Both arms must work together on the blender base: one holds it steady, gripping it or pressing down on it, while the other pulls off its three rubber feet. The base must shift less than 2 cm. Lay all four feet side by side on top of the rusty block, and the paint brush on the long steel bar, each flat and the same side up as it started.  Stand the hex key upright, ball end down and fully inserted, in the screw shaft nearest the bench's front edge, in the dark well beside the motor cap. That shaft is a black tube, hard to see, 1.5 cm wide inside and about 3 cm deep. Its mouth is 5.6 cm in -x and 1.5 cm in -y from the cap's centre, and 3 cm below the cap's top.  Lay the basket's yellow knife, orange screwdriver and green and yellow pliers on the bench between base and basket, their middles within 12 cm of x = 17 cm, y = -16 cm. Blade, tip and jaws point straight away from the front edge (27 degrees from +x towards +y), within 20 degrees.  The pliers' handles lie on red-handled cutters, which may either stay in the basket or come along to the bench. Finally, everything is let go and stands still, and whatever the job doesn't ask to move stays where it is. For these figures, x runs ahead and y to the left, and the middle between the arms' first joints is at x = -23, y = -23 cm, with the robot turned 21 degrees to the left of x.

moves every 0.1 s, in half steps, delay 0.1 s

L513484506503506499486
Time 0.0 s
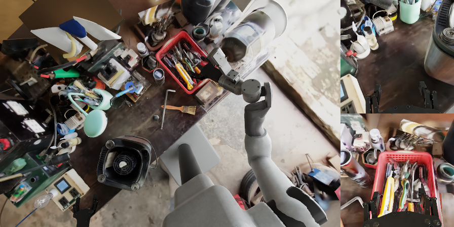C592 R525666299437558552565501576072e593657196 L400668149483558579598501520073e486639070

L525470509506514499486
L533458512504520501472e486460467
L536454511504520501479e482450457
L539458509503522499469
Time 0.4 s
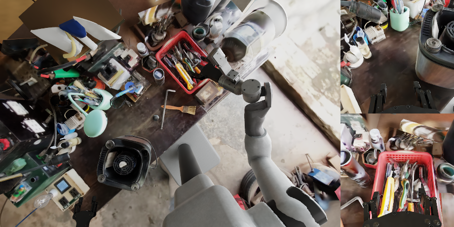C592 R525666299437558552565501576072e593657196 L406660152492555583600500510047e484636067

L538456511506522499479
L535454513507520500474e481460474
L535454513507520500483e480450468
L529476507500514500485
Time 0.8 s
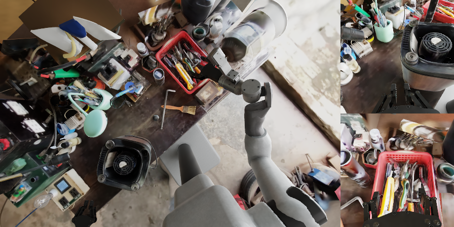C592 R525666299437558552565501576072e593657196 L413651155505550587600499494011e481629062

L521488504500510500495
L520492506503508499500e496464481
L517496507502506501500e496452476
L519506503498506499500
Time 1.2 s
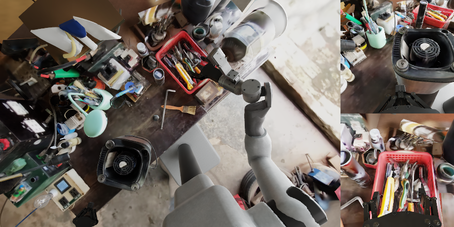C592 R525666299437558552565501576072e593657196 L418647156511548587599499487000e479623059

L520502506500506500500
L522502507501506498500e497462486
L522504507501506498500e495452482
L522512503498506499500
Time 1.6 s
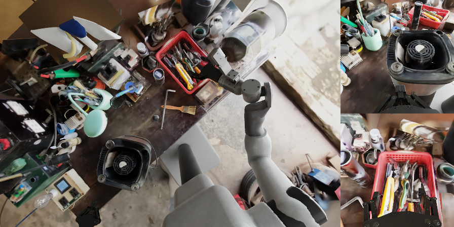C592 R525666299437558552565501576072e593657196 L421647158515547587599500484000e479617056

L521510504501506498500
L519508508503506499500
L519508508503506499500e493478493
L519508508501506498500e491474492
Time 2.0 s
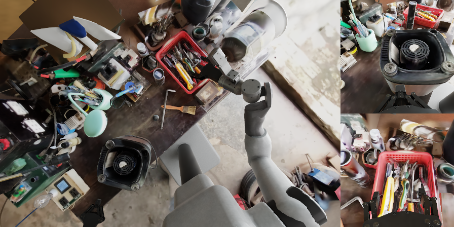C592 R525666299437558552565501576072e593657196 L425649159518546587598500480000e479614055

L521512504498508499500
L520508506501506498500
L520508506503506499500
L520508506503506499500
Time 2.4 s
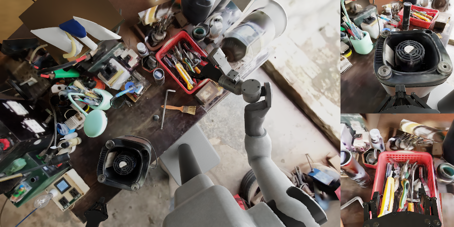C592 R525666299437558552565501576072e593657196 L428650160522545586597499476000e478611054

L520508506501506498500
L519508508501506498500e494492498
L519508508503506499500
L520508506503506499500
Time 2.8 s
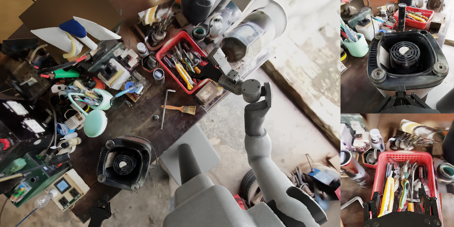C592 R525666299437558552565501576072e593657196 L432652161526544586596499472000e477611054

L520508506500506500500
L519508508500506500500
L519508508503506499500
L519508508503506499500
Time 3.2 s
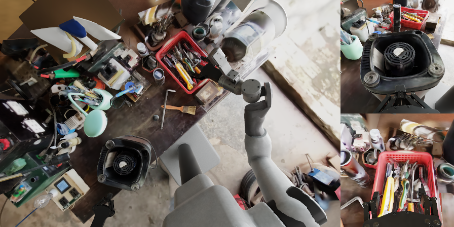C592 R525666299437558552565501576072e593657196 L436653163529543585595500468000e477611054

L517506507503506499500
L511504505
L511504505500504500500e491492499
L511504505e489490498
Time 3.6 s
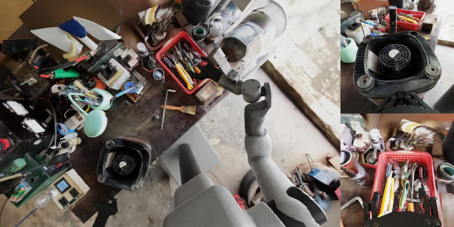C592 R525666299437558552565501576072e593657196 L438654164532542585594500465000e476611054

L514504504501504498500
L512506503501504498500
L509506504501504498500
L509506504502504501500
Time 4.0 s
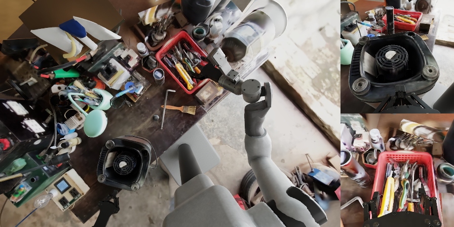C592 R525666299437558552565501576072e593657196 L440655165534541584593500463000e475610054

L508506503
L506506502501502498500
L505506503
L503506502
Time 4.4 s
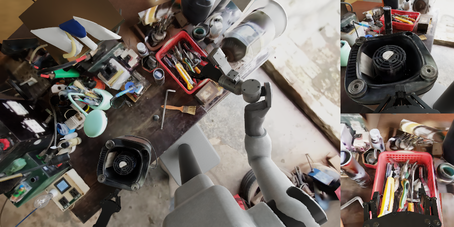C592 R525666299437558552565501576072e593657196 L442657165536541584592500461000e475610054

L503506502
L502508501
L502508501
L500508500
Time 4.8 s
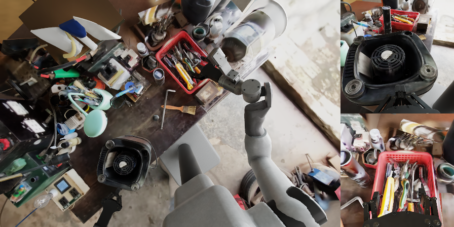C592 R525666299437558552565501576072e593657196 L442658165536541584592500461000e474611054

L500508500
L499508502
L499508502
L500504500
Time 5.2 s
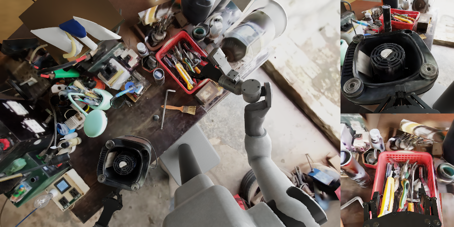C592 R525666299437558552565501576072e593657196 L442659165536541584592500461000e474611054

hold
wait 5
R492496490500494500500
R484492477500486500500
R472486463500476500500
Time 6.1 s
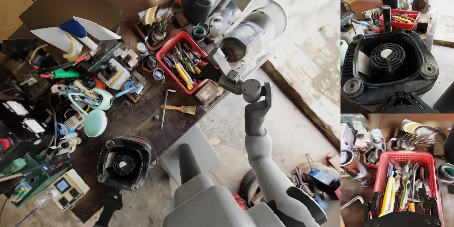C592 R524665298436558550562501578072e594657197 L442659165536540584592500461000e474611055

R466482454501470498500
R464480450503468499500
R460480448503466499500
R460482448501466498500
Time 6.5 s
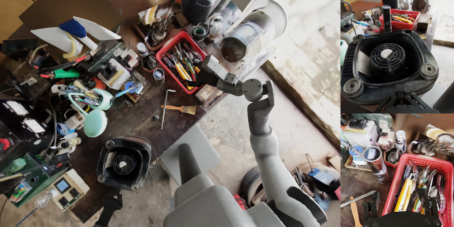C592 R516661289426557536544501590072e600654200 L442659165536540584592500461000e474611055

R459480449500466500500
R458480451502466501500
R457482453503468499500
R457482453501468498500e524470551
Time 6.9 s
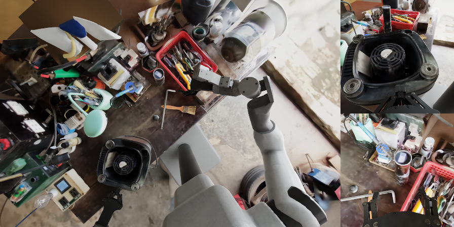C592 R508658277420557517521501598072e604651207 L442659165536540584592500461000e474611055

R455482452500466500500e524464559
R461488458502472497500
R458486458501478498500
R455484456502484501495
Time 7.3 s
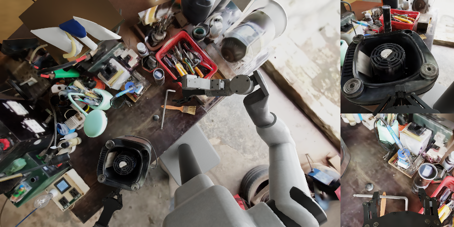C592 R499654268418558499499500600072e606646216 L442659165536540584592500461000e474611055

R454484453500486500495e496484531
R451484451501486498494e495482537
R453486455504486498500
R451484451503486499494
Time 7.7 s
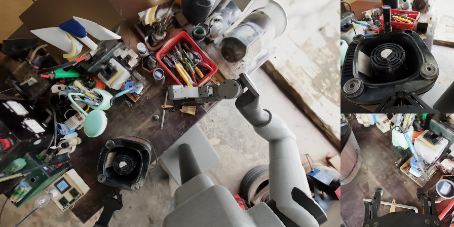C592 R490652258419558491489500599067e604644222 L442659165536540584592500461000e474611055

R450486453500486500495
R447484453500486500494
R447486456501486498500e465490535
R449488454501486498495e465488535
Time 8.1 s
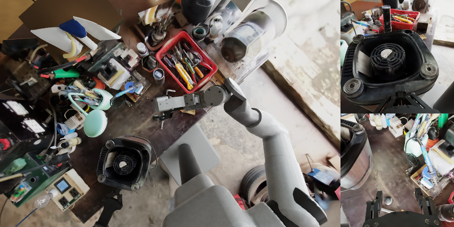C592 R479649248421559484480500598060e597644227 L442659165536540584592500461000e474611055

R449490457501488498500
R449488454500488500494
R447488456502486501500
R446490458500486500494
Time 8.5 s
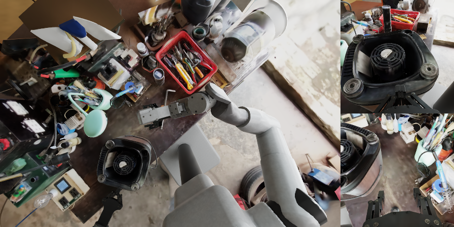C592 R469647239423559477471500596054e588643233 L442659165536540584592500461000e474611055

R447492456501486498500
R447494456501486498495e449486524
R445494457500486500500
R444496461501492498500
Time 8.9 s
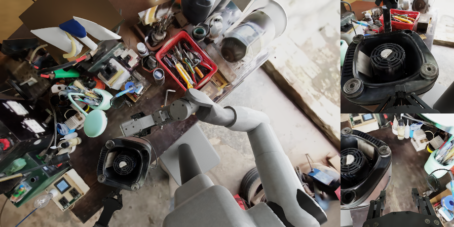C592 R459646230426560469462500592048e577642236 L442659165536540584592500461000e474611055

R445496459501496498500
R446498458502496497500
R445502459
R443502460502500497500
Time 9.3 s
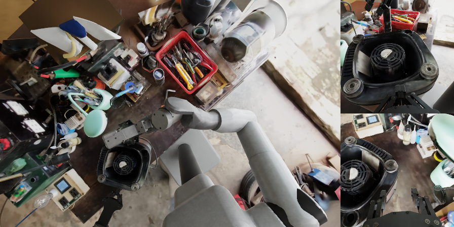C592 R447646222428561467459500591047e566641237 L442659165536540584592500461000e474611055

R448504463
R466502475
R473504482
R472504484501500498500
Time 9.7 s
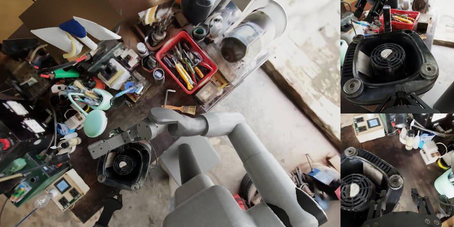C592 R439647216429563468459500591047e556641234 L442659165536540584592500461000e474611055

R474502481
R480502487
R483504489
R486502493501500498500e487490506
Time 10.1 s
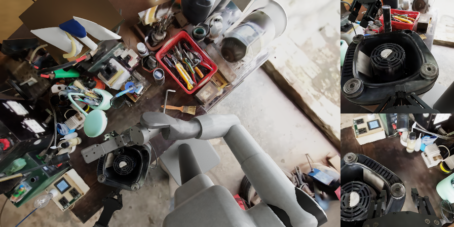C592 R434647213429563468459500591047e552641233 L442659165536540584592500461000e474611055

R488502492e487488508
R489502495
R490502493
R488500492
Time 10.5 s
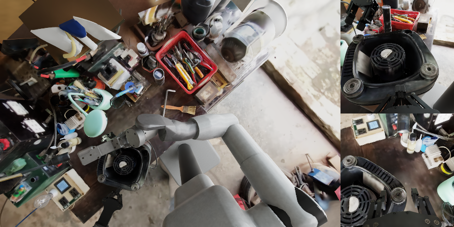C592 R432648211430564468459500591047e550640233 L442659165536540584592500461000e474611055

R492500495
R497502498
hold
Re498492506
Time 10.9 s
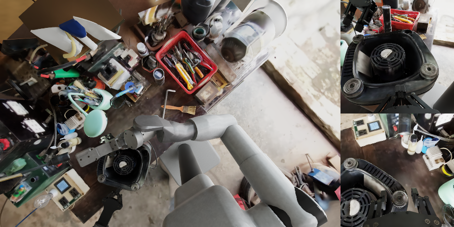C592 R430648210430564468458500591047e549640233 L442659165536540584592500461000e474611055

Re498492506
R499500504
hold
hold
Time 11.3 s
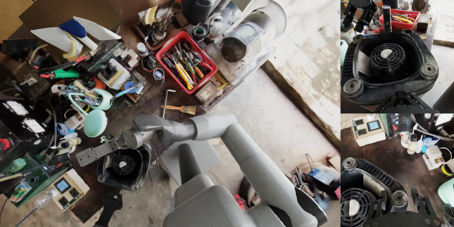C592 R430648210430564468459500591047e549639234 L442659165536540584592500461000e474611055

hold
hold
hold
hold
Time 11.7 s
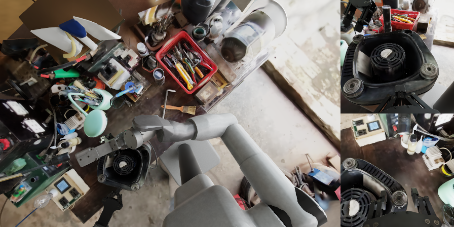C592 R430648210430564468459500591047e549639234 L442659165536540584592500461000e474611055

R500512500
R500524500
R501534498
R501536498499500497500
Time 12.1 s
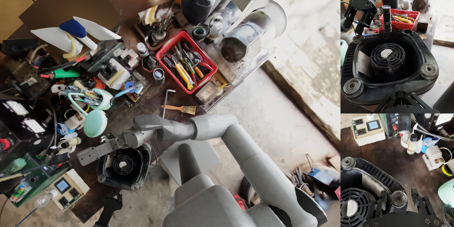C592 R430650210430563468458500591047e550640233 L442659165536540584592500461000e474611055

R501534498
R501528498
R503518499501500498460e507498504
R503508499500500500460e505496508
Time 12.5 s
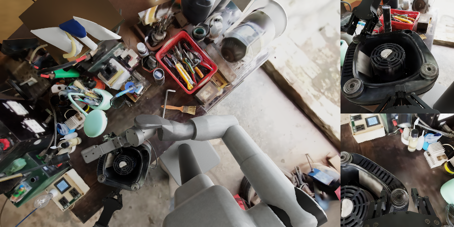C592 R430656210430564468458500591040e551641232 L442659165536540584592500461000e474611055

R501502503500500500467
R502502501500500500468
R500500500501500498468
R500500500501500498468
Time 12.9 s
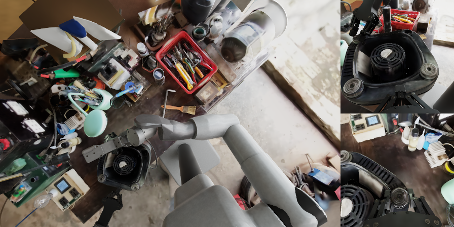C592 R430656210430564468458500591033e551641233 L442659165536540584592500461000e474611055

R500486500
R500472500
R500460500
R497448498
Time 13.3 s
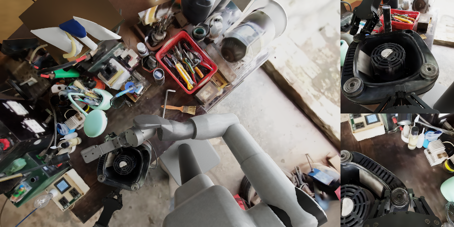C592 R431654210431565468458500591033e550639234 L442659165536540584592500461000e474611055

R497458498
R498464496
R498478496
R498488496
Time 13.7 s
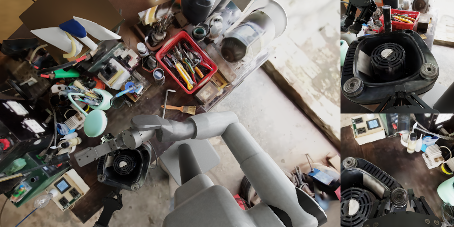C592 R430647211431565469458500591033e549637236 L442659165536540584592500461000e474611055

R501496496
R499496497
R499496497
R499496497
R499496497
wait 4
R519502508
R538504518500502500490
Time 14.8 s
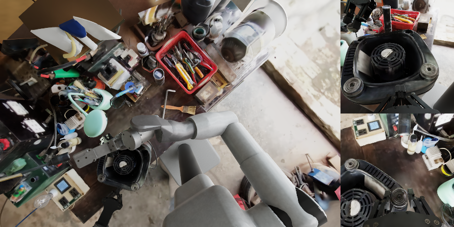C592 R431646210431564468458500591033e549637236 L442659165536540584592500461000e474611055

R555510529500506500490
R562512529
R564514530498504499490
R563512532500506500490
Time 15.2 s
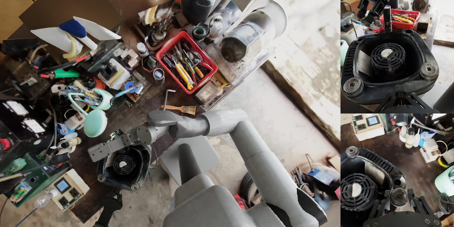C592 R442647215430564470460500592033e560639238 L442659165536540584592500461000e474611055

R563512532
R562514529498504499490
R562516533498506499490
R563516532500506500490
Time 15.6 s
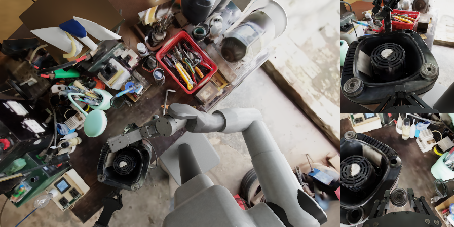C592 R454648222429564472463500593033e573640238 L442659165536540584592500461000e474611055

R563518532
R563518532501504498490e577484500
R562520536499510497490e576486493
R561520538501514498490
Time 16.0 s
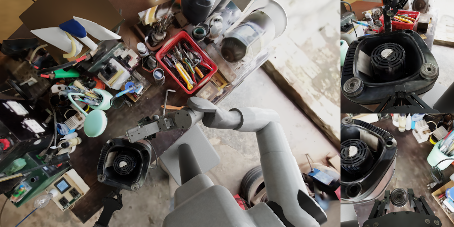C592 R466651228428564474467500594033e588639237 L442659165536540584592500461000e474611055

R562522533500514500490
R560524532500512500490
R561524535498512499490
R561524535499512497490
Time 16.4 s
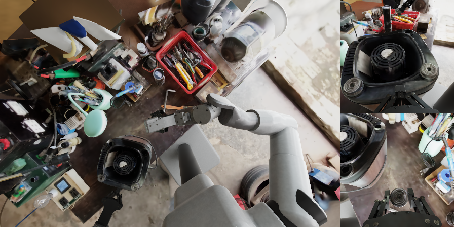C592 R478654235425564481475500597033e602637233 L442659165536540584592500461000e474611055

R560526537499514497490
R559526534498514499490
R561528535500514500490e563470470
R561530535501512498490e559466472
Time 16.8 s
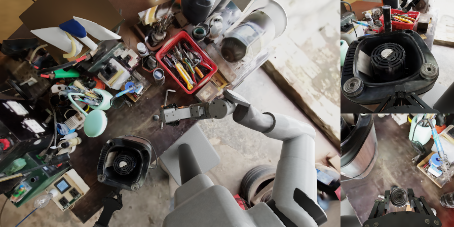C592 R490658243424563488484500599033e614634226 L442659165536540584592500461000e474611055

R561532535501512496490
R560530537499512497490
R560530537498514499490
R561532538499514497490
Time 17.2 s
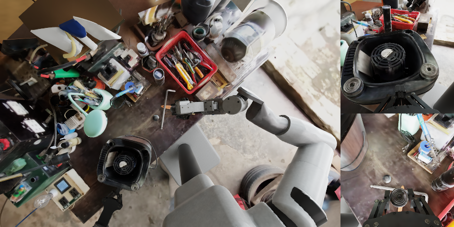C592 R501662250423563495493499600033e624628220 L442659165536540584592500461000e474611055

R560532537498514496490
R560530537497514498490
R560530537498512499490
R562530536499512497490
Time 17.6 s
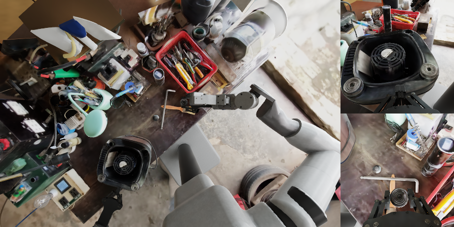C592 R512667258423564502502500600033e630624213 L442659165536540584592500461000e474611055

R561530538499514497490
R560530537498514499490
R560530537498514499490
R560530537499514497490
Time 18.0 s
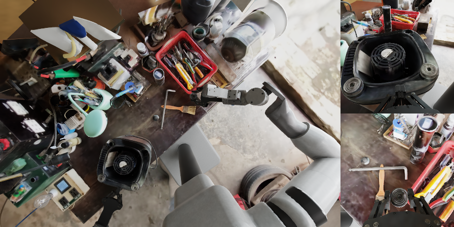C592 R523671266423564508511500599033e634623207 L442659165536540584592500461000e474611055

R560528537499512497490
R560528537498512499490e503508471
R560530537500514500490e500512471
R558530536500514500490
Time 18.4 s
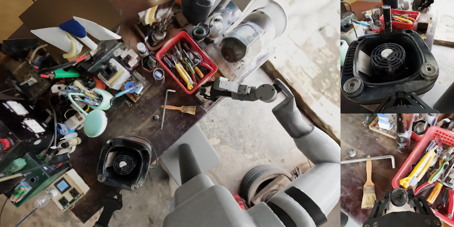C592 R535676273425564515519500598033e635623202 L442659165536540584592500461000e474611055

R549540527499510497490
R536544521499508497490
R525540514498506499490
R514534507
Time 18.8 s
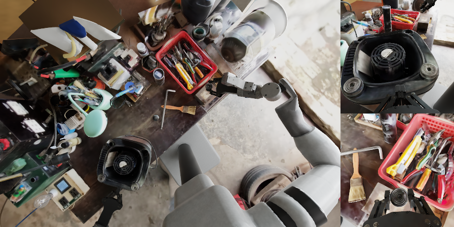C592 R543683279426564520526500597033e634625199 L442659165536540584592500461000e474611055

R505532503
R502528501
R502522501
R504516501
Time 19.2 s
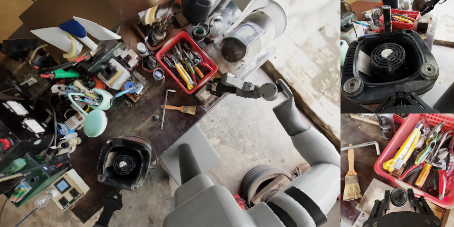C592 R544688279426564520527500596033e634626199 L442659165536540584592500461000e474611055

R503514499
R502516501
R502518501
R502518501
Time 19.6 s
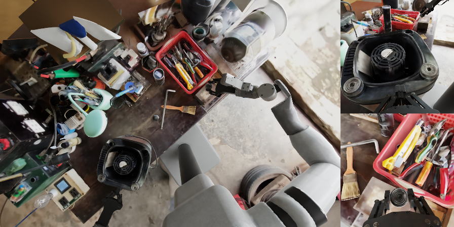C592 R544691279426564520527500596033e633627200 L442659165536540584592500461000e474611055

R503514499
R503508499500500500514
R502504501500500500511
R500504500500500500508
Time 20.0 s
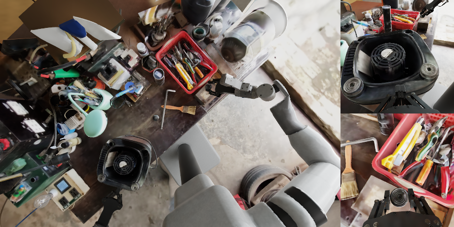C592 R544692280426564520527500596038e633627200 L442659165536540584592500461000e474611055

hold
R501504498
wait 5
R500480500
R500458500
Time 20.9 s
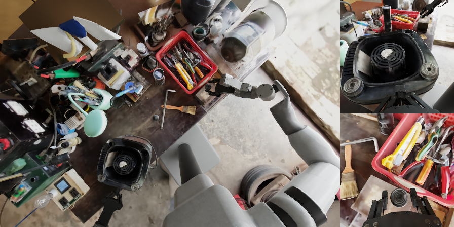C592 R544692280426564520527500596042e633627200 L442659165536540584592500461000e474611055

R490440493
R483436486501498498500
R469442475501490498500
R459450468502482501500
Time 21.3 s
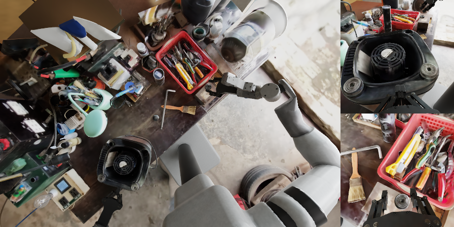C592 R542682278426565520526500597042e635625199 L442659165536540584592500461000e474611055

R452462464500482500500
R448466463500484500500
R445468459502484501500
R447468461502484501500
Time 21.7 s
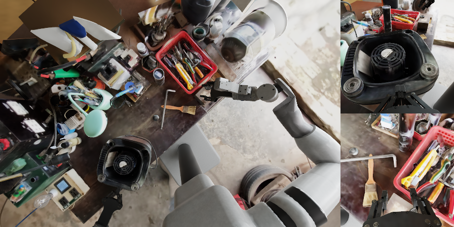C592 R533674270424565511514500599042e635622203 L442659165536540584592500461000e474611055

R445468459500482500500
R444468461500482500500e487506530
R446468462500484500500e485508531
R446466462501484503500
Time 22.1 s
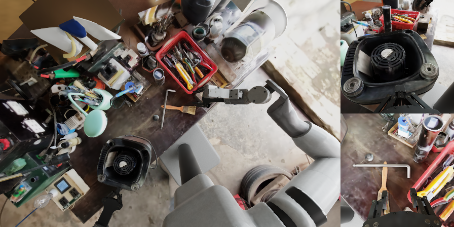C592 R522669262424565502503500600042e633622209 L442659165536540584592500461000e474611055

R445466459502482501505
R447468461500484500505
R446468462502484501500
R446468462502484501500
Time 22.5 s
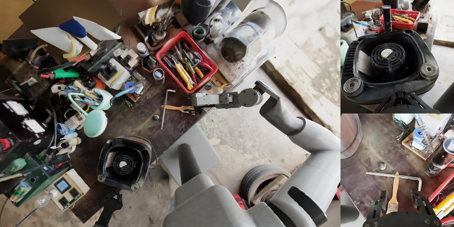C592 R512663254424565493492501600046e630623216 L442659165536540584592500461000e474611055

R447466461502482501500
R447466461502482501500
R447468461502484501500
R445468459501484503500
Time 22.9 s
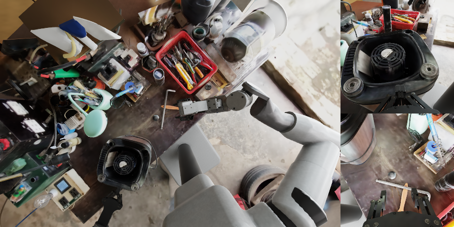C592 R501658246425565485481500598046e623625224 L442659165536540584592500461000e474611055

R444470458501482503500
R445472459502482501500
R446476458502484501500
R446476458500484500500
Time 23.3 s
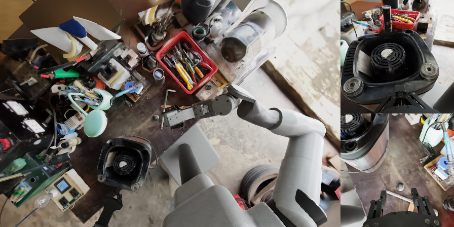C592 R490653238427564476469500595046e613629232 L442659165536540584592500461000e474611055

R447478456500484500505
R446478458502484501505
R447482456500488500500
R447484456
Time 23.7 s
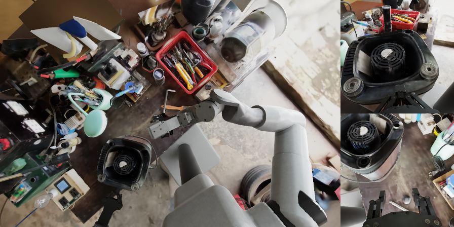C592 R480650229430565469459500591050e601633238 L442659165536540584592500461000e474611055

R447486453
R448488452501496503500
R450488448
R451492451
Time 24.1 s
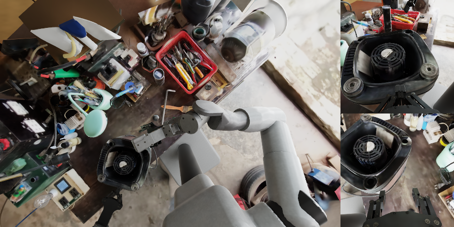C592 R469648220431564467457500590051e588637239 L442659165536540584592500461000e474611055

R451492451500496500500
R451494451e438504503
R450496453
R452498449500496500500
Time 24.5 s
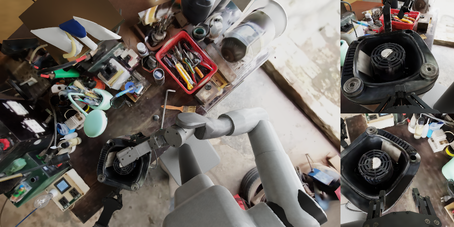C592 R459647210431564467456500590051e575640239 L442659165536540584592500461000e474611055

R452500449
R452500449500496500500
R453500448
R452502452
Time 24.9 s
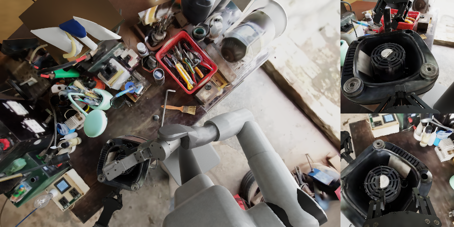C592 R449647200431564465454500589051e563640237 L442659165536540584592500461000e474611055

R452502452501496498500
R454502450
R452500452
R454502450
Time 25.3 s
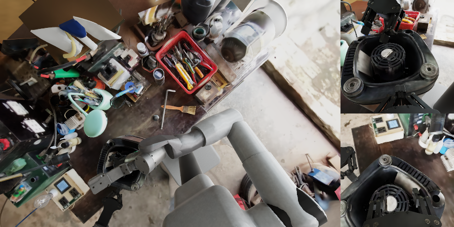C592 R438647190432564464453500588051e552638236 L442659165536540584592500461000e474611055

R454502450500496500500
R457502453
R471500471
R478500476e475480502
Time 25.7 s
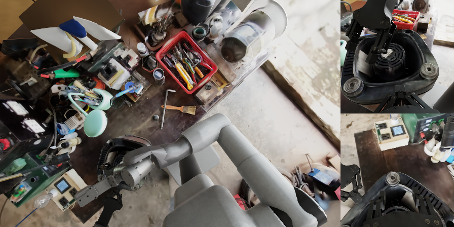C592 R430648181433564463452500588051e542637232 L442659165536540584592500461000e474611055

R477500477e474476507
R479500481503498499500
R483500482
R485500486
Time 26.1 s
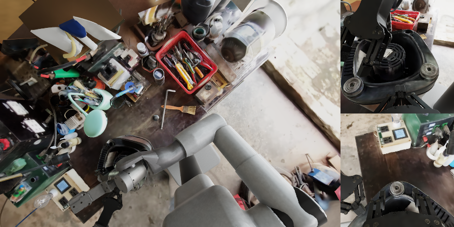C592 R425648176433564463451500587051e537634232 L442659165536540584592500461000e474611055

R489498488e488478511
R491498492e490472520
R491500499
R491502496500498500500
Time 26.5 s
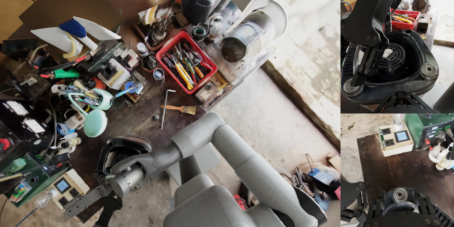C592 R423648174433564462451500587051e535630233 L442659165536540584592500461000e474611055

R489500491
R494500494e490474515
Re495476516
R500502507
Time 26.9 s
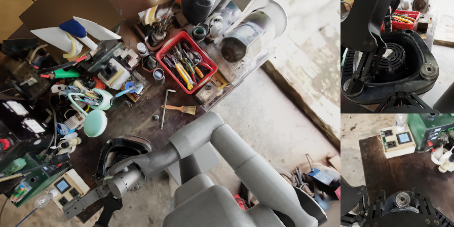C592 R421648172433564461450501587051e533628234 L442659165536540584592500461000e474611055

R499502504
hold
hold
hold
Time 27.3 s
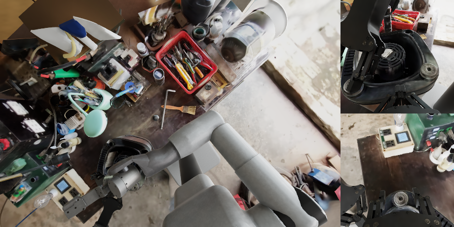C592 R421648172433564462450500587051e533627235 L442659165536540584592500461000e474611055

hold
hold
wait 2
R500512500
R501524503
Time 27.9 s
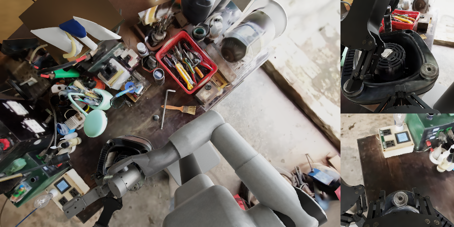C592 R421648172433564462450500587051e533626235 L442659165536540584592500461000e474611055

R502532504
R502534501e503482517
R502530501e502478518
R501526510
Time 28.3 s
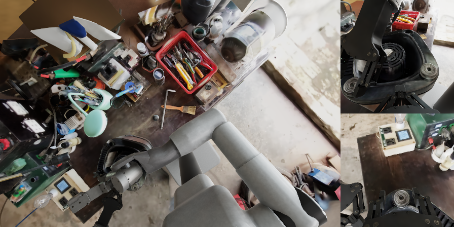C592 R421654172433563461450501587051e534626236 L442659165536540584592500461000e474611055

R501516503503500499460
R501506498501500498460
R501500498500500500462
R499500502500500500468
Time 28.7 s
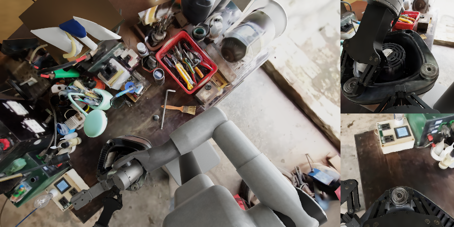C592 R421656173434564462450500587033e535624238 L442659165536540584592500461000e474611055

R499500502500500500468
R500500500500500500468
R500486500
R500472500
R499460502e491470513
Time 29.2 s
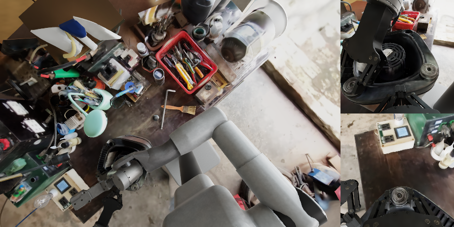C592 R421655173434564462450500587033e534624238 L442659165536540584592500461000e474611055

R499456502e489462517
R499464502
R501472498
R501482496
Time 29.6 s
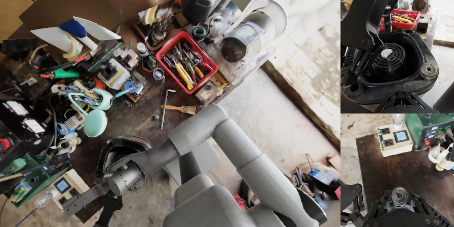C592 R421648174434565462451500587033e533619240 L442659165536540584592500461000e474611055

R502490494e496484507
R502496494e498484506
hold
hold
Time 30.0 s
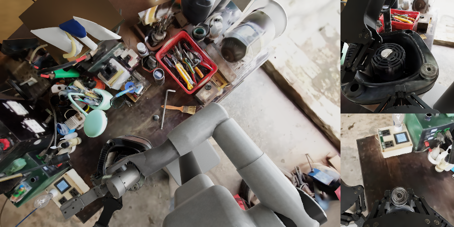C592 R421646174433564462451500587033e533617241 L442659165536540584592500461000e474611055

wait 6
R515500514
R530502531500502500490
R538504551500506500490
R543504555500506500490e556488539
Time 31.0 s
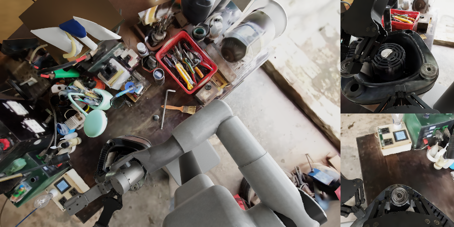C592 R425646177433564462451500587033e537617244 L442659165536540584592500461000e474611055

R547506557500506500490e560482539
R547504560503506499490
R547504557501506498490
R547502557500506500490
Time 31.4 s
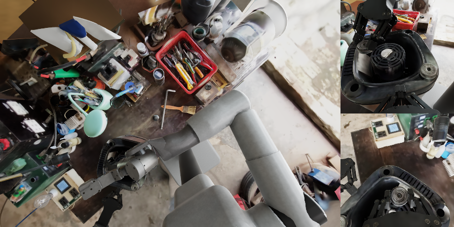C592 R434647188432564465454500589033e549615251 L442659165536540584592500461000e474611055

R545504558500506500490
R547506557500506500490
R545504556500506500490
R545504556500506500490
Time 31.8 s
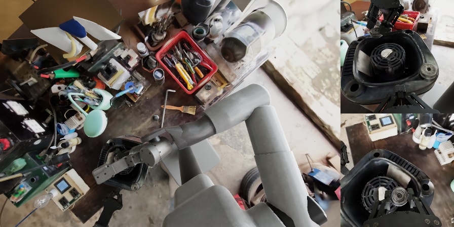C592 R444648199431565467457500590033e562613255 L442659165536540584592500461000e474611055

R547506557502508501490
R548506555502508501490
R550508552
R549510553500506500490
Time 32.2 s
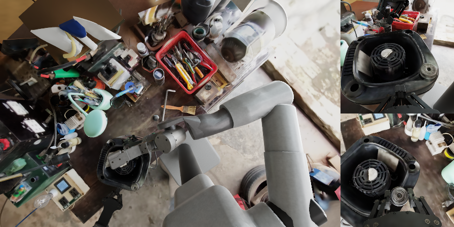C592 R453649210429564470461500592033e576611256 L442659165536540584592500461000e474611055

R550514554500508500490
R553516551500506500490
R554518549499506497490
R554518549499506497490
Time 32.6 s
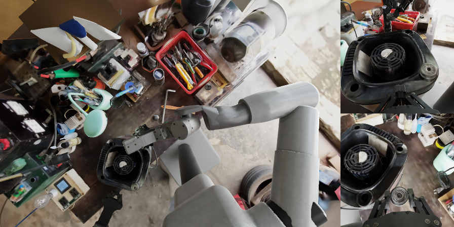C592 R464650220428564473465500594033e590607255 L442659165536540584592500461000e474611055

R555518548500510500490
R555520548501516498490
R555522543501516498490
R556522542498514499490e563496470
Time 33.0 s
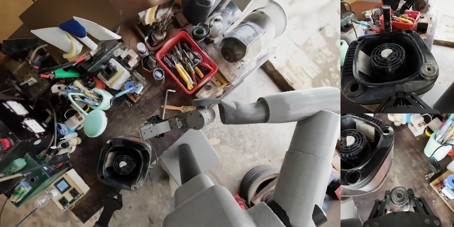C592 R474653230426564479472499596033e603604251 L442659165536540584592500461000e474611055

R558526543498516499490e561494466
R556524542500516500490
R557526540501514498490
R557528540499516497490
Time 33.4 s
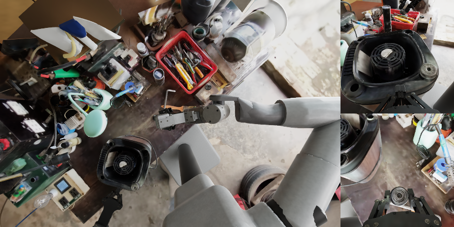C592 R485657239424564486482500598033e615601245 L442659165536540584592500461000e474611055

R560530537499516497490
R561530535499514497490
R562532536499514497490
R561532535498516499490
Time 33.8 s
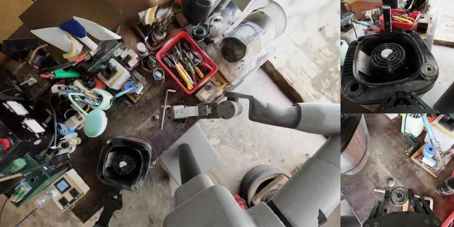C592 R496662246423564494492500600033e624596239 L442659165536540584592500461000e474611055

R561534538499516497490
R563534539499516497490
R563532539501516498490
R564534537501516498490
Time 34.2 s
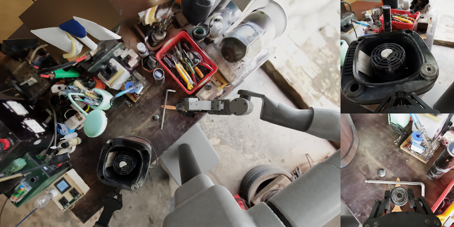C592 R508667253423563502503500600033e629591233 L442659165536540584592500461000e474611055

R562534536499514497490
R563534539499514497490
R563532539499516497490
R564532537499516497490
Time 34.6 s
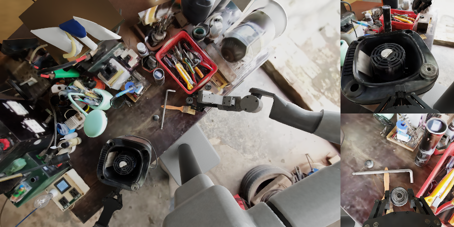C592 R519672261423563510513500599033e633586228 L442659165536540584592500461000e474611055

R562532536499516497490
R564534537499516497490
R552542530499512497490
R541548522499510497490
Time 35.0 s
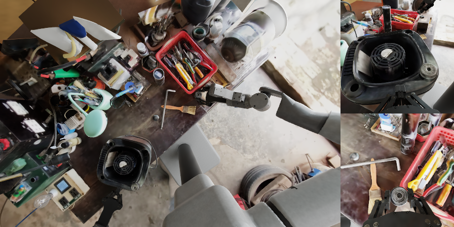C592 R530678268425563518523500597033e634584226 L442659165536540584592500461000e474611055

R527542513499506497490
R517536507
R508532503
R506530499
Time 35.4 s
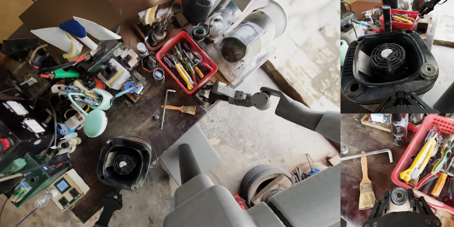C592 R535685271426564520526500596033e633586228 L442659165536540584592500461000e474611055

R507526500
R506520502
R504516501
R503516499
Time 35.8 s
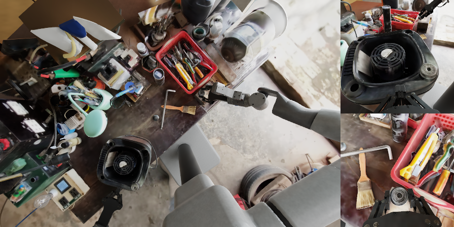C592 R535689271426564520526500596033e632588229 L442659165536540584592500461000e474611055

R504518501
R504518501
R504516501
R503510499500500500514
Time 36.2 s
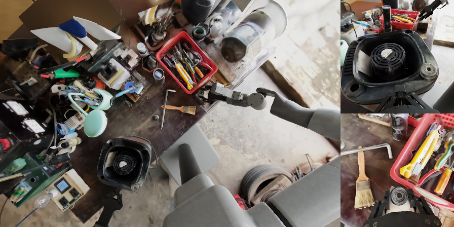C592 R535692271426564520526500596033e631589230 L442659165536540584592500461000e474611055

R504506501500500500511
R504504501501500498508
R504504498
R504504498
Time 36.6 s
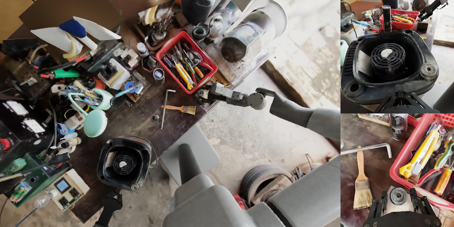C592 R535692271426564521526500596042e631590231 L442659165536540584592500461000e474611055

R504504498
R503504499
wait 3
R500480500
R500458500
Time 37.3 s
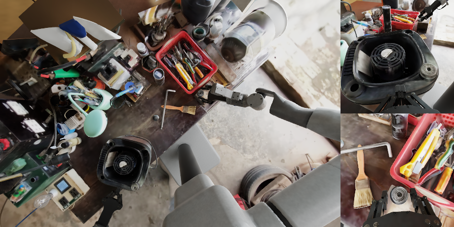C592 R536692270426565520526500596042e631589230 L442659165536540584592500461000e474611055

R489438495
R480432490
R469436478501488503500
R463444469502478501500
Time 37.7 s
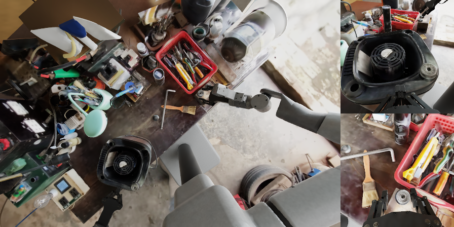C592 R534682268426565519525500597042e634584227 L442659165536540584592500461000e474611055

R459454464502478501500
R454458460502478501500
R454462458502478501500
R450462455502478501500
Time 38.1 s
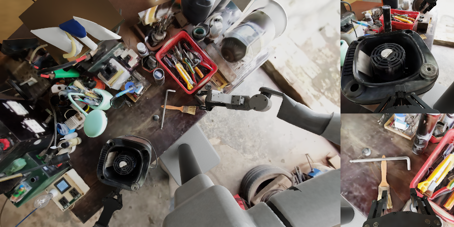C592 R527674260425566507509500600042e634583226 L442659165536540584592500461000e474611055

R450464455500478500500
R450462455502478501500
R450462455502478501505
R451462454502476501505
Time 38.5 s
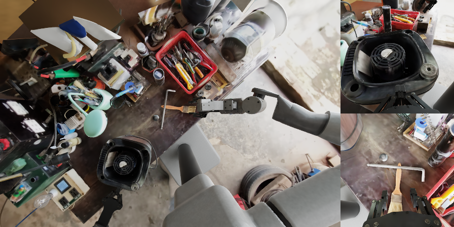C592 R518669250426567496494500600043e633585228 L442659165536540584592500461000e474611055

R450462455502476501500
R453464455502478501500
R451464454502478501500
R452464452502478501500
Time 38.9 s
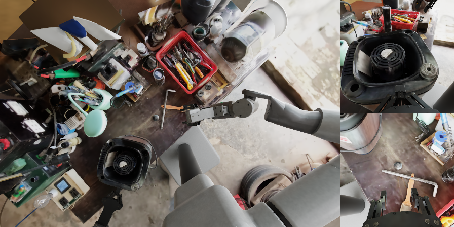C592 R509663241428568484478500598046e630590232 L442659165536540584592500461000e474611055

R452466452501476503500
R454468450501476503500
R455470452502478501500
R456470450502478501500
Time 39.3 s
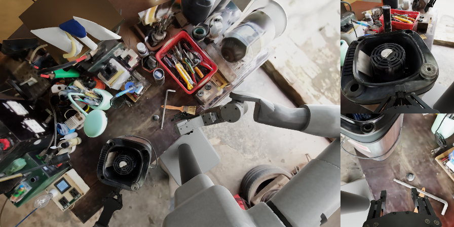C592 R501658230432568472463501593046e624595238 L442659165536540584592500461000e474611055

R456472447502476501505e452544533
R456474447502476501505e448546533
R457478445499482502500
R457480445500486500500
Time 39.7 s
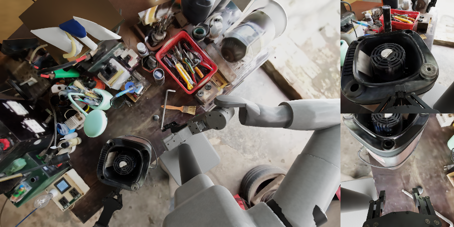C592 R493653219438569462449501586050e614603245 L442659165536540584592500461000e474611055

R457480445502490501500
R459482442501492503500
R463484440501492503500
R461486439502492501500
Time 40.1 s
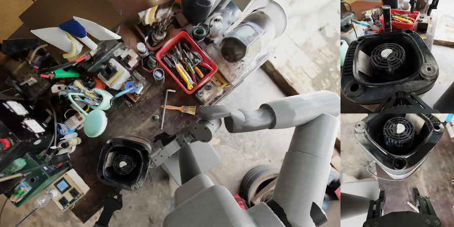C592 R484651209440569459444500583051e603609250 L442659165536540584592500461000e474611055

R462488437500490500500
R463488435500490500500
R463490440500492500500
R464492438500492500500
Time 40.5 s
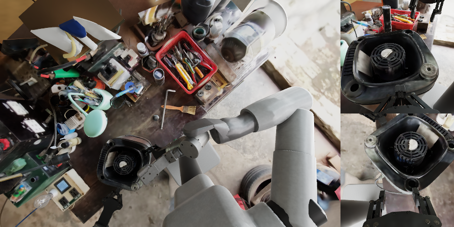C592 R477649197443570457439500580051e589615253 L442659165536540584592500461000e474611055

R466494439500492500500
R467496438500492500500
R467498438500492500500e428504501
R466498435498492499500e426498500
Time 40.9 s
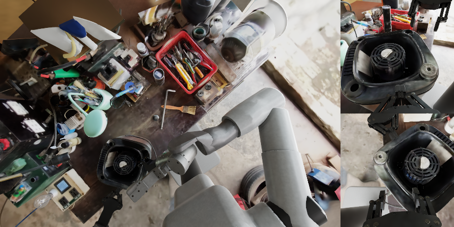C592 R470649185445570454436500577051e574620253 L442659165536540584592500461000e474611055

R465496441502492501500
R470496444502494501500
R482498462
R485498469498496499500e463474505
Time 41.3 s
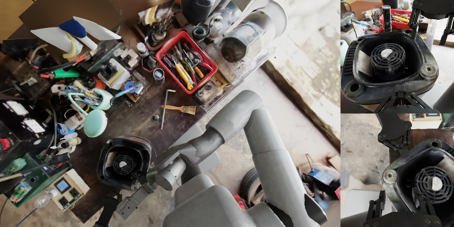C592 R464648174447570453433499574051e561621251 L442659165536540584592500461000e474611055

R484500470e463462509
R483498479504496501500
R487498480
R489498483
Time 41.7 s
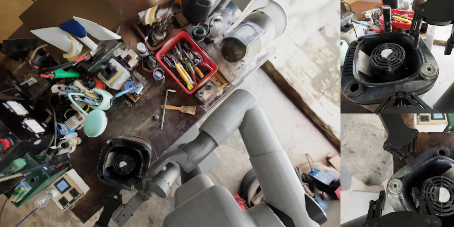C592 R461648168449571451431500572051e554617252 L442659165536540584592500461000e474611055

R491498485e480466508
R494498484498498499500e482456512
R492498495
R491498492502498501500
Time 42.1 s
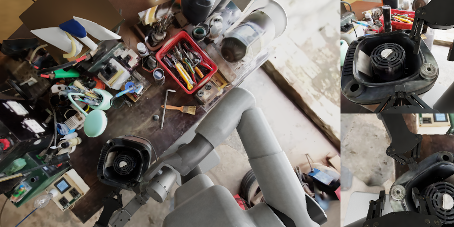C592 R459648165449571451430500572051e550613252 L442659165536540584592500461000e474611055

R492498487e483470503
R495498492e487462508
hold
hold
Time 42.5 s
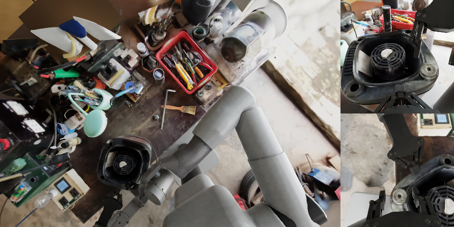C592 R458648163450571450430500571051e548609253 L442659165536540584592500461000e474611055

hold
hold
R497510501
R500522500
R503532499
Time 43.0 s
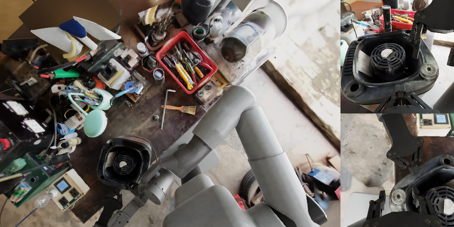C592 R458649163449571451430499571051e548608253 L442659165536540584592500461000e474611055

R503534499e502496501
R501530498e501494503
R501524503
R499514502500502500460
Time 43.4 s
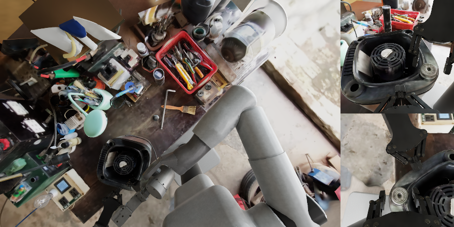C592 R458655163449571450430500571051e548608253 L442659165536540584592500461000e474611055

R501506498500502500460
R502502497498500499462
R500500500500500500468
R500500500500500500468
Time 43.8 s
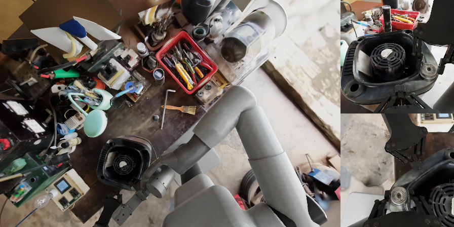C592 R458656163449571451430500572033e549609253 L442659165536540584592500461000e474611055

R500500500500500500468
R500486500
R500472500
R500462500
R500458500
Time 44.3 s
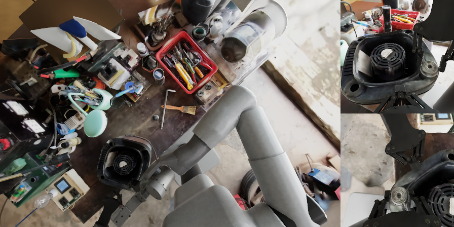C592 R458653163449571451431500572033e548608253 L442659165536540584592500461000e474611055

R500462500e493464507
R499468497e491462506
R500482500
R501492498
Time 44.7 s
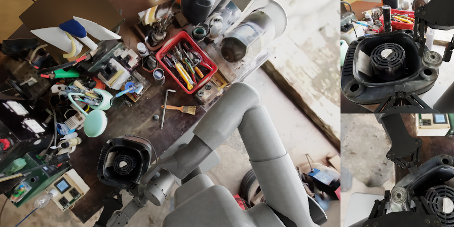C592 R458647164449571451431500572033e548603254 L442659165536540584592500461000e474611055

R501496498
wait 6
R510502518
R517502535500502500490
R522504555500506500490
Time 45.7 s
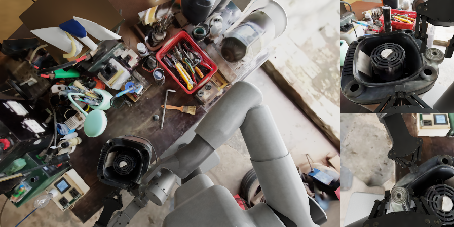C592 R459646165449571451430500572033e550602255 L442659165536540584592500461000e474611055

R527504561500506500490
R528504566500506500490
R528504566500506500490
R528506566503506499490
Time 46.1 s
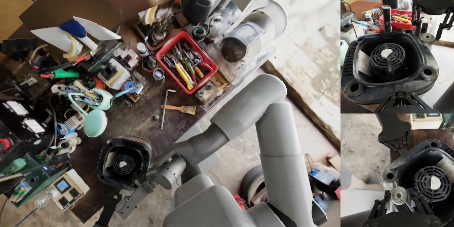C592 R465647177448570452433500574033e563599259 L442659165536540584592500461000e474611055

R529506565503506499490
R530506563500506500490
R533508562500508500490
R534510561500508500490
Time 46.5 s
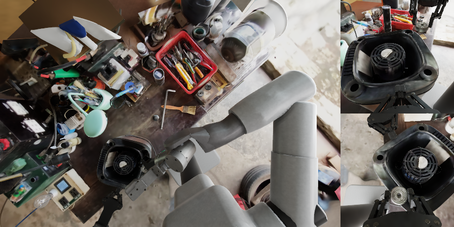C592 R471647190446571454435500576033e577596259 L442659165536540584592500461000e474611055

R535508559
R536510562500506500490
R536512562500508500490
R539514557500506500490
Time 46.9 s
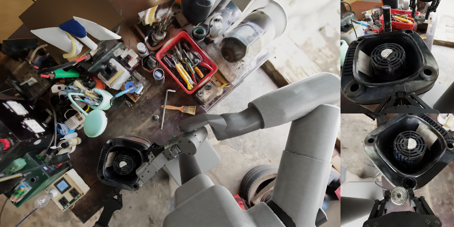C592 R479649202444570456438500579033e591593257 L442659165536540584592500461000e474611055

R539514557500506500490
R540514555501514498490e565506473
R541516558501520498490e569508468
R544518550500518500490
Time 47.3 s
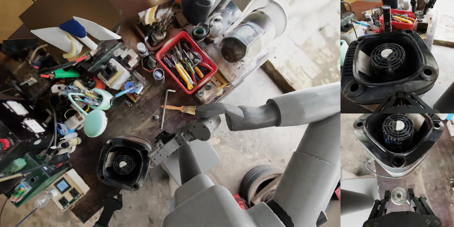C592 R487651213441571461444500583033e604593253 L442659165536540584592500461000e474611055

R544520550500518500490
R548522548498520499490
R549522546498520499490
R550524545498520499490
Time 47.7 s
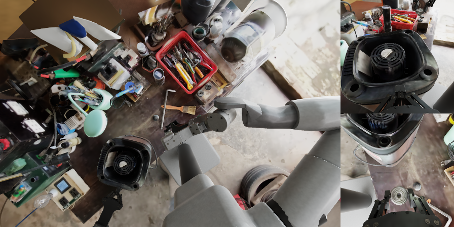C592 R495655223437571469455500590033e616592245 L442659165536540584592500461000e474611055

R550524545500520500490
R553526544500518500490
R554528542498518499490
R554530542498520499490
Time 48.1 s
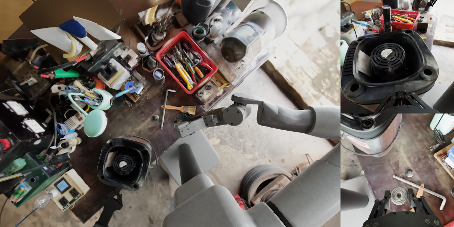C592 R505659232432570477467499595033e626590236 L442659165536540584592500461000e474611055

R554528542499520497490
R555528543499520497490
R553528544500520500490
R555530543498520499490
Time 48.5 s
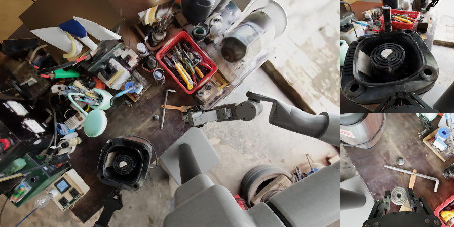C592 R515663241430570486480499598033e633587228 L442659165536540584592500461000e474611055

R556530542499518497490
R555530543499518497490
R555530543498520499490
R555528543498520499490
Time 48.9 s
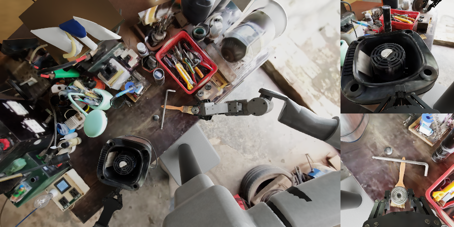C592 R525668250429570495493500600033e637584221 L442659165536540584592500461000e474611055

R556528542499520497490e507478483
R555528543501520498490e503476488
R559532541499520497490
R559530541498520499490
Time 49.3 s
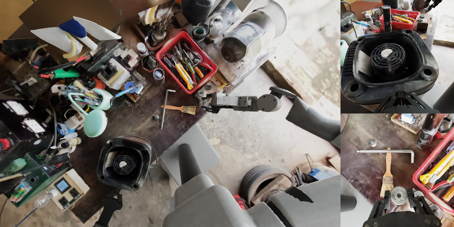C592 R535672258429570505507499600033e638581218 L442659165536540584592500461000e474611055

R557528540498518499490
R557530540499520497490
R556532542499520497490
R547542531498516499490
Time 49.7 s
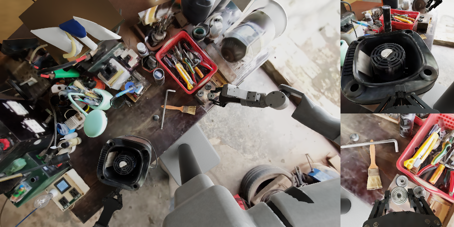C592 R546677267430570514520500598033e639580216 L442659165536540584592500461000e474611055

R535546523499510497490
R524540511499506497490
R513534506
R509534501
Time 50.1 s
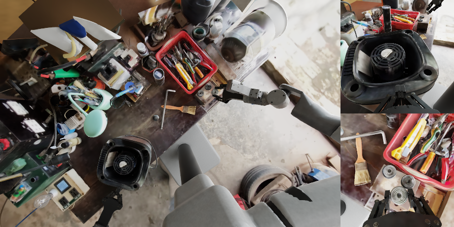C592 R551684271432571519526499596033e638581219 L442659165536540584592500461000e474611055

R506530499
R507524500
R507516497
R506516499
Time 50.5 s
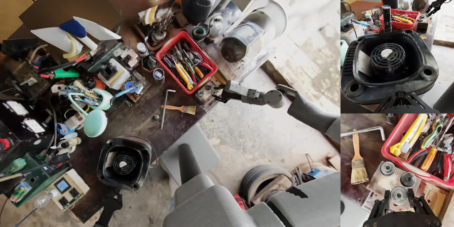C592 R552689272432571519527500596033e637583222 L442659165536540584592500461000e474611055

R504518498
R506518499
R506518499
R506514499
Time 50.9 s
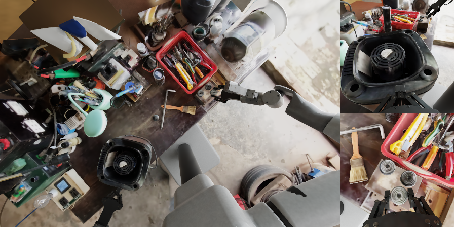C592 R552691272432571519527500596033e636584223 L442659165536540584592500461000e474611055

R505508496500500500514
R506506499500500500511
R506506499498500499508
R506504499
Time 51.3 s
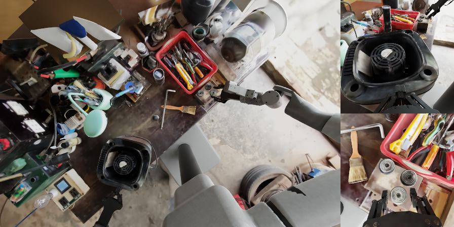C592 R552692272431570519526500596042e636584224 L442659165536540584592500461000e474611055

R506504499
R504504501
hold
hold
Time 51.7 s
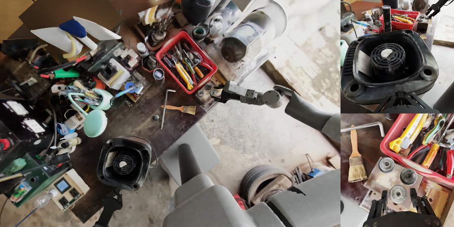C592 R552693272432571519526500596042e636584223 L442659165536540584592500461000e474611055

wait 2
R498480499
R497460498
R487450501504496498500
R478454500505492496500
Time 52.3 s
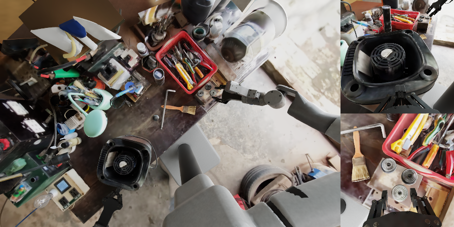C592 R552689271433572518526500597042e637583221 L442659165536540584592500461000e474611055

R471468497508480491500
R471480497512472486500
R463486498513470484500
R460490495511470483500
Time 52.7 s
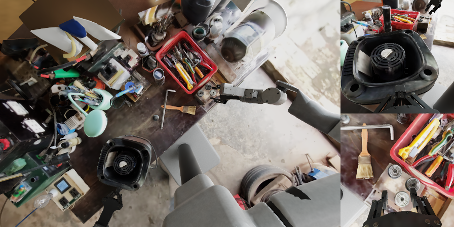C592 R548685269437577512511494599042e637583221 L442659165536540584592500461000e474611055

R454494494510470485500
R448496495512470486500
R445500493512468486500
R443500492509468487500
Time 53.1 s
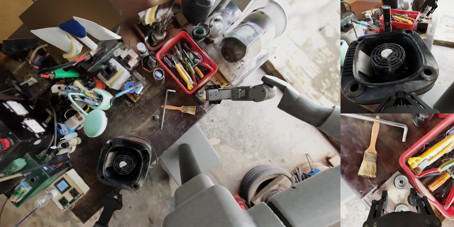C592 R540685267446584504487487598042e633587228 L442659165536540584592500461000e474611055

R445502493505466489500
R447502497504466491500
R448506499505466492495
R445506497505466492494
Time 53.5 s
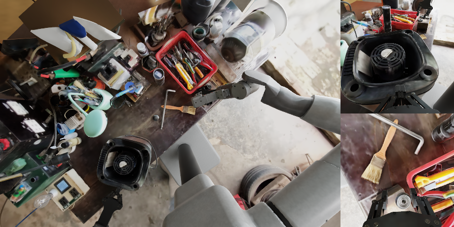C592 R530687265454588494462486591042e625592237 L442659165536540584592500461000e474611055

R441508495504466491494
R438508496504466491500
R440510497503464492500e433538540
R441512495503464492500e431538536
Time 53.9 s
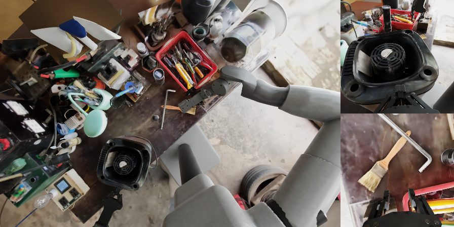C592 R519689263464592485439489578036e613598247 L442659165536540584592500461000e474611055

R441518492503468492494
R441520492504466491494
R443518496502464494500
R446518498499464494500
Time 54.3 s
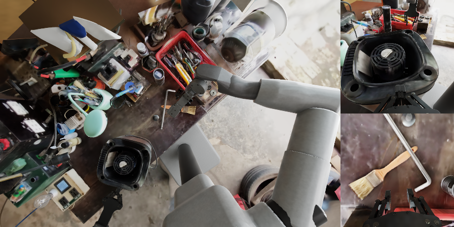C592 R508694260475594478420492560031e597604254 L442659165536540584592500461000e474611055

R452520500496466495500
R452518500495466497500
R472512503498482499500
R476510504498486499500
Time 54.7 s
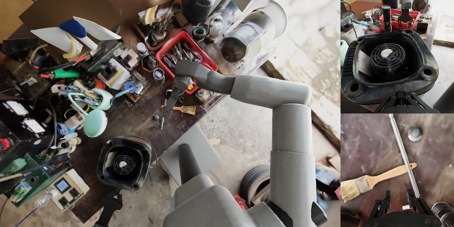C592 R499698259484594469408497539030e581608257 L442659165536540584592500461000e474611055

R476512504498480499500e442490505
R470512502498480499500e437486504
R483506508501488498500
R487504506501490498500
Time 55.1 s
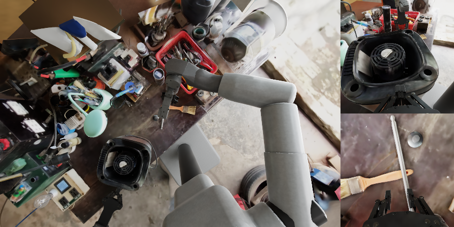C592 R494701258488593466404498527030e571607258 L442659165536540584592500461000e474611055

R486504503499490497500
R484504502498490499500
R486506503500490500500e467486500
R489506502500492500500e468482501
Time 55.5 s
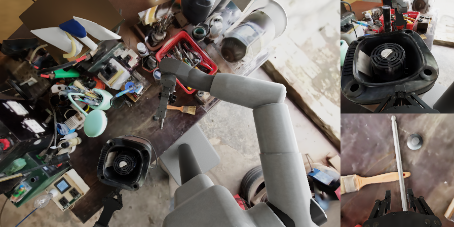C592 R492702258492593463402499520030e565608257 L442659165536540584592500461000e474611055

R491502506501492498500
R490502505500494500500
R493502503
Re490492501
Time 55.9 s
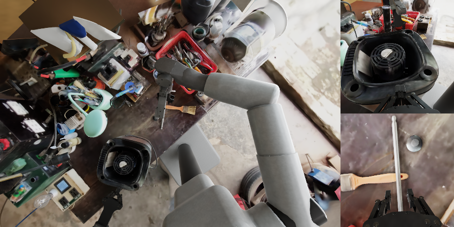C592 R490703258494593463401500515030e560606257 L442659165536540584592500461000e474611055

Re493492500
R498496506
R497496505
R498496503
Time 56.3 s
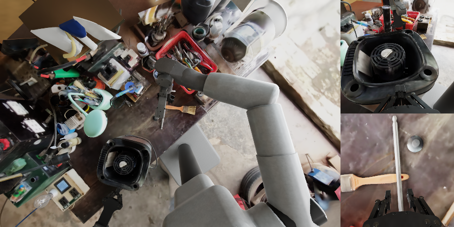C592 R490703258494593462401500515030e559605257 L442659165536540584592500461000e474611055

R498496503
hold
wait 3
R500508500501498506500
R499514502502498508500
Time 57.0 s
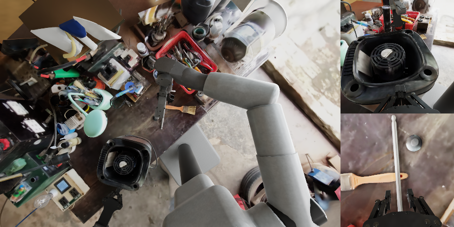C592 R489703259493593463401499514030e559605257 L442659165536540584592500461000e474611055

R504522498501500510500
R502526497500500514500
R507532497499500509500
R507534497
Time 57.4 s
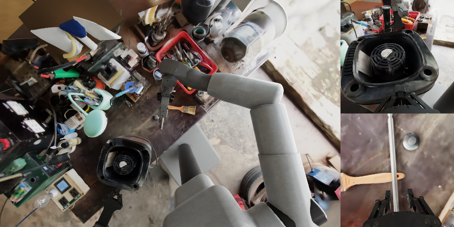C592 R489707259485592464401490514030e562607257 L442659165536540584592500461000e474611055

R505532496
R502528497
R504518498501500498470
R504508498501500498470
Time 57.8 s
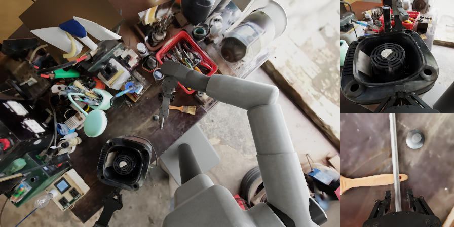C592 R489712259485592464402489514024e561609256 L442659165536540584592500461000e474611055

R502504497500502500483
R501502498500502500491
R501502498500500500491
R501502498498500499491
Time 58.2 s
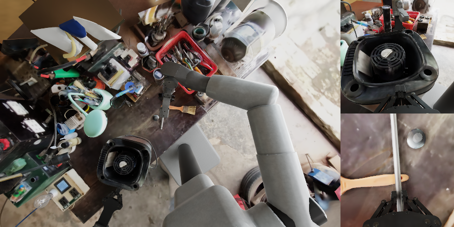C592 R489712259485592465402489514010e562609256 L442659165536540584592500461000e474611055

R501484498
R501464498
R496440502
R495426504
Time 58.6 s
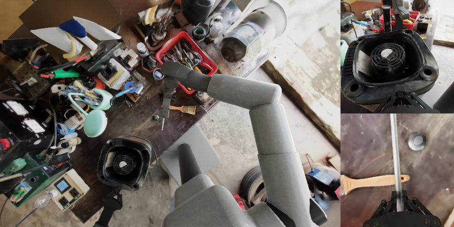C592 R490708258486592464401491514010e563607257 L442659165536540584592500461000e474611055

R493440503
R492456505
R496478502
R496488502
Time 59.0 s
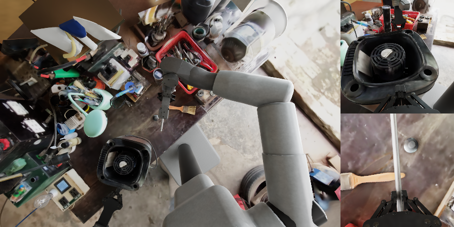C592 R490698258486592464401490514010e566602258 L442659165536540584592500461000e474611055

R497494501
R496494502
R498496503
R498496503
R498496503
hold
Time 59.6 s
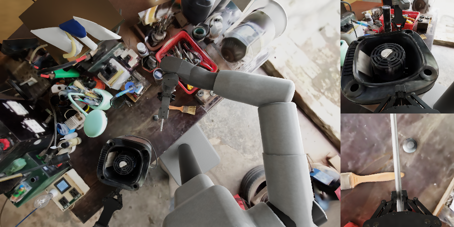C592 R489698258486592464401490514010e566602259 L442659165536540584592500461000e474611055

hold
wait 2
R497492493499494504491
R497484486500488507491
R493472474501480513491
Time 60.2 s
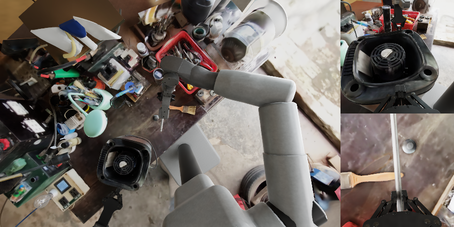C592 R489696258485592463401488511010e567601259 L442659165536540584592500461000e474611055

R490462467500474519491
R488454463499470521491
R489452462500470519491
R486452460500468522491
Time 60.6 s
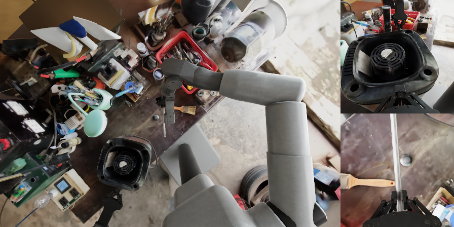C592 R488689251481590460403476493010e571599259 L442659165536540584592500461000e474611055

R486452460500468522491
R487450458499470521491
R487448458499468521491
R486448460502470523491
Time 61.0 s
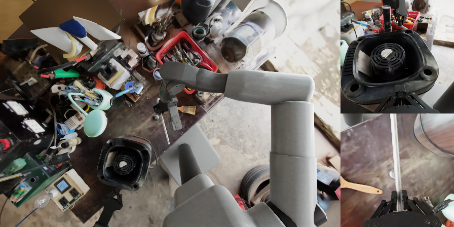C592 R485679243477586454412462471010e573596260 L442659165536540584592500461000e474611055

R483448460504472524491
R485448457504472524491
R485448457502472525491
R485446457504474527491
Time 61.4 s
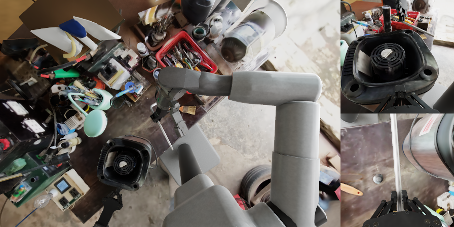C592 R482668235473583451428449453010e576594260 L442659165536540584592500461000e474611055

R484446456504474527491
R484444456502472525491
R484446456504474524491
R484448456504476524491
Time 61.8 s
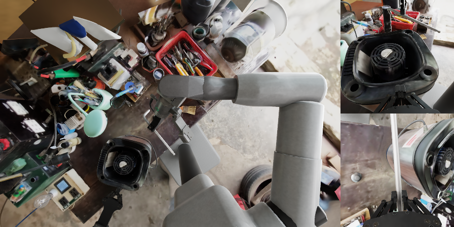C592 R479657227467579448449439440010e578594260 L442659165536540584592500461000e474611055

R485448454502474525491
R485448457502474525491
R485448454502474525491
R483450453502472525491
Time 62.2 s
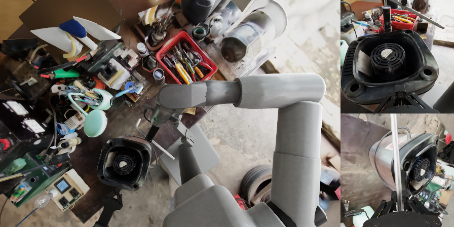C592 R475646219463574444473434430010e578595260 L442659165536540584592500461000e474611055

R484452451502472525491
R483454453502474525491
R483454453502472525491
R484458456502472525491
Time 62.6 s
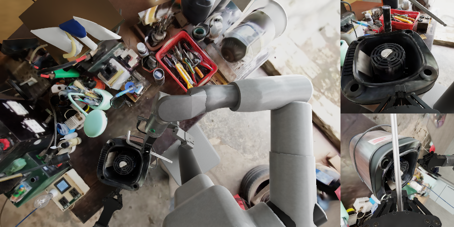C592 R472636211461569439500434425010e574599259 L442659165536540584592500461000e474611055

R484458456502472525491
R484460459504474527491
R484460456504476527491
R481460452506478528491e479502499
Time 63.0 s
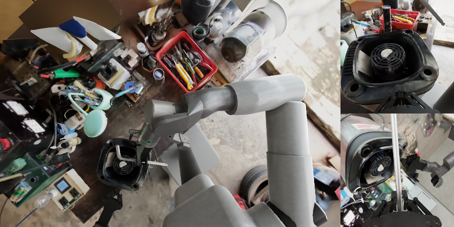C592 R468627203461564434527439425010e570598259 L442659165536540584592500461000e474611055

R481462449506478530491e483492501
R480464454507480533491
R482470455506480530491
R482472455506480530491e486480500
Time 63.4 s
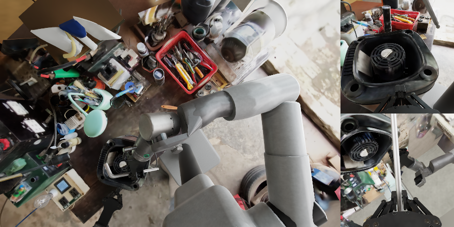C592 R464620195457558431550452428010e567598259 L442659165536540584592500461000e474611055

R482476455506480530491e489472502
R483484460509480530491
R483486460508480532491
R483486460508480532491
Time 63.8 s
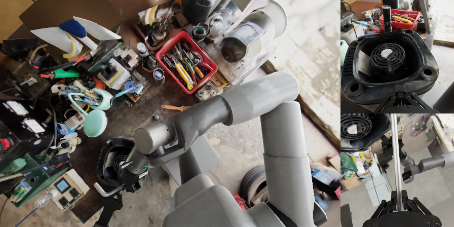C592 R459615187454552428568470434010e564595259 L442659165536540584592500461000e474611055

R484486459506478530491
R485492461506478530491
R484500466507480529491
R486512467505486522491
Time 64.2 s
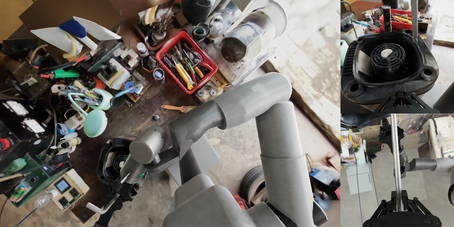C592 R456612180453545424582491444010e560596259 L442659165536540584592500461000e474611055

R486520467502488516491
R490532475500494507491
R495536482
R499534487
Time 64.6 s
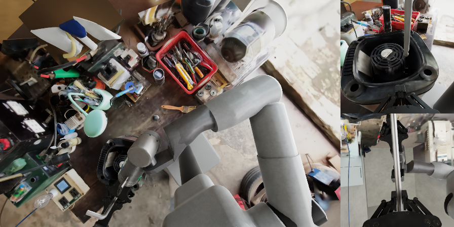C592 R453616175453542423586501448010e557598258 L442659165536540584592500461000e474611055

R500526486
R499520487
R499516490
R500516493
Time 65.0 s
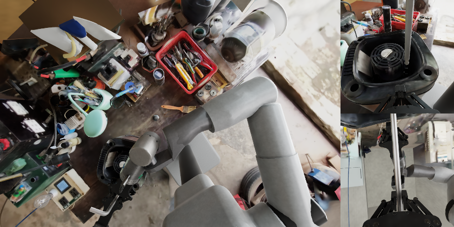C592 R452621174453542422586500449010e556601257 L442659165536540584592500461000e474611055

R500516493
R500516493
R500516493
R499510494
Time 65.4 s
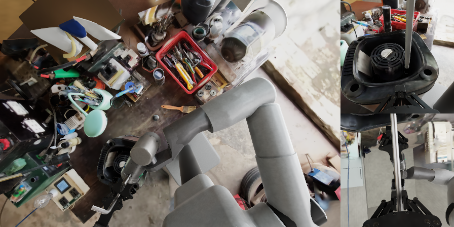C592 R452623173453542422586501449010e556602257 L442659165536540584592500461000e474611055

R499504494
R501502496
R501502496
R501502496
R501502496
hold
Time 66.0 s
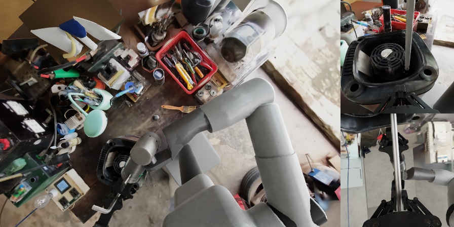C592 R452624173453542422586500449010e556602257 L442659165536540584592500461000e474611055

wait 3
R502504504
R505506508
R505508510
R505510508
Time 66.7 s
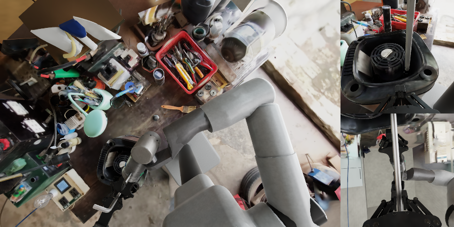C592 R452625173453542422586501449010e556603257 L442659165536540584592500461000e474611055

R503512507
R501510506
R501512506
R501514503
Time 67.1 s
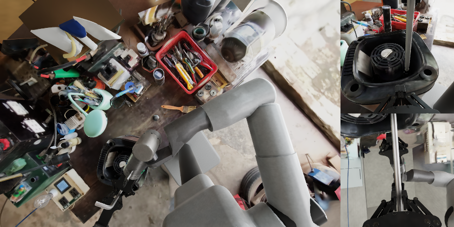C592 R453627174454542422586501449010e557604257 L442659165536540584592500461000e474611055

R501512503
R501512503
R501514503
R501514503
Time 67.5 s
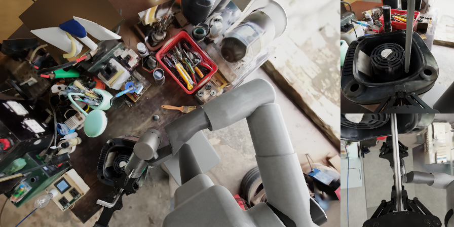C592 R453629174454542422586501449010e557604257 L442659165536540584592500461000e474611055

R498512503
R498512503
R499512502
R500512500
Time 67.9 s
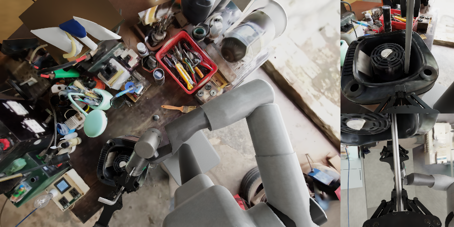C592 R453632174454542422586501449010e558605256 L442659165536540584592500461000e474611055

R500514500
R501512503
R501510503
R499508502
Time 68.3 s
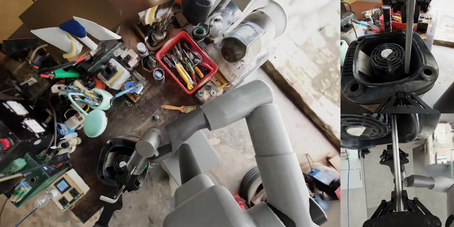C592 R453634174454542422586501449010e558606256 L442659165536540584592500461000e474611055

R499510502
R499510502
R502510501
R502508501
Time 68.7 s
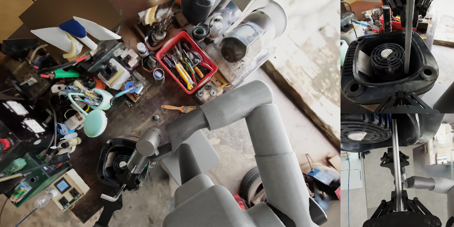C592 R453636174454542422586501449010e558607256 L442659165536540584592500461000e474611055

R500510500
R501512503
R501516503
R501518503
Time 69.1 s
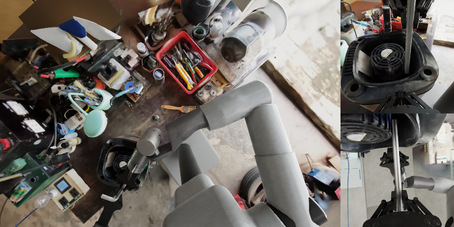C592 R452636174453541422586501449010e558608256 L442659165536540584592500461000e474611055

R500500500500500500491
hold
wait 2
L498490492
L497476483
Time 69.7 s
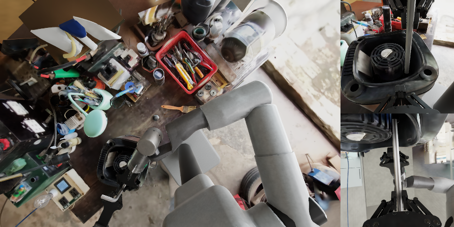C592 R452636174453541421586501449010e558608256 L442659165536541584592500461000e475611054

L492454476502502501540
L491444470501502503540
L488444471501500503540
L490446472501500503540
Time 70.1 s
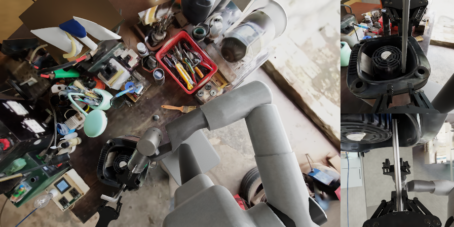C592 R452636174453541422586501449010e558608256 L441651160537541584592499460036e478608054

L493460478501500503530
L494472487502500501517
L499484494500500500505
L498494499
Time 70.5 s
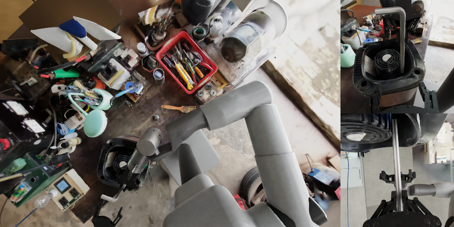C592 R452636174453541422586501449010e558608256 L440644156537541584592500460072e480606053

L500496500
L500496500
L502496501
L502496501
L501496503
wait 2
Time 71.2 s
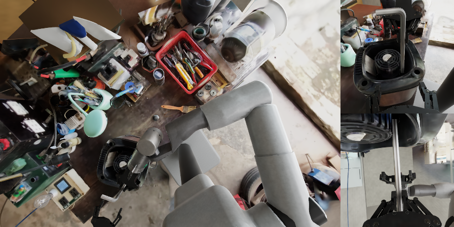C592 R452636174453541422586501449010e558608256 L440644156536541584592500460072e481606053

hold
R500500500500500500514
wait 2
R498496499499500502493
R498496499499500502495
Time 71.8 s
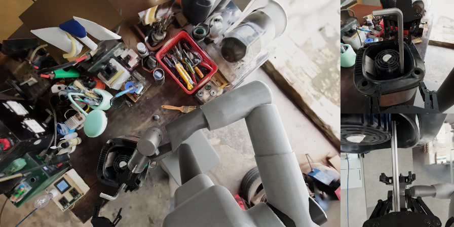C592 R453637174454541422586501449021e558608256 L440643156536541584592500460072e481606053

hold
hold
hold
R500498500500500500507
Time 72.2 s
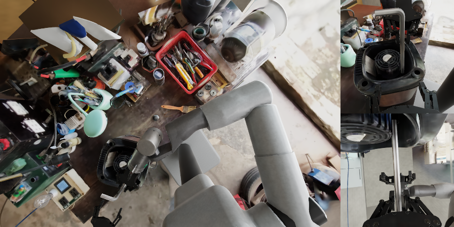C592 R452636174453541422586501449017e558608256 L440643156536541584592500460072e481606053

R500498500500500500507
R500498500500500500510
R500500500500500500506
R500500500500500500510
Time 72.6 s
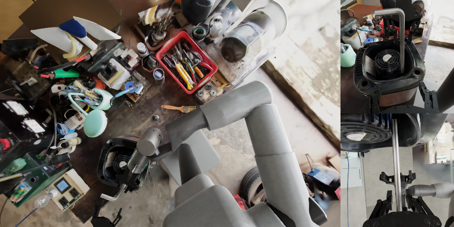C592 R452636174453541422586501449026e558608256 L440643156536541584592500460072e481606053

R500500500500500500507
R511492517
R520484532
R526476548
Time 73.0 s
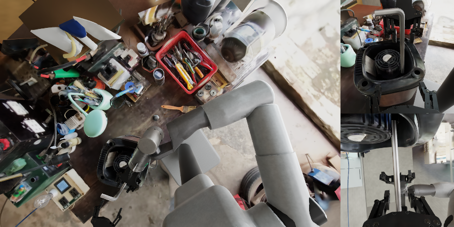C592 R454636176453541422586501449034e560607256 L440643156536541584592500460072e481606053

R529476555
R524484551497504493500
R518494543494508487500
R511504541491514477500
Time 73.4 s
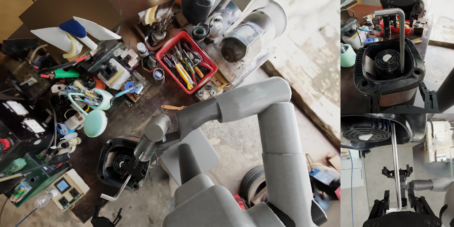C592 R459632186454541422585497448034e568604258 L440643156536541584592500460072e481606053

R508508543487518472500
R508512543488518471500
R506516545488518471500
R505516544488518471500
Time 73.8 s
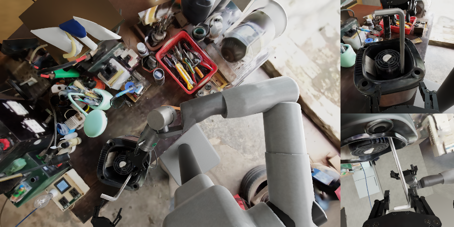C592 R462634194453544423576475440034e571603259 L440643156536541584592500460072e481606053

R505518544488518471500
R506520542488518471500
R508522543486518470500
R509528542486518470500
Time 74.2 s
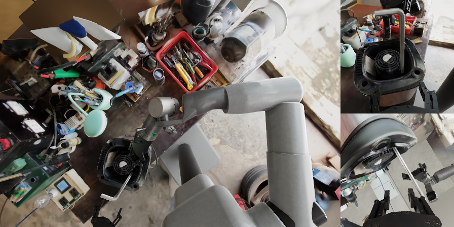C592 R463638202453547425560454434034e573603259 L440643156536541584592500460072e481606053

R509534542486518470500
R509536537486518470500
R509536534486520470500
R507534529487520472500
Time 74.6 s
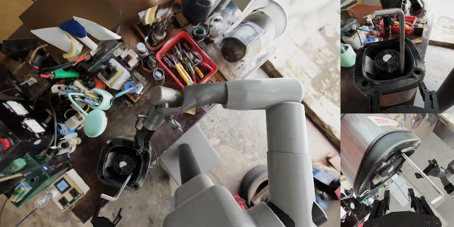C592 R465644210454549426538436433034e574604258 L440643156536541584592500460072e481606053

R507532526487520472500
R508532524487522472505
R508532524487522472505e505488503
R509534523485522471505e501478506
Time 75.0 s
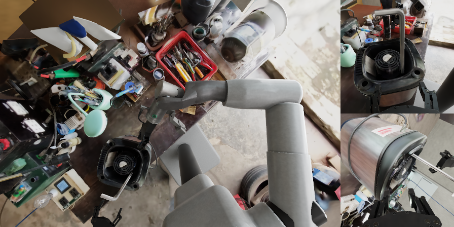C592 R466650215453551428514424437037e575605258 L440643156536541584592500460072e481606053

R507536529490522472500
R509538527489520473500
R508538524487520472500
R509540523488520471505e491480503
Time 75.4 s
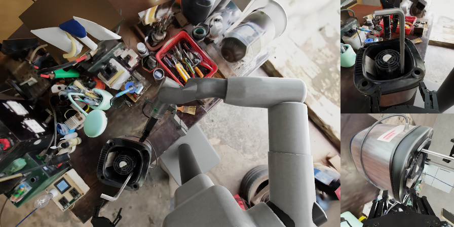C592 R468657220452554430488418445040e575603259 L440643156536541584592500460072e481606053

R509542523487520472505e488474504
R507542526490522472505
R508544524490522472500
R507542522489520473500
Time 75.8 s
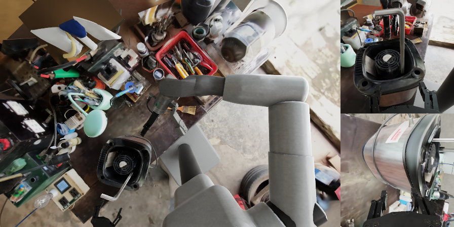C592 R469665224453556432463418458045e573600259 L440643156536541584592500460072e481606053

R507544522490520472500
R507542519490520472500
R507542519487520472500
R507544519488520471506
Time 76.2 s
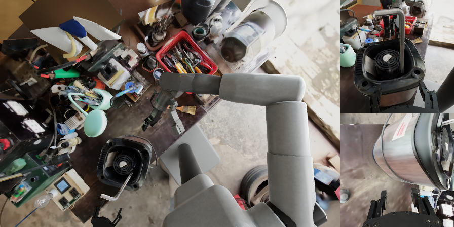C592 R471673228455559433441424473046e570599259 L440643156536541584592500460072e481606053

R507544519490522472506
R506540516489522473500
R507538514489522473500
R505534510490524475500
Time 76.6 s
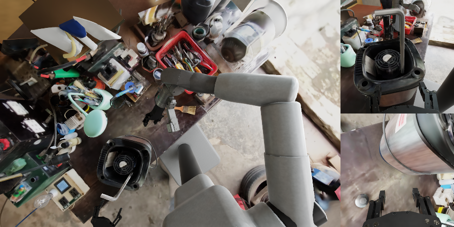C592 R472681231456562435424436491051e566599259 L440643156536541584592500460072e481606053

R505532510490524475500
R505530508488524475500
R505530508488524475500
R508534505489524473500
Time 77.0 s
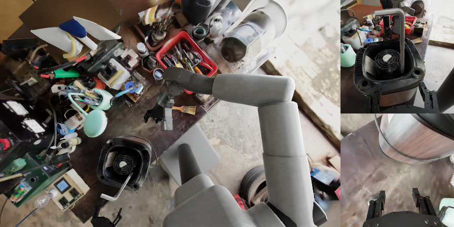C592 R472687233455564437414451511051e564599259 L440643156536541584592500460072e481606053

R507532504489524473500
R505532503488524475500
R505532503489524476500e502520497
R507534504490524475500e502522497
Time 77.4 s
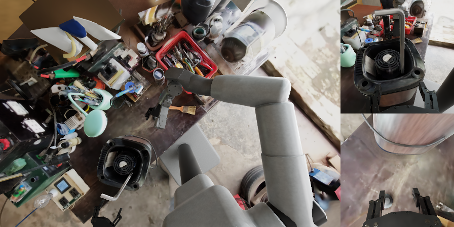C592 R473693234456567440410470531051e564601258 L440643156536541584592500460072e481606053

R503528502488524478500
R502518501493516486500
R501516498493512488500
R500516500492512487500
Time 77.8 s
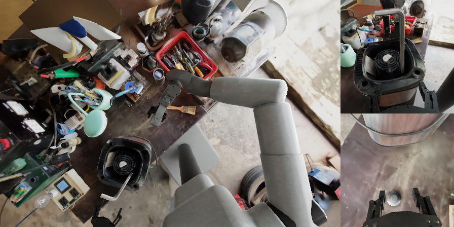C592 R474698235457569441412484546051e564604258 L440643156536541584592500460072e481606053

R502518501494512487500
R500512500497510491500
R501510498495510490500
R502514497493510488500
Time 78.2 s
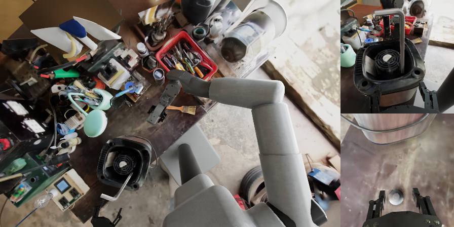C592 R474701236458570442416494554051e563605257 L440643156536541584592500460072e481606053

R501512498495508492500
R500508500498504496500
R500504500499502497500
hold
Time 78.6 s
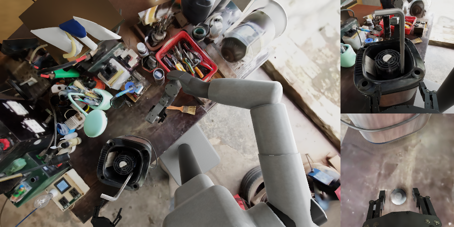C592 R475703236459570442418499558051e562606257 L440643156536541584592500460072e481606053

hold
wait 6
R498514499
R498528499
R503538499
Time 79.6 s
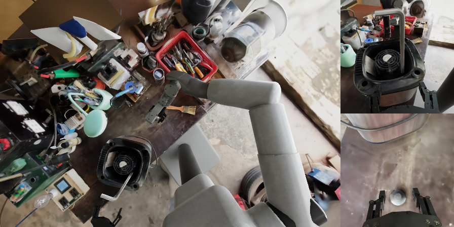C592 R474704235459571442418500558051e561607257 L440643156536541584592500460072e481606053

R504538501
R504534501
R503532499
R503520499500500500460
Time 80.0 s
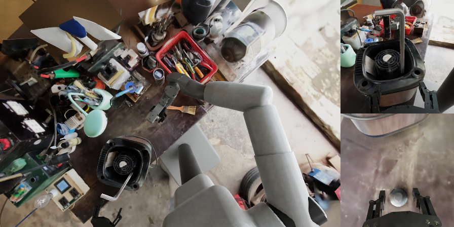C592 R474711235459570442418500558051e559611255 L440643156536541584592500460072e481606053

R503508499500500500460
R503502502500500500461
R503502502500500500468
R503502502500500500468
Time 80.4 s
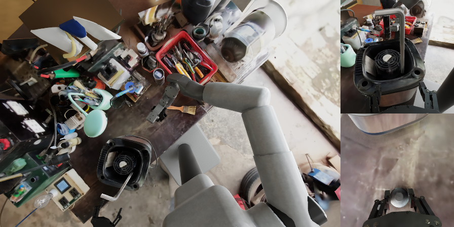C592 R474712235459570442418500558033e559612255 L440643156536541584592500460072e481606053

R502502504501500498468
R502486504
R502470504
R499450502
R497440501e532472514
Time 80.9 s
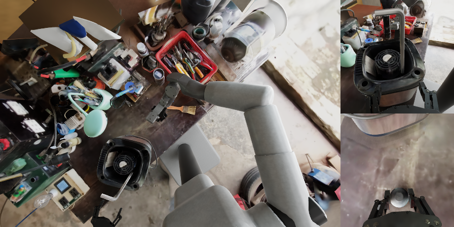C592 R475709235460571442419501558033e560610256 L440643156536541584592500460072e481606053

R494448501e527480510
R494462501
R497480501
R497490501
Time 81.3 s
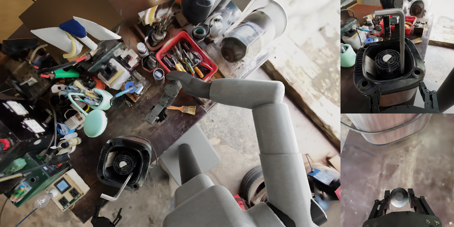C592 R475701235459571442418500558033e564606257 L440643156536541584592500460072e481606053

R496494499
R497496501
R497496501
R497496501
R497496501
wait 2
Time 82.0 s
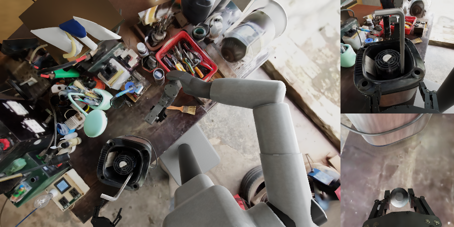C592 R475700235459571442418500558033e566605258 L440643156536541584592500460072e481606053

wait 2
R516492508501508498490
R533486515502514497490
R551480521503518495490
R558478521504518493490
R560476522504520493490
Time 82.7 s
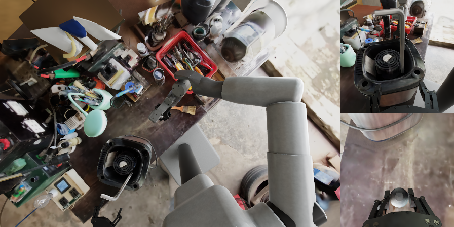C592 R482697238455573448425501566033e575601259 L440643156536541584592500460072e481606053

R558476521504522493490
R561476521503524495490e589484484
R559476519504526498490e592488476
R557478518503528499490
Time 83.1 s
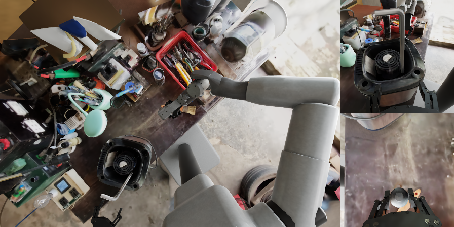C592 R494692244451577459438502578033e592596257 L440643156536541584592500460072e481606053

R558478517501528498490
R558476521501532498490
R560476522503534499490
R561478521504534498490
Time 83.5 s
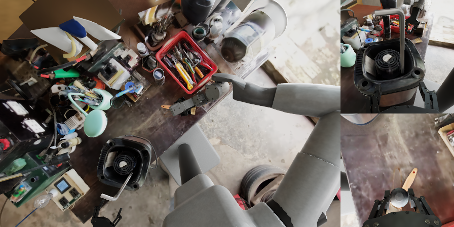C592 R506687249444578473457501590033e609593250 L440643156536541584592500460072e481606053

R559478519504534498490
R559480519502534501490
R559484519501534503490
R562490522499532504490
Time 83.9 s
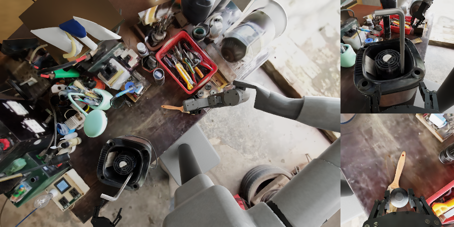C592 R518683254439578490481498598033e624590238 L440643156536541584592500460072e481606053

R563492520498530506490
R565498521497532508490
R563500520499532509490
R562506519499534509490
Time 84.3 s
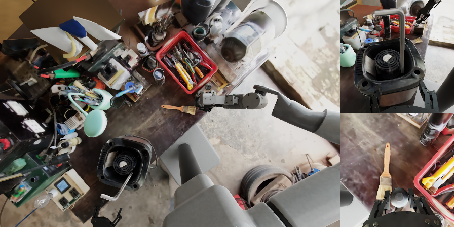C592 R530680259434575505504498600033e634588225 L440643156536541584592500460072e481606053

R560508518496534509490
R550524511496524507490e508480481
R536536507498514503490e497484505
R524534499498508499490
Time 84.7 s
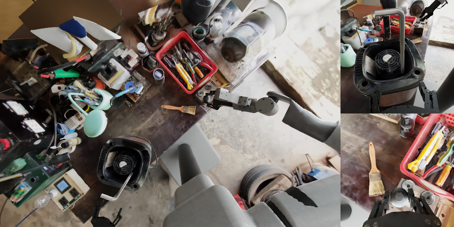C592 R540682263431570518525500597033e639585217 L440643156536541584592500460072e481606053

R513528499
R505528496
R505528496
R505524496
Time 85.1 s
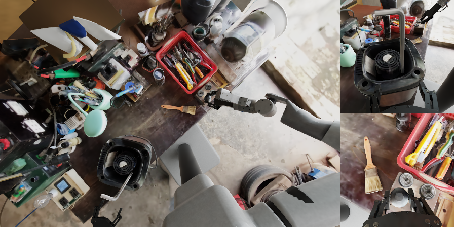C592 R542687264432570520527500596033e638585220 L440643156536541584592500460072e481606053

R504518498
R504516498
R502516497
R502518497
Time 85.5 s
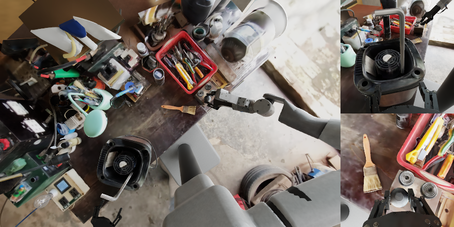C592 R542690264432570520527500596033e636586222 L440643156536541584592500460072e481606053

R502518497
R504514498
R504510498498500499514
R504506498500500500510
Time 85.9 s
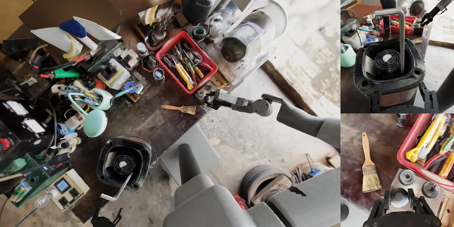C592 R542692264432570519527500596034e636586224 L440643156536541584592500460072e481606053

R502504497500498500508
R502506497
R504504498
R502504497
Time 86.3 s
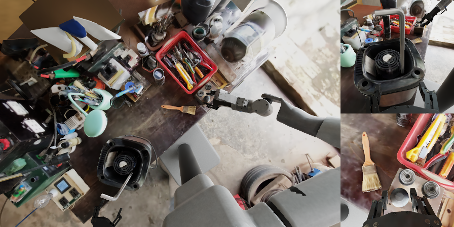C592 R542693264431570519527500596042e635587224 L440643156536541584592500460072e481606053

hold
hold
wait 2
R500480500
R500462500
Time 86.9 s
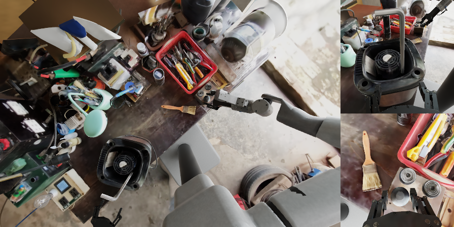C592 R543693263432571519526500596042e636586223 L440643156536541584592500460072e481606053

R484456499
R472464491
R463480480498498492505
R455492473497494483505
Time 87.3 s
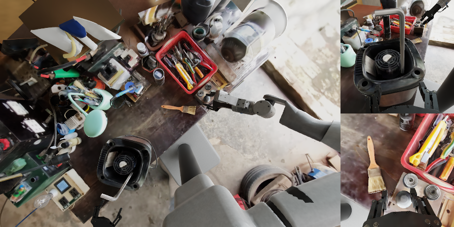C592 R541687261433572518526500596043e637585221 L440643156536541584592500460072e481606053

R443492467498490482509
R439496465499490480507
R441510469498490482508
R444522473498490484505
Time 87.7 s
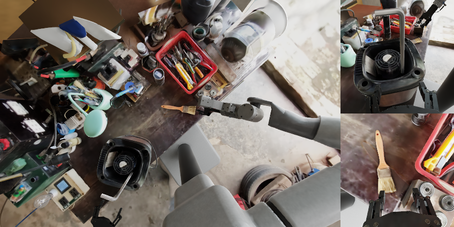C592 R531688255445582513522499598053e632588229 L440643156536541584592500460072e481606053

R453536481497490483500
R461538486497490483500
R474526495498494489500
R481522497498496492500
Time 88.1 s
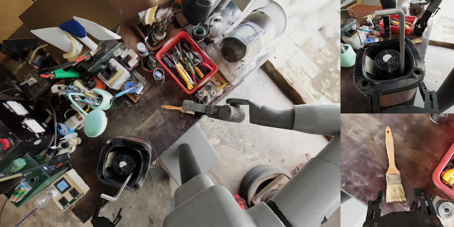C592 R523695251454588508516499599056e621593241 L440643156536541584592500460072e481606053

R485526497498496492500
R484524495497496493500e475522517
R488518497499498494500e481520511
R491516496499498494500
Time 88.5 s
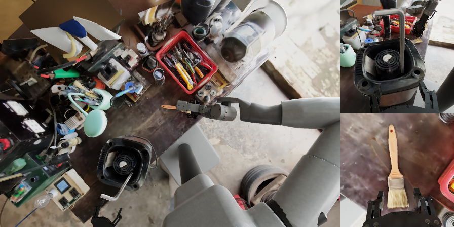C592 R520700250459591506513500599056e615596246 L440643156536541584592500460072e481606053

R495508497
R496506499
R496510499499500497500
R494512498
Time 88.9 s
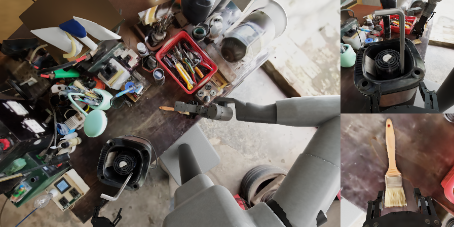C592 R519702250461592505512500599056e613598247 L440643156536541584592500460072e481606053

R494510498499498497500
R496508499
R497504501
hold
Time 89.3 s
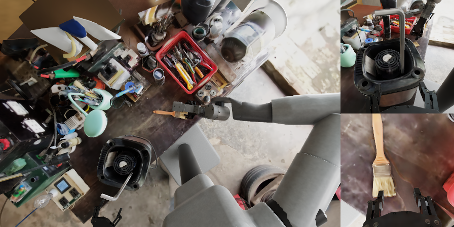C592 R518704250462592505511500599056e611599249 L440643156536541584592500460072e481606053

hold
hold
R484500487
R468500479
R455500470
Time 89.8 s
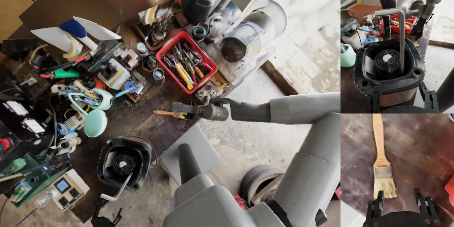C592 R516704249462593505512500599056e609600249 L440643156536541584592500460072e481606053

R448500466500498500500
R459510471
R473520482
R488530492
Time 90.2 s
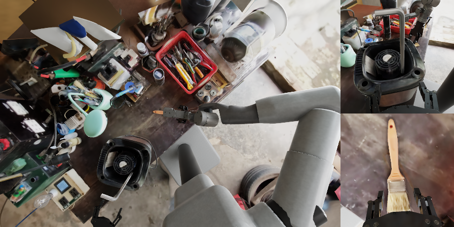C592 R507706243462593504511500599056e601604252 L440643156536541584592500460072e481606053

R495534497
R502532501
R503528499
R501516498500498500460e501516496
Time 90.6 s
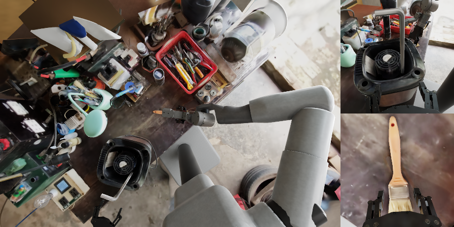C592 R506712243462592504511500599056e598607253 L440643156536541584592500460072e481606053

R501506498498498499460e503510495
R502500501500500500460
R502500504501502498463
R502500501500502500463
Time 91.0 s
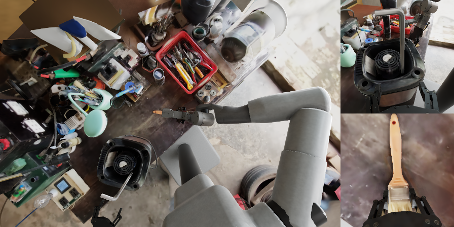C592 R506713242462593504510500599038e598609252 L440643156536541584592500460072e481606053

R500500500500500500463
R500478500
R500456500
R494430506
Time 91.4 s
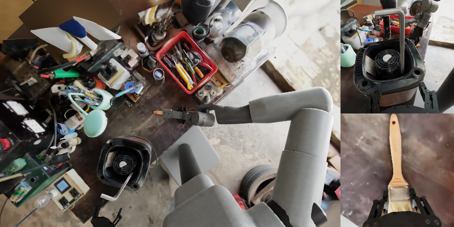C592 R507711242463593503510501599038e599608252 L440643156536541584592500460072e481606053

R494416506
R494430506
R494448506
R495474504
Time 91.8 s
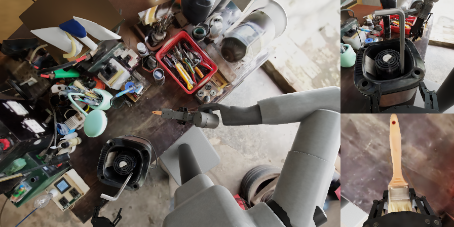C592 R507698242463593503510501599038e603603252 L440643156536541584592500460072e481606053

R495488504e505504496
R499496502e505508496
hold
hold
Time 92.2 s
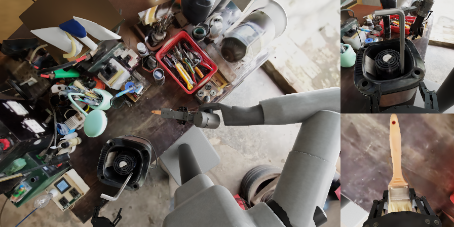C592 R506696242463593504510500599038e604603251 L440643156536541584592500460072e481606053

hold
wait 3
R512486510
R527472520
R537462534
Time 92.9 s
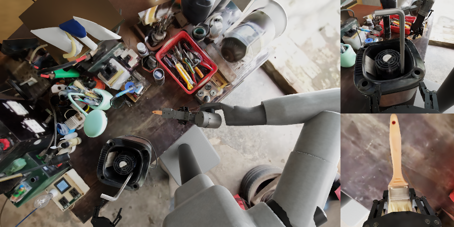C592 R508694243463593503510501599038e607601250 L440643156536541584592500460072e481606053

R542458537502502501490
R546456540
R545458537500504500490
R546460540
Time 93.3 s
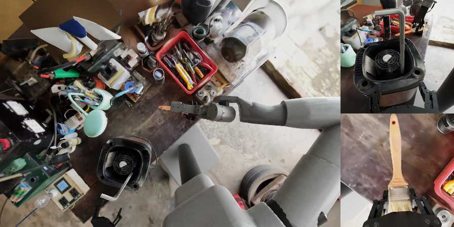C592 R518686250463593503511501599038e617595245 L440643156536541584592500460072e481606053

R546462542502504501490
R547466545503518499490
R548470543503530499490
R545476541502534501490
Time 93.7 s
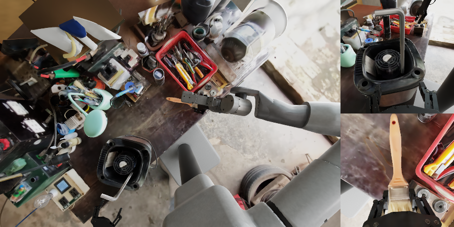C592 R527679258464593507520500598038e625591238 L440643156536541584592500460072e481606053

R544482543500538500490
R539492540500538500490
R534500539502538501490
R535506537500538500490
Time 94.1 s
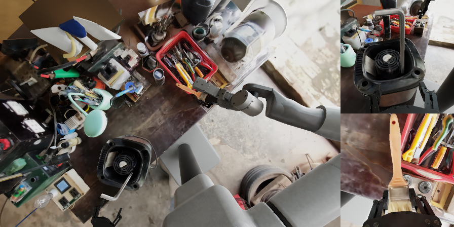C592 R536676266467593517546500589038e630588232 L440643156536541584592500460072e481606053

R542512535499538497490
R542514537501536498490
R542516535500534500490
R550520537500520500490
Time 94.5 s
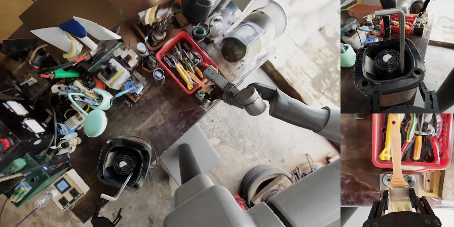C592 R543678274473593526568500573038e632588229 L440643156536541584592500460072e481606053

R555522541500508500490
R561524542
R561524542
R561524542498506499490
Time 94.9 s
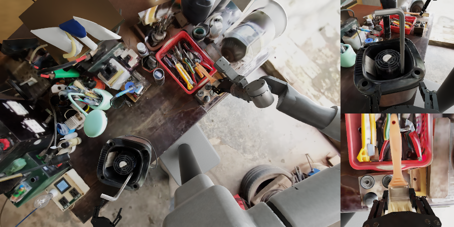C592 R553681282473592527572500569038e634587226 L440643156536541584592500460072e481606053

R561524542498506499490
R559524541
R562526541501506498490
R557532540501506498490
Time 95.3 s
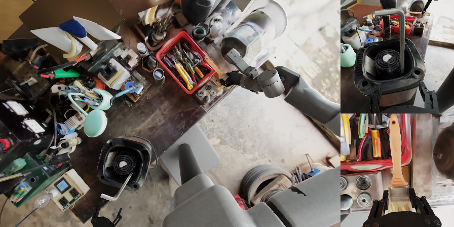C592 R565686290474592528574500567038e635586225 L440643156536541584592500460072e481606053

R553538539
R538546537
R525546528
R514540519
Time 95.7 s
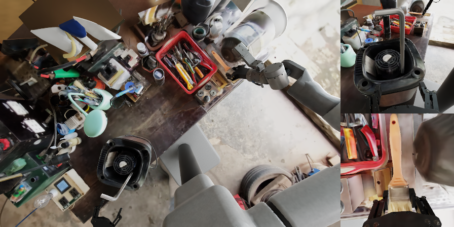C592 R573693298475592529575500566038e633587227 L440643156536541584592500460072e481606053

R511536512
R507532507
R505528503
R504524505
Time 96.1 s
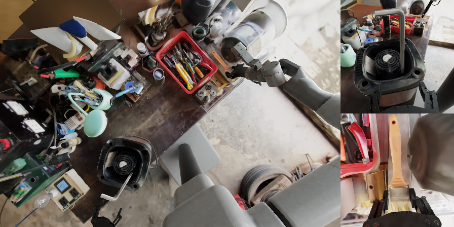C592 R575699301475592529575500566038e631589231 L440643156536541584592500460072e481606053

R503516502
R503514499
R501516498
R501518498
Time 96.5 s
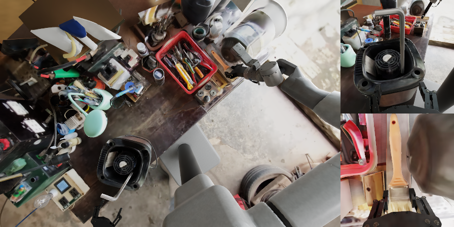C592 R575702302475592529575500566038e630590233 L440643156536541584592500460072e481606053

R503516499
R503514499
R501510498498502499514
R502506497498500499513
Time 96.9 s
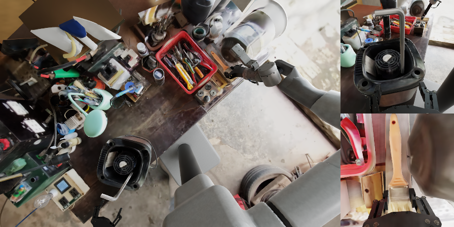C592 R575704302475593529575500566038e629590234 L440643156536541584592500460072e481606053

R501504498500500500511
R503502499
R504504498
R504504498
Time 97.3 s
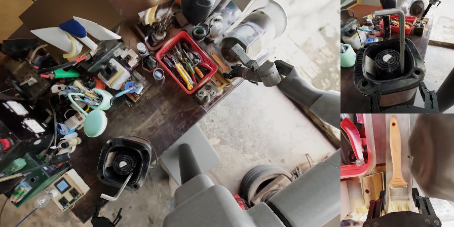C592 R575704302475592529575500566049e629591234 L440643156536541584592500460072e481606053

hold
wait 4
R498480499
R498460499
R491440496
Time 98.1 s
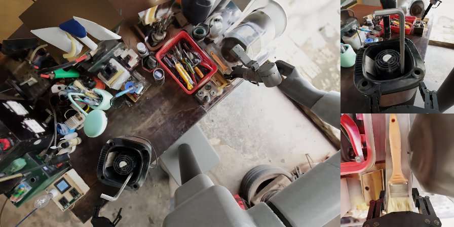C592 R576703301476593528576500565049e630590232 L440643156536541584592500460072e481606053

R483434489
R474436481504500505500
R470438476506502506500
R460450476
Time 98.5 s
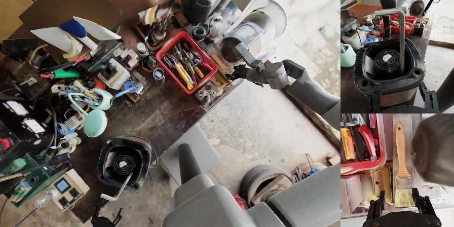C592 R573691297475592529576500565049e634587227 L440643156536541584592500460072e481606053

R445458481505500503500
R434474488505500503500
R431488493504500505500
R426498500504498505500
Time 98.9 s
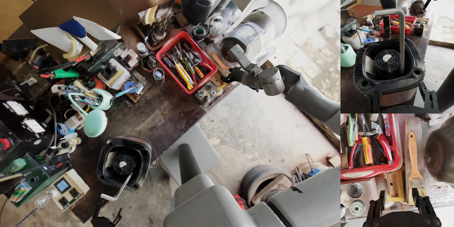C592 R563685294474591532577500563049e634587226 L440643156536541584592500460072e481606053

R427502502503500502500
R427504502503500502500
R427504502504498505500
R430506502
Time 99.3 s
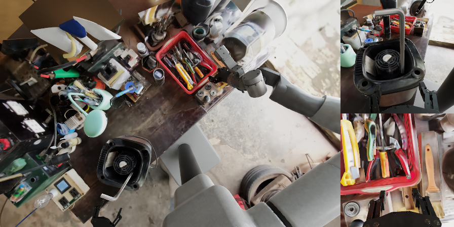C592 R549686294472590535578500563049e628590234 L440643156536541584592500460072e481606053

R432510501503502502500
R432510501
R433510499502500501500
R433508504503500502500e463534528
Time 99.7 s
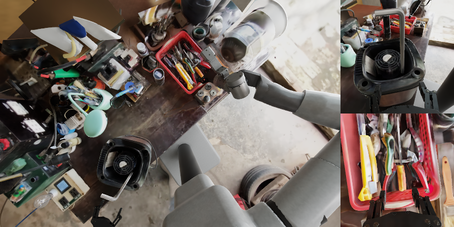C592 R536688295471589537578500562049e621593241 L440643156536541584592500460072e481606053

R436506503e466534523
R459508497501500503500
R468504498
R470504502
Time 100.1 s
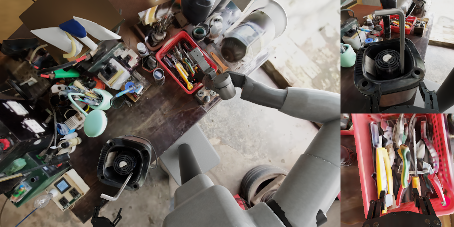C592 R525690295470588538579500562049e615598246 L440643156536541584592500460072e481606053

R466502501502500501500
R472500503
R478500500
R489500502
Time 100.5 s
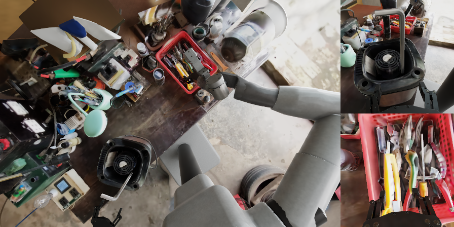C592 R520690295470587539579500562049e611600248 L440643156536541584592500460072e481606053

R489500502501502503500
R486500503
R486500500
R484498502
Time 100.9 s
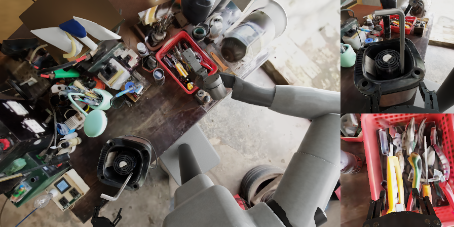C592 R518691295470587539579500561049e609601249 L440643156536541584592500460072e481606053

R484498502
R490498501
R496496502
R498496503
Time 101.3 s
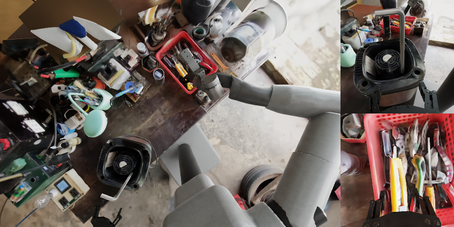C592 R516691295469587539579500561049e608602250 L440643156536541584592500460072e481606053

R496496502
R497496501
R497496501
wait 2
R497514501
R497528501
R504542498
R505544496
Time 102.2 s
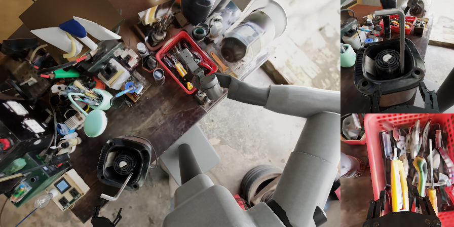C592 R515694296469586540579501561049e606603250 L440643156536541584592500460072e481606053

R504542498
R504538498
R504524498501500498460
R504512498501500498460
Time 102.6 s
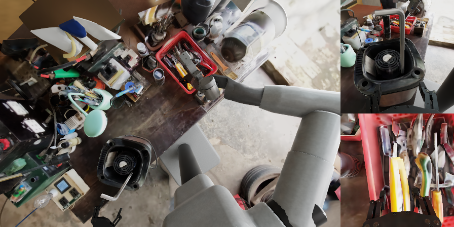C592 R515700296469586540579500561043e605605250 L440643156536541584592500460072e481606053

R502504497500500500463
R502504497500500500465
R502504497500500500465
R502504497498500499465
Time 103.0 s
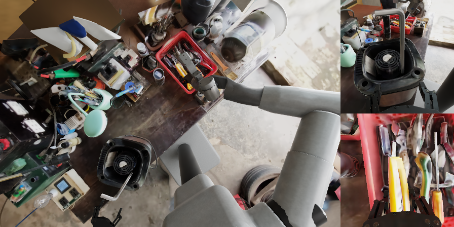C592 R515701296469586540579500561036e605606250 L440643156536541584592500460072e481606053

R502484497
R502464497
R497436505
R495420508
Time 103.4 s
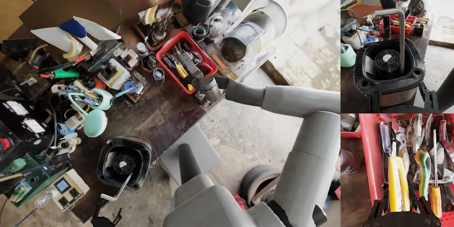C592 R516697295470587538579500561036e606604250 L440643156536541584592500460072e481606053

R495432508
R495450508e514496493
R497474505e509502494
R499492502
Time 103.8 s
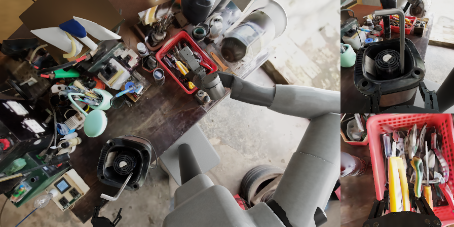C592 R515686296470587539579500561036e609601249 L440643156536541584592500460072e481606053

hold
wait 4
R498498482
R499496461500498500490
R498498441498496499490
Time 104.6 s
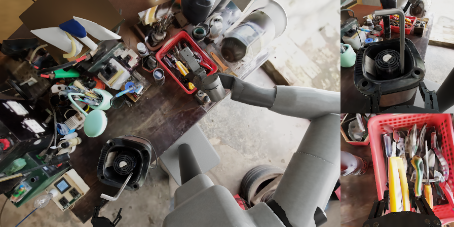C592 R515685293470587540579500561036e609602249 L440643156536541584592500460072e481606053

R499500435497496498490
R496502430495496497490
R493502433
R484504432497496498490
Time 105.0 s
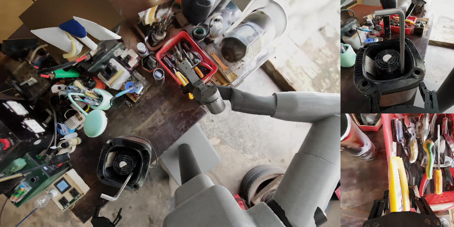C592 R515685281470588538578500562036e611602248 L440643156536541584592500460072e481606053

R481508430497494498490
R473512435497494498490
R470516437497496498490
R462518442497496498490e463538509
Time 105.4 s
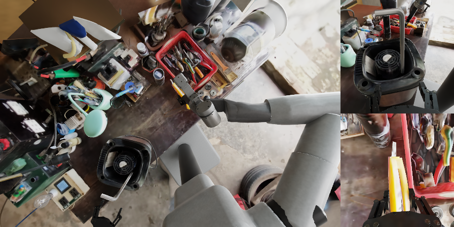C592 R511686268471589535577499564036e607605249 L440643156536541584592500460072e481606053

R458520444495496497490e458540509
R453522448494496498490
R453522455
R455524456497496498490
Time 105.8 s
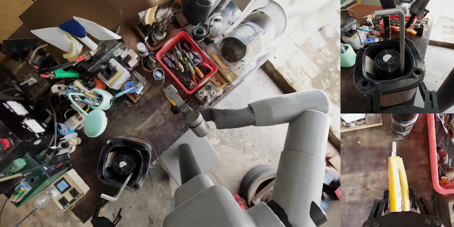C592 R502690257472590532575500566036e598612251 L440643156536541584592500460072e481606053

R454524453497496498490
R453522455497496498490
R453524455
R455524456497498498490e435514505
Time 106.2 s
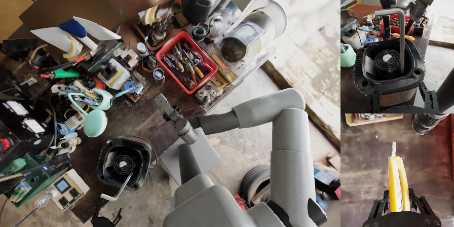C592 R493695248472591530573500568036e587618252 L440643156536541584592500460072e481606053

R455524456497496498490e433508504
R453522462499496497490
R453524462499496497490
R473516475
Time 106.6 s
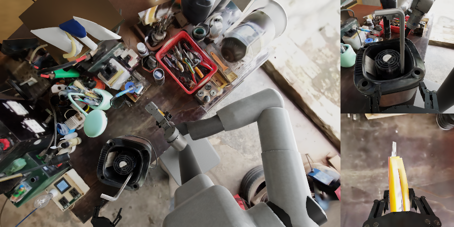C592 R484700239473592527572501570036e575621252 L440643156536541584592500460072e481606053

R485524483e467494502
R484532487e464494500
R485522490
R491520499
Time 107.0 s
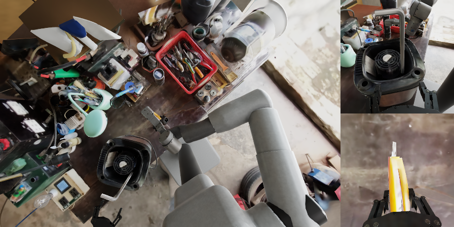C592 R480705235473593526571501570036e568622252 L440643156536541584592500460072e481606053

R496524499
R499526497e484492502
R498520496e482488505
R497508505
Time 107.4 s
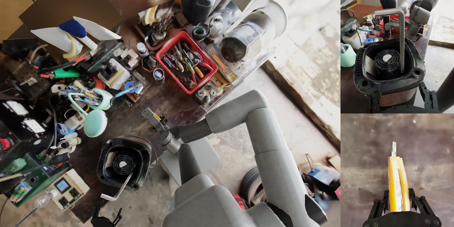C592 R479709234473593526571501570036e565622251 L440643156536541584592500460072e481606053

R497508505
R498510503
R497512501
R498514499e486490503
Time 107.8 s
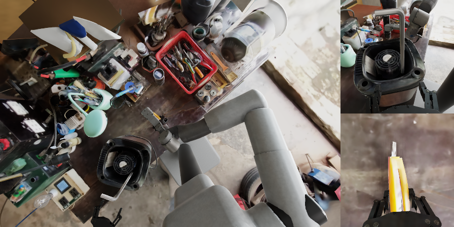C592 R479711235473593527571500570036e564621252 L440643156536541584592500460072e481606053

R500512500e485486505
R497504508501498498514
R498502506500500500514
R499502504500500500511
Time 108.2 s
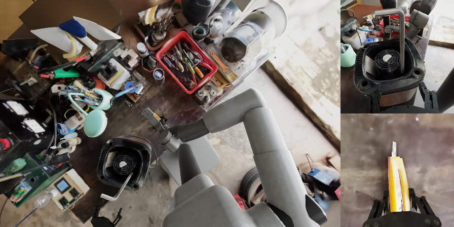C592 R479713234473593526571501570041e562620252 L440643156536541584592500460072e481606053

hold
hold
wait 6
R500478500
R502458501
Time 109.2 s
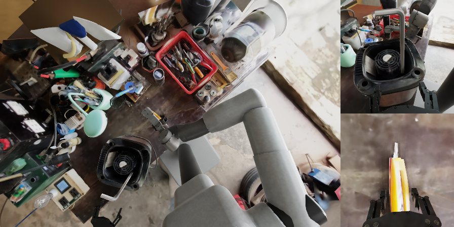C592 R479713235474593526571501570048e563619252 L440643156536541584592500460072e481606053

R507444514
R517442525
R528452542502502501496
R533464548e544460517
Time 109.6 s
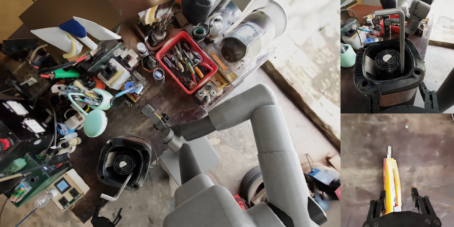C592 R482703238474593526571500570047e568614255 L440643156536541584592500460072e481606053

R538474551500504500494e549462513
R542476553
R543478552502504501494
R541476551
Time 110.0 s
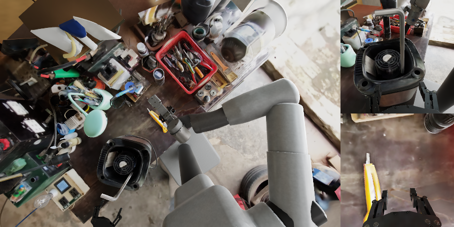C592 R490698248475593526572500569041e578607257 L440643156536541584592500460072e481606053

R541478551500502500494
R542476553
R540476552502504501495
R540476552
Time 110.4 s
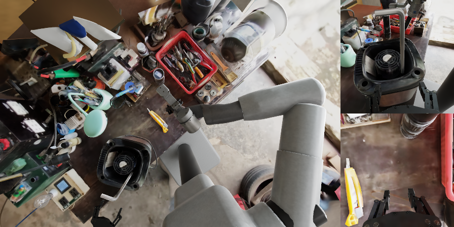C592 R499694259475593527574500568035e589602257 L440643156536541584592500460072e481606053

R540476552502502501494
R540476555
R540478555502504501494
R542480556
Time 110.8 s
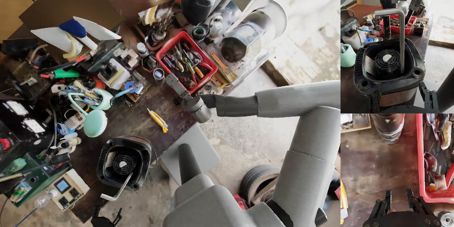C592 R507690269475593527574500567028e599598255 L440643156536541584592500460072e481606053

R542484556e544496481
R544486557502504501500e542498480
R547492552
R549494553
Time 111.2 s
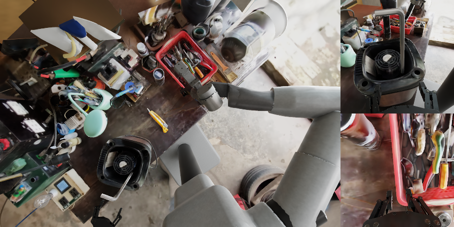C592 R516687280475593528575501566026e607596251 L440643156536541584592500460072e481606053

R547496557502504501500
R547498557
R549500553501504498500
R546500550
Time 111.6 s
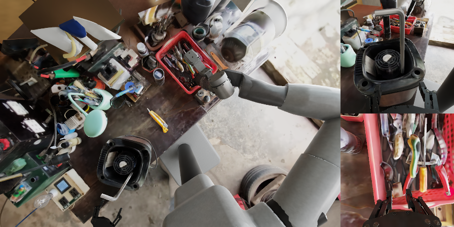C592 R525687290475593528576501565026e612594248 L440643156536541584592500460072e481606053

R529500536
R524508525
R520514520502502501500
R524516518
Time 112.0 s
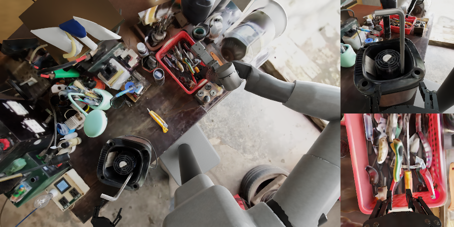C592 R531687297475593529577501564026e614593247 L440643156536541584592500460072e481606053

R520516513
R516512513
R512514508
R509514504498502499500
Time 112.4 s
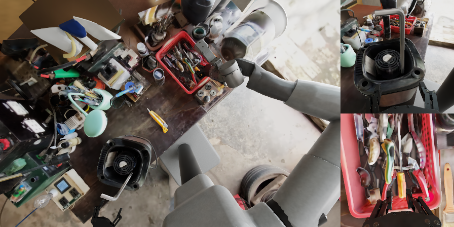C592 R534690300476592529577501563026e615594246 L440643156536541584592500460072e481606053

R506516502
R504516501
R504516501
R504510501
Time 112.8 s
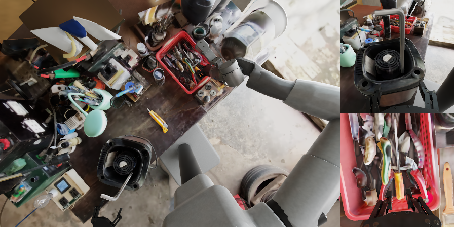C592 R535692300476593529578501563026e615594247 L440643156536541584592500460072e481606053

R501506498e502510497
hold
R503504499
hold
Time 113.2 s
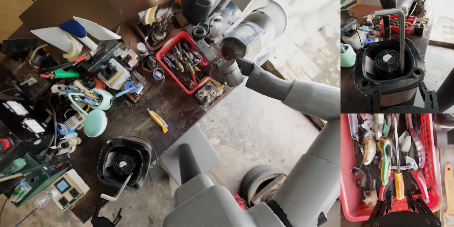C592 R535693300476593529578501563026e615595246 L440643156536541584592500460072e481606053

hold
hold
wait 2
R500512500
R500526500
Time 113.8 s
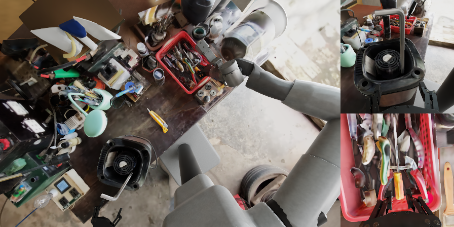C592 R536693300476593529578501563026e615596246 L440643156536541584592500460072e481606053

R499534497
R499536497
R501536498
R499538497
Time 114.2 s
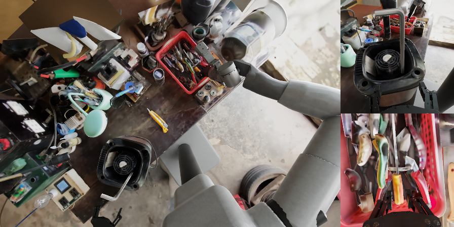C592 R536699301476593529578501562026e613597247 L440643156536541584592500460072e481606053

R499534497
R499528497
R501516498500500500475
R499508497500500500475
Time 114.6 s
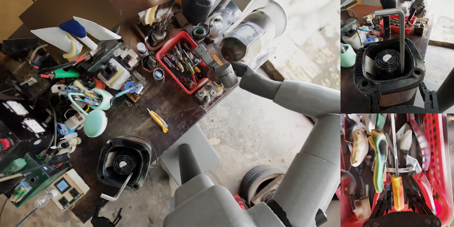C592 R536705301476593529578501562022e611599248 L440643156536541584592500460072e481606053

R498504499500500500482
R499504497500498500482
R499504497500498500482
R499486497
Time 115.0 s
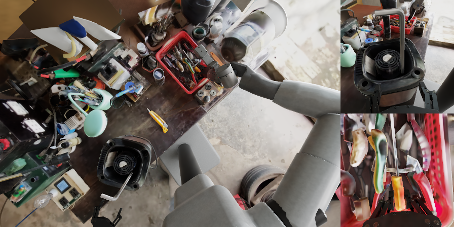C592 R536705301476593529578500563019e611599248 L440643156536541584592500460072e481606053

R499468497
R497440501
R493424503
R492422505
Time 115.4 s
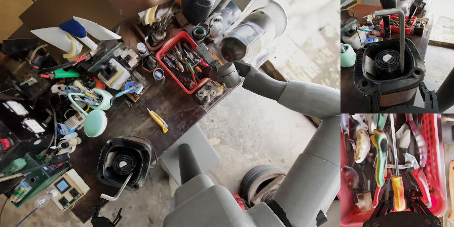C592 R537698300477593528578500563019e613597247 L440643156536541584592500460072e481606053

R492426505
R492444505
R492458505
R494478501e506506494
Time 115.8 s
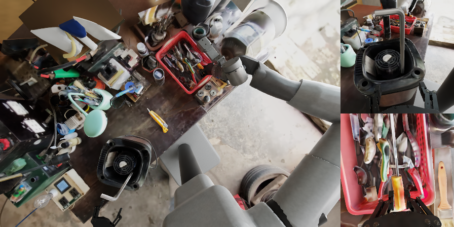C592 R537687300477593529578500563019e617594245 L440643156536541584592500460072e481606053

R496488502e502508497
hold
hold
hold
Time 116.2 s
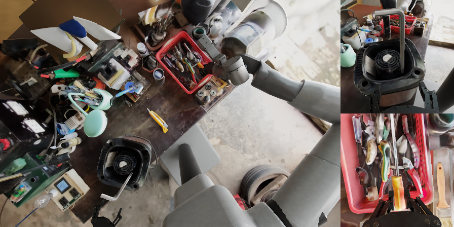C592 R536684301476593529578500563019e618594244 L440643156536541584592500460072e481606053

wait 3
R494498480
R491498458498498496490
R486500441495498497490
R484500432497496498490
R485500428497496498490
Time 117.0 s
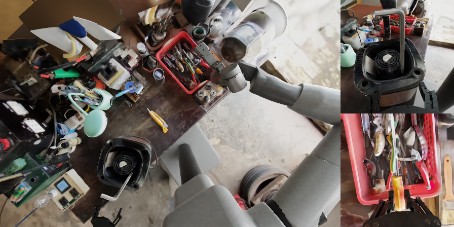C592 R534684292478593528577500564019e618594244 L440643156536541584592500460072e481606053

R486502426495496497490
R484502430495496497490
R484502430495498497490
R479506429495496497490
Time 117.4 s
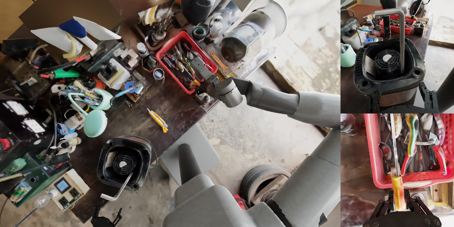C592 R531684278479595525576500565019e619594243 L440643156536541584592500460072e481606053

R477512430495496497490
R472520434495496497490
R468524436493496496490
R465530441493496496490e462536521
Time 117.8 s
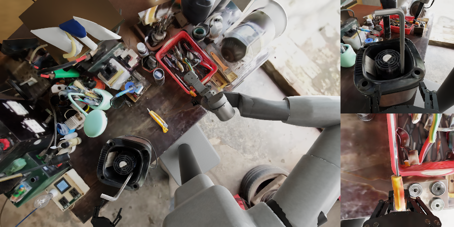C592 R527686265481596521575500567019e615597246 L440643156536541584592500460072e481606053

R461534446495496497490e458542520
R458540447495496497490
R459542454495496497490
R461544458493498496490
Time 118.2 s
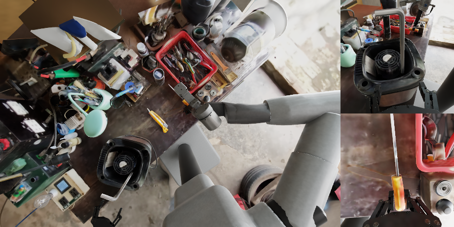C592 R518693255483597518573500569019e606604250 L440643156536541584592500460072e481606053

R462546459494498494490
R479528474
R486530481
R487538487
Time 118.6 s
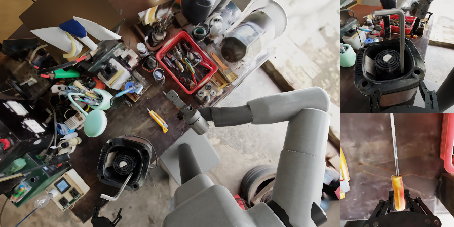C592 R512700248485598515572500570019e597610252 L440643156536541584592500460072e481606053

R491532485
R497528491
R498528496
R501528496
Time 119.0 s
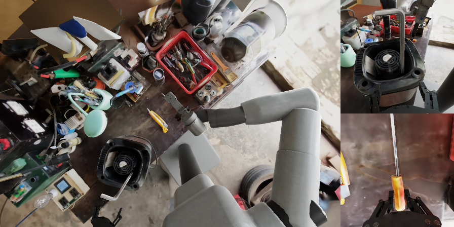C592 R510706246485598515572500570019e594613253 L440643156536541584592500460072e481606053

R499524497e488500504
R499514497e488494507
R499508502
R498510503
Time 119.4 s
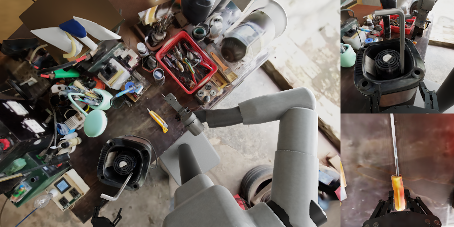C592 R510710246486598515572500570019e592613253 L440643156536541584592500460072e481606053

R499514502
R500516500
R501516498
R500510500
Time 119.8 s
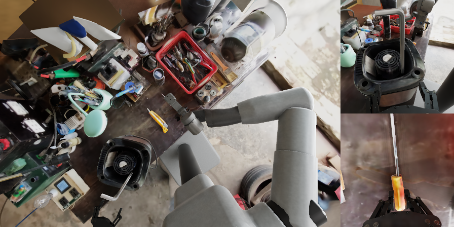C592 R510712246485598515572500570019e591614253 L440643156536541584592500460072e481606053

R501506498498498499514
R501504498498500499514
R503504499498500499511
hold
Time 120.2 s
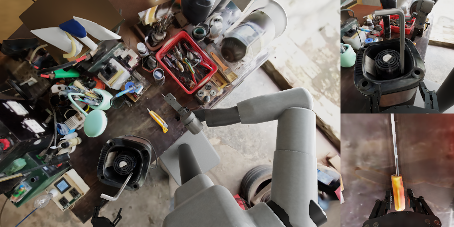C592 R510712246486598514571500570030e591614253 L440643156536541584592500460072e481606053

hold
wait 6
R499480502
R499458502
R498442518503500502500
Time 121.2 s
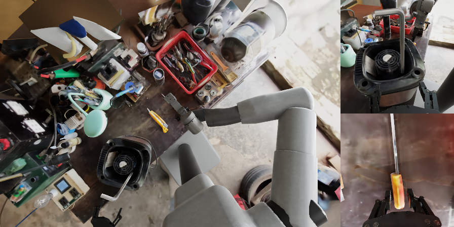C592 R511711246487598514571500570031e592613253 L440643156536541584592500460072e481606053

R499438531
R503446547504502505500
R505454558506504506500
R509462563507504504505
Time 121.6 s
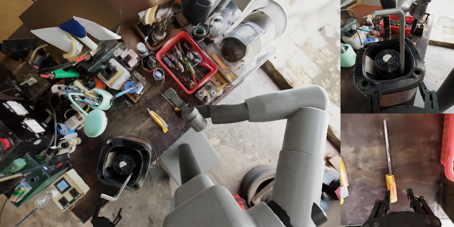C592 R511700252485598515571500570031e596608254 L440643156536541584592500460072e481606053

R506464564507502504505
R507466567507502504506
R508466568506504506500
R509470570506504506500
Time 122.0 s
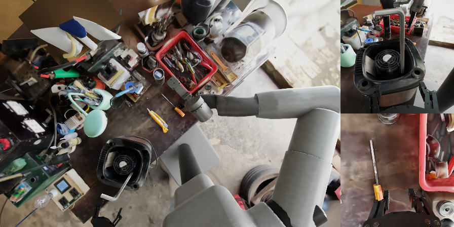C592 R513693264482597519572500569037e601603253 L440643156536541584592500460072e481606053

R509474573507504504500
R511480571507504504500
R511484571507504504500
R512488573505504503500
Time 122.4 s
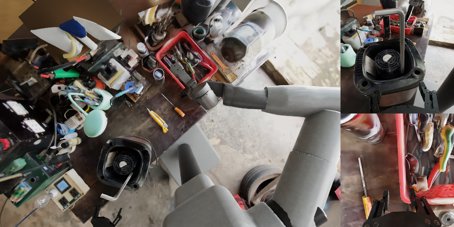C592 R514689277479595522573500568038e604601252 L440643156536541584592500460072e481606053

R509492573505502503500e505508496
R510498576507504504500e503512495
R513508568504504505500
R514512566503504502500
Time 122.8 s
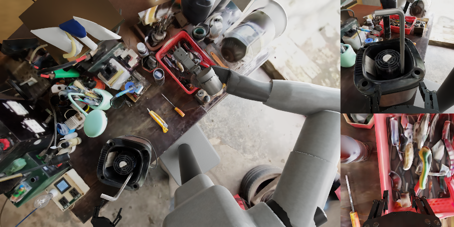C592 R516688292476594526574500567038e604601252 L440643156536541584592500460072e481606053

R512510563503504502500
R507508540
R507506533503502502500
R504506531
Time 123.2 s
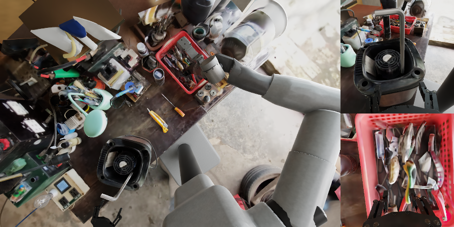C592 R518689303475593528575500566038e603602252 L440643156536541584592500460072e481606053

R506506530
R505506525502500501500
R503504521
R503504517
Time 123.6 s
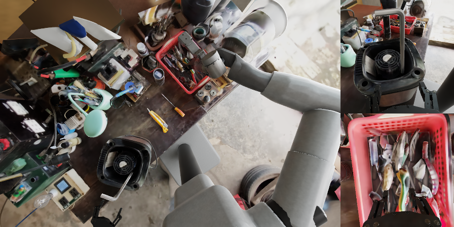C592 R518690308474592529575501566038e602602252 L440643156536541584592500460072e481606053

R503502514502502501500
R503502514
R502502516
R502502516
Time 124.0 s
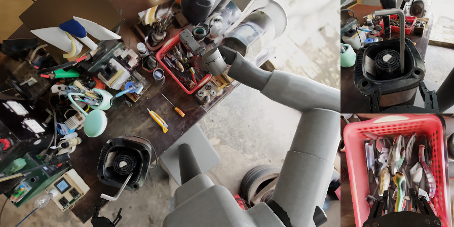C592 R519691311473592530576501565038e601602253 L440643156536541584592500460072e481606053

R503502509
R502500504e502510497
hold
hold
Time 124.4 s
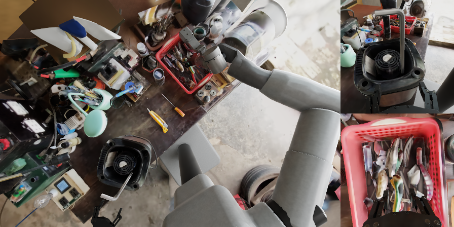C592 R519691313473591530576501565038e601603253 L440643156536541584592500460072e481606053

hold
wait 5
R499514502
R499528502
R500536500
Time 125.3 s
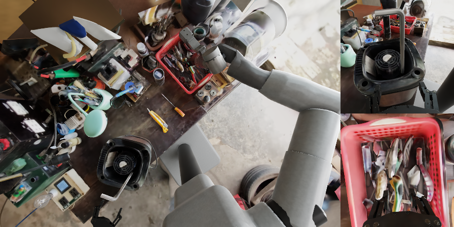C592 R519693313473591531576500565038e601604253 L440643156536541584592500460072e481606053

R501538498
R501534498
R501530498
R500518500500500500462
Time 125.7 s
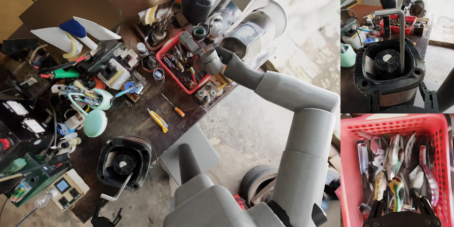C592 R519699313473591531576500565038e599607253 L440643156536541584592500460072e481606053

R501506498500500500462
R503502499500500500476
R504502501500502500479
R504502501500502500480
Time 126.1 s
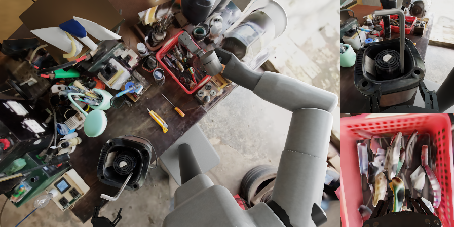C592 R518700313473591531576501565021e598607253 L440643156536541584592500460072e481606053

R504502501501500498480
R504484501
R504464501
R498438503
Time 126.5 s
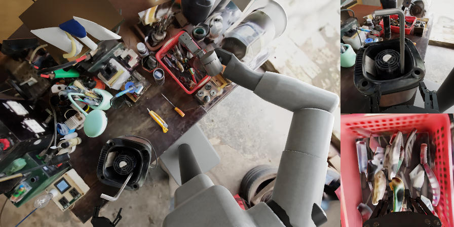C592 R520699312475592531576499565021e599607253 L440643156536541584592500460072e481606053

R488422504
R490434505
R491450506
R492472505
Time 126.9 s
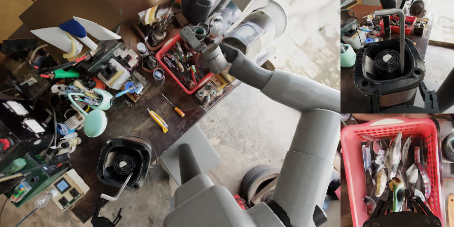C592 R520688313475592531576499565021e602603252 L440643156536541584592500460072e481606053

R491484503
R493492500
R493492500
R493492503
R493492503
R494492501
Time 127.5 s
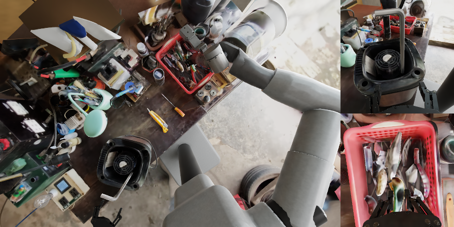C592 R519686313474592531576499565021e602602252 L440643156536541584592500460072e481606053

R497496501
hold
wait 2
R501498479
R502498456
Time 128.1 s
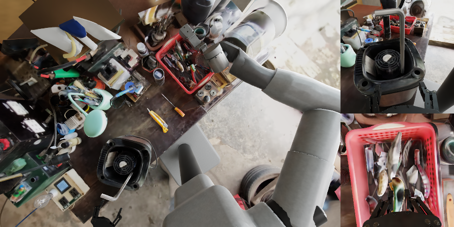C592 R519686312474591531576500565021e603602252 L440643156536541584592500460072e481606053

R502502435497496501490
R505504427
R508502426498496499490
R507504423
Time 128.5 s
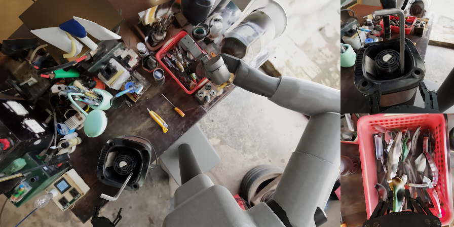C592 R519684301473591531575500566021e608601250 L440643156536541584592500460072e481606053

R505504422498496499490
R505506422497494498490
R505506422
R507504423
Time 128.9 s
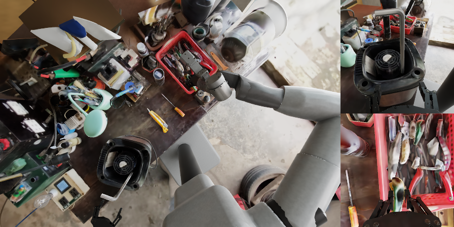C592 R520684286473591530574500568020e613600247 L440643156536541584592500460072e481606053

R501508422498496499490
R495510423498494499490e508516491
R488516423497494498490e497524498
R479520426
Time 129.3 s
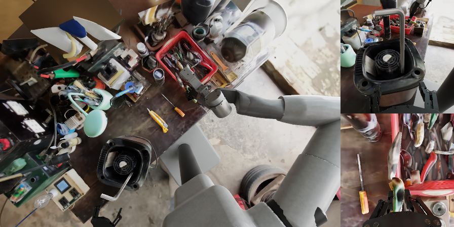C592 R520685272473592529572499569020e614601246 L440643156536541584592500460072e481606053

R467524430497496498490
R463528433497494498490
R457532441497494501490
R454534446497494501490
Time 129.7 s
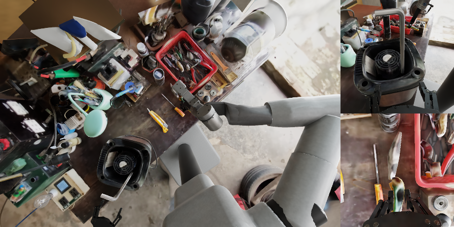C592 R513689260472592528571500571020e609607248 L440643156536541584592500460072e481606053

R455536449
R454534450497496498490
R454536450498496496490
R454536453
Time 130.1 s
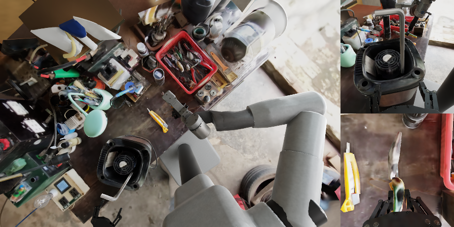C592 R503694251472592527569500573020e599615250 L440643156536541584592500460072e481606053

R474524466
R485530476498496499490
R484538480
R488534478
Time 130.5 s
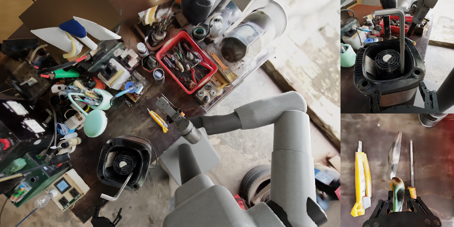C592 R496700246472592526568500574020e591620250 L440643156536541584592500460072e481606053

R494530487
R498532492
R501532491
R501526491e489500502
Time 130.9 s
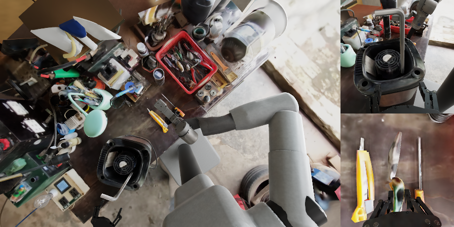C592 R495705244472592526567500574020e588623249 L440643156536541584592500460072e481606053

R502520494e490496505
R501516498
R501516498
R501516496
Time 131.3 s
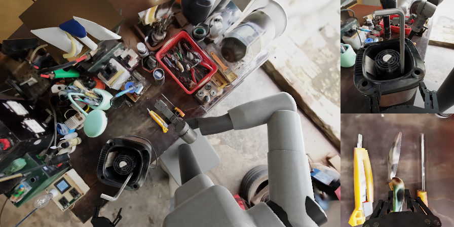C592 R495709244472592526567500574020e587623250 L440643156536541584592500460072e481606053

R502518494
R502514494
R503508495498500499514
R503506495498500499514
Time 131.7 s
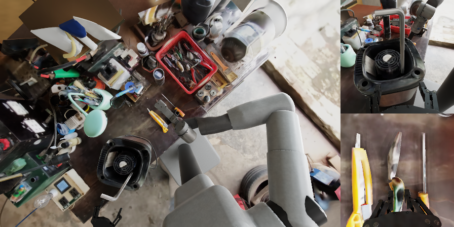C592 R495711244472592526567500574021e586624250 L440643156536541584592500460072e481606053

R503504495498500499511
R503504495
R502504497
R502504497
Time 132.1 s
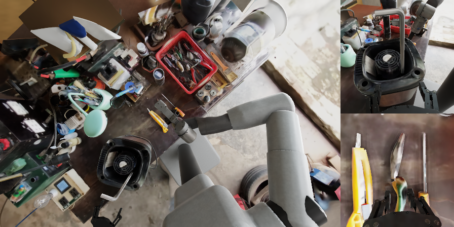C592 R495711244472593525567500574032e586624249 L440643156536541584592500460072e481606053

R502504497
hold
hold
hold
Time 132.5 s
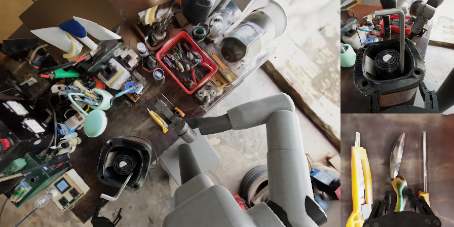C592 R495711243472593525567500574032e586623250 L440643156536541584592500460072e481606053

hold
R501480498
R501460498
R499436502502500501505
R503428499503500502505
R508420491502500504519
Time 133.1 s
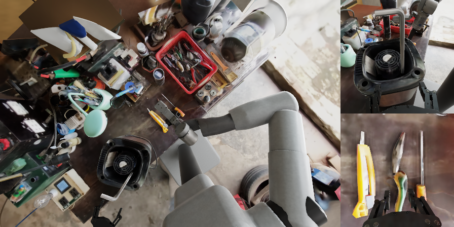C592 R496703242473593524567500574035e588621250 L440643156536541584592500460072e481606053

R515418484501500503516
R516420482502500501523
R518422480503500502516
R512440486502500504515e505456515
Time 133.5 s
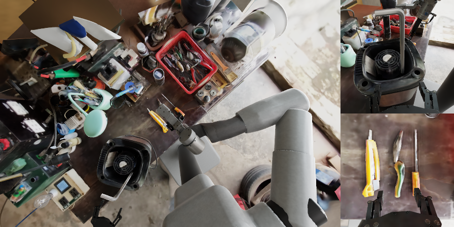C592 R500688237473593524567500574061e591616252 L440643156536541584592500460072e481606053

R505458492501500503508e499456516
R503476502
R499488504
R501496506
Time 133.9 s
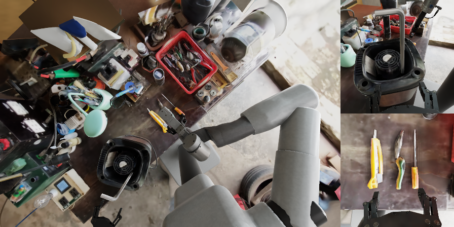C592 R501682235472593524567501574072e592610254 L440643156536541584592500460072e481606053

R499496504
R501498503
R501498503
hold
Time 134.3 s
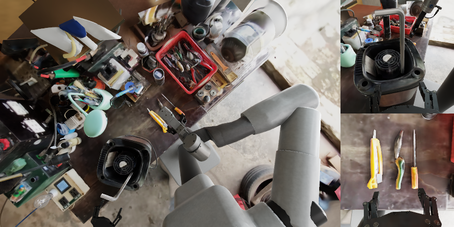C592 R501682235472593524567501574072e592610254 L440643156536541584592500460072e481606053

hold
hold
hold
hold
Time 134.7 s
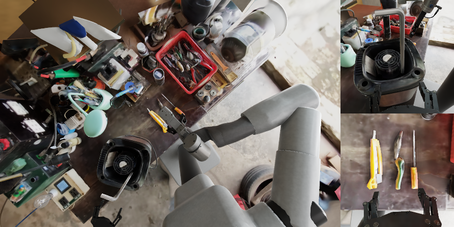C592 R501681236472593525567501574072e592610254 L440643156536541584592500460072e481606053

hold
hold
hold
hold
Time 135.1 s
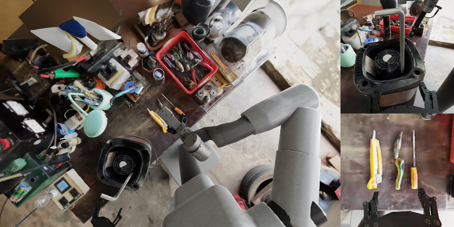C592 R502681236472593525567501574072e592610254 L440643156536541584592500460072e481606053

done
